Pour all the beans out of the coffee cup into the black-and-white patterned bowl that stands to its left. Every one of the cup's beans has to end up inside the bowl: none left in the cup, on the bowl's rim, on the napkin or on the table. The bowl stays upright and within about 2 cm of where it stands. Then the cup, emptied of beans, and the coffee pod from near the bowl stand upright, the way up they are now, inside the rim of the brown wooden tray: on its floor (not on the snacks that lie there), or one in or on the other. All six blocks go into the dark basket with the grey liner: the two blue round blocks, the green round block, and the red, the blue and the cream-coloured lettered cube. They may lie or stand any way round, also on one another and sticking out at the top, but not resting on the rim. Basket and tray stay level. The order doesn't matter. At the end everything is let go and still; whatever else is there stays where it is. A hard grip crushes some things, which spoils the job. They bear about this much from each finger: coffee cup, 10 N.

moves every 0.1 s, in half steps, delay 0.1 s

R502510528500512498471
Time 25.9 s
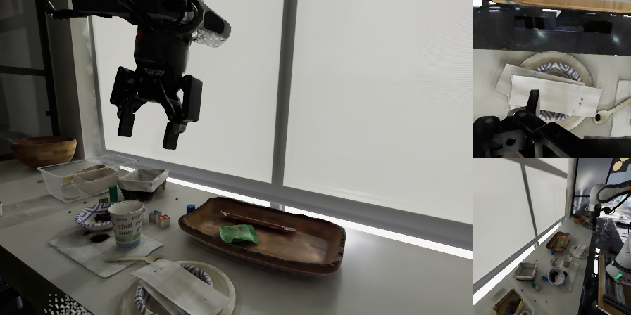C514 R468520343482598487411490545087e388433279

R502520556500522496471
R502528582500530496473
R500534598498536496484
R502536602498538496494
R504534602498540496500
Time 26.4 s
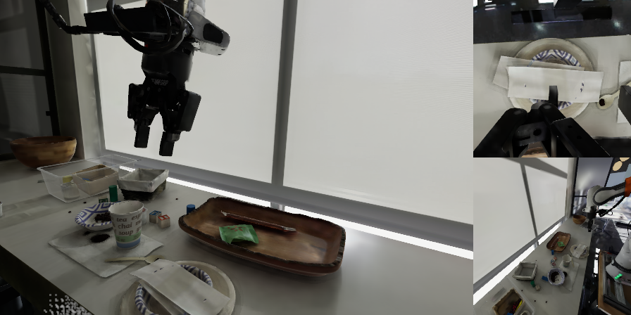C514 R468524353484598489418493557058e391431284

R508532602500540496500
R508528602500540496500
R510528602500540496500
R508528604500540496500
R508528606500542496500
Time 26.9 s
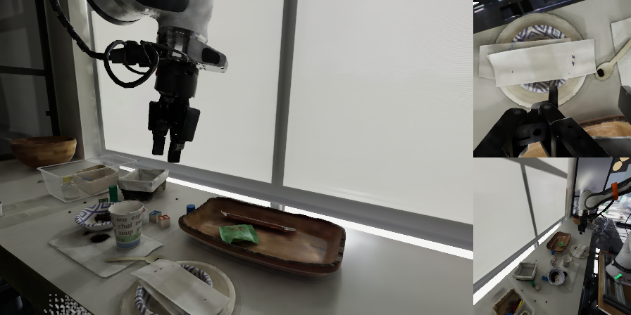C514 R469531370486599492433496574058e398428294

R508528604500540498500
R508530604500540498500
R508530606500540498500
R508530604500540496500
R508530606500542496500
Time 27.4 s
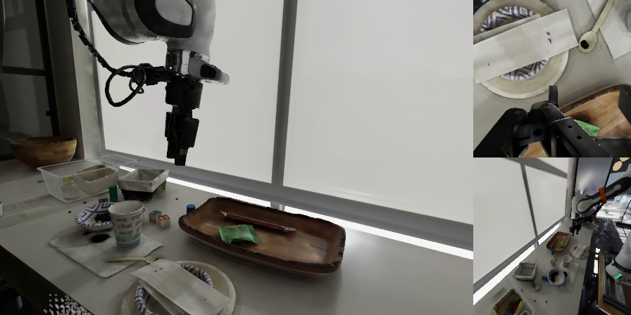C514 R469536385487599495449498586058e404426304

R506530606500542496500
R506530606500540498500
R506532606500540498500
R508532608500542498500
R508532608500540498500
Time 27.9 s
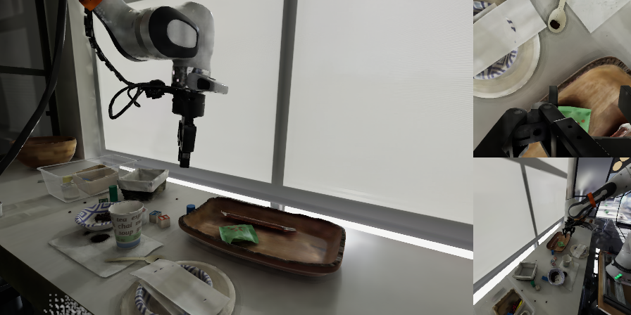C514 R470542404491600497473500596058e411427318

R506532608500540498500
R506532608500540498500
R506532606500540496500
R508534608500540496500
R510534606500540496500
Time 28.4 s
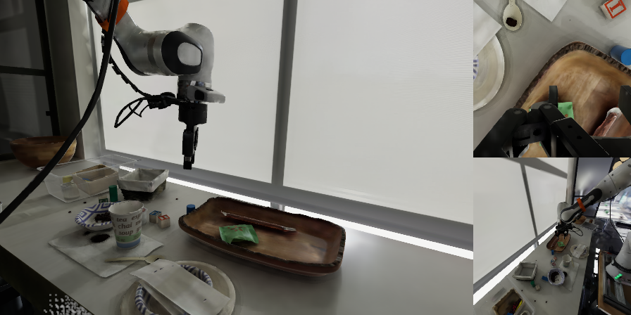C514 R470548421493600499496501600058e418431330

R512534604498540494500
R514538602498540494500
R516544598498540492500
R516546590498536492500
R514536568498528494500
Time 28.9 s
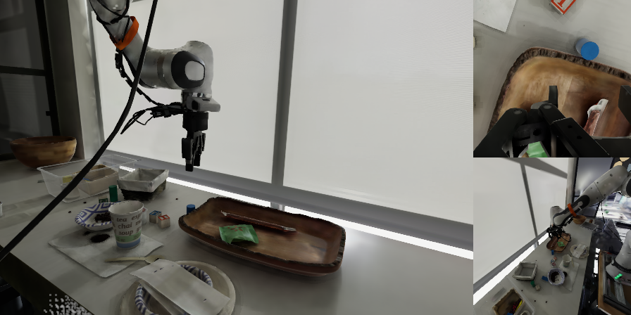C514 R470555438495600501520500598058e423436342

R514538550498524494500
R516536534498522494500
R516536524498520494500
R514532520498516494500
R512528516498514494500
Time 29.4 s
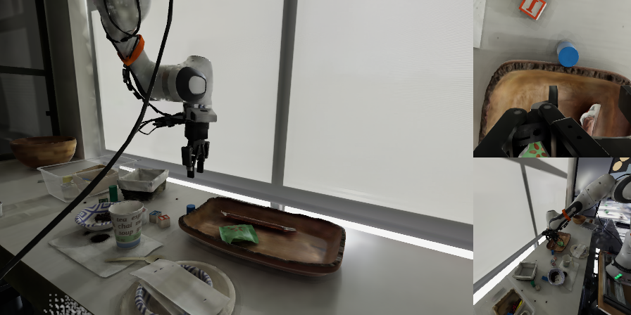C514 R471562446497600500533501595058e426441350

R510522516498512494500
R510518514500512494500
R510516512500510496500
R510516512500510496500
R510516510498510496500
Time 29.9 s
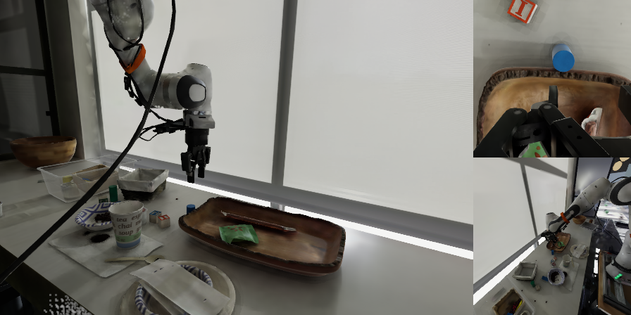C514 R471567448498600500539501592058e427444353

R510510510498508496500
R508506508500506496500
R510500508
R508498506
R508498504
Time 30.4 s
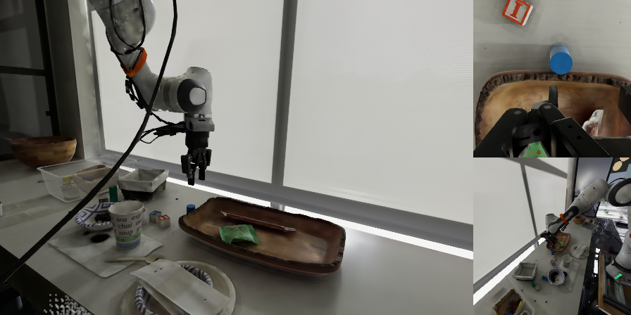C514 R471569448498600500542501591058e427445354

R508498504
R506498504
R504500502
R502500502
hold
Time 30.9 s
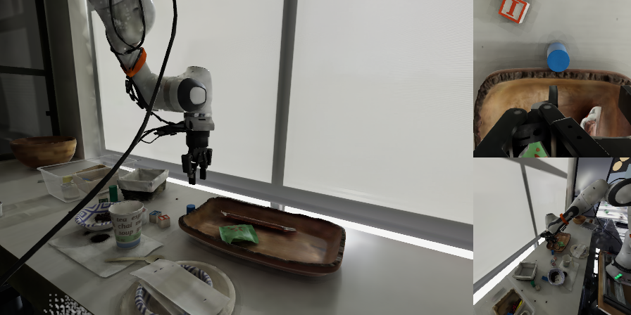C514 R472569449500600500543500590058e427445355

hold
hold
R488526492498502500500
R474552482498504500500
R472554480
R470568476500506500500
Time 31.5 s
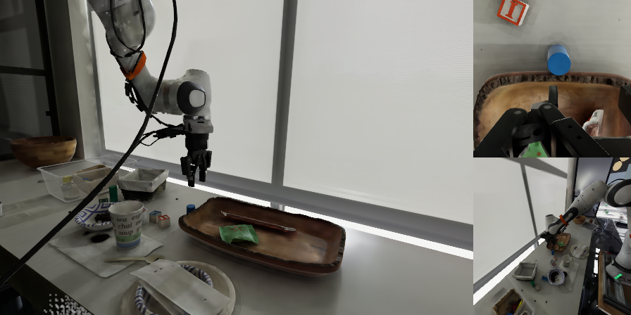C514 R471572449500600500544500590058e427446356

R474566476
R478562476500506500500
R484542480
R490534484
R494528488
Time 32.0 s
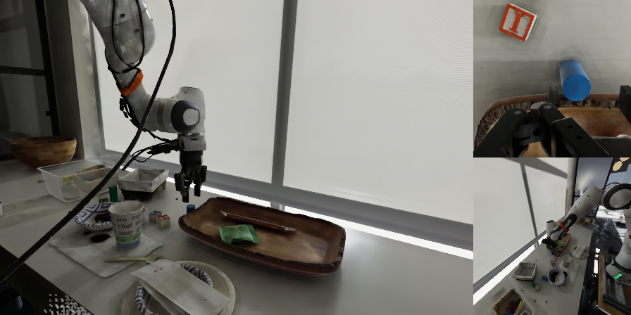C514 R467584446500600499547501588058e428449359

R496528490
R494528490
R494526490
R494522490
R494520492
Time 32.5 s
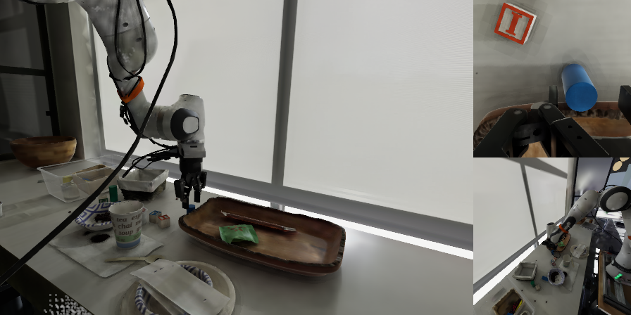C514 R467589446500600499547501588058e428451361

R496518492
R496516492
R496510492
R496504494
R494500494
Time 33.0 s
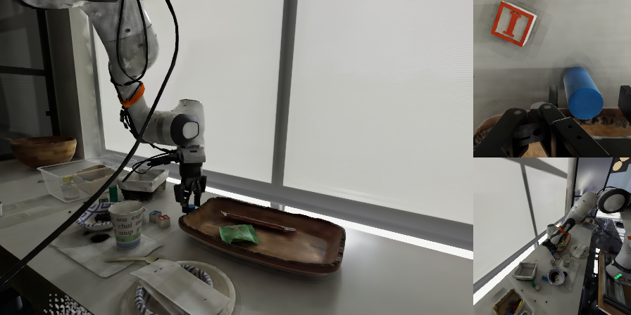C514 R467592446500600499547501588058e429453363

R494498494
R496498494
R496498494
R496498494
R496498494
R496496496
R496494498
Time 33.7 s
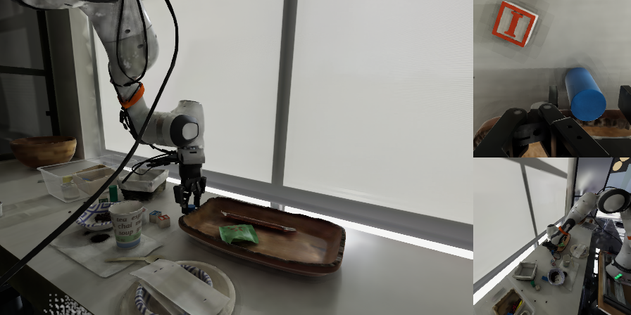C514 R467593445500600499547501588058e429453363

R496494498
R498494498
R498496498
hold
hold
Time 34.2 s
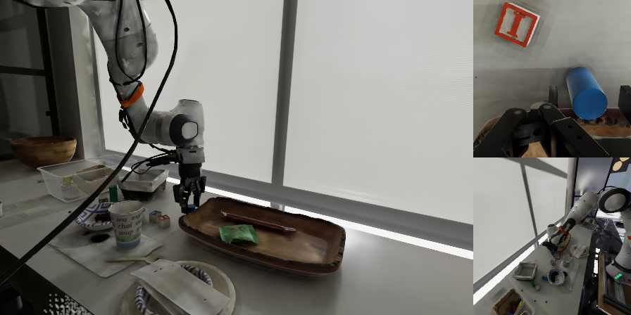C514 R467592445500600499547500588058e429452362

hold
hold
R500502502500500500460
R500502502500500500460
R500500502500500500460
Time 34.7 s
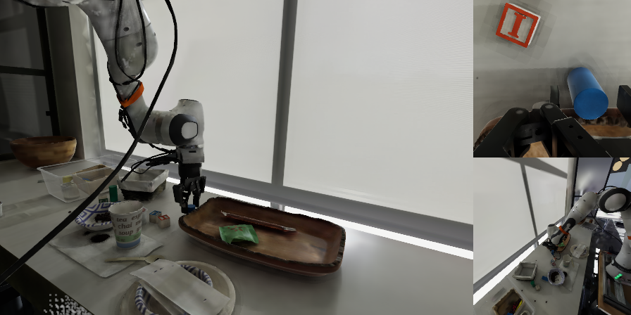C514 R467592445500600500548500588050e429452362

R500500502500500500460
R500500502500500500465
R500502500500500500471
R500502500500500500471
R502502500500500500471
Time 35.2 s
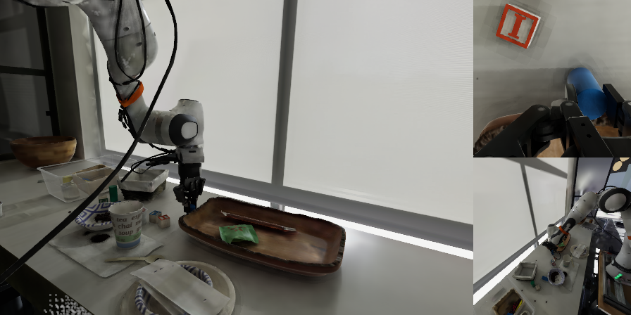C514 R466592445500600500548500588029e428452362

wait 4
R500472502
R500444502
R500400500
R498362496
R488342502498494502490
R480334508500492502490
R464374528500488500490
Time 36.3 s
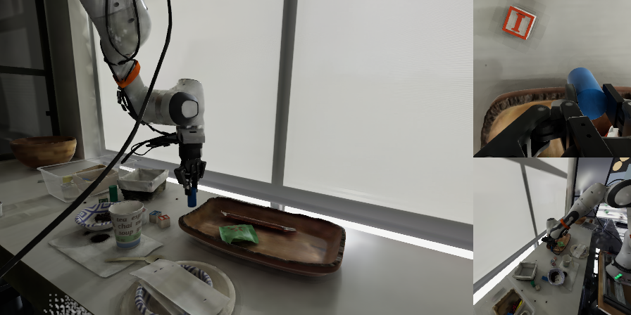C514 R467575447501600501547499588029e425445356

R452418546500486500490
R446456562498486500490
R444486572498486502490
R448498578498488500490
R450506584498488500490
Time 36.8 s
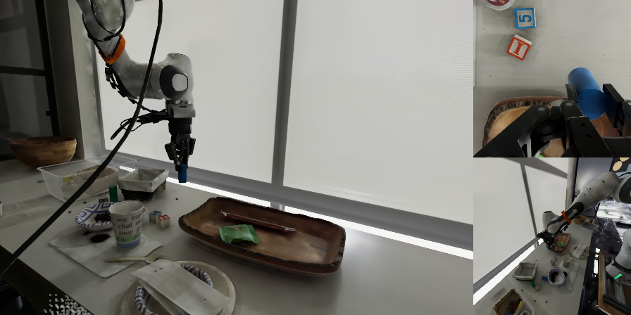C514 R457560456501600504540496592029e420441352

R468508564496494500490
R470508568496494500490
R468506572498494498490
R460504582498492498490
R470504564498494498490
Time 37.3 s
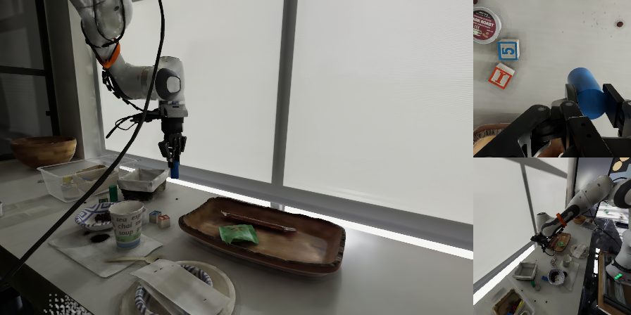C514 R447560468500600506534495594029e419446358

R468506568496494498490
R468506570496494496490
R464506580498494496490
R474506566498496496490
R474508568498494496490
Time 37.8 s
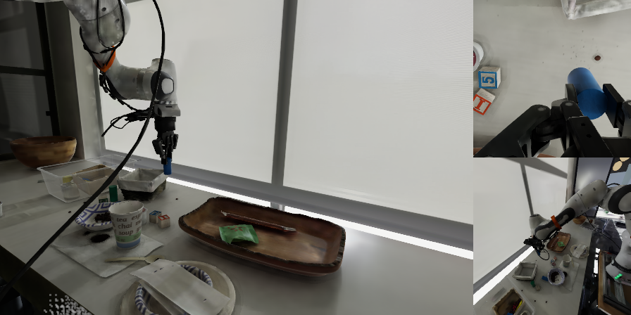C514 R438561479499600507528493596029e417451365

R472508572496494494490
R466506580498492494490
R478506566498496494490
R476506570498496494490
R474508572498494494490
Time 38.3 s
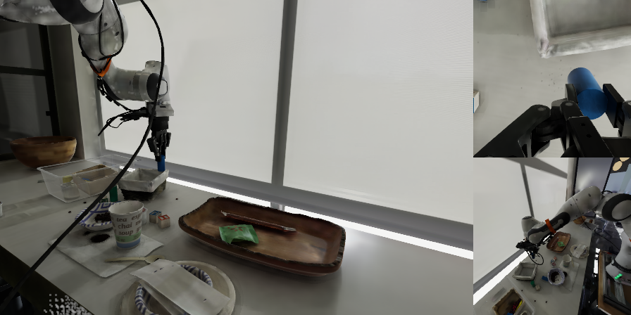C514 R429561491498600509523492597029e415458372

R468506582498492494490
R478508566498496494490
R478518568498496494490
R478528572498494494490
R474536578498494494490
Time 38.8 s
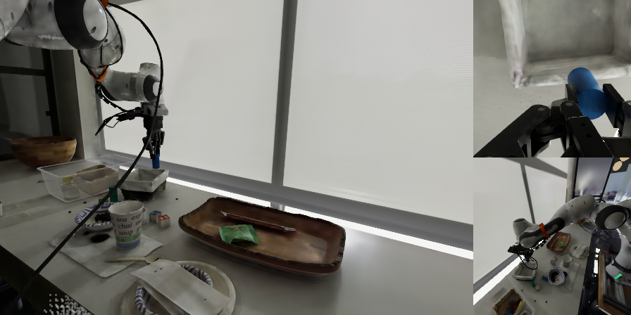C514 R421561500498600510518491598029e413467378

R482560566500494494490
R496584548500494494490
R510594532500494494490
R518574522500496494490
R522562520502496494490
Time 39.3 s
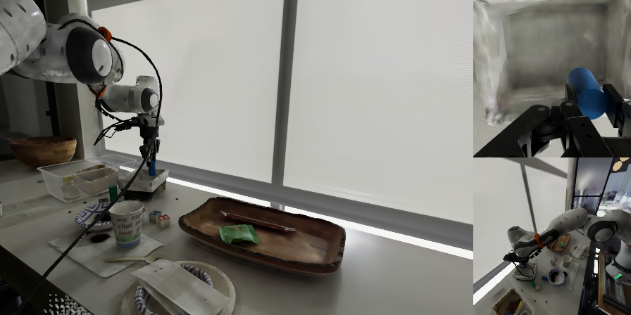C514 R414574509498600509514492599029e410482385

R522548516504498494490
R522542514504498494490
R522540510
R522536508
R522530506
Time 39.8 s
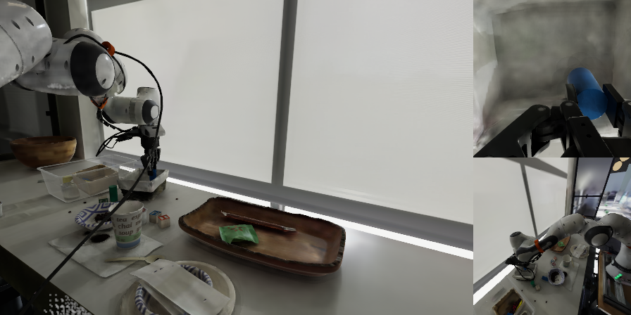C514 R414582510498600510513491599029e410488387

R522526506
R522524506
R522524506
R522526506
R522520506
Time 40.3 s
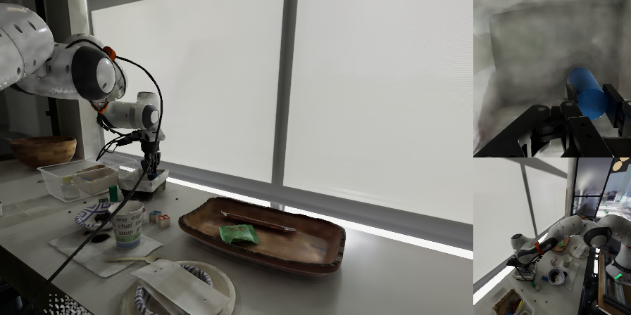C514 R414586510498599510513491599029e410490387

R522514506
R524508506
R524504506
R524504506
R524504506
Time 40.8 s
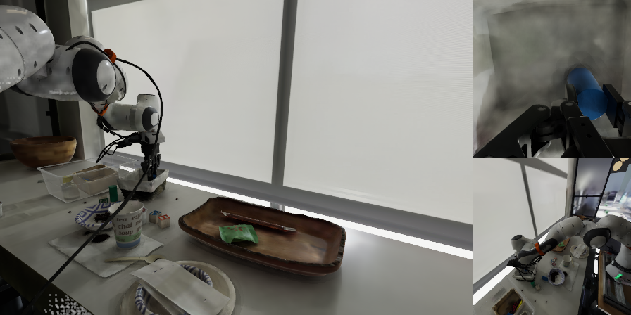C514 R414588510498599510513490599029e410490387

R520504506
R514504506
R506504504
hold
R496500502
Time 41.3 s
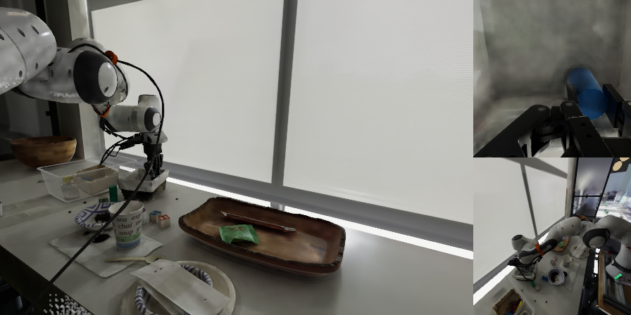C514 R417589510501599510512490599029e411491387

R494498500
R496498500
hold
hold
hold
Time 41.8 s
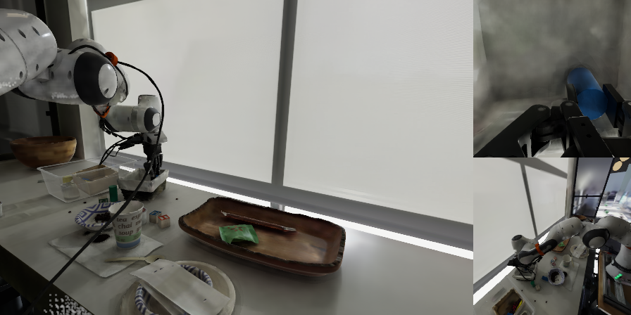C514 R417589511501599511512489599029e411492388

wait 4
R498500498498500500514
R500500498498500500508
R500500498498500500508
hold
hold
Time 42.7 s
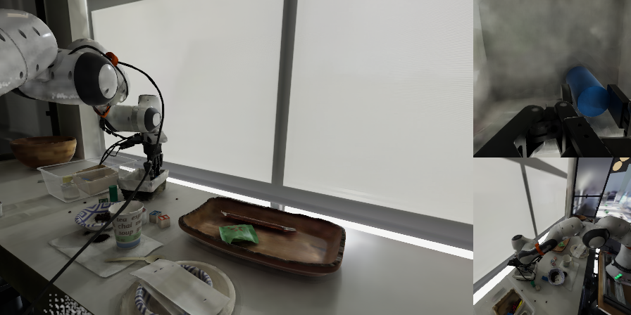C514 R417589511501599511512489599037e411492388

hold
hold
hold
hold
hold
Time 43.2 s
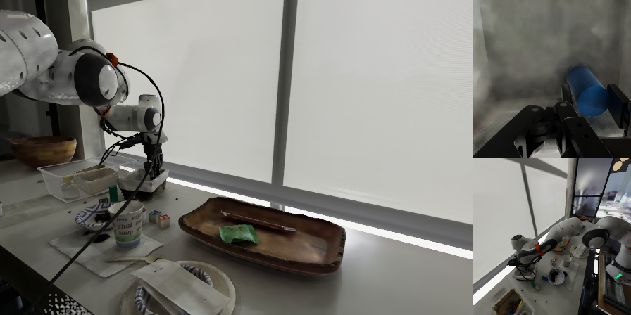C514 R417589510501600510512490599037e411492388

hold
R498456498500496500500
R498412498498490500500
R474388478496476500500
R450376458492464500500
R430412438490460498500
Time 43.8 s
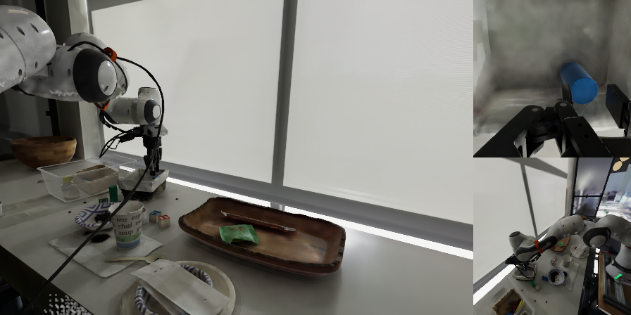C514 R415579511500600510506490599037e410489387

R422450420490460498500
R420484412490464496500
R424500408490464496500
R428504412492466496500
R434500418494468496500
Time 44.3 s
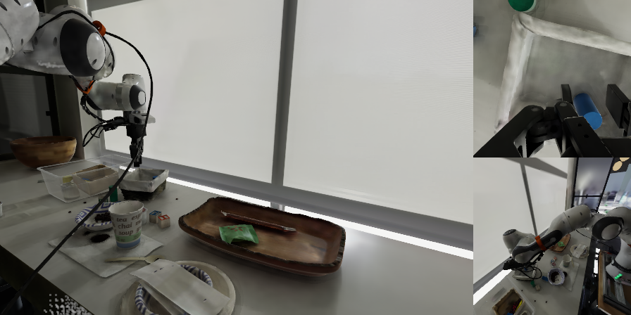C514 R400571502499600504483496598037e407476383

R454498434498476498500
R462494440500478498500
R470494448500480498500
R474494450500482498500
R476494456500486498500
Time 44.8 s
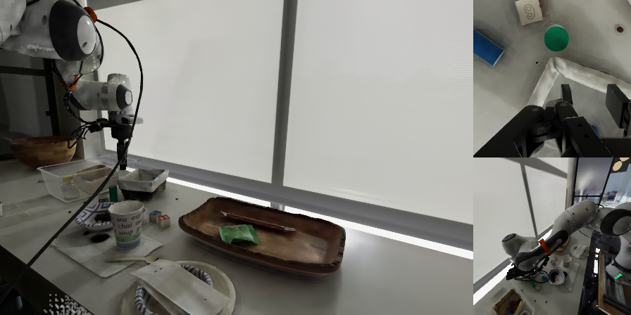C514 R390572494499600500468500595037e404470380

R480496462502488498500
R484496466502490498500
R488496470502490498500
R488494472502490498500
R488494474504492498500
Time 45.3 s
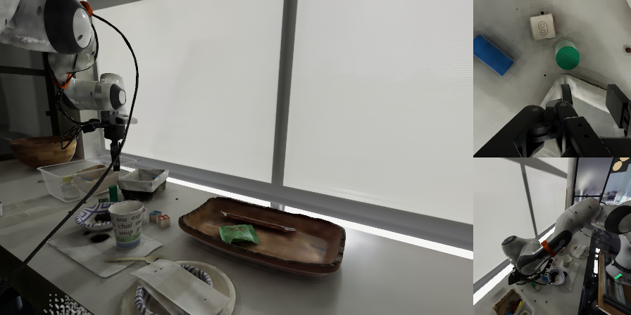C514 R386572490499600498462502593037e403467378

R488494474504492500500
R494494476504494500500
R498494480
R502494484
R504494486
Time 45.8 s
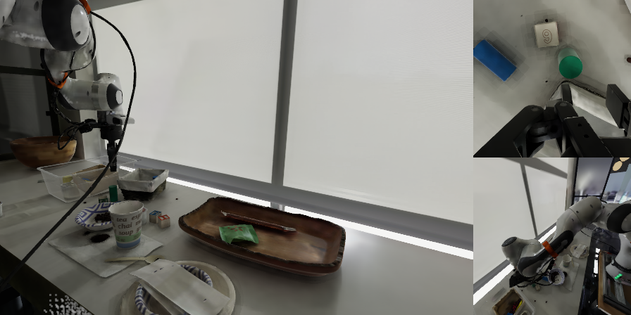C514 R384572488499600498459502591037e403465377

R504494486
R504494486
R504496482
R506502480
R506508482
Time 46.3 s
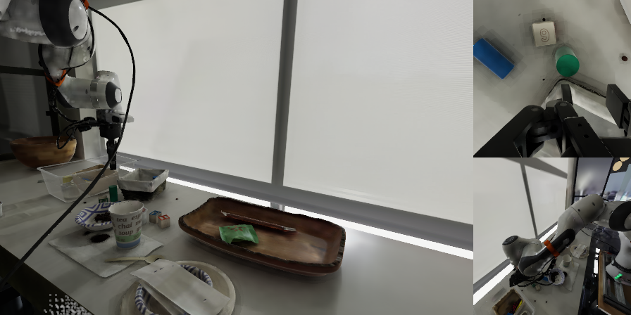C514 R384570488499600500458499591037e403463376

R504510488
R500510496
R498506502
R496502504
R496500506
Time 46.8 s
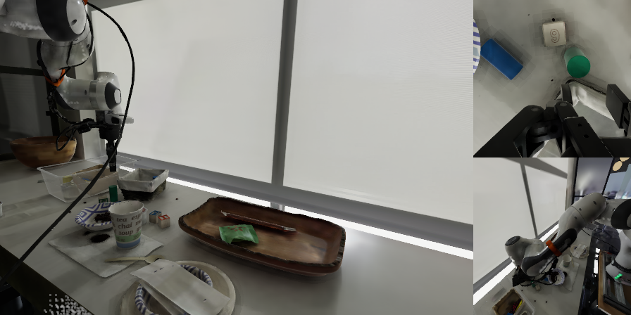C514 R385572485500600500458500591037e403462375

R496500506
R496500506
R496500506
R496500506
R496500506
R496500506
R496502504
R496504502
R496504502
R498504502
hold
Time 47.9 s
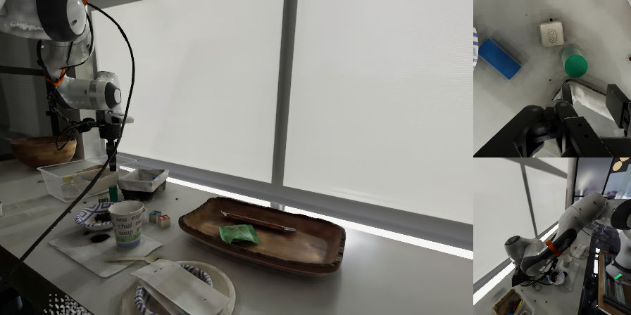C514 R384571486500600500458500591037e403462375

hold
hold
hold
hold
R500498496
R498528492498500498521
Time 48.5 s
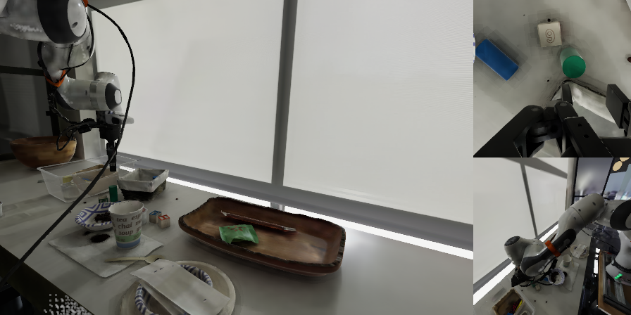C514 R384572486499600500458500591037e403463376

R494556488498500498521
R492576486498500498518
R494568490500500498508
R498562496
R502550500
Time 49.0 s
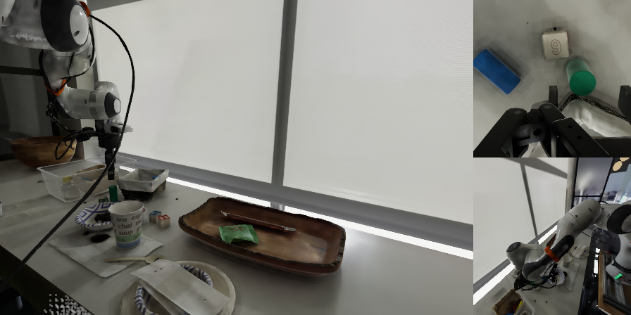C514 R383581484499600497457502590058e402466378

R504542502506502498500
R504536502506502498500
R504532502
R504528500
R504524500
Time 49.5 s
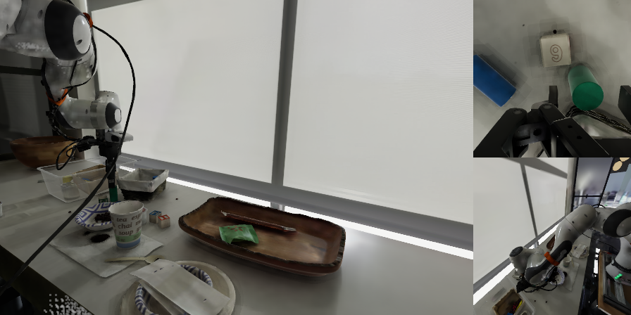C514 R383588484499600497457502590058e402470380

R502522500
R502522502
R502520502
R502514502
R504508502
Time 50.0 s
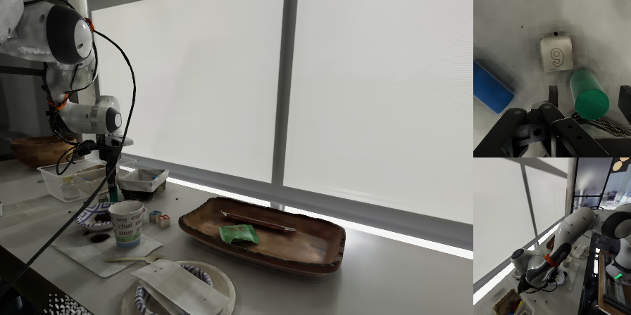C514 R383592484499600497457502590058e402471381

R504504504
R504502504
R504502504
R502502504
hold
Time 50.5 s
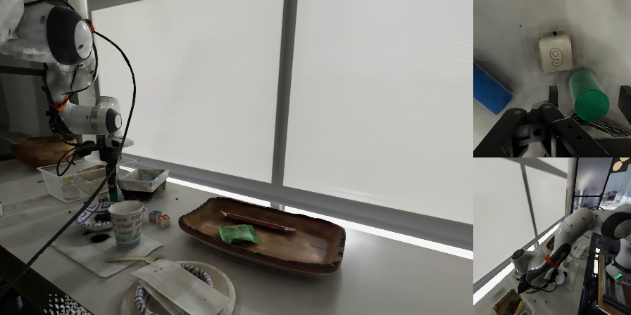C514 R383593484499600498457501591058e402472381

R502502498
R504502496
R504500494
R504498496
R502496496
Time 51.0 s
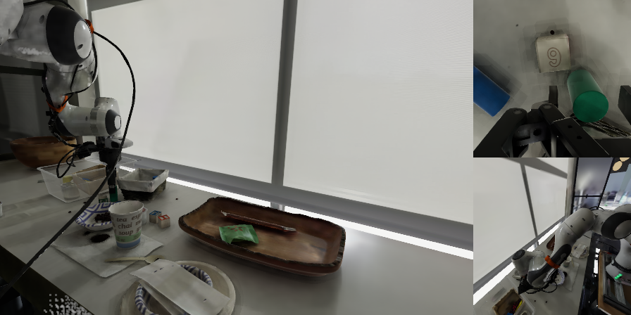C514 R383593485499600499458500591058e401472381

R502496496
R502494498
R500494496
R500494498
R500496496
hold
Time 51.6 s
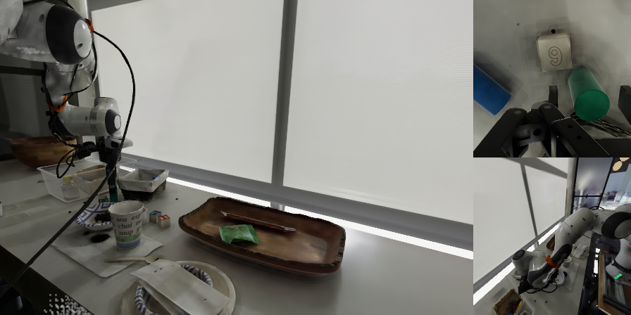C514 R383593485500600500458500591058e401471381

hold
hold
hold
hold
hold
R500500502500500500460
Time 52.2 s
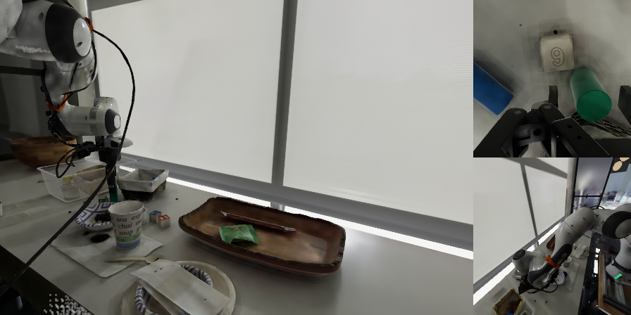C514 R383593484500600499458501591058e401471381

R500500502500500500460
R500500502500500500460
R500500502500500500460
R500500502500500500466
R500500502500500500471
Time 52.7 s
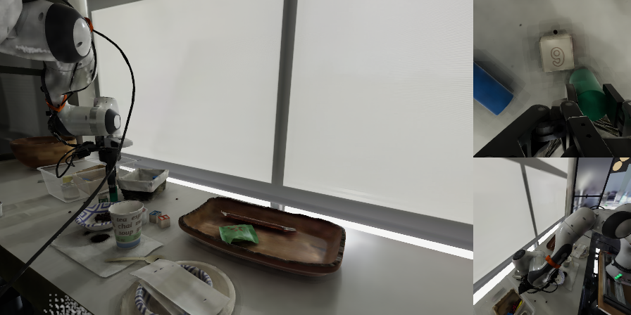C514 R383593484500600499458501591029e401471380

R500500502500500500471
R500500502500500500471
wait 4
R500472502
R500446502
R500402502
R500368496
R498348492496502500490
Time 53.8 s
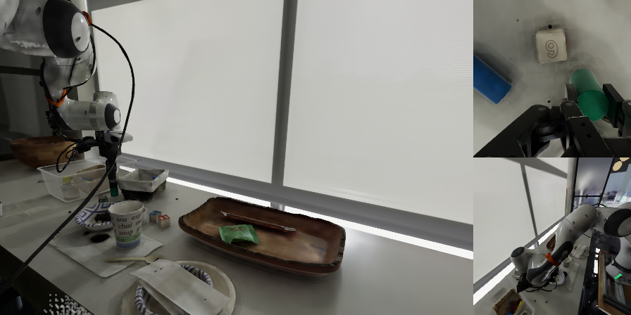C514 R383586486501600501458499591029e401468379

R496340488496506502490
R522366498494520504490
R548396510494532506490
R568454520494536506490
R576502528496534506490
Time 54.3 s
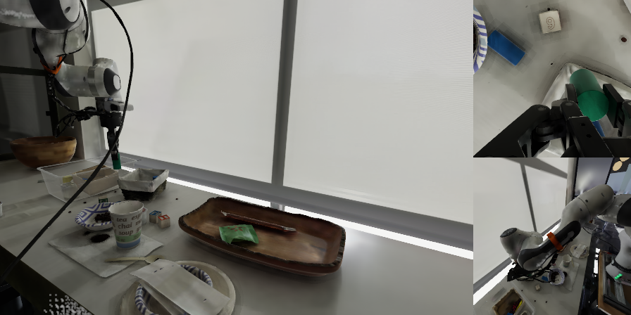C514 R387561487503600501465500594029e402458372

R574536532496532508490
R542540526496524508490
R538546532496524508490
R540546536498524508490
R552548540498528508490
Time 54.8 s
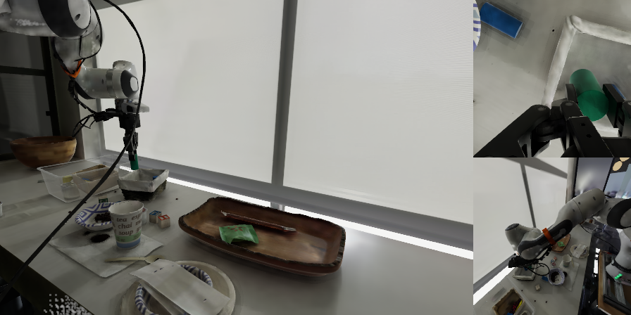C514 R404562491504600500484500599029e406462375

R538538534498522508490
R532554530498522508490
R522568528498524508490
R520578526498526508490
R512568524500522508490
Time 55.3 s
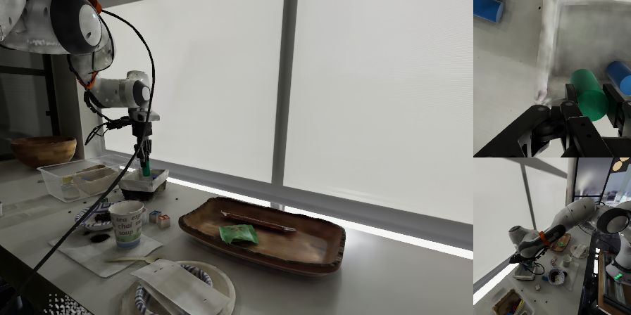C514 R413570494504600499499501600029e408469379

R504564524502516508490
R496556522502510508490
R492552520502506508490
R490546518502504508490
R492542516502504508490
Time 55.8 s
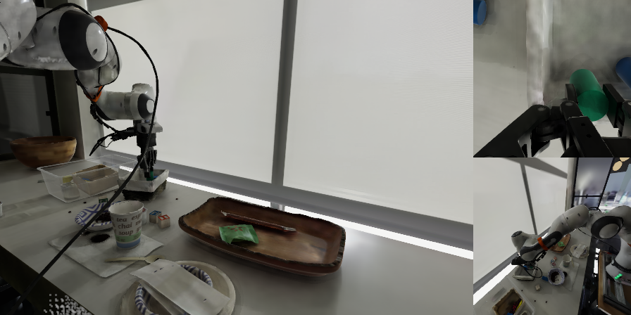C514 R416581495504600498507502600029e409476383

R492536516502504508490
R492532516504504508490
R492530516504504508490
R492530514502504508490
R492530512502504508490
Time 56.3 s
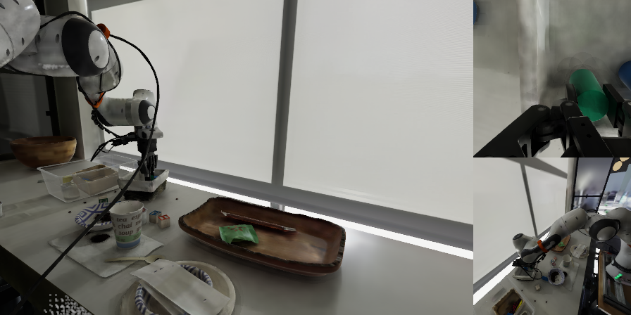C514 R416585496503600498508501600029e409479384

R490524512502502508490
R490518514502502506490
R490514514502502506490
R490510514502502506490
R490510512502502506490
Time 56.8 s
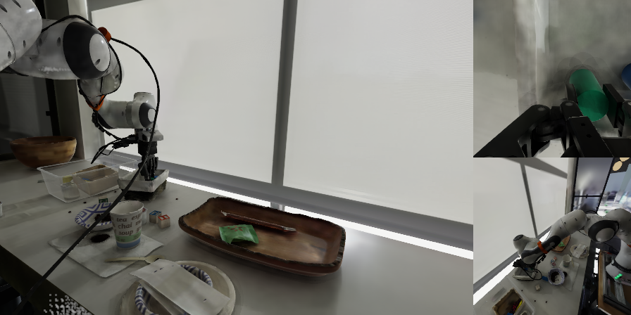C514 R416588496503600498509501600029e409480384

R490510512502502506490
R492510510502500506490
R494508508
R498506504
hold
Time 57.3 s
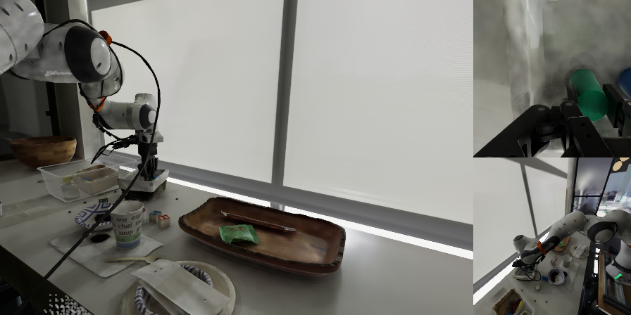C514 R415589497500600499511501599029e409482385

hold
hold
hold
hold
hold
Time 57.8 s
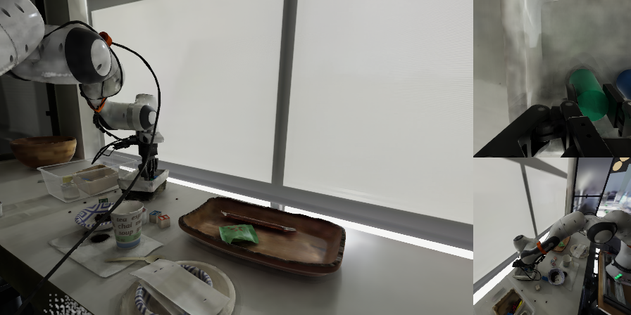C514 R415589498500600499509501600029e409482385

hold
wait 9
R500498498500502500514
R500498498500502500508
R500498498500502500508
hold
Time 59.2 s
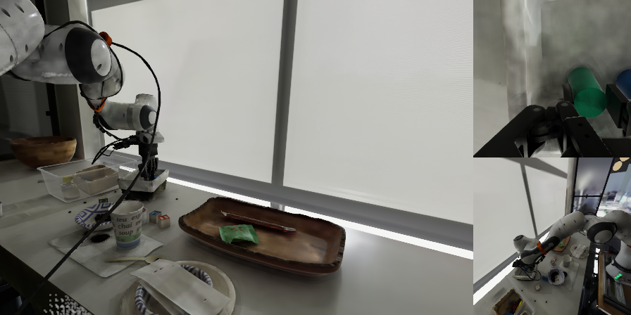C514 R415589498500600500509500600036e409482385

hold
hold
hold
hold
hold
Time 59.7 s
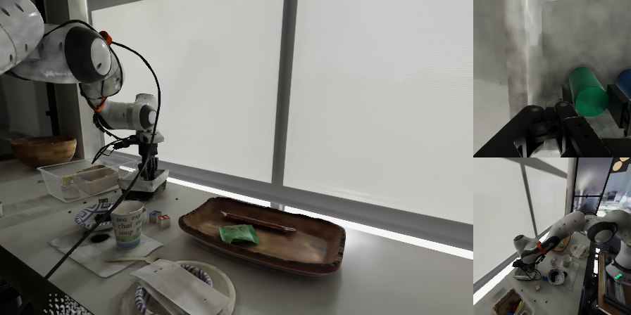C514 R415589498500600499509501600037e409482385

hold
hold
R498460500500496500500
R498418500500492500500
R478396486498478500500
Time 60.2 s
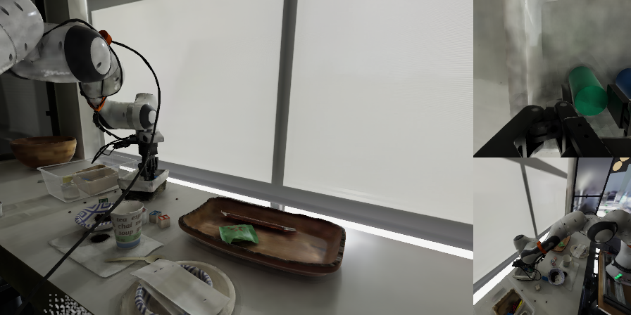C514 R415587498500600500510500600037e409480384

R458388466496464500500
R434424446494456500500
R422464434494454498500
R430494434494458498500
R432512436496458496500
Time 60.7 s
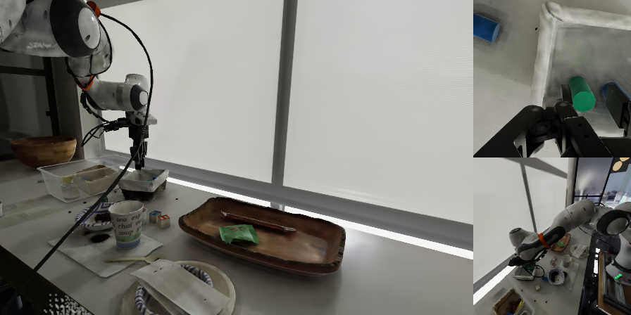C514 R405572494498600500493499600037e407469379

R436516440498458496500
R442514448500460494500
R440512448502460494500
R440508452502460494500
R444506454502462496500
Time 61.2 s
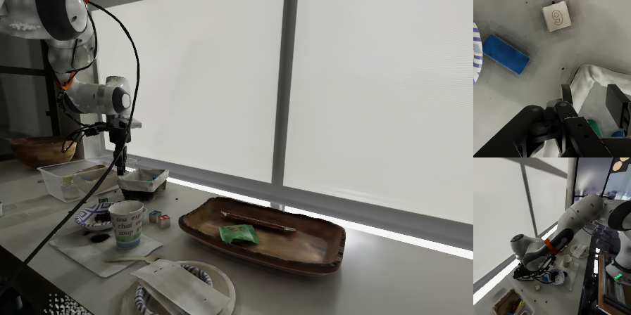C514 R391575484498600499472501596037e403462375

R462502468502470496500
R472500474502472496500
R478500482502474496500
R478502484502476496500
R478502488502478496500
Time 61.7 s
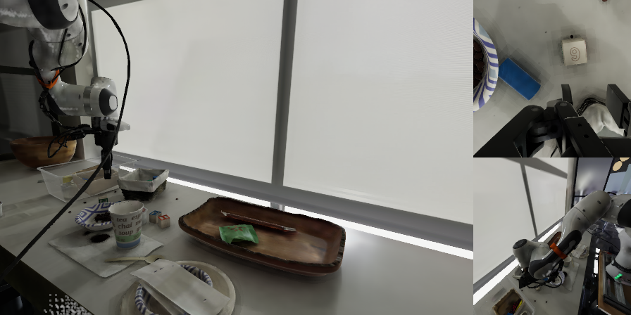C514 R383577478498600498460501592037e401458372

R482500492502480496500
R484498496504480496500
R488498498504482496500
R488498498504482496500
R488498498502482494500
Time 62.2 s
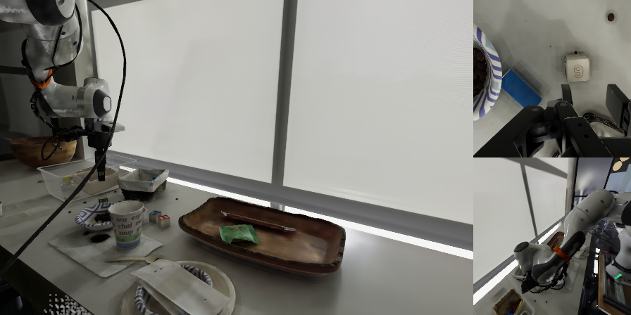C514 R379578474498600498454500589037e400456371

R490498500502484494500
R496496504502486496500
R500496508502488496500
R504494510504490496500
R504494512504490496500
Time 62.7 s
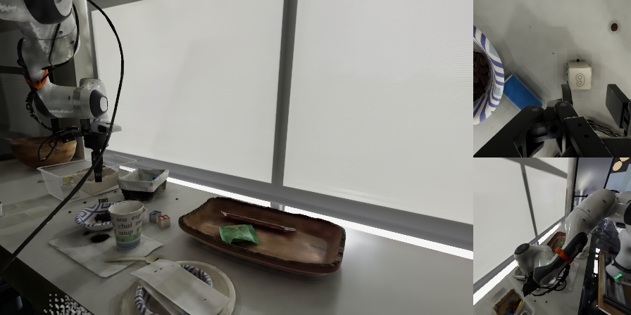C514 R377578473498600498451501587037e400456371

R504496510502490496500
R502496508502492498500
R500498508
R502498508
R502500506
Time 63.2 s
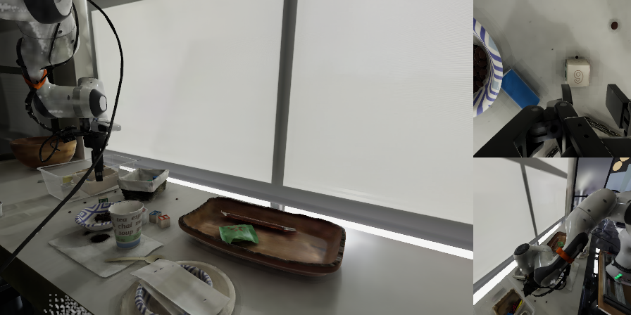C514 R377577473500600499447501585037e400456370

R502500506
R500500506
R498500504
R498502504
R498502502
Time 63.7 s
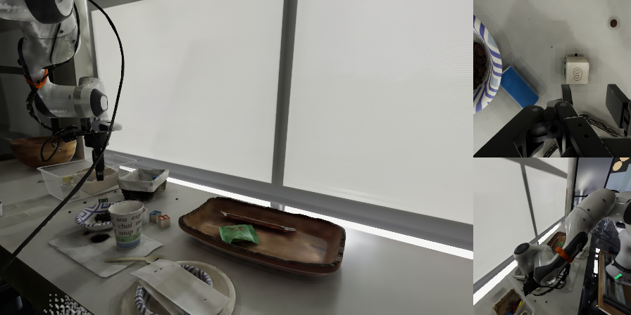C514 R378577474500600500447500585037e400456370

hold
hold
R498504502
R498504502
R498504502
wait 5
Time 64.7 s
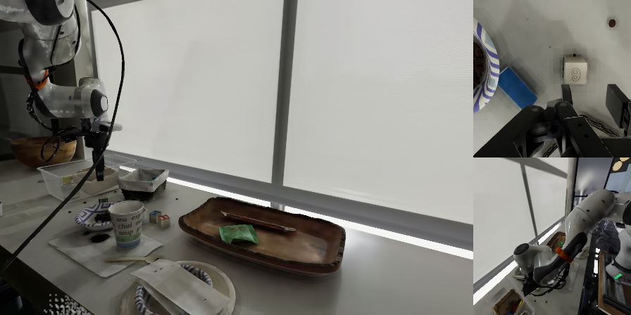C514 R377578474500600500447500585037e400456371

hold
R500528496500502498521
R500558496500502498521
R500580496500502498519
R502572500502502498509
R504564504
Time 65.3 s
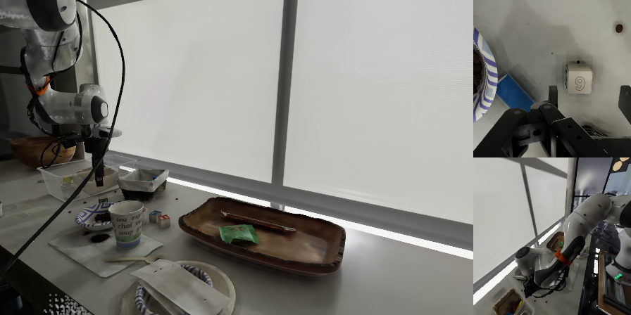C514 R377584473499600498447501585058e400459373

R506552508
R506542510
R506536510
R504532508
R504526508
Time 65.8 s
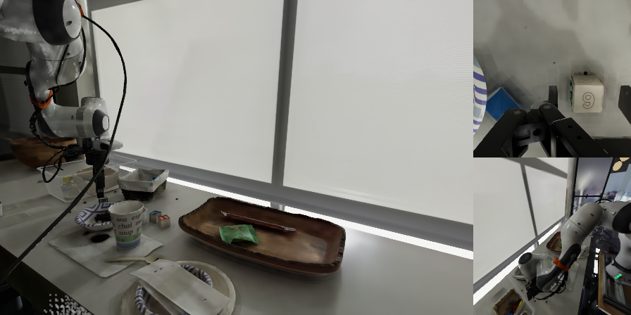C514 R377593473499600498447501584058e400464376

R504524508
R506522508
R506520508
R506520508
R506514508
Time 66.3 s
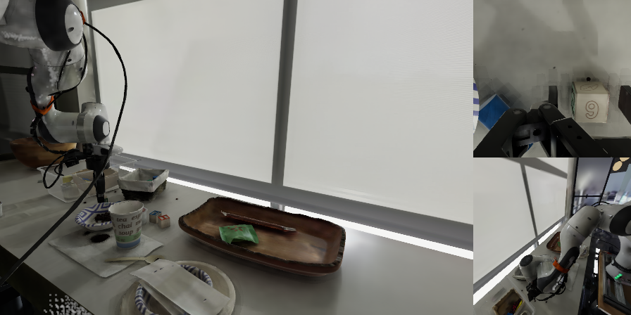C514 R377598472499600498446501584058e399466378

R506508508
R506504508
R506502508
R504502506
hold
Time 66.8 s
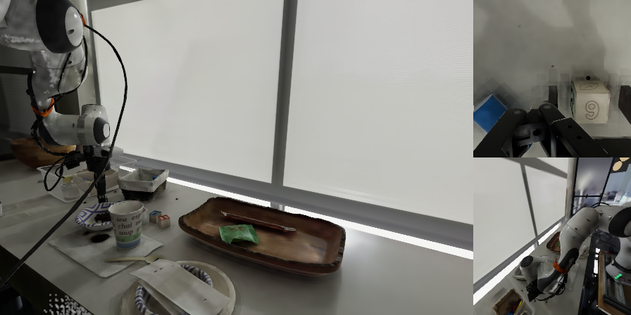C514 R377599473500600499447501585058e399467378

hold
hold
hold
hold
hold
R500498498498500500460
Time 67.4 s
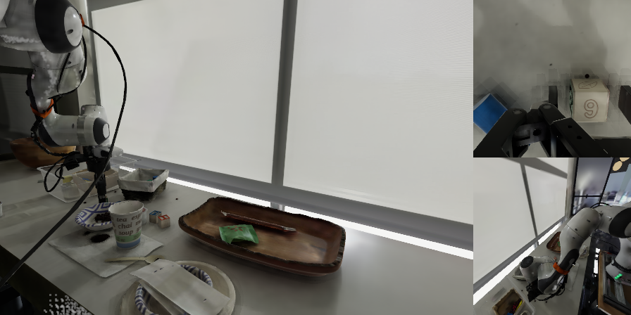C514 R377600474501600500448501585058e398467378

R500498498498500500460
R500498498498500500460
R500498498498500500460
R500498498498500500465
R500500498498500500470
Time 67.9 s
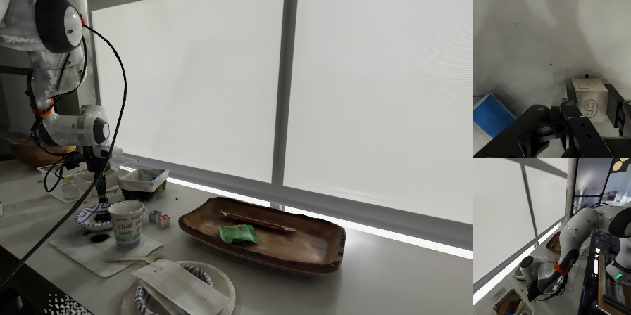C514 R377600474501600500448501585030e398467378

R500500498498500500470
R500500498498500500470
hold
hold
hold
hold
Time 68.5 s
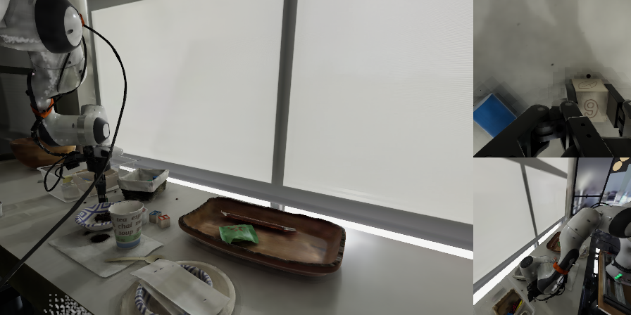C514 R378600473501600499448501585030e398467378

R498470502
R498442500
R498398502502504502490
R500360498504510502490
R516350520508524504490
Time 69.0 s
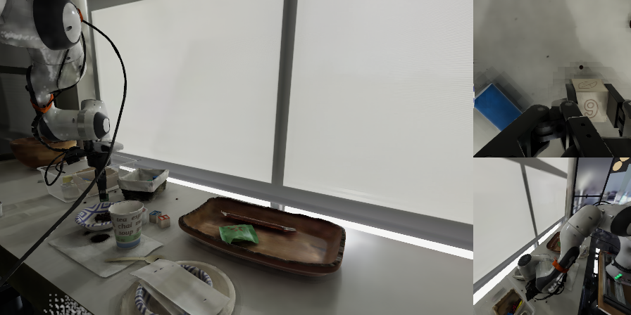C514 R378593476501600500448501585030e399465377

R532358538510536508490
R546402552510540508490
R554446564510538508490
R554478570510536508490
R534498554506526508490
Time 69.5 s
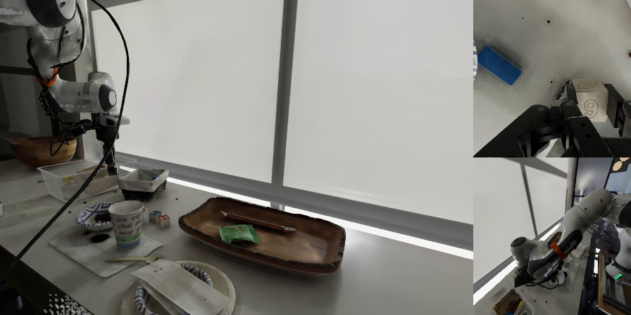C514 R385571485501600507466494594030e400458372

R530502562506526508490
R532502570508528508490
R538498582508532508490
R530498566506524508490
R532506570508526508490
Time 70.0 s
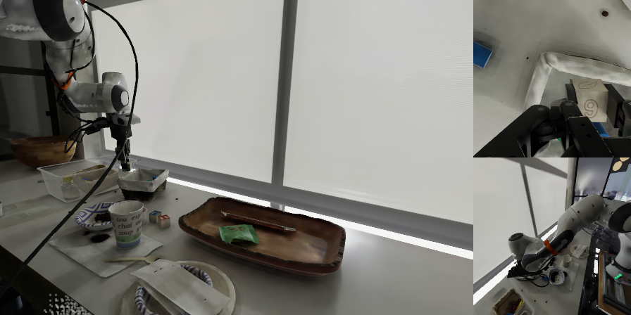C514 R394571496501599512482489598030e402464376

R534514576508528510490
R540520584510532510490
R530518566508524508490
R520544552508522508490
R508566538508522508490
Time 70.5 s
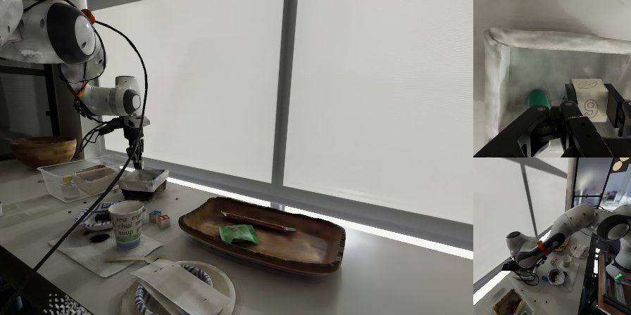C514 R401573507502599516498484599030e403474382

R504580532508522508490
R502568530510518506490
R500562526508512504490
R496550522508508504490
R494542518508504504490
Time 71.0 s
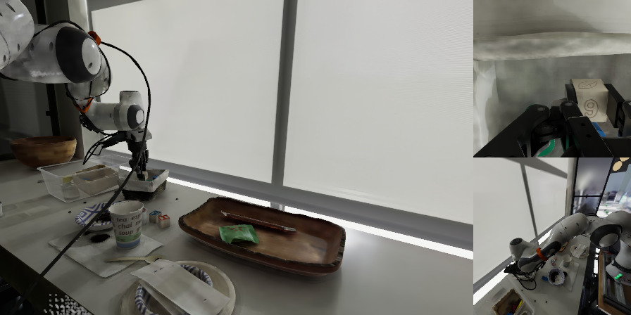C514 R403586510502599517508483598030e403482385

R494536516508504504490
R496530514506502504490
R498524514506502504490
R498520516506502504490
R498520516506502504490
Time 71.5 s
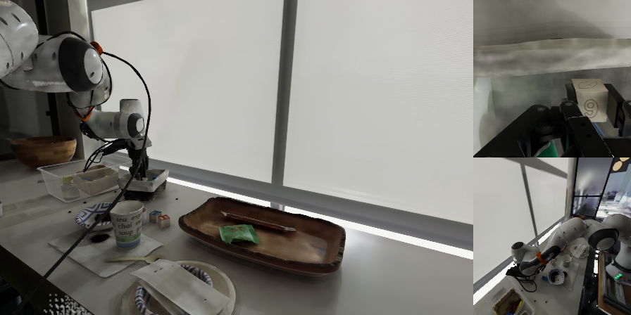C514 R403592510502598517509483598030e403487387

R498520514506502504490
R496520514506502504490
R496514514506502504490
R498508514506502504490
R498502514506502504490
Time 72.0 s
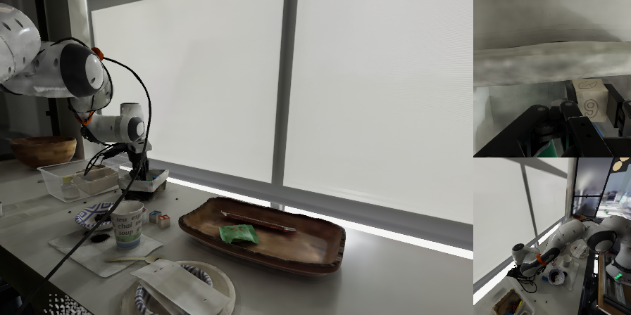C514 R403596510502599517509483598030e403489387

R498500514506502504490
R498500512506502504490
R498500512506502504490
R498500510506500502490
R498502506
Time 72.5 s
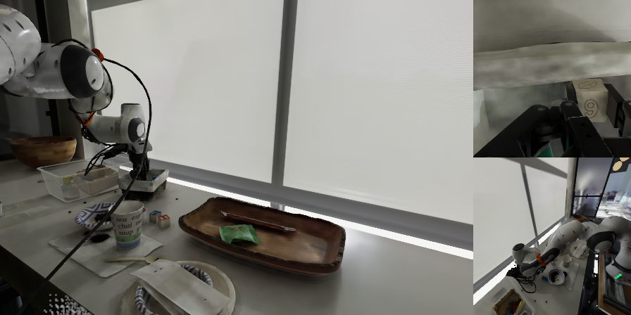C514 R403596512501598519510481598030e403490387

hold
hold
hold
R500498496
R500498496
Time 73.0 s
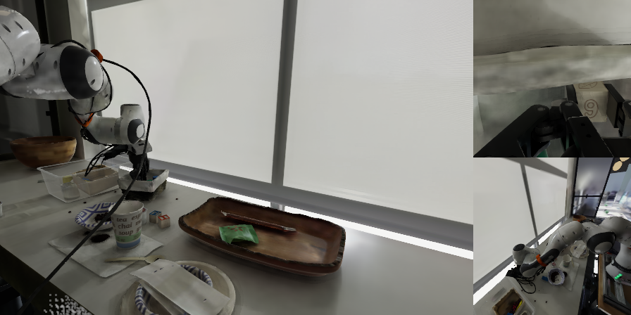C514 R402596512501598521510480597030e403490387

R500498496
R500498496
R500498496
R500498496
R500498496
R500498496
R500498496
R500498496
R500496496
R500496498
R500496498
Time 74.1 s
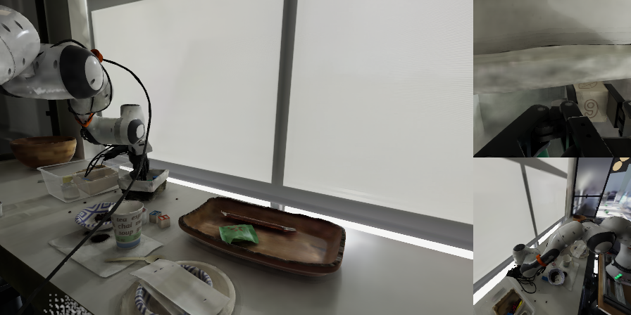C514 R402596512501598520509480597030e403490387

hold
hold
hold
hold
hold
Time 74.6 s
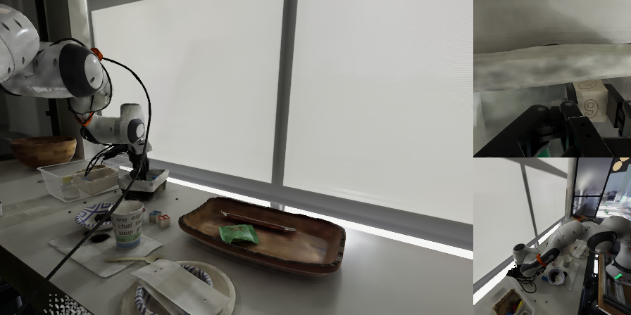C514 R402596512501598520509480597030e403489387

R500500500500502500514
R500500502500502500507
R500500502500502500507
hold
hold
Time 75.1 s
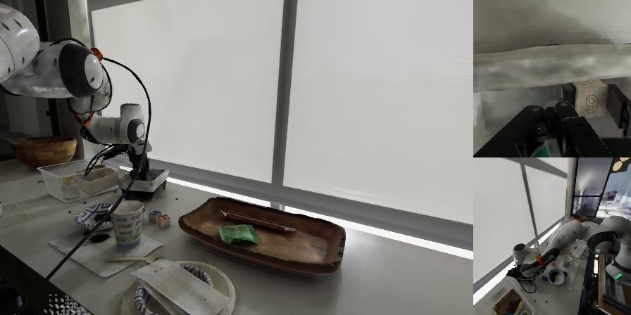C514 R402596512501598520509480597036e403489387

hold
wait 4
R500454502
R500408502
R500386496496486498500
R498384486490474496500
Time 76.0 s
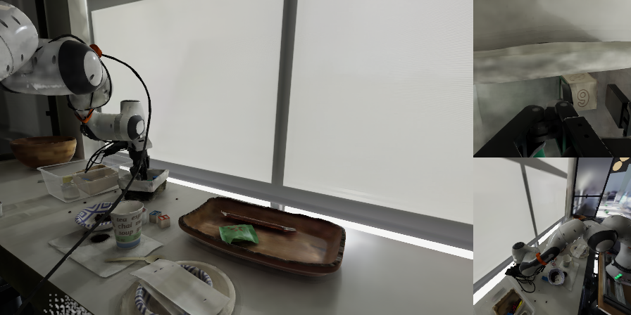C514 R402590513501598522510478597036e403487387

R498406468486460494500
R496428458484450492500
R494458442484444492500
R496478428484442490500
R498494416484440488500
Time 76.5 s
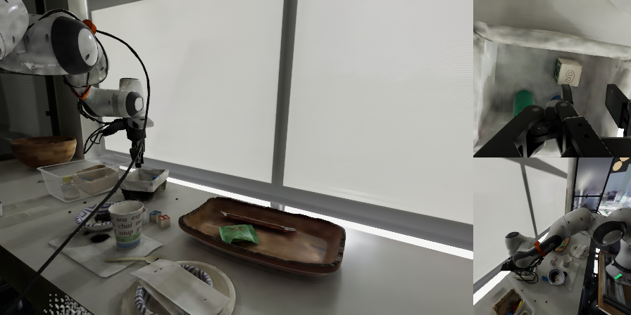C514 R401573511499599517491483598036e403478384

R498504408484440488500
R498506404484440488500
R498506404484440488500
R500506406486438488500
R500504406486438488500
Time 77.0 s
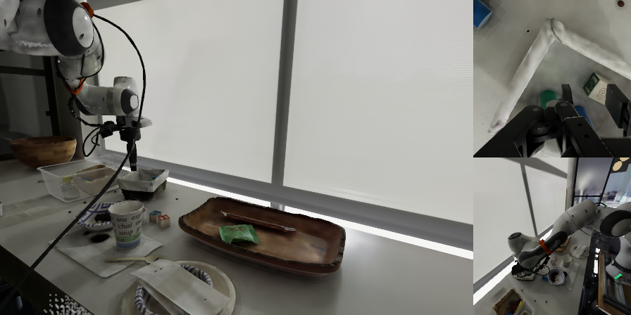C514 R399574497501600507456494589036e404468379

R500504408486438488500
R498504410488440490500
R498504412488440490500
R500504414488438490500
R502502420490440490500
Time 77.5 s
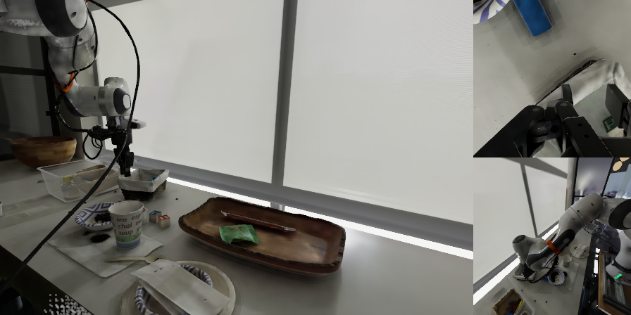C514 R397576482504600499428504570036e404461374

R502502430492446490500
R502500442494454492500
R504496462498466494500
R506496470500470494500
R506496476500472494500
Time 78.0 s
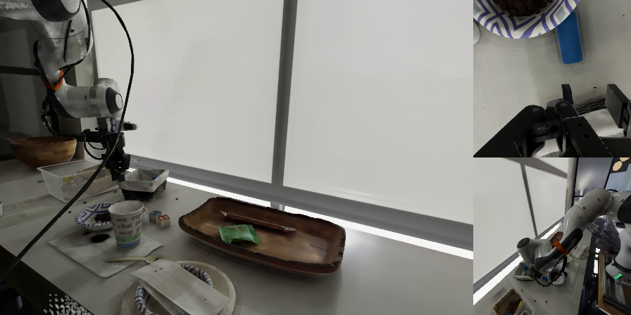C514 R396578471508599494414510550036e404455370

R506498478500474494500
R504498480500474496500
R504498482500474496500
R506498484500476496500
R506496486502478496500
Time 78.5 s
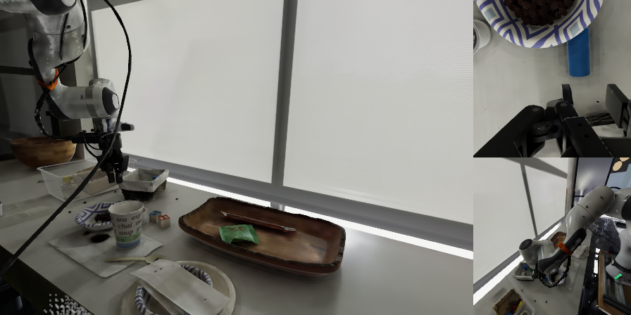C514 R396578466511599493409513540036e404453368

R506496492502482496500
R506494498504484496500
R506494502504486496500
R506494504504488498500
R506496506504490498500
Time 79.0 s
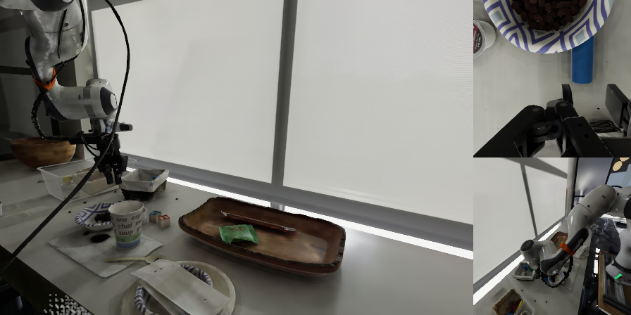C514 R395578464512599493408514536036e404452367

R506496506504490498500
R506496504502492498500
R504498502502494498500
hold
hold
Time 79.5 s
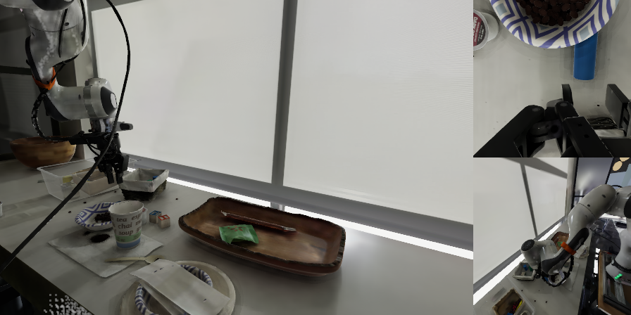C514 R396578465513599495406514532036e404452367

hold
hold
hold
hold
R502530500500500500521
R502560500500500500521
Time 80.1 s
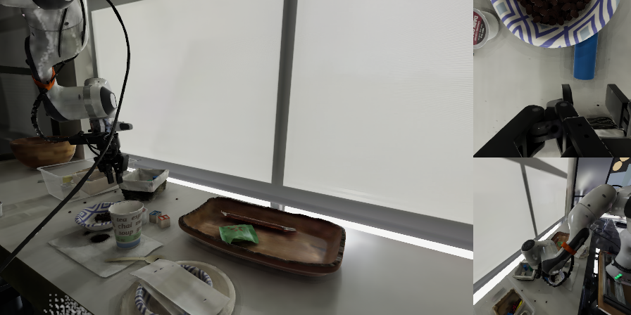C514 R396578465513599495406514531037e404452367

R504584502500500500519
R504584504500502500509
R504582508
R502572510
R502562512
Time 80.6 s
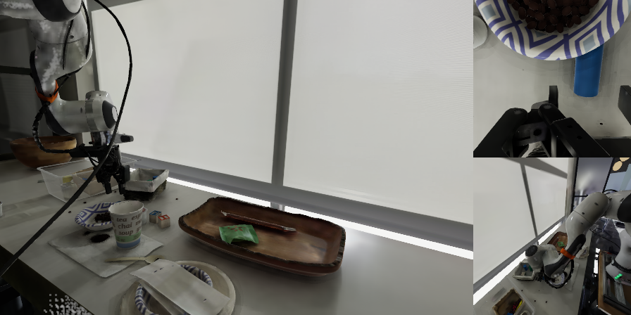C514 R396588464512599495406513530057e405455370

R502552514
R502544514
R502538516
R502534518500506496500
R502532518500506496500
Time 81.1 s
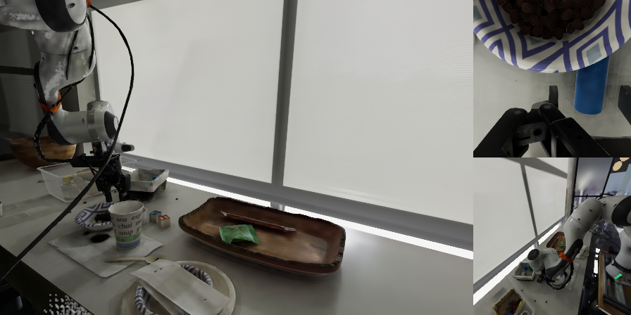C514 R397596463512599495405513529057e405459373

R500532520502506496500
R500534520502506496500
R500530518502506496500
R502524518500506496500
R502518518500506496500
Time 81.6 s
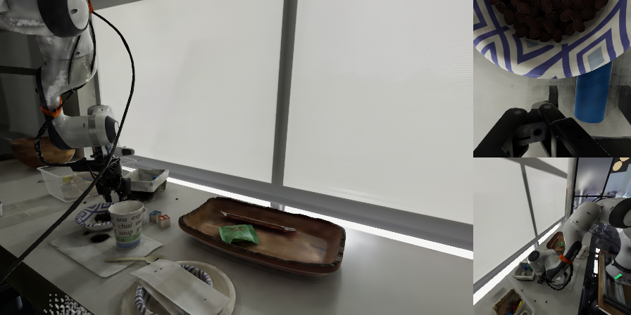C514 R396600463512599495405513529057e405461375

R502514520502506496500
R500512518502504496500
R500512518500504496500
R500512516
R500510510
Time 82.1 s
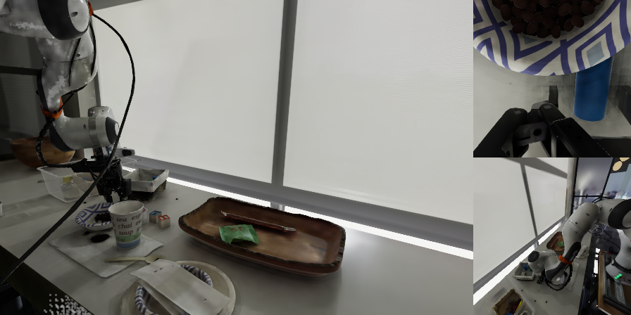C514 R397601464512599495406513530057e404462375

R502506504
hold
R502496496
R502494494
R500496494
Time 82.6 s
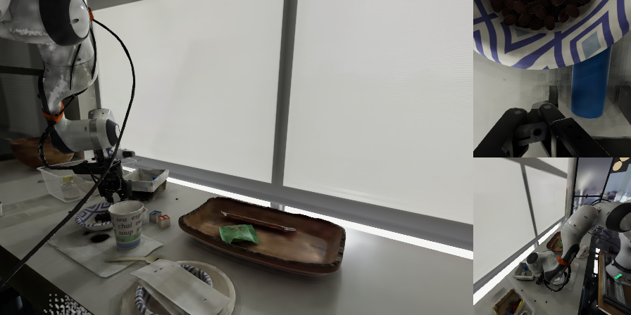C514 R397602466513599495406514531057e404464377

R500496494
R500496496
R500496496
R500496496
R500496496
R500496496
R500496496
R500496496
R500498496
R498498496
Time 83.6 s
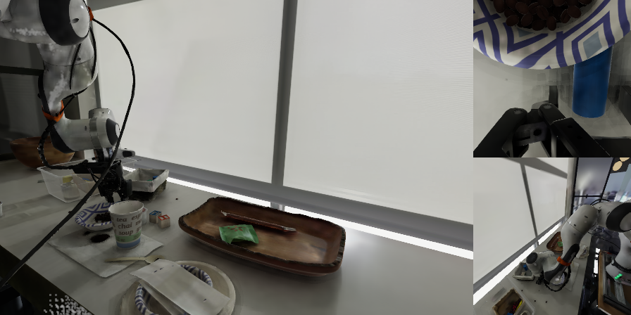C514 R397602466513599495406514531057e404464377

R498500496
R498500496
R498500496
hold
hold
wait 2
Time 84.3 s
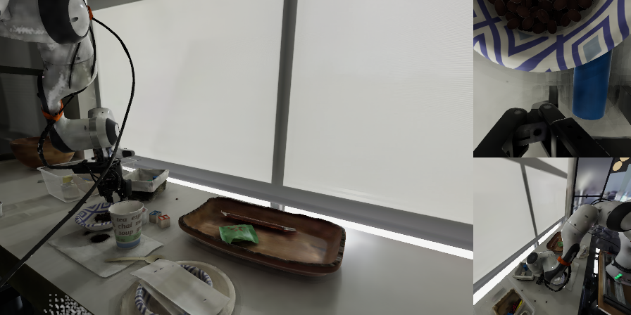C514 R397602465513599494406514531057e404464376

hold
R500502502502500500460
R500502502502500500460
R500502502502500500460
R500500502502500500460
R500500502502500500466
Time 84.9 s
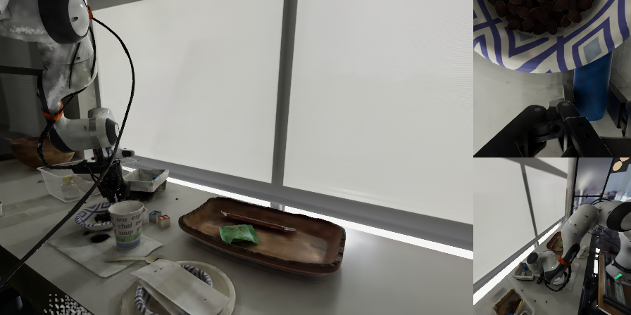C514 R397602465513599494406515531031e404464376

R500500502502502500471
R500500504502502502471
R500500502502502500471
hold
hold
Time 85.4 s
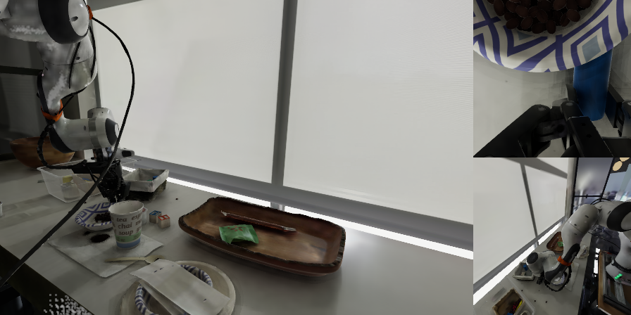C514 R396602465513599495406514531029e404463376

hold
hold
R502498516
R502496530
R500486542
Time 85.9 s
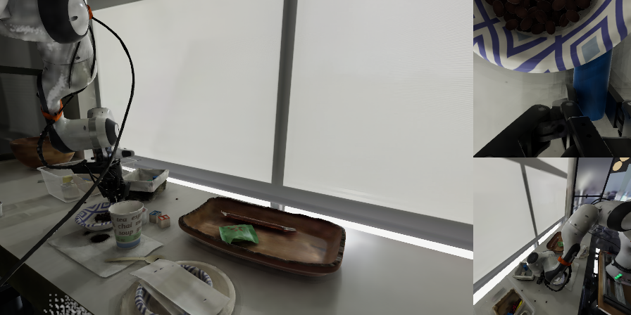C514 R396601465513599495406514532029e404463376

R498478550
R498456542
R496436532
R494408524494504502490
R492384516494510504490
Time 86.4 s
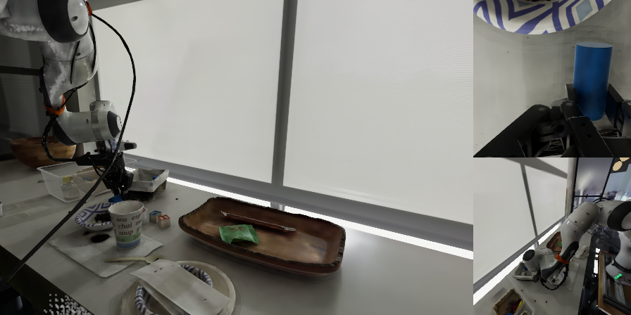C514 R398594472514599498407514533029e404462376

R490388512494524506490
R490402510496538506490
R492428516496550508490
R494448524496554508490
R500464534496556508490
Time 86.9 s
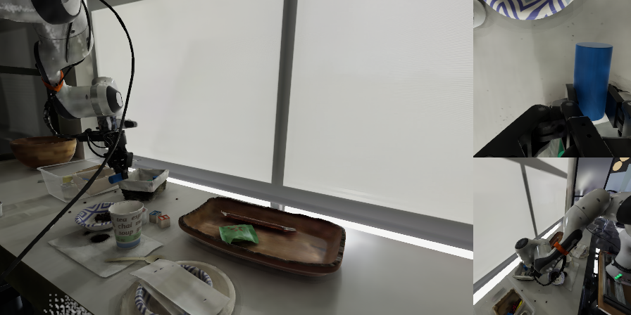C514 R398575475513599496415513550029e404456371

R502474544496556508490
R502486554496556508490
R502498562496556508490
R500506568496556508490
R500512570498556508490
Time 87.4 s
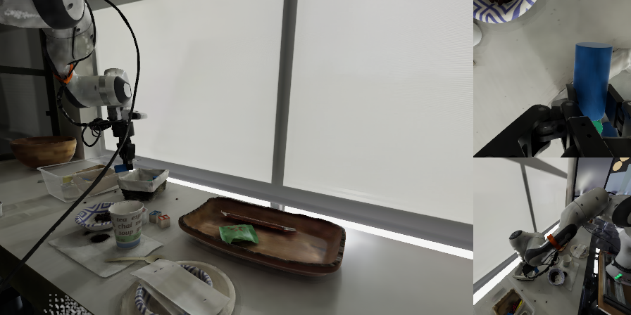C514 R402568481509599494438511577029e404459373

R500516570498556508490
R500518570498556508490
R498528568498556508490
R498536566498556508490
R494550558498554508490
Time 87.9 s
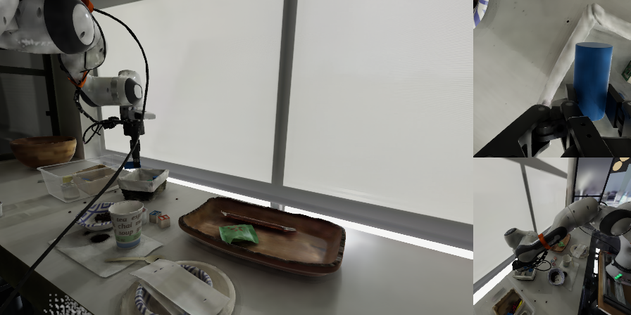C514 R406569491505600493469508595029e405470380

R492562550498554508490
R488572538498554508490
R486578530500554508490
R484578520498538508490
R482570518500522508490
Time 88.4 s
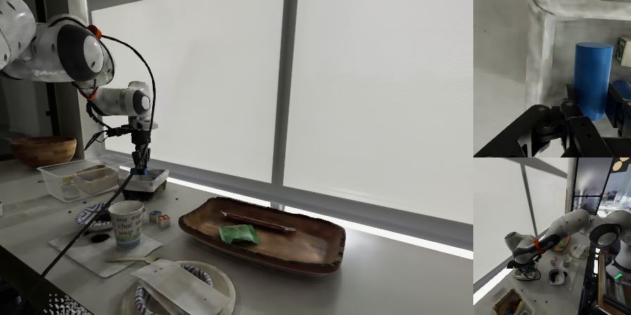C514 R409579497502600493503507600029e405482385

R482562518500510508490
R482552516502504508490
R482548514500502506490
R484554510500500506490
R486560508500500506490
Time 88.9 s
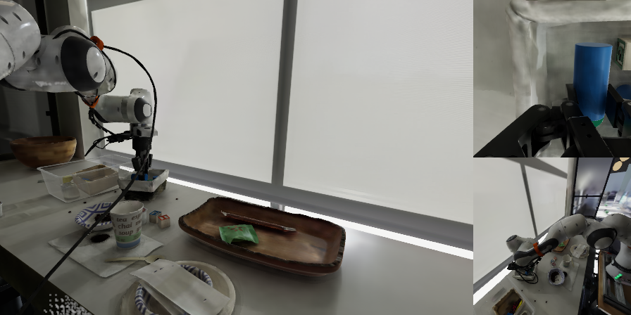C514 R408584498501600493510507599029e405486387

R486566506498500506490
R488572506498500506490
R488578504498500506490
R490578502498500506490
R490578498498500506490
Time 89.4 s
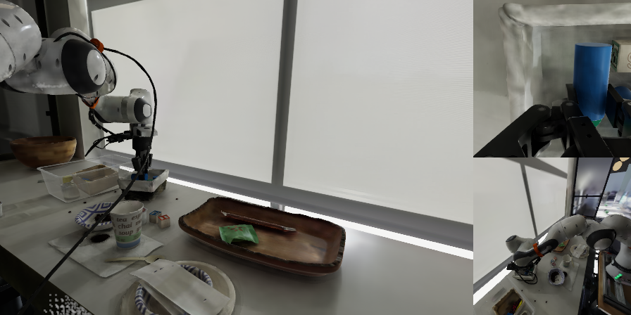C514 R408584500501600494510506599029e405488387

R492578498496500506490
R492576496496500506490
R492576496496500506490
R492576494496500506490
R492576492496500506490
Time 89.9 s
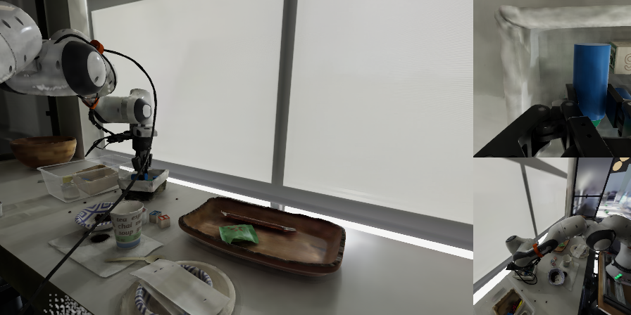C514 R408585500501600495510505599029e405488387

R494576492496500506490
R494576492496500506490
R492532492496500506490
R490490494496500506490
R486490494496500506490
R482492492496500506490
R478504492494500506490
R478516490494500506490
R480530490494500506490
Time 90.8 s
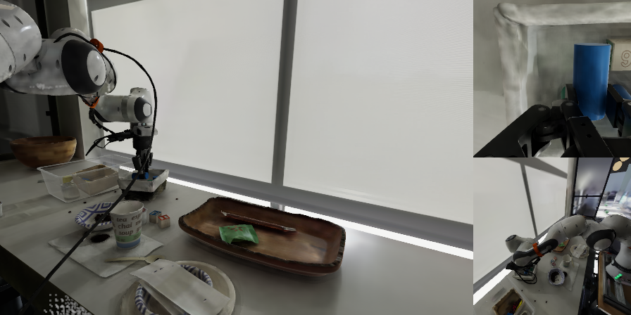C514 R408584501501600495510505599029e405488387

R482540490494500506490
R482548492496500506490
R482540494496500506490
R482536500498500506490
R482532502498500506490
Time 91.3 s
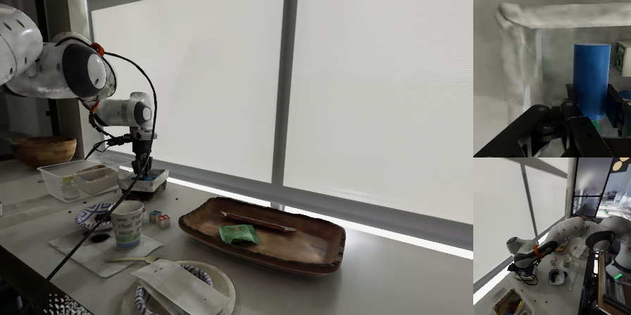C514 R408588499501600493510507599029e405490387

R482530504500500506490
R482532506500500506490
R484534506500500506490
R484534506500500506490
R482528506500500506490
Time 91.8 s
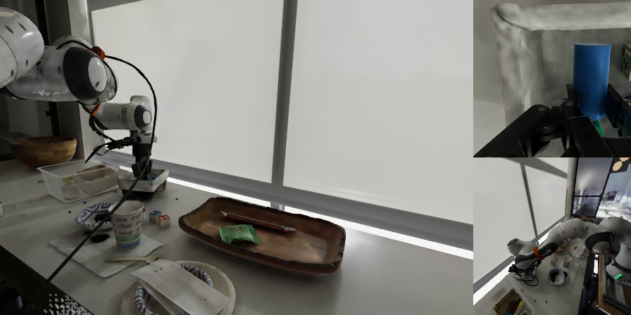C514 R408591499501600493511507599029e405491388

R482522508500500506490
R482516508500500508490
R482512508500500508490
R482512508500500508490
R482514508500500506490
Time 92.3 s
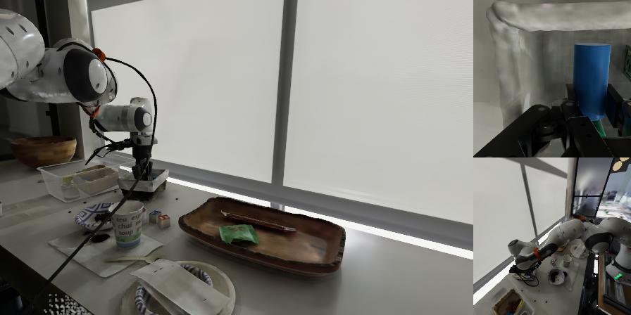C514 R408593498501600493511507599029e405492388

R486512508
R490510504
R494504502
hold
R502494496
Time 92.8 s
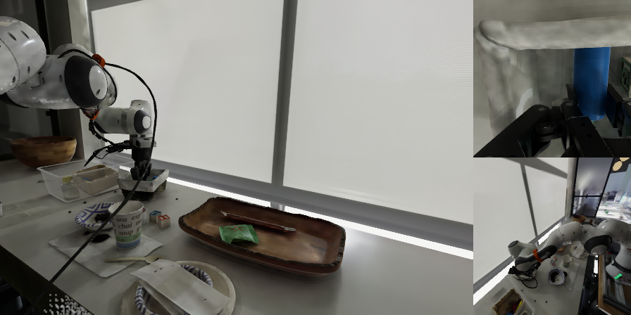C514 R406595500499600493512507599029e404495388

R502494496
R502496496
R500498496
hold
hold
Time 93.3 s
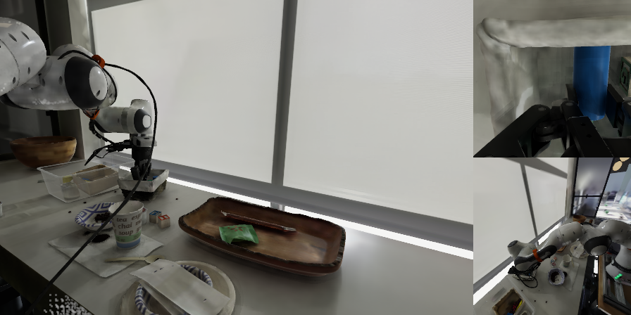C514 R406594500499600493510507599029e404496388

hold
R500500498500500502514
R500500498500500502508
R500500498500500500508
hold
hold
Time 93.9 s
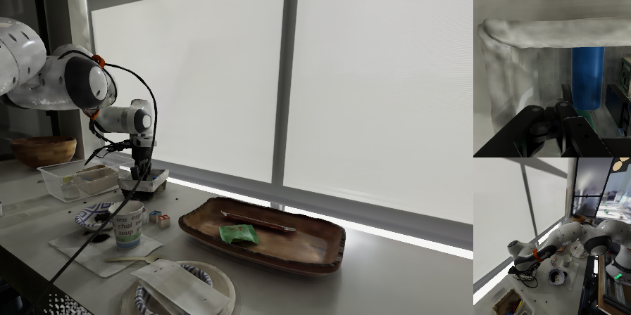C514 R406594500498600493510507599036e404496388

hold
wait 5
R502454498
R502410498
R512384470502504500500
R520376438502508500500
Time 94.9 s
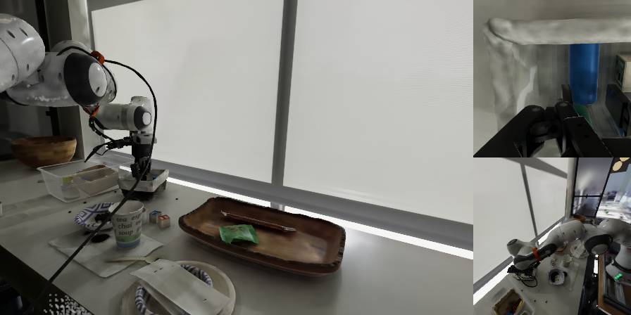C514 R406589500498600494510506599036e404491387

R526412406500510500500
R528448388500510500500
R526480382500510500500
R524496380502510500500
R524500384504510500500
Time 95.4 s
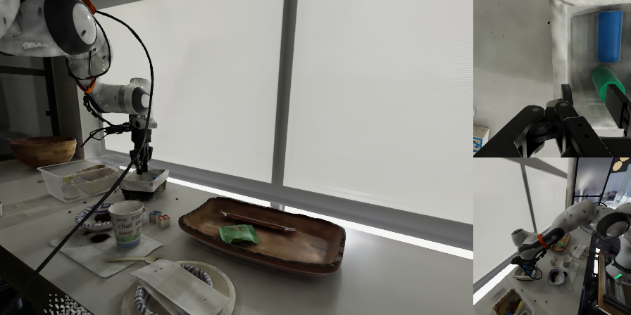C514 R411576488499600494514506599036e405468379

R522496388506510500500
R522492392506510500500
R522488394506510500500
R522486400506510500500
R522486404508510500500
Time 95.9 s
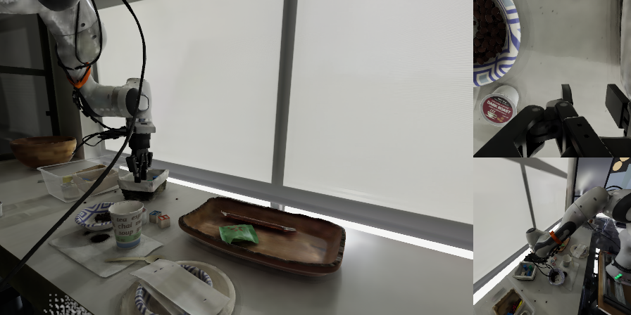C514 R417577468500600495519505598036e406453368

R522486408508510500500
R520486416508508500500
R514486440508506500500
R512486454508506500500
R510486464508504500500
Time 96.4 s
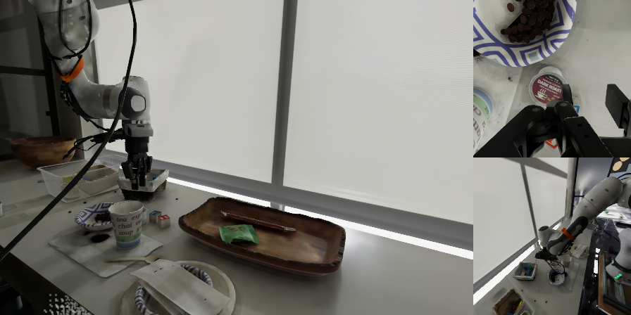C514 R422576451500600496523504597036e407443358

R510488472508504500500
R510488478508504500500
R510488486506504500500
R508488494506502500500
R508488498506502500500
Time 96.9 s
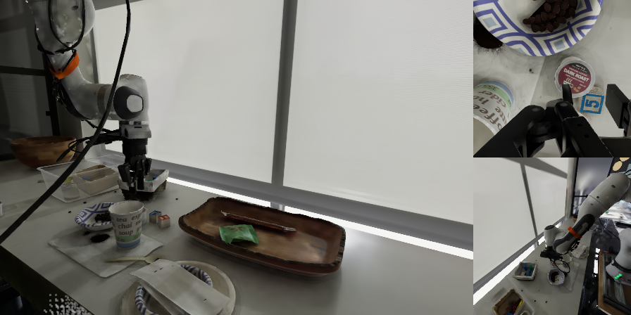C514 R424576443499600497525503597036e408439352

R508488502508502498500
R508490502508502498500
R508490504506502498500
R506488510506500498500
R506488516506500498500
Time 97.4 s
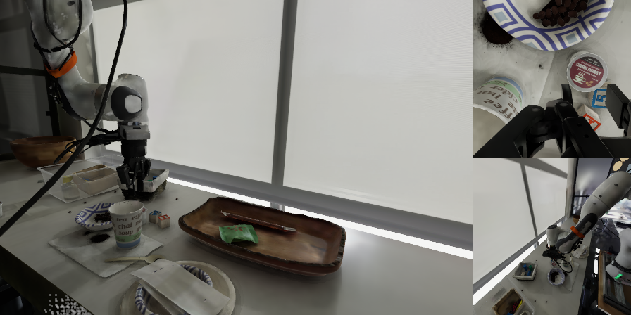C514 R424576439499600497526503596036e408438349

R506488520506500498500
R506490522506500498500
R506490524506500498500
R504492520
R504494516
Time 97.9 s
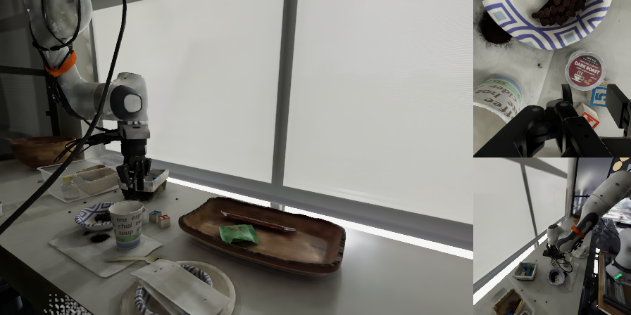C514 R425575440499600499527501596036e408437349

R502496512
R502498508
R502500506
R502502504
hold
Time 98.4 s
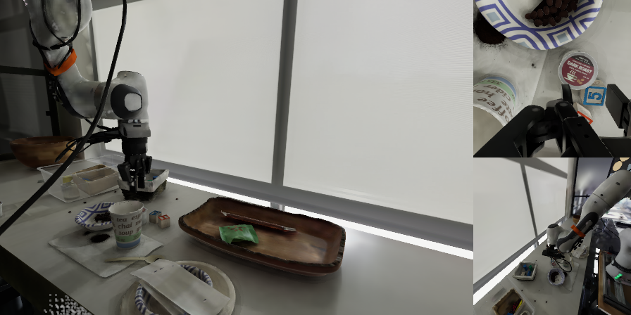C514 R425574441500600501527500596036e408437349

R502504500
R502504500
R502504500
R500504500
hold
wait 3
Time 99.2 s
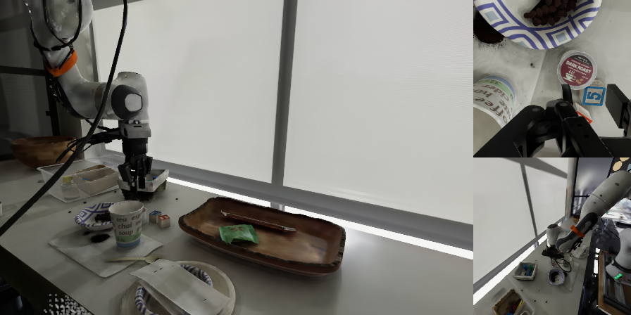C514 R425575442500600500526500596036e408438349

hold
hold
R498530498500500500540
R498560498500500500540
R498582498500500500540
R498574504502500500539
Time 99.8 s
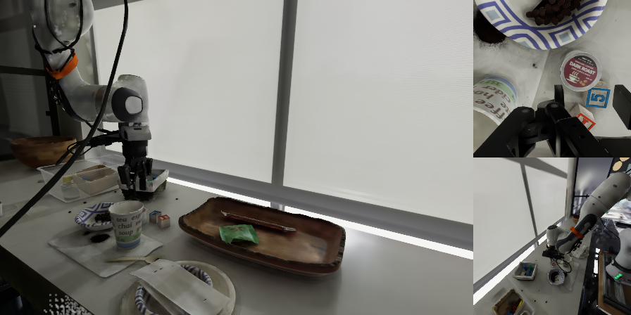C514 R425578441500600499526501597054e408439351

R498570506504500502529
R498558510504502502519
R498548512506502502509
R496542514506502504500
R494534514506502504500
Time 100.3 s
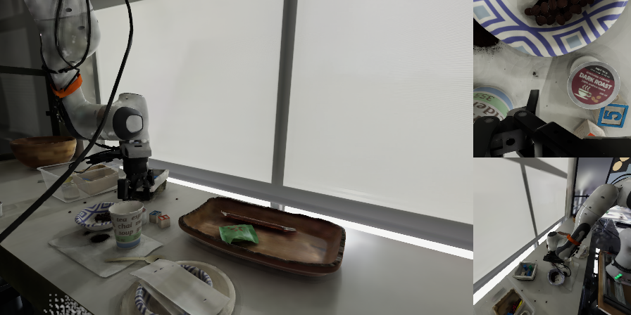C514 R426589440501600497526503597087e409444358

R494530512506502504500
R496524512506502504500
R496524510506502504500
R496522510506500504500
R494522510506500504500
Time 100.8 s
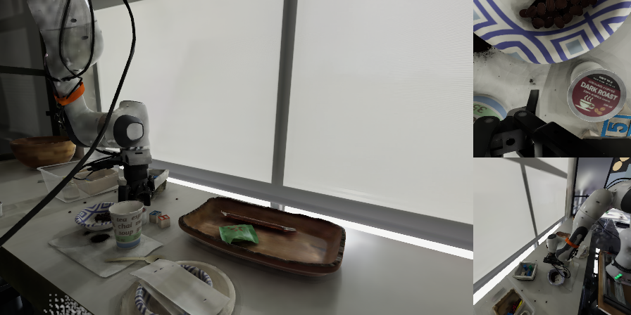C514 R426595440501600497526503596087e409447361

R494516510506500504500
R496512510506500504500
R496506510508500504500
R496504510508500504500
R496502510506500504500
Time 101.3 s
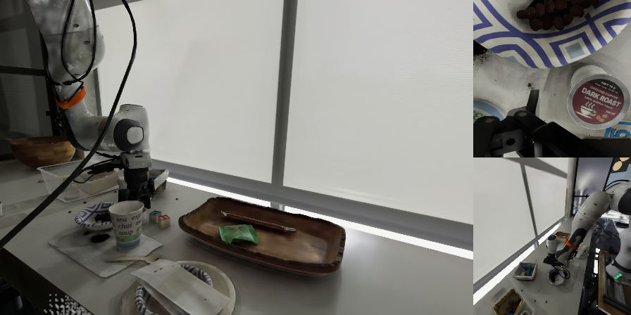C514 R425597440501600497526503596087e409448363

R496502508506500504500
R496502504
hold
hold
hold
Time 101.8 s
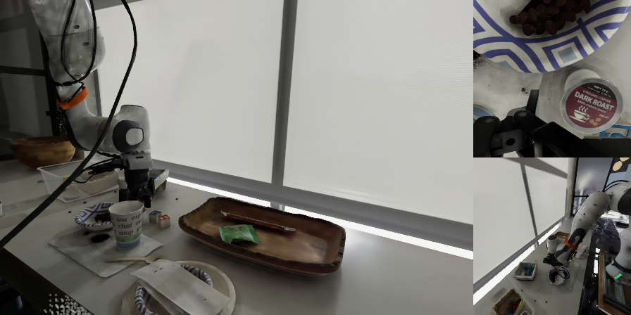C514 R425598442499600499527501596087e409448363

R500500496
R500498496
R500498496
R500498496
hold
hold
R500496500
R500496500
R500496500
R500496500
R500496500
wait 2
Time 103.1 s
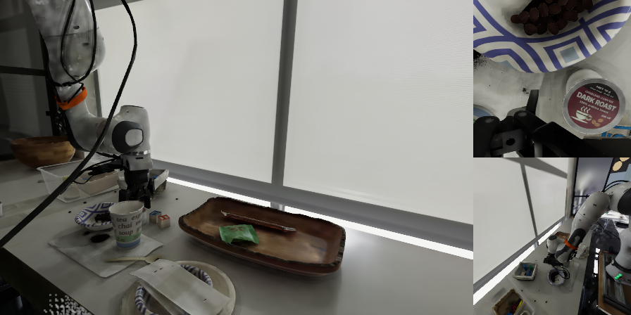C514 R425598441499600500526500596087e409448363

hold
hold
hold
R500500498500500500460
R500500498500500500460
R500500500500500500460
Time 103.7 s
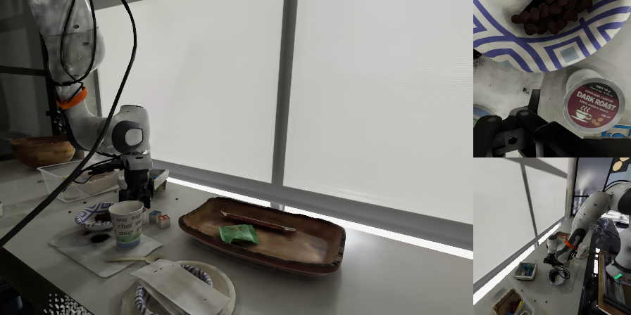C514 R425598441499600500526500596085e409448363

R500500500500500500460
R500500500500500500460
R500500500500500500460
R500500500500500500460
R500500500500500500460
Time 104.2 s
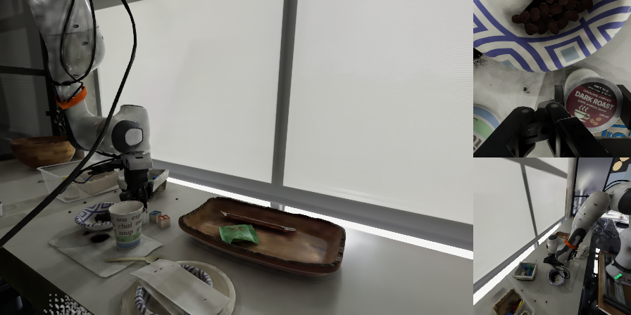C514 R425597441499600500527500596049e409448363

R500500500500500500460
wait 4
R500470500
R500442500
R524406496500506500490
R550380488498510500490
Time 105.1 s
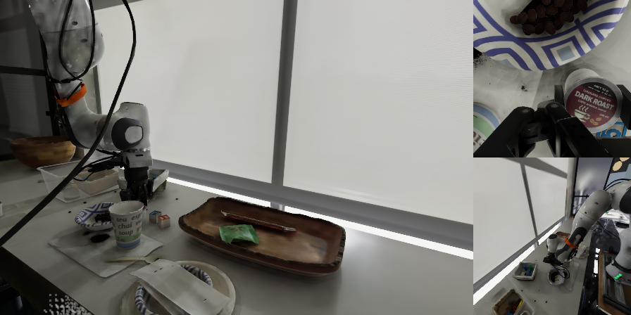C514 R425594442499600501527499596049e409446361

R576398480496512498490
R590428474496512498490
R596460470496510498490
R572486474494506498490
R572494478494506498490
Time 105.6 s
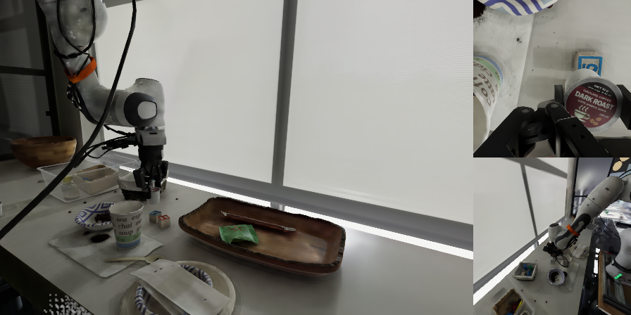C514 R439579441499600502534499594049e412440352

R574492482494506498490
R586488486496508498490
R572488490496506498490
R578486494496506500490
R580486494496506500490
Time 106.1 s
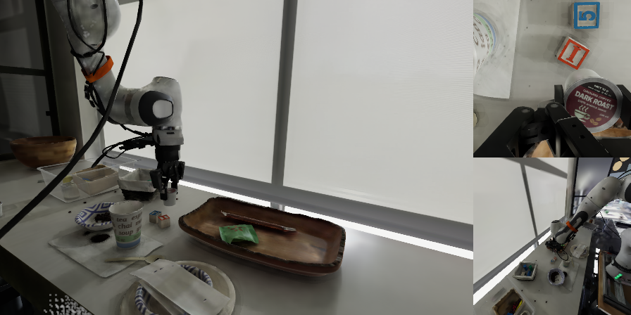C514 R453578437500600501539499592049e416439351

R590484496496508500490
R572490498496506500490
R574492500496506500490
R578496500496506502490
R590496500496508502490
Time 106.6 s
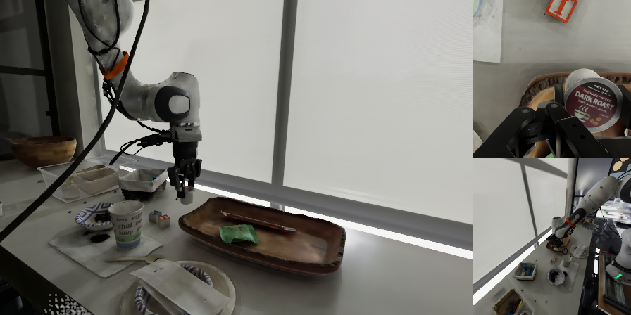C514 R467574434500600501543499590049e419440350

R576500504496506502490
R574524504496508500490
R570548506496508500490
R570564506496508500490
R556556510496506500490
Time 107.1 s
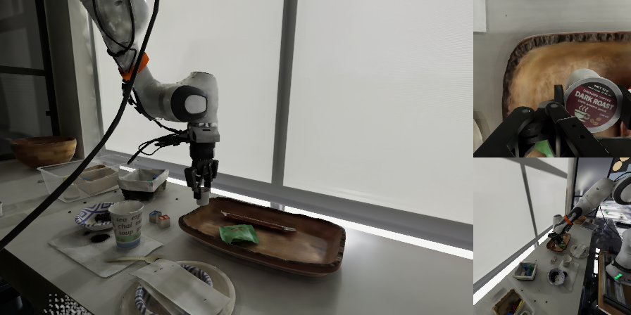C514 R478574432500600501547499588049e423441351

R542558516
R526556520
R518556522
R514552520
R514548520
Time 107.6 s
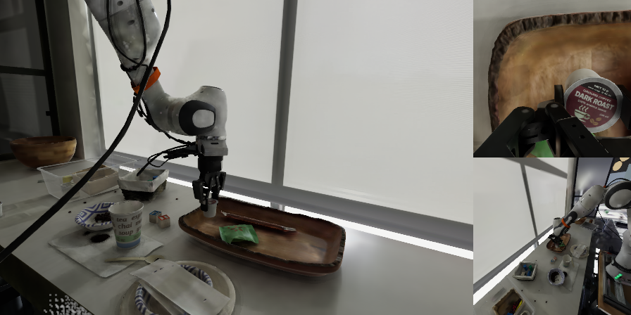C514 R484584431499600499550501587049e426446357

R512540520
R514536520
R514532518500502498490
R514532518
R512532518
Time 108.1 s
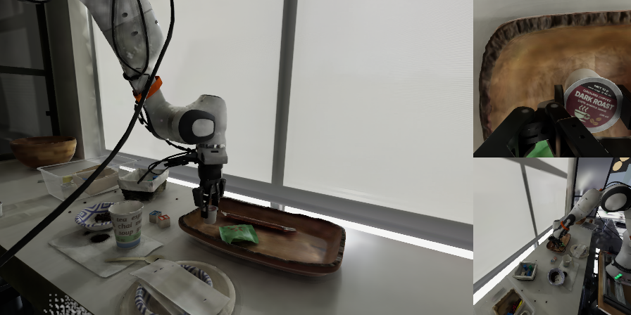C514 R484589431499600499550501587049e427449360

R512528518
R512522518
R512516518
R510512518
R510512518
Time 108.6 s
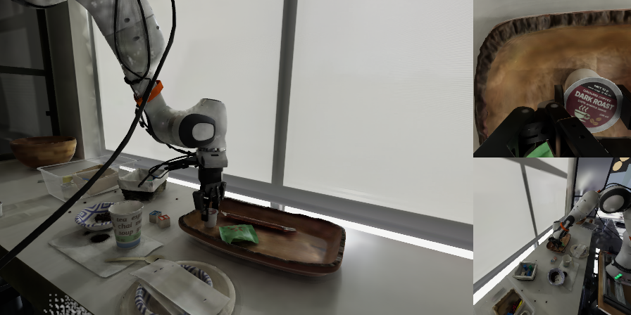C514 R484591431500600499550501586049e428451361

R508512516
R506510510
R504506506
hold
hold
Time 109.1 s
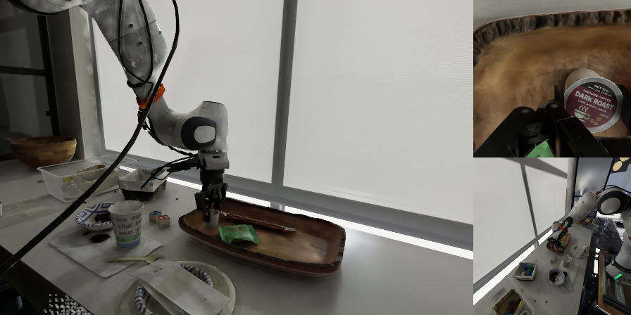C514 R486593433500600499550501586049e428453363

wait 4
R498498498
R498498498
R498498498
hold
R498498498
hold
R498498498
R498498498
hold
R498498498
R498498498
R498498498
R498498498500500502539
R498498498500500502539
R498498498500500502539
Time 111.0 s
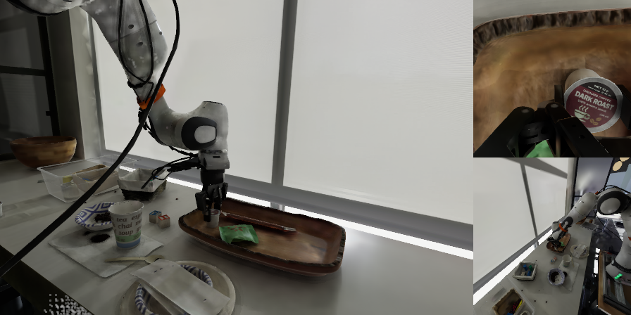C514 R486593433500600499551500586052e429453363

R498498496500500500531
R498498496500498500522
R498500496500498500512
hold
hold
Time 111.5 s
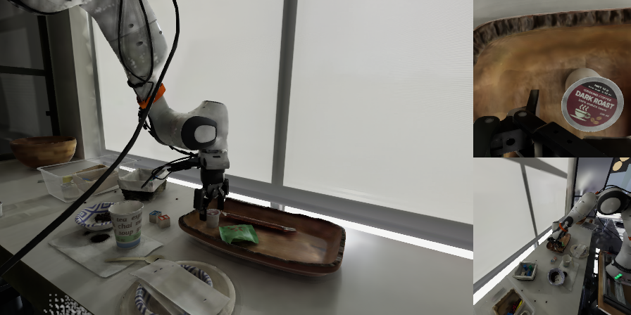C514 R486593433500600500551500586087e429453363

hold
hold
hold
hold
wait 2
R500458502500504500500
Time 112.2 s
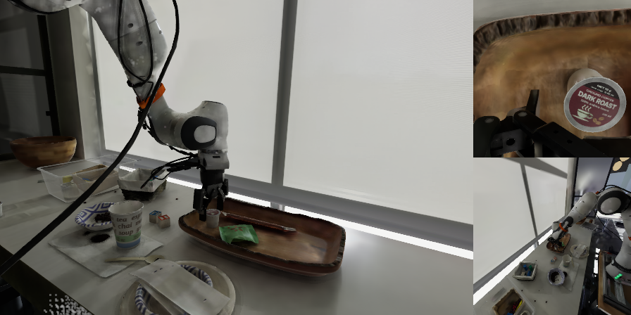C514 R485593433500600499550501586087e428452362

R498414502500506500500
R470390504500518500500
R440382502498528500500
R412418500496532498500
R398460498494532498500
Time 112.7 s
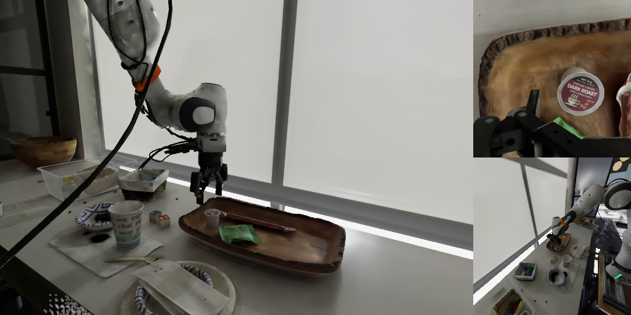C514 R483581435499600502555499584087e426447357

R402492494494530498500
R410510494494528496500
R418512496494528494500
R428510502496528492500
R450504502498522492500
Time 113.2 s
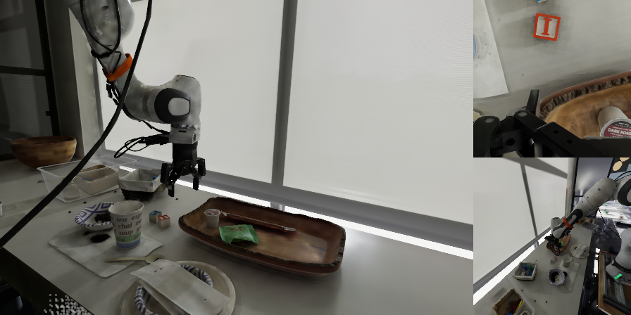C514 R463576436496600500567502574087e418441353

R462502504500520492500
R472500504500518492500
R476500504500516492500
R478500504500514492500
R482500504500512492500
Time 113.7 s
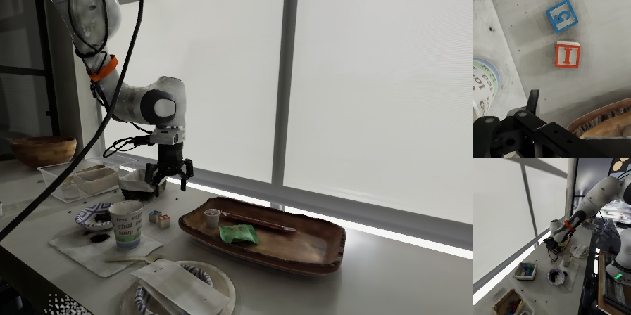C514 R451577437497600500575503566087e414440352

R486500504500512492500
R490500504500510492500
R492500506500510492500
R492500506500510494500
R494500506500510494500
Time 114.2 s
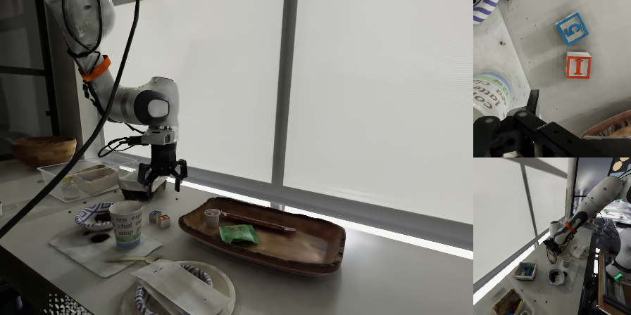C514 R447578437497600499578503563087e412440352

R500500504502508494500
R504498504502506492500
R506498504502506492500
R506498504500506494500
R508498504500506494500
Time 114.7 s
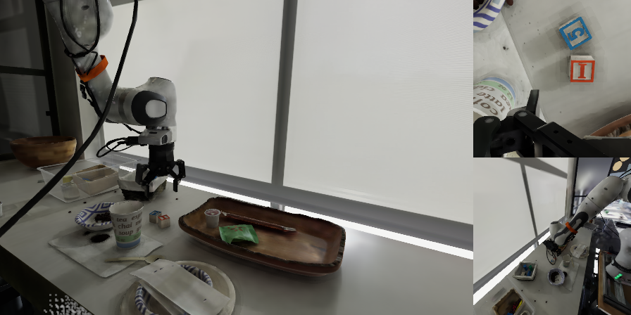C514 R445578437497600500579503562087e412439352

R508498504500506494500
R508498506500504494500
R506498504
R504500502
hold
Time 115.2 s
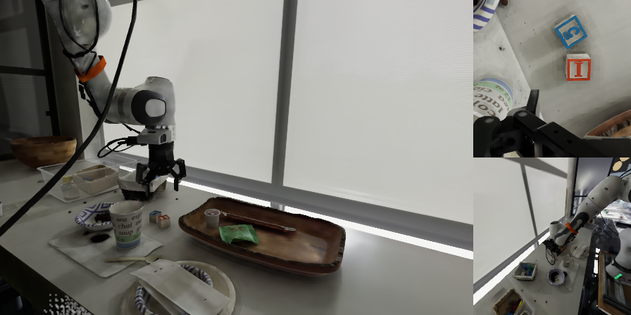C514 R446578438499600500580501560087e411439352

hold
hold
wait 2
R500532502500498500471
R500562504500496500471
R500584504500496500473
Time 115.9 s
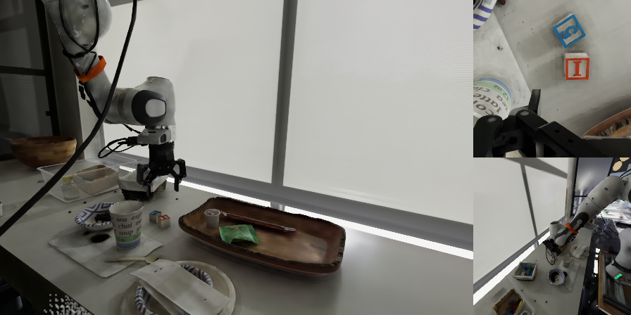C514 R446578438500600500580500560079e411440352

R498580506500496502484
R498576508500496504494
R498564510502496504500
R500554512502496506500
R500548514502496506500
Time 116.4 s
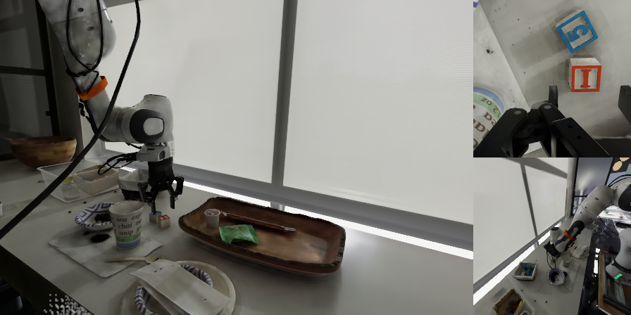C514 R446591436502600499580499561058e411445359

R500542516502498506500
R500536516502498506500
R498534516502498506500
R498532516502498506500
R498532516502498506500
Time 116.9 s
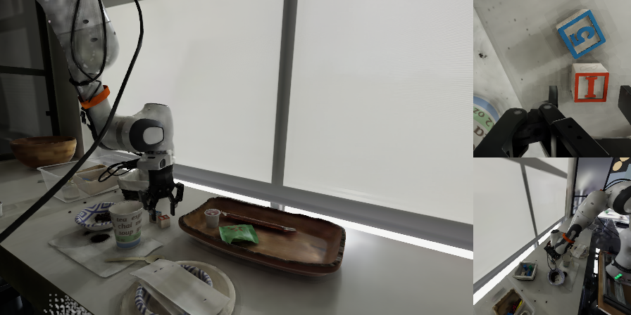C514 R446596436502600499579499561058e412448362

R500530516502498506500
R500526516502498506500
R500520514502498506500
R498514514502498506500
R498512514502498506500
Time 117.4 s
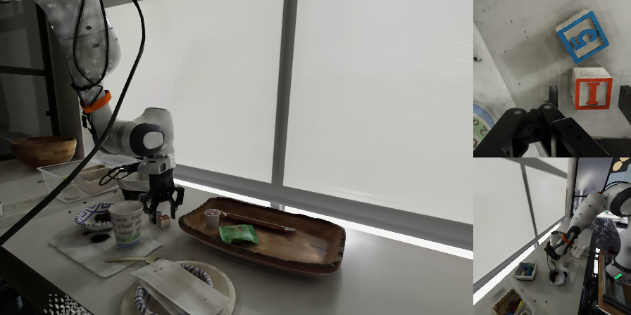C514 R447599437502600499579499561058e412449364

R498510514502498506500
R498512514502498506500
R498510512
R500508508
R500506504
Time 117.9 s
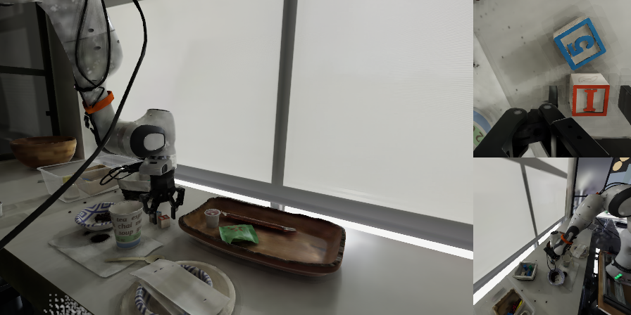C514 R446600438500600500579500561058e413450365

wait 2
R498496498
R498496496
R498496496
R498496496
R498496496
R498496496
R498496496
R498496496
R498496496
R498496496
R498496498
R498496498
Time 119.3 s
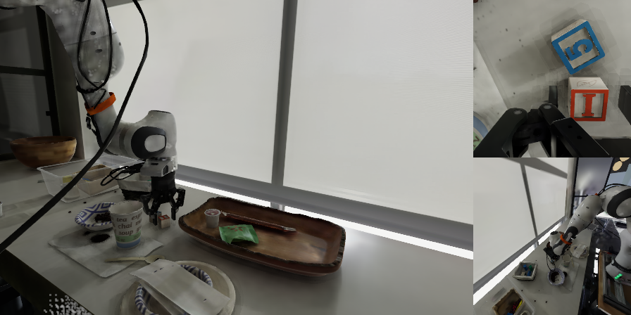C514 R446601439500600500579501562058e413451366

hold
hold
hold
hold
R500502496
R500500496500500500460
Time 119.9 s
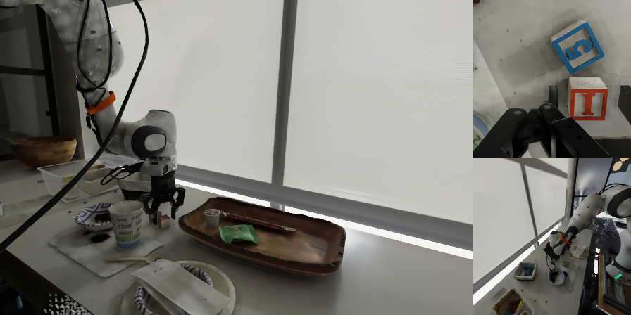C514 R446600439499600500579501562058e413451366

R500500498500500500460
R500500500502500500460
R500500500502500500460
R502500502502500500465
R502500502502500500469
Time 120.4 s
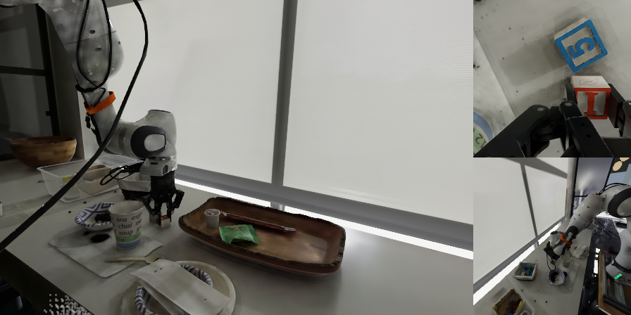C514 R446600438499600499579501562030e413451365

R502500504502500498469
R502500502502500498469
hold
hold
hold
hold
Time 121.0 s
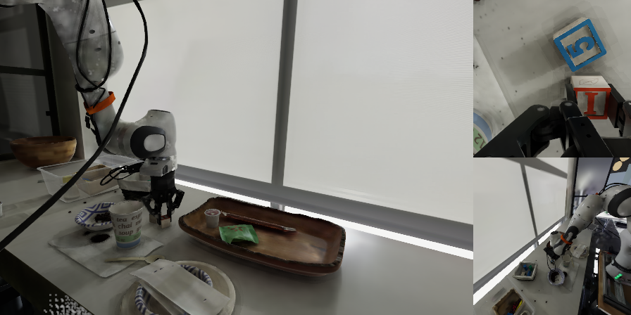C514 R446600438500600500579500561030e413450365

R500474502
R500446500
R498404504500494500490
R494372502498488500490
R476370528498478500490
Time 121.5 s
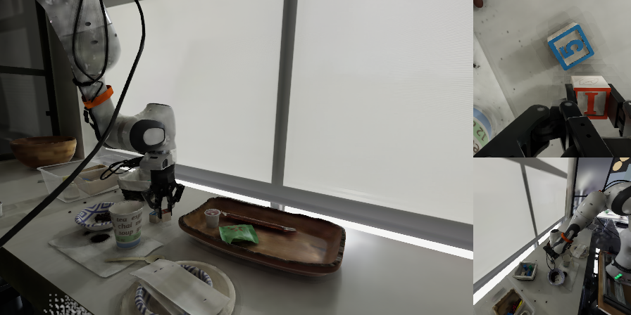C514 R446593440500600502578498562030e412448362

R460382552500470498490
R452422568500468496490
R454458578498470496490
R458486582498472496490
R478504560496480496490
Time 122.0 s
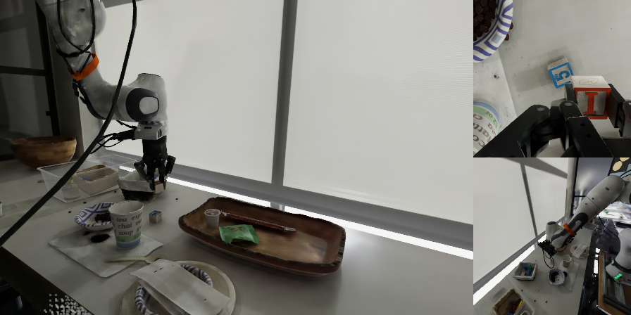C514 R437574451499600507568495573030e409441354

R482510566494480494490
R482510574494478494490
R474506588496474492490
R482508570496480494490
R480508572496480494490
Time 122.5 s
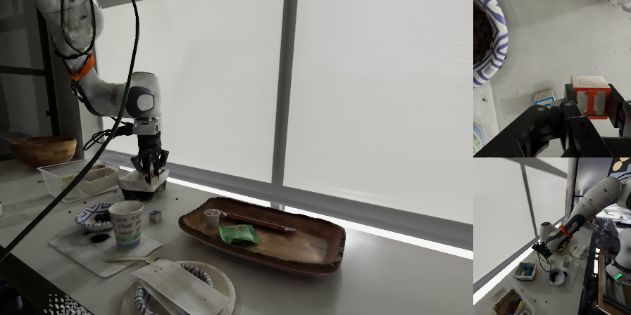C514 R430572462500600509558493581030e407444359

R478508576496478494490
R472506588496476494490
R482508570496480494490
R480510574496480492490
R478512578496478492490
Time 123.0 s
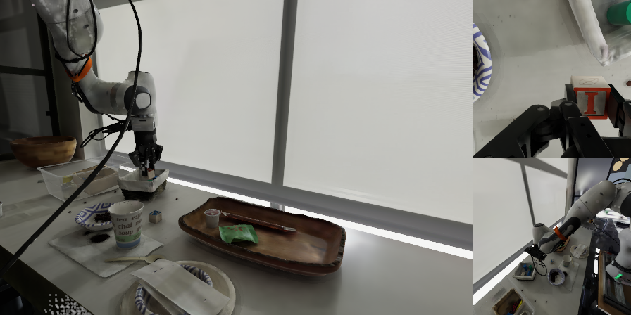C514 R423571474499599511549491587030e405449364

R470508588496476492490
R480512570496482494490
R480512574496482494490
R480512578496480492490
R472510590498476492490
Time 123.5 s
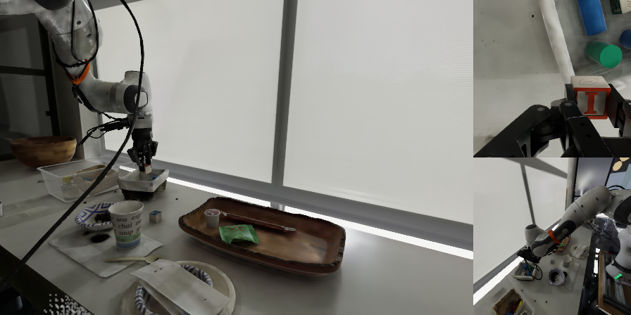C514 R416570486499599513538489592030e404455370

R482512572496480492490
R480514574498480494490
R478516580498480492490
R472514590498476492490
R482516572496482492490
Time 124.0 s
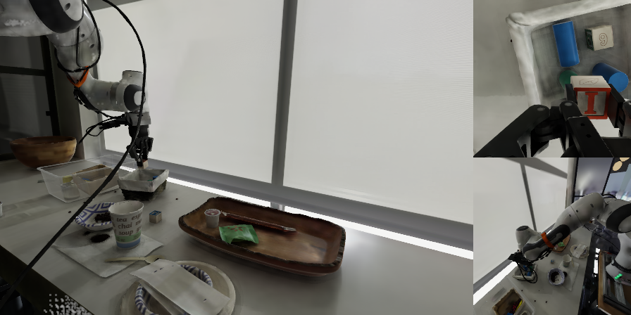C514 R408568498499599515527486595030e402463376

R486542568498482492490
R490566564498480492490
R490578562498478492490
R498568548498482494490
R508566534498488494490
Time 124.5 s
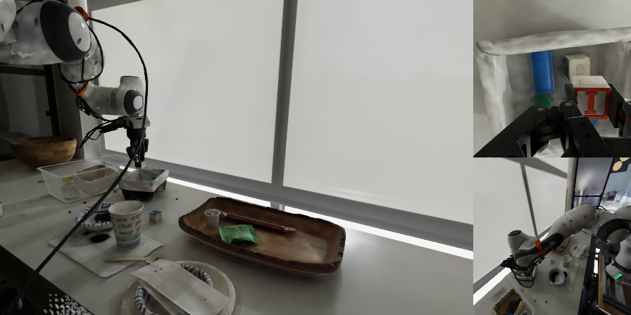C514 R402573508499599516515484598030e401474382

R516562522498492494490
R518558514496496496490
R518554512498496496490
R518548512
R516544510
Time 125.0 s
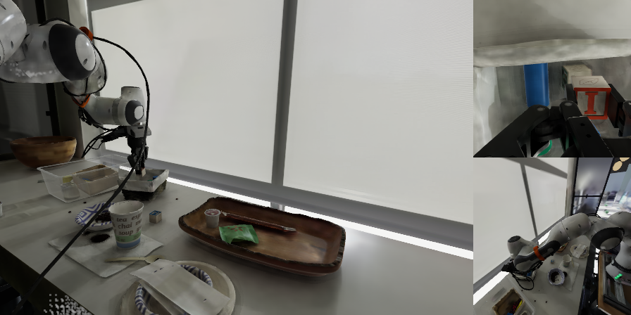C514 R401581510499599516511485598030e401482385

R516540512
R516538510
R516538510
R516538510
R516532510
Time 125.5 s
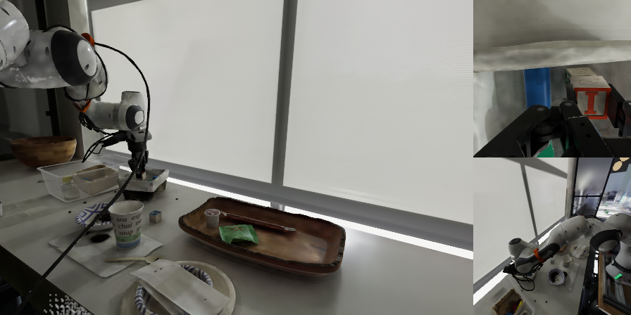C514 R401586510499599515511485598030e401485386

R514526510
R514522510
R514520510
R514518508
R512514506
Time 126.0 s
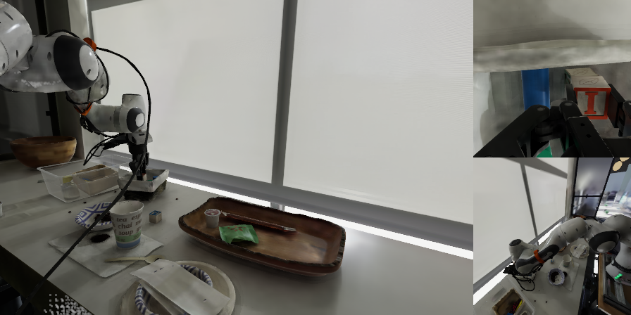C514 R402588511499599516510484598030e401487387

R506506504
hold
R496496498
R496496494
R498498492
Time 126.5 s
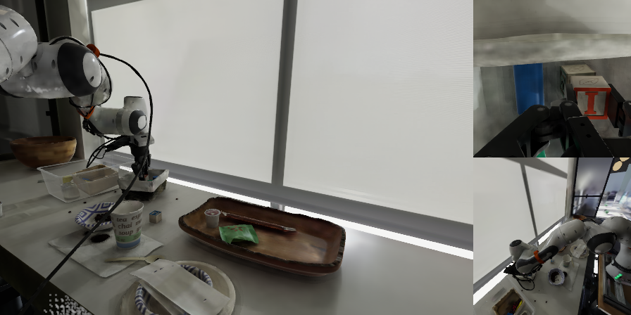C514 R403589513500599517509484598030e402490387

R500498492
R500498492
R500498494
R500498496
R500496496
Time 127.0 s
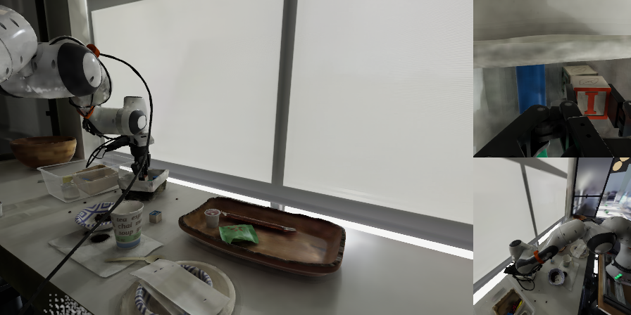C514 R403590512500599516509484598030e402490387

R500496498
R500496498
R500496498
hold
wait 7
R500502498500498500514
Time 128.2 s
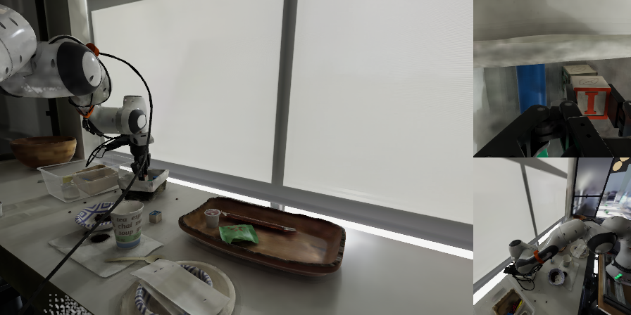C514 R403589512500599516510485598030e402489387

R500502498500498500506
R500502498500498500507
hold
hold
hold
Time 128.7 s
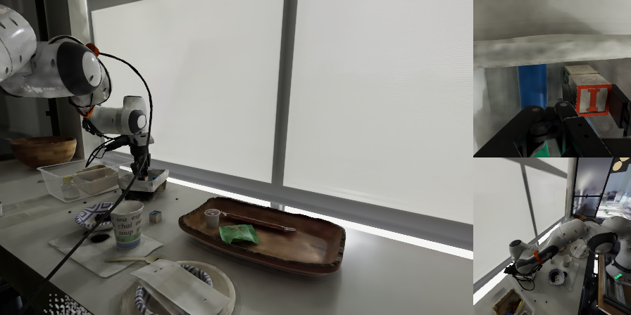C514 R403589512500599515510485598037e402489387

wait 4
R500456500500500500500
R500412498
R514390470496506500500
R530386436492510502500
R540426408490514502500
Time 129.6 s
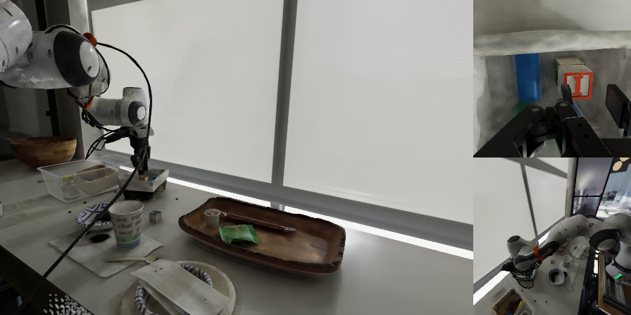C514 R404581513500599516509484598037e402485386

R544466392488514502500
R542496388490516504500
R540510392492516504500
R540514398494516504500
R538510402496516504500
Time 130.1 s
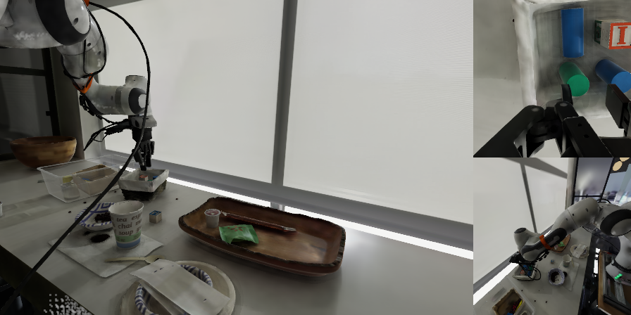C514 R413573495502600509515491598037e404465377

R536506406498516506500
R536504408498516506500
R536502410500516506500
R536502414500516506500
R536502416500516506500
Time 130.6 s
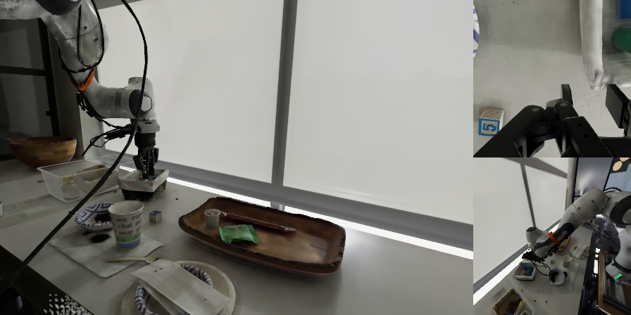C514 R422576477503600504521495598037e406455370

R534500418500516506500
R536500420500516506500
R536500422502516506500
R534500430502516506500
R524498452504512506500
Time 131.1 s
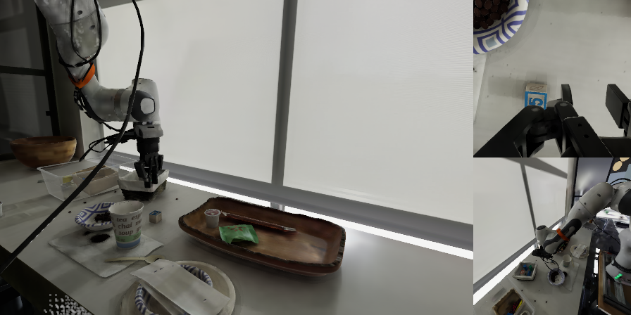C514 R430578460502600500527499596037e408447362

R520496464504510504500
R516494474504510504500
R516494480504508504500
R516494486504508504500
R514494494506508504500
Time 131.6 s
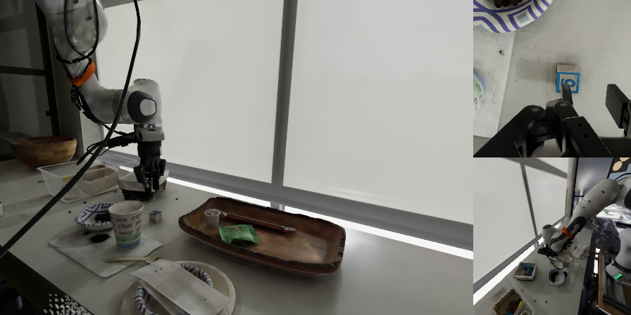C514 R434579449502600498531501595037e409443358

R514494500506506504500
R512494502506506504500
R512494504506506504500
R512494506506506504500
R512494508506506504500
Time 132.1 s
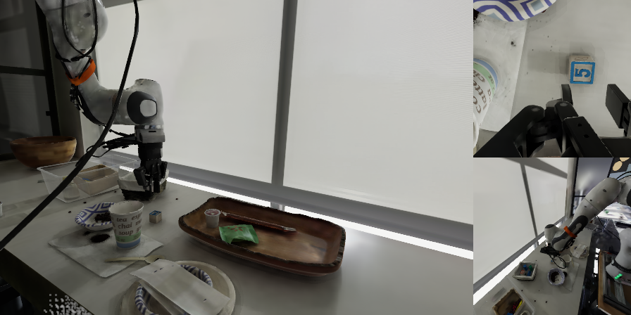C514 R436579444501600497534502594037e410442355

R510494514506504502500
R508492520506504502500
R504492524506502502500
R504492524506502502500
R504492524506502502500
R504492524506502502500
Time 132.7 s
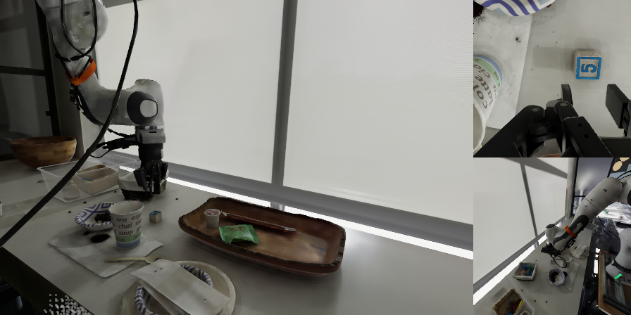C514 R437579443501600497534502594037e410441355

R504492524506502502500
R504494520
R504498514
R504500510
R502504506
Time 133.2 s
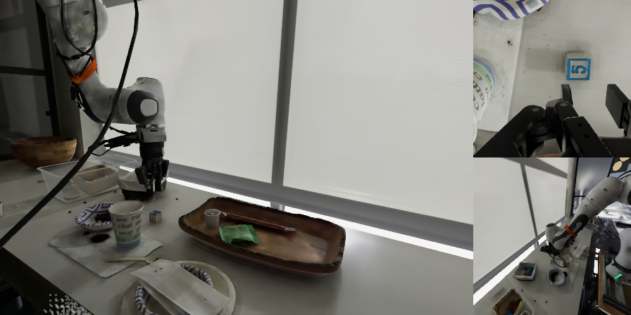C514 R437578445501600500535500594037e410441355

R502504504
R500506502
R500506500
R500506500
R500506500
hold
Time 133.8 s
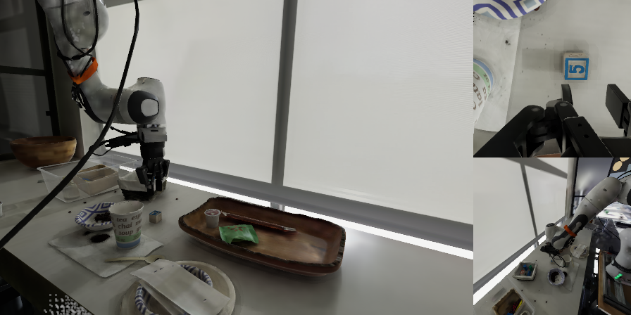C514 R437578446500600500535500594037e410441355

hold
hold
hold
hold
R498528500500500502521
R498556500500500502521
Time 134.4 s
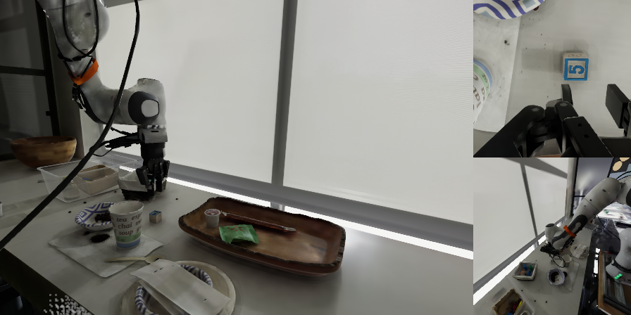C514 R438579446501600500535500594037e410442355

R498578502500500500519
R500570502500500500509
R500566504
R500552508
R500544508
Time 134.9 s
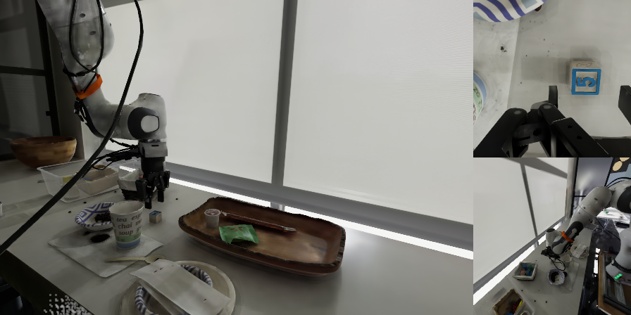C514 R437590445500600499535501594058e411447361

R500538508
R500532508
R500526506
R500522506
R498520506
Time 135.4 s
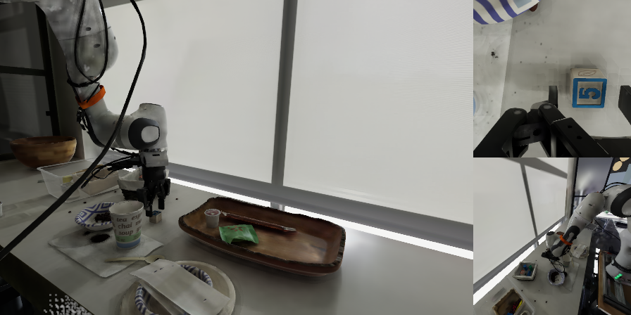C514 R437597445500600499535501594058e412450365

R498520506
R498520504
R498514504
R500510504
R500504504
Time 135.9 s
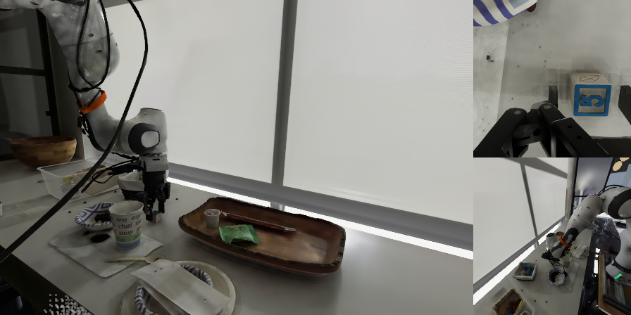C514 R437600445500600499535501594058e412452367

R498500504
R498500504
R498500504
hold
hold
hold
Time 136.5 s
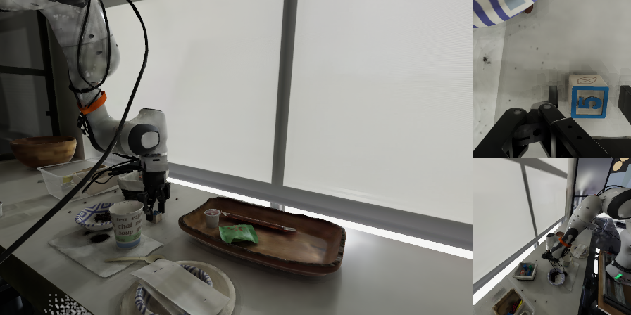C514 R437600446500600499535501594058e412453367

hold
hold
R500500498500500500460
R500500498500500500460
R500500498500500500460
R500500498500500500460
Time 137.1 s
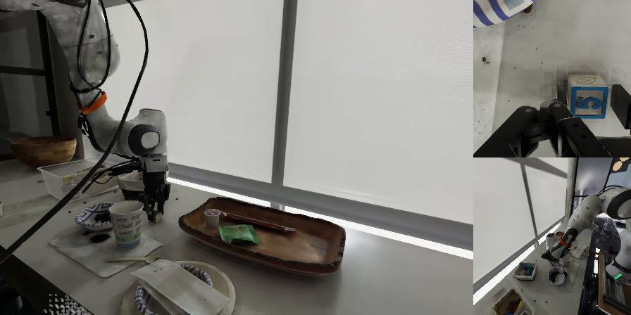C514 R437600446500600500535501594045e412453367

R500500498500500500465
R498500498500500500470
R498500498500500500470
R498500498500500500470
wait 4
R500474498
R500448498
R492408512502496500490
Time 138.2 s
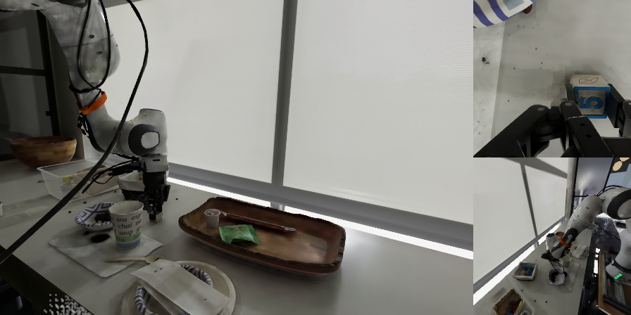C514 R437600446500600500535500594030e412452367

R484376524504492498490
R472380540502490498490
R466398552500488498490
R466424558500490496490
R470448568498490494490
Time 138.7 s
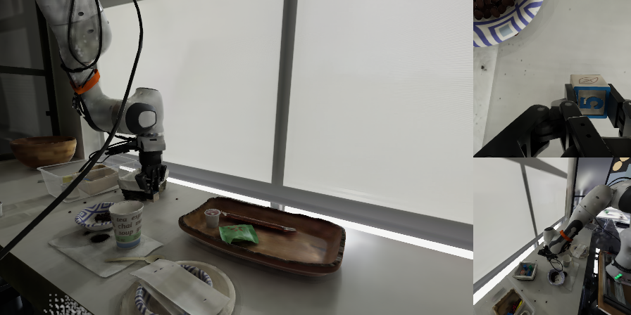C514 R432583454498600505531495595030e410446361

R470462574498490494490
R470468580498492494490
R470472586498494494490
R472474590498494492490
R472476590498494492490
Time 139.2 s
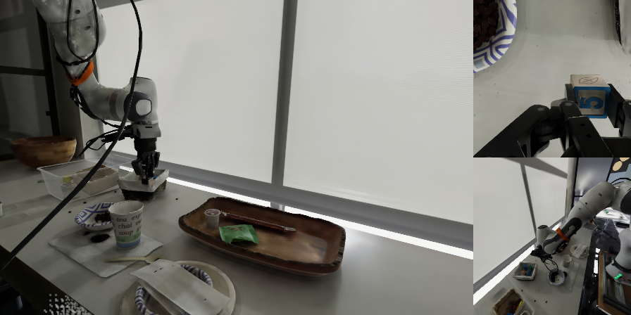C514 R424576468497600509524492597030e407448363

R472476592498494492490
R470476592498496492490
R472474592498496492490
R472474592498496492490
R472474594498496492490
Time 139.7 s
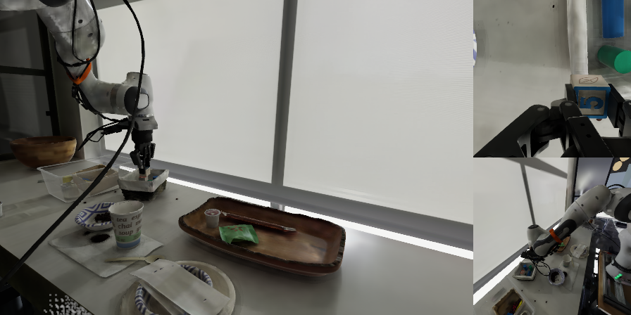C514 R416571483497599512518489598030e405454369

R472474592498496492490
R472476594498496490490
R470476596498496490490
R470478596500498490490
R474506592500498490490
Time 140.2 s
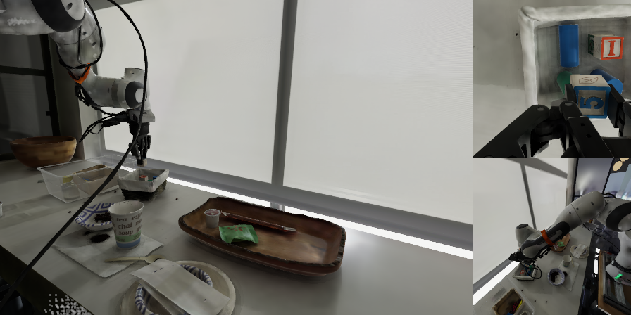C514 R408565498496599514513486598030e403463376

R478532584500496490490
R484550572500498490490
R494560552498498490490
R504556534498500490490
R508546520498502490490
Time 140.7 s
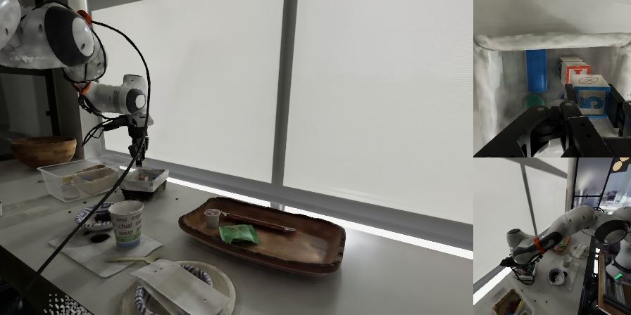C514 R402572510496599516509484598030e402476383

R510534514498502490490
R512522512500502490490
R512516512500502490490
R512514510500502492490
R512514510500502492490
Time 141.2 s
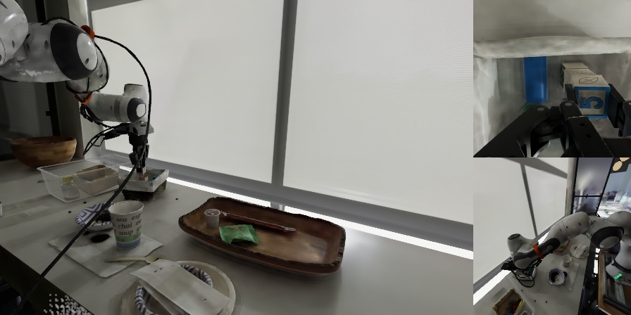C514 R402579511496599515508485599030e402482385

R512516510500502492490
R512516510502502492490
R510510510502502492490
R510504510500502492490
R510500508500502492490
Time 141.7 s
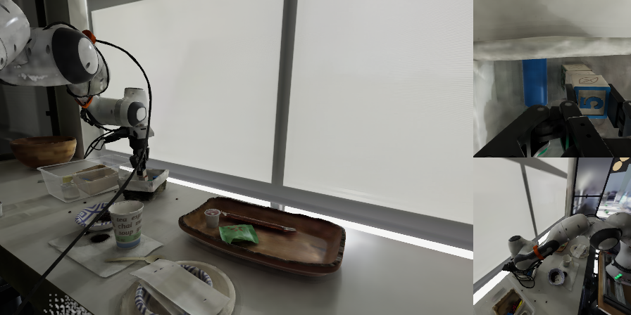C514 R402582511497599515508485598030e402484386

R510496508500502492490
R510498506500502492490
R510498506500502492490
R508498506500502494490
R506498504
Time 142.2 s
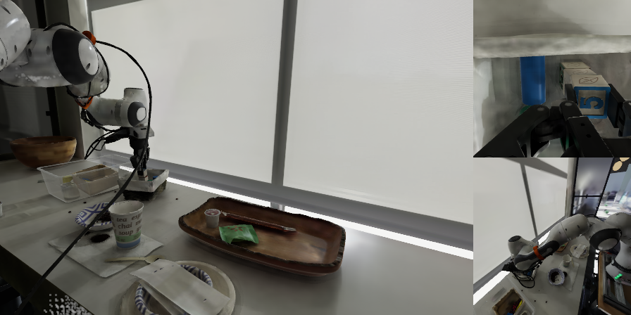C514 R403582512498599516508484598030e402484386

hold
hold
hold
R498500496
R498500496
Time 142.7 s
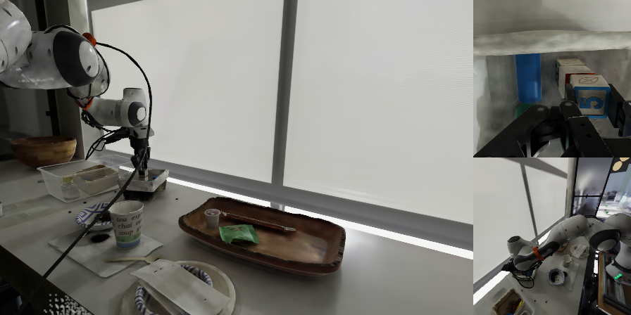C514 R403582512500599516508484598030e402485386

R498500496
hold
hold
hold
R500498498500500500514
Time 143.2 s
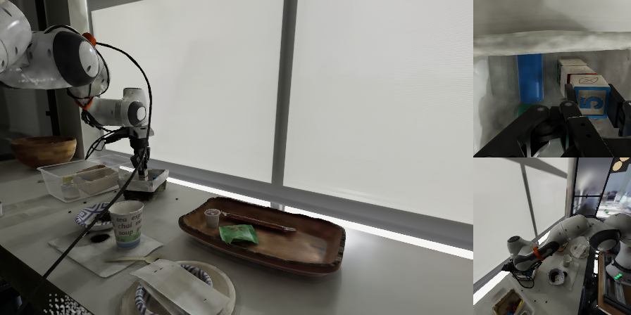C514 R403582512500599516508484598030e402485386

R500498498500500500507
R500498498500500500507
R500498498
R502500498
R502498498
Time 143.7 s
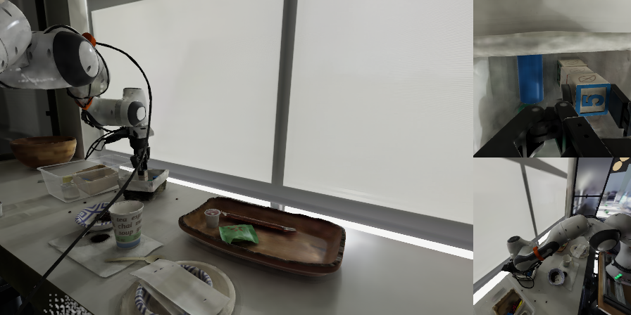C514 R403582512500599516508484598037e402484386

R502498498
R502500498
R502500498
R500500498
R500500498
R500454496500502504500
R502410494500504508500
R512388462502506516500
R522384428502508526500
R528420398500508530500
R526454382502506530500
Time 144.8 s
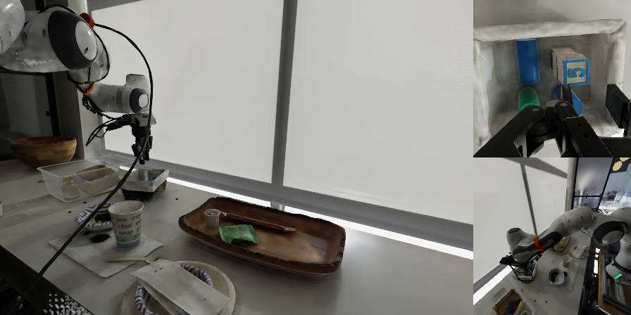C514 R406570511497598518512483598037e403477383

R522480378504504528500
R518496378506502526500
R516496380506502526500
R518492384508502524500
R520488386508504524500
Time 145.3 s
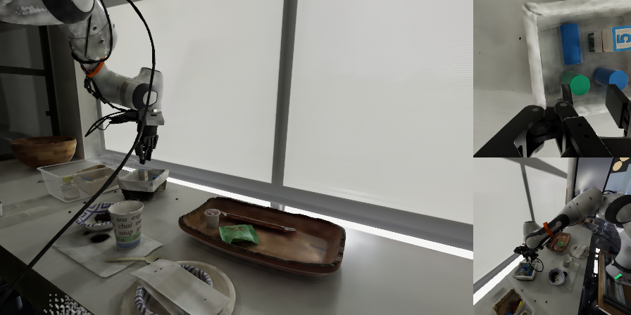C514 R414565492482597518521486597037e411456371

R522486390510504524500
R524484392510504522500
R526484396510504522500
R528484398512504520500
R528484402512506520500
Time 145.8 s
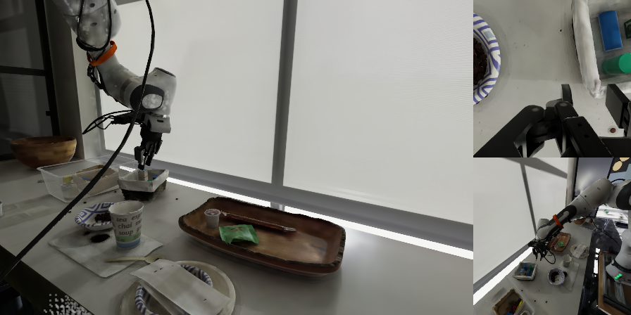C514 R419564473468593520527489596037e416446359

R530484402512506520500
R530484404512506520500
R530484404510506520500
R528482404510504520500
R526480404510504520500
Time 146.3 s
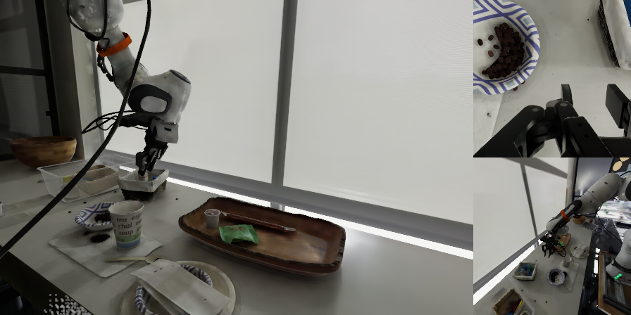C514 R426564455458587525533489594037e419439349

R526480406510504520500
R526480408510506522500
R528480408510506522500
R532480410510506520500
R534480412512506520500
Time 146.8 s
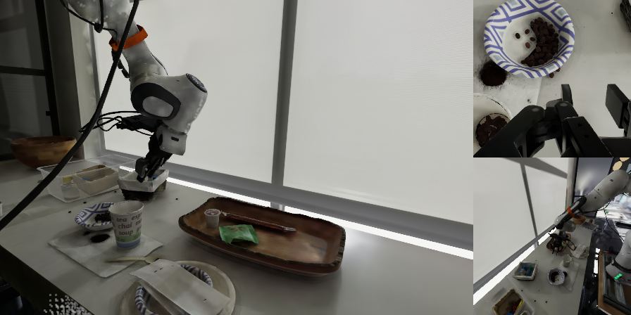C514 R432563437448581528538493592037e421434340

R532480414512506520500
R532480414512508520500
R534480416512508520500
R534480416512508520500
R536480418512508520500
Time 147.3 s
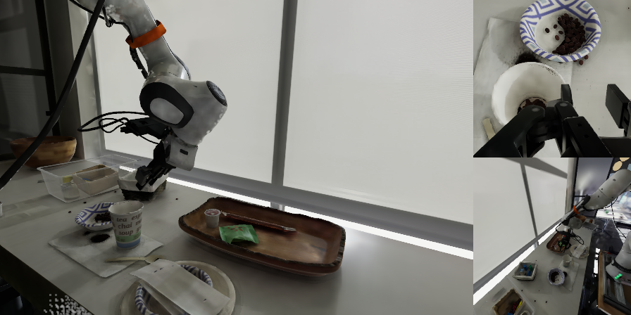C514 R439562419439573531542496591037e422432333

R534494422512508520500
R534506424512508520500
R532518432512508518500
R526516456510506512500
R518530480508506510500
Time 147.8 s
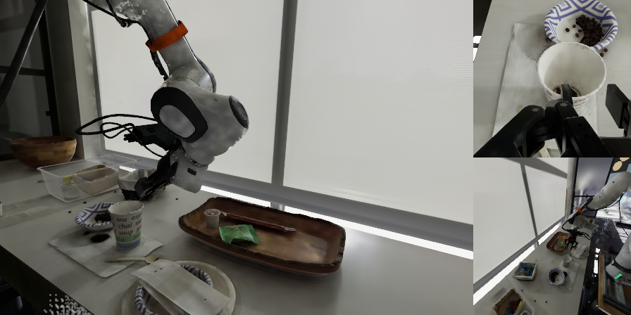C514 R443562404432564536547499588037e425432329

R512538498508504508500
R508542508508504508500
R510542510508504508500
R514536512508504508500
R518530514508504506500
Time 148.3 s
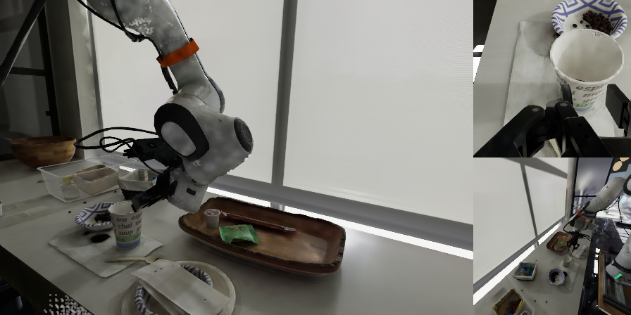C514 R443569399429559538549502587037e430434332

R522524518508504504500
R522522520510504504500
R522520520510504504500
R522520518510504504500
R522516518508504502500
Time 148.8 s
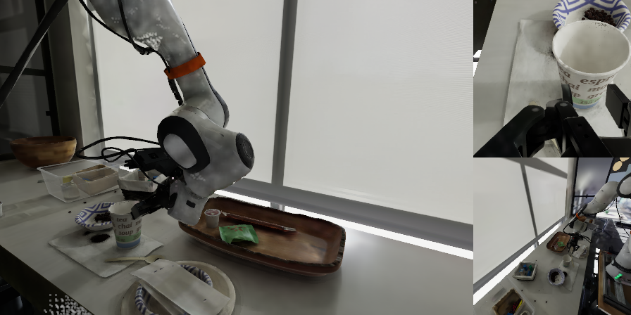C514 R443573398428557539549503587037e434437335

R522510518508504502500
R522504518508502500500
R522502518508502500500
R522502518508502500500
R520502518508502500500
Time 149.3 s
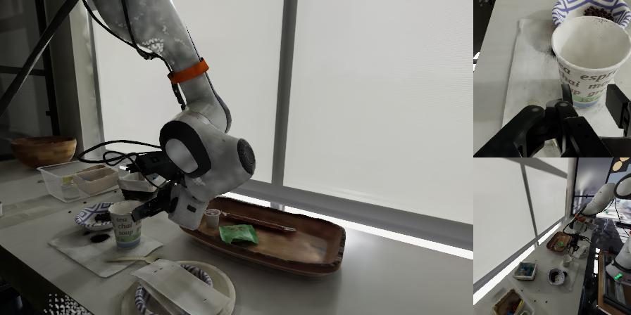C514 R443575399427556540549503587037e435438336

R518502514506502500500
R512504510
R504502506
R500502504
hold
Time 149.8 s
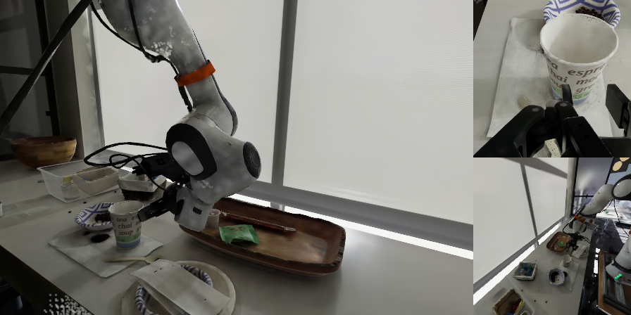C514 R446575400428555542550500586037e437439337

R496498500
hold
hold
hold
hold
R500498498500502500540
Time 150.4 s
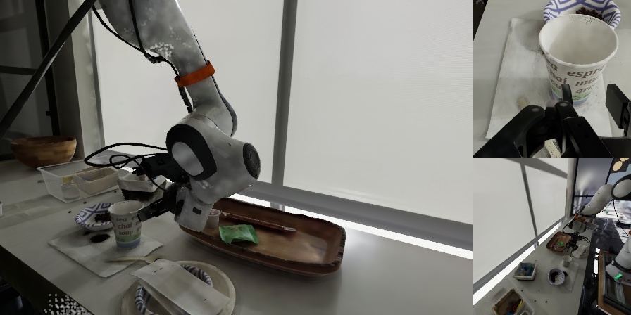C514 R446575401427554542550500587037e437439338

R500498498500502500540
R498498498500500500540
R498498498500500500538
R496498500500500500529
R498498498500500500519
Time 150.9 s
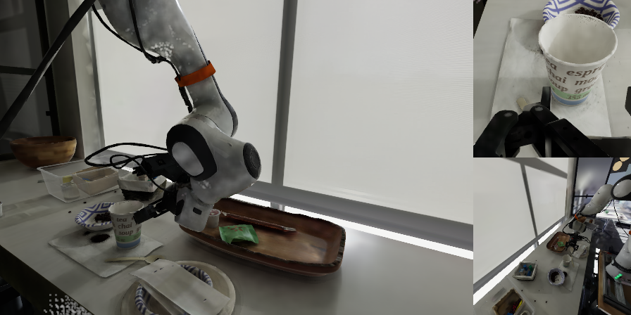C514 R446575401427554542550500586073e437439337

R498498498500500500509
hold
hold
hold
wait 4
R478516512
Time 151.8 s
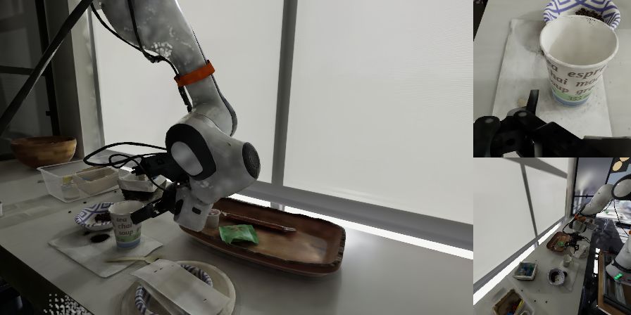C514 R446575401427554542550500586087e437439337

R454530522
R450534524
R444550528
R448556530
R454558530
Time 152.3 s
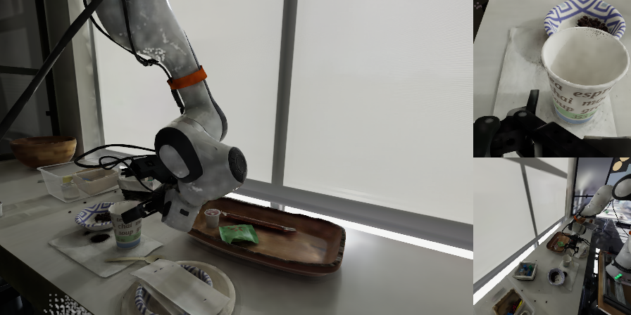C514 R438577404427553543551500586087e436440339

R468550522
R476546520
R480542518
R482540518
R482540516
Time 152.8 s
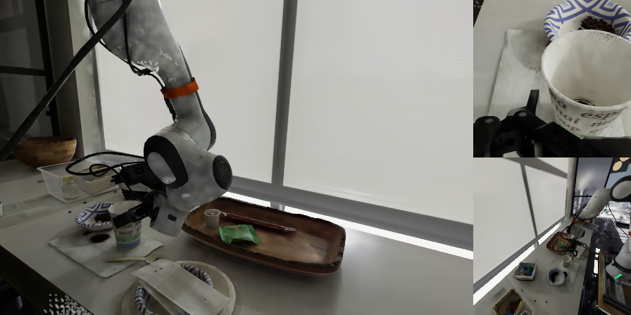C514 R432582407427553543551500586087e436441343

R484538514
R486536514
R488536514
R488534514
R490534514
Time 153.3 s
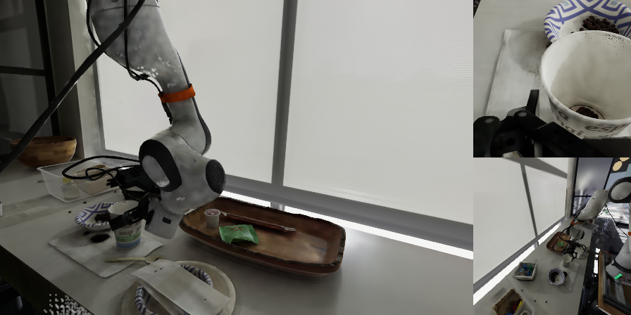C514 R428584409427553543551500586087e436443345

R494530510
R496528508
R500526508
R502524508
R502524508
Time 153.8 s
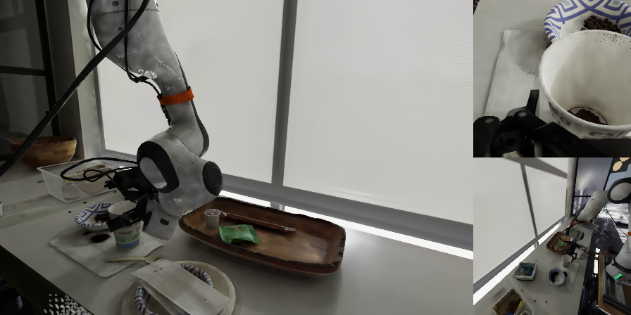C514 R427586410427553543551500586087e437443346

R502524508
R500520508
R502514508
R502508506
R504504504
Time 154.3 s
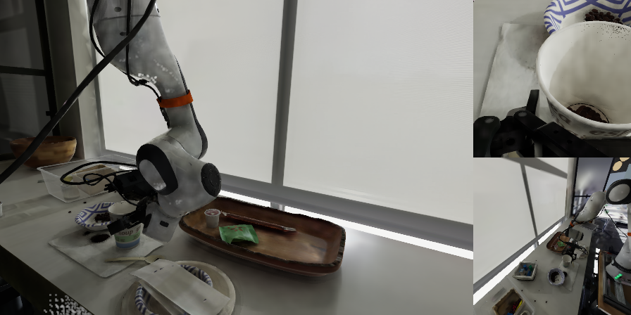C514 R426588411427554542550500586087e437444348

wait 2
R502496498
R500496498
R500496498
R500496498
R500496498
R500496498
R500496498
R500496498
R500496498
R500496498
R500496498
R500496498
R500496498
R498496498500500500484
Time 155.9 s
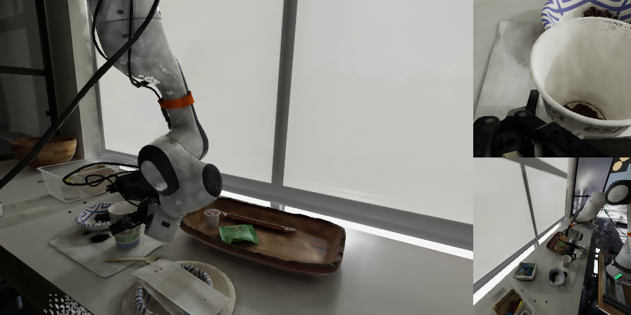C514 R427589411428554542550500586087e437445348

R498498496500500500484
R498498496500500500486
R498500496
hold
hold
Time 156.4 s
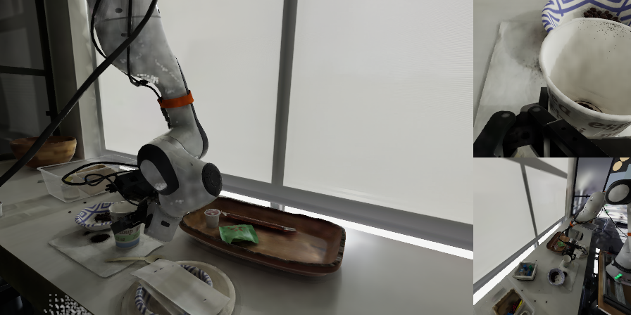C514 R427588411428554542550500586071e437445348

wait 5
R500480504494498488500
R498462506490494476500
R496452510484490462500
R488444514480486454500
R482448518476486450500
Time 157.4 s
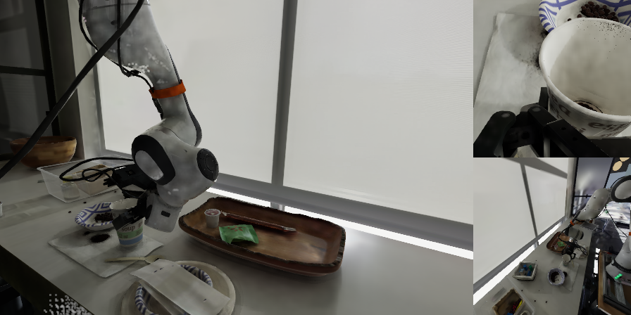C514 R428586412433563540549497587071e432441345

R482454520476486448500
R482466524476486448500
R484476526476486448500
R486486532478488448500
R488492536478488448500
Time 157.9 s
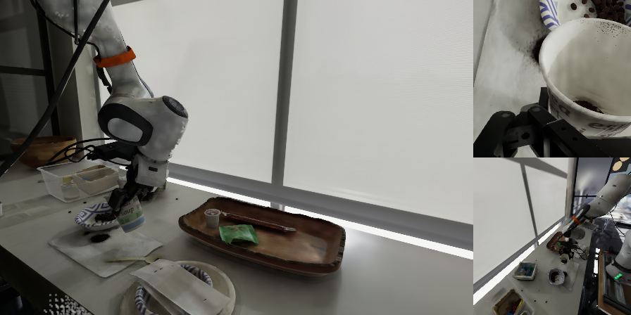C514 R425579417455586524538494592071e418433337

R488496540480488448500
R488498542480488448500
R486498546482490448500
R486498550482490450500
R490500554484490452500
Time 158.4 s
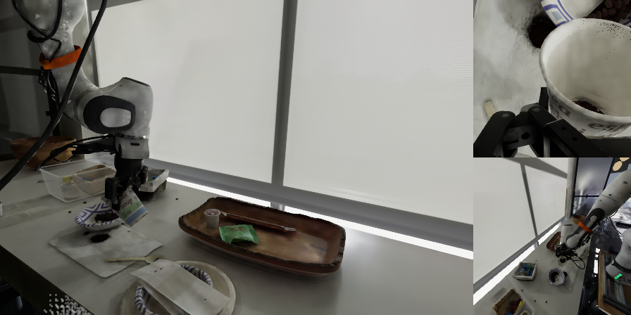C514 R423579421484598508527496596071e412432338

R494502556488492458500
R498506550488494464500
R502508540490498476500
R504508536490498478500
R504508536490496476500
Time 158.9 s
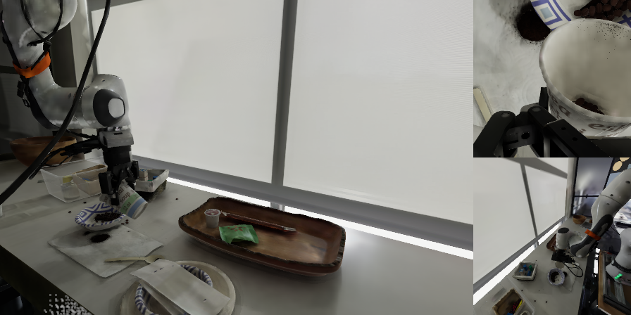C514 R421578427506600502521497598071e409433341

R502506538488496474500
R498506540488494472500
R500506538490496476500
R502506532494498482500
R506506526496500488500
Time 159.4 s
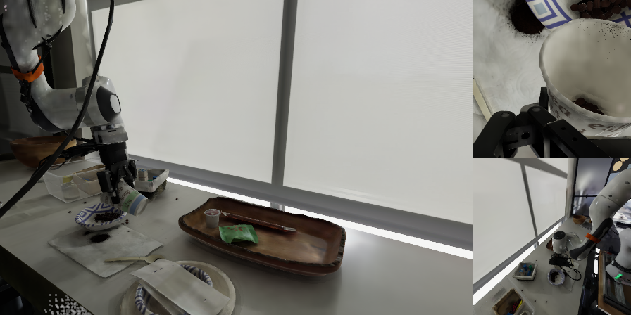C514 R420578429518598497518500598071e407435344

R508504522498500490500
R508504520498500492500
R506502520498500492500
R502502518498500494500
R500504514
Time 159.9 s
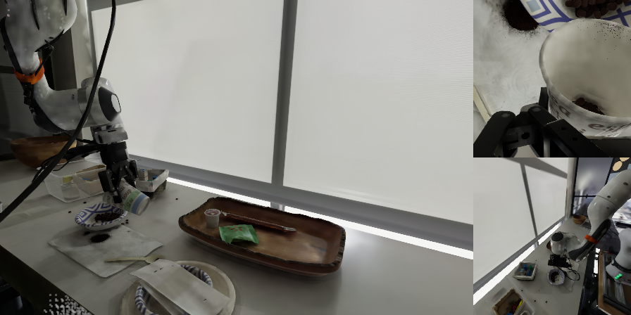C514 R421579431521598496518500598071e406436346

R500504508
hold
hold
R502498496
R500496496
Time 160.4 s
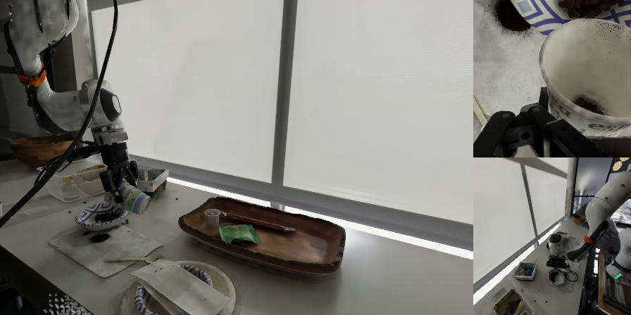C514 R421579433522597495518501598071e406437348

R500496496
R498496496
R498496496
R498496496
R498496496
R498496496
R498496496
R498498496
R498498496
R498500496
R500500496
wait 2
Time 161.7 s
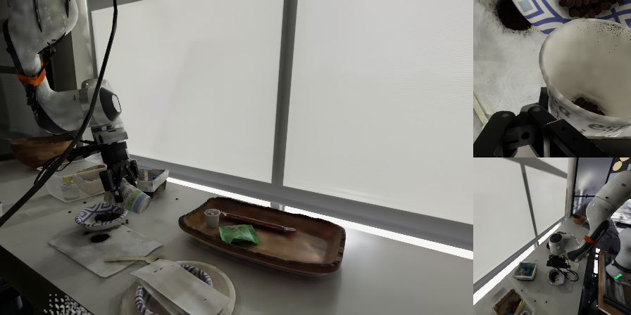C514 R421579433522597495518501598071e406437348

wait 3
R496502502498498484500
R494504504494498468500
R488504506492500454500
R484504514492502448500
R486506522494502448500
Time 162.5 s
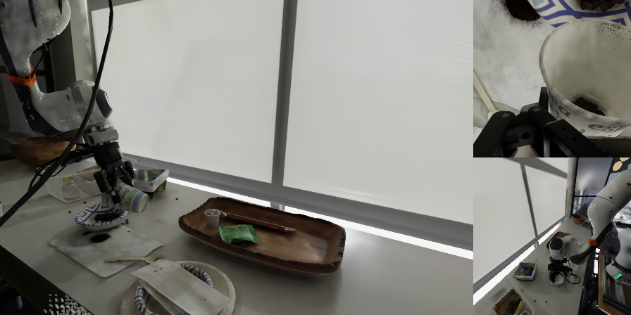C514 R420578430536593492516502599071e403437348

R490510528494504450500
R496510528496504456500
R498510530496504462500
R498510528498502466500
R498508528498502468500
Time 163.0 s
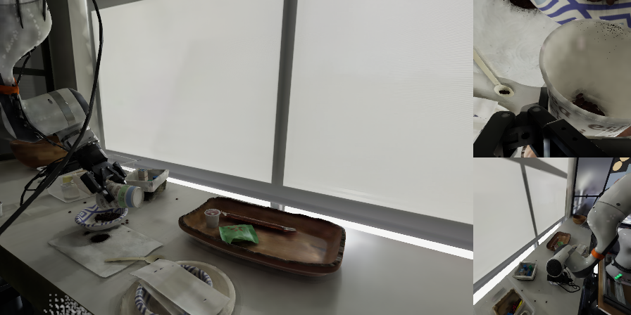C514 R417577430560579488517502599071e395441354

R496508526498502470500
R494510524498500472500
R492510524498500472500
R492512524498500472500
R490512524498500472500
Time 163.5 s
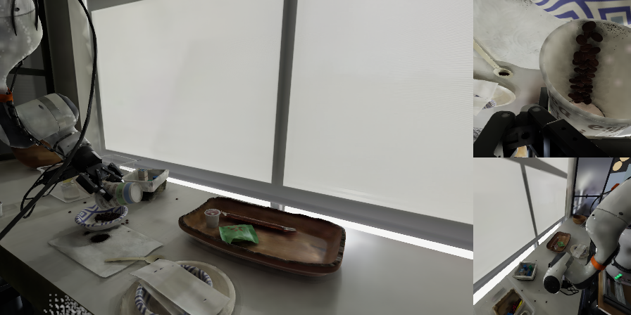C514 R416576431572568486517501598071e390445358

R490512524498500472500
R488512522498500472500
R488514522496500472500
R486512522496500468500
R484512524496500466500
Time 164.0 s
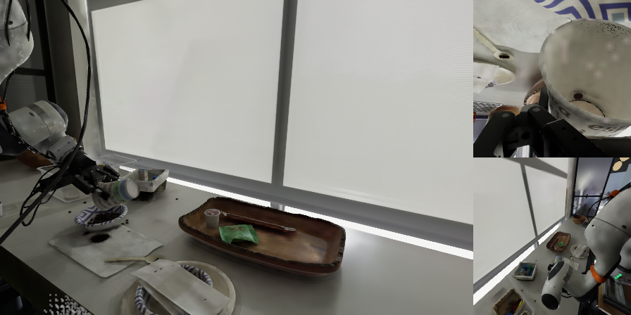C514 R414574431582555485518502598071e383451362

R482512524496500464500
R480512524496500462500e424582536
R480514524496500462500e420588532
R478514524496500462500
R476516522496500462500
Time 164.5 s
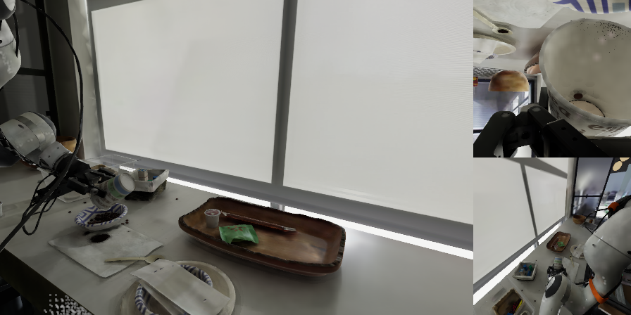C514 R412573432591539483518502598071e375458366

R474518520496500464500
R482520520498500474500
R488522518500500484500
R494520516502500490500
R498516514502502494500
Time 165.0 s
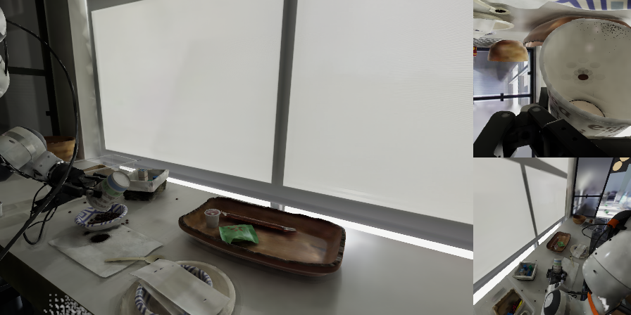C514 R408573433596521483517502598071e366469369

R498514512
R496514512
R494516508
R494514504
R496508500
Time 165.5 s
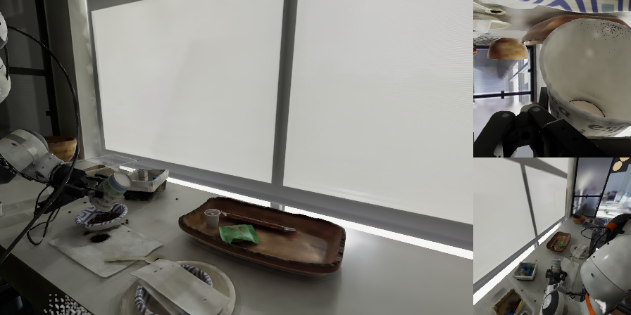C514 R408574435597519483518501598071e365472370

R498504496
R500500496
R500498494
R500498496
R500498496
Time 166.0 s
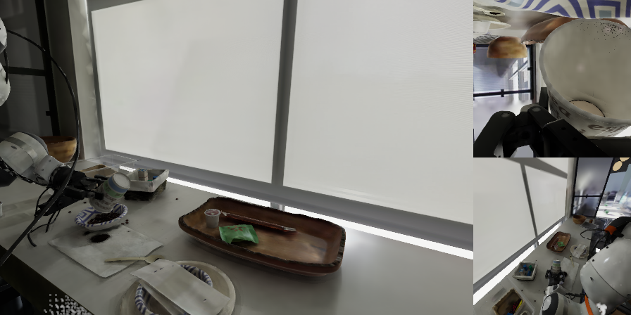C514 R408575436597518483518500598071e364474371

R500498496
R500498496
R500496496
R500496498
R500496498
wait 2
R502500496
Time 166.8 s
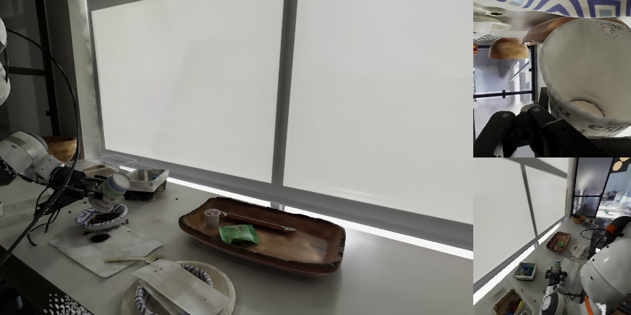C514 R408575436597519482518500598071e365474370

R502500496
R502502496
hold
hold
hold
hold
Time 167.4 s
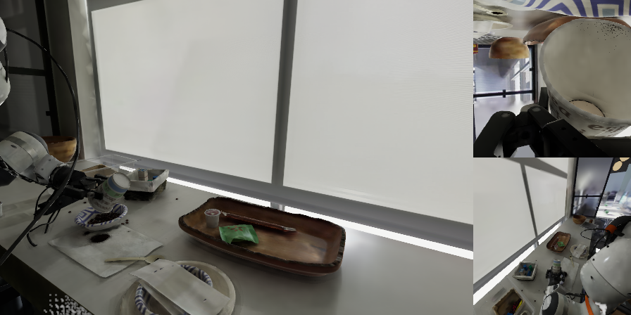C514 R408575435597518482518500598071e365472370

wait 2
R510468498508500516500
R522436496516502530500
R550432488524504540500
R576438480526506546500
R580460472524506540500
R586486466522506538500
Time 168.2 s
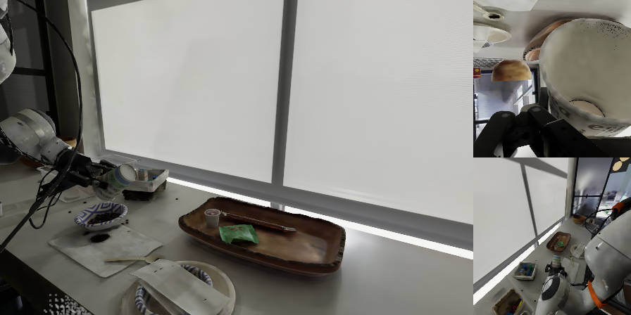C514 R414566435592536482521495598071e373458364

R586502466524504536500e572416438
R576510472522502532500e558434446
R580508474522502532500
R582506474522502534500
R574502480522502530500
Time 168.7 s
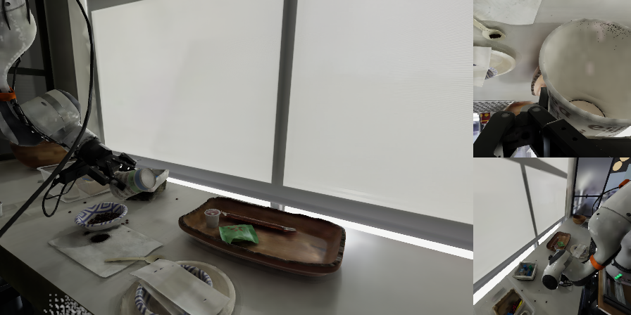C514 R429566430580557484528488595071e387444355

R582498482522502532500
R586498484524502532500
R578496486522500530500
R582496486520498530500
R584496484520498532500
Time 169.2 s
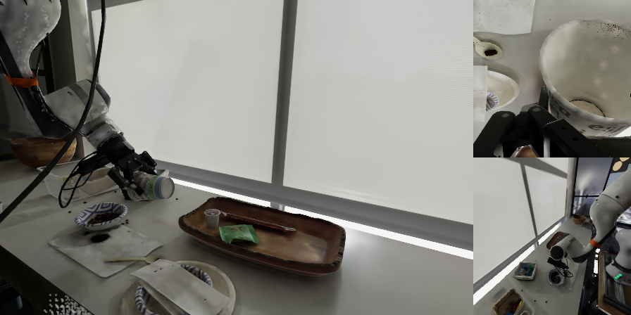C514 R444567425566574489536482591071e399436346

R578494488518496528500
R584494486520498530500
R588494486522498532500
R580496488518498530500
R584496486518500532500
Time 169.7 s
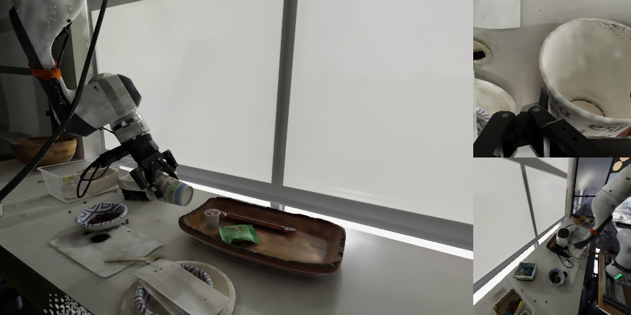C514 R458568422549587498542478588071e408432338

R584496486520500532500
R578496490518500528500
R584498488520500530500
R588498486520500532500
R584498490518500526500
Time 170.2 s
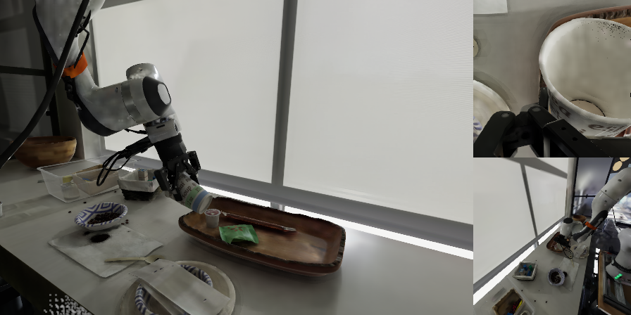C514 R472568418529595508550478584071e415431334

R590500488520498526500
R592502490520500526500
R588504496518498524500
R600504496518498526500
R604508498518498528500
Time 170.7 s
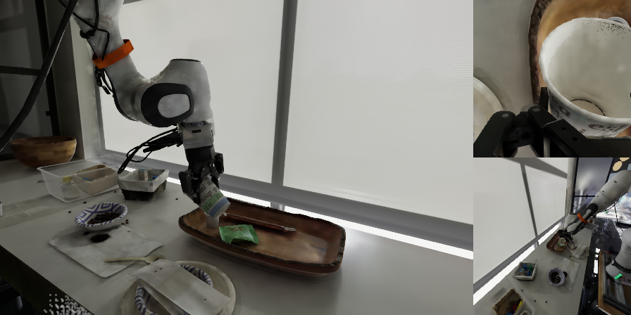C514 R485568413510597520558478578071e420432333

R594508504516498528500
R600510504516498528500
R602512506518500532500
R594514508516500528500
R602516504518500530500
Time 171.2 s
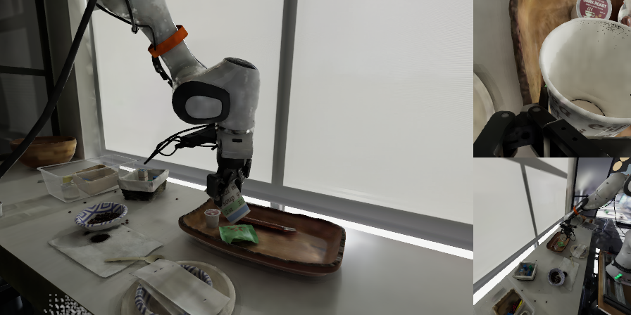C514 R500567409492595532564481574071e427435336

R606518502520500532500
R600518504518500530500
R608520500520500530500
R610522500520500532500
R602522502518500528500
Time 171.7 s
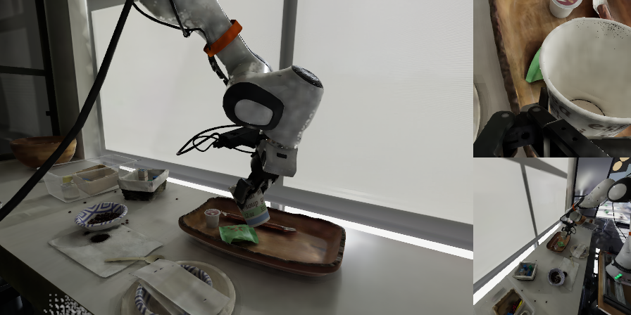C514 R514567406475587543570485570071e440442339

R608524498518500530500
R610526496520500532500
R600526498518500530500
R600544494520500532500
R594558496520500532500
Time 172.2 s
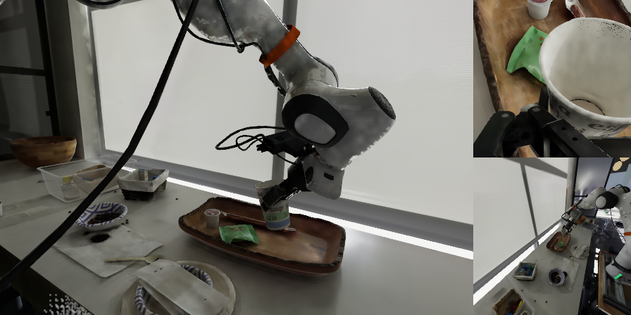C514 R529566403460574554574491566071e456455340

R584564498518500532500
R566574500514500526500
R546574504508500522500
R532566508506500518500
R522556510504500514500
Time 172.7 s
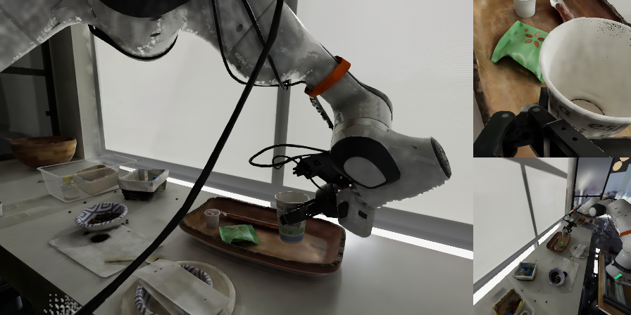C514 R539575401451561562576495565071e471472338

R518546508502500512500
R516538504502500510500
R516536500502500510500
R514536498502500510500
R514536498500502512500
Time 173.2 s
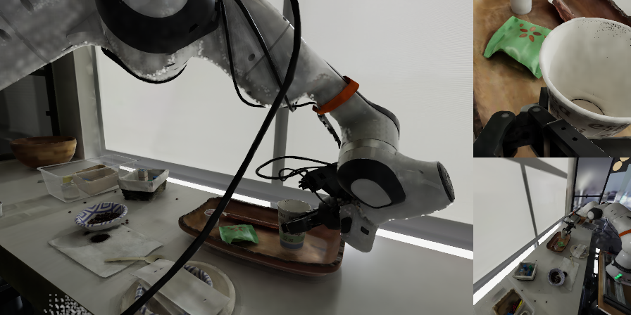C514 R540580403448557564576497565071e475480337

R512534498500502510500
R510530498500502508500
R508524498500500506500
R508520498498500506500
R508516498498500506500
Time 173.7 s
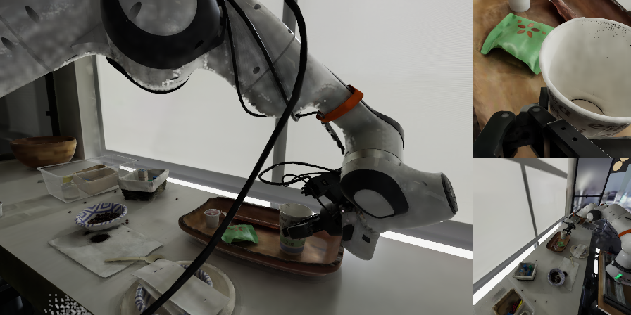C514 R541583403447555565577498564071e477484336

R508518498498500506500
R506518496498500506500
R506518496
R506514498
R504506500
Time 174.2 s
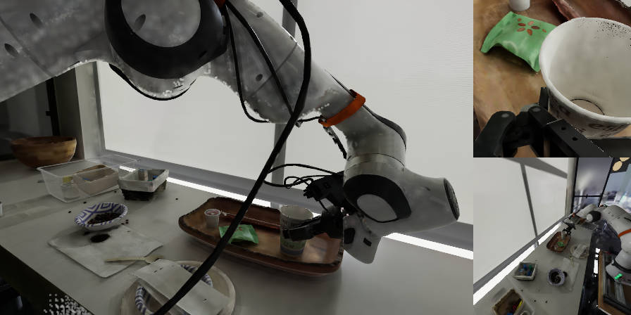C514 R541584402446554564577500564071e477486336

R504502500
hold
hold
hold
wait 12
R500502498500500500516
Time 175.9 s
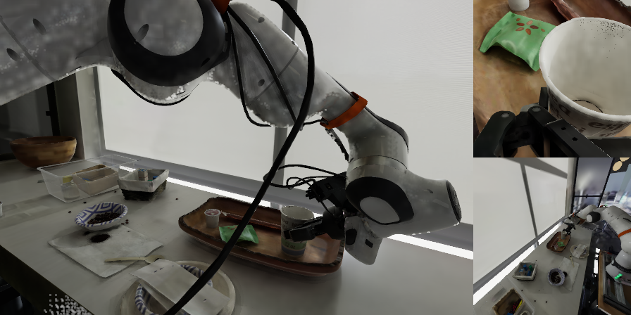C514 R542584403446554564577500564071e478488336

R500502498500500500516
R498502498500500500513
R496498500
R496494500
R498494502
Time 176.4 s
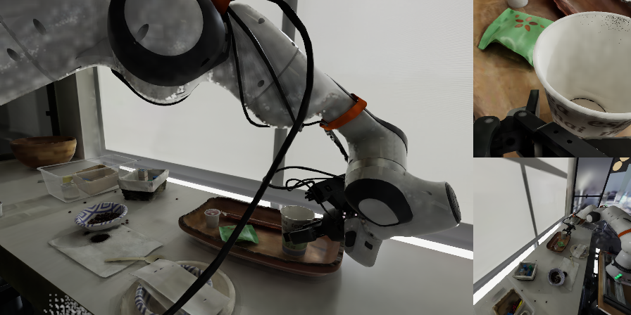C514 R542585402446555564577501564087e478488336

R498492500
R498494500
R498494500
R498494500
R498494500
R518476476
R536456452
R556440430
R568432416
R572432414
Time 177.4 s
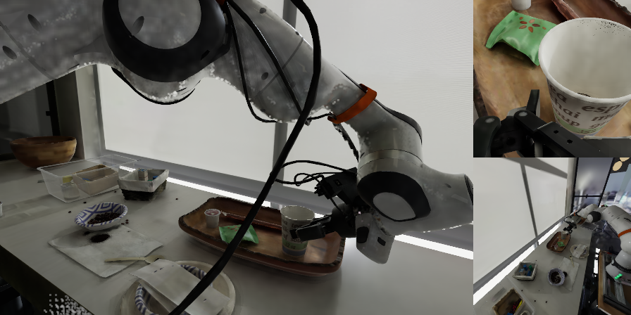C514 R546579397446554565577499564087e479487333

R572436418
R552464446
R534490474
R516512496
R506522506496498504500
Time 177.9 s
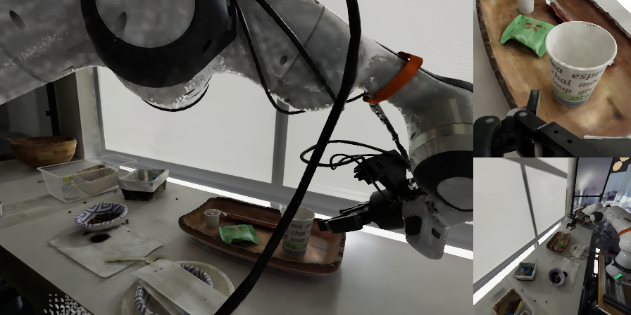C514 R556567384447554566577498563087e482489325

R504520506
R504514504
R506508504
R508498502
R510492500
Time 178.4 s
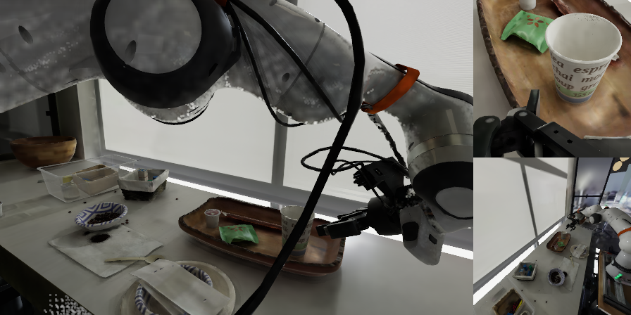C514 R556571385446554564577501564087e483493325

R508490498
R504492498
hold
hold
R496502502
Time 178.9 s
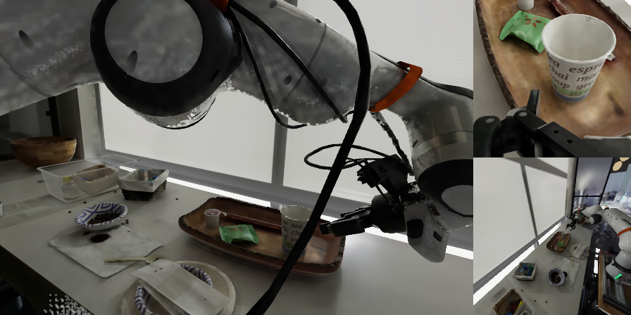C514 R557570384446554565577500564087e483495324

R496502502
hold
hold
hold
hold
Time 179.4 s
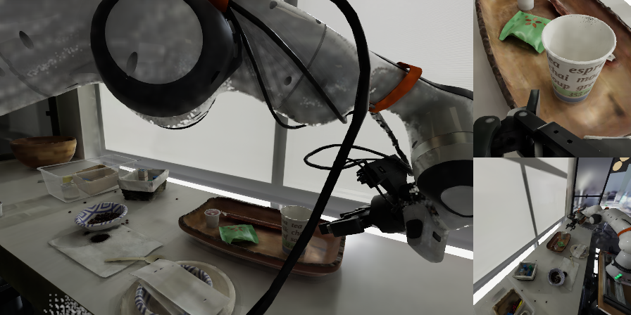C514 R557570385446554565577500564087e483495324

hold
hold
hold
hold
hold
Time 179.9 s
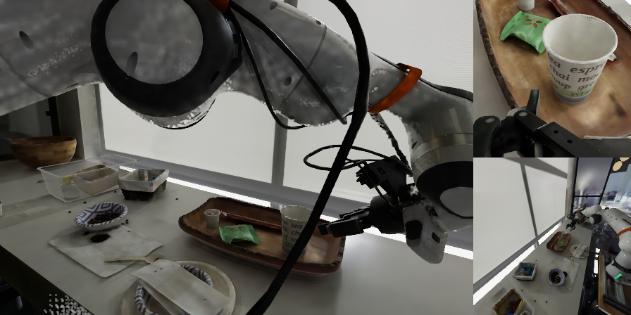C514 R557570385446554565577501564087e483495324

done
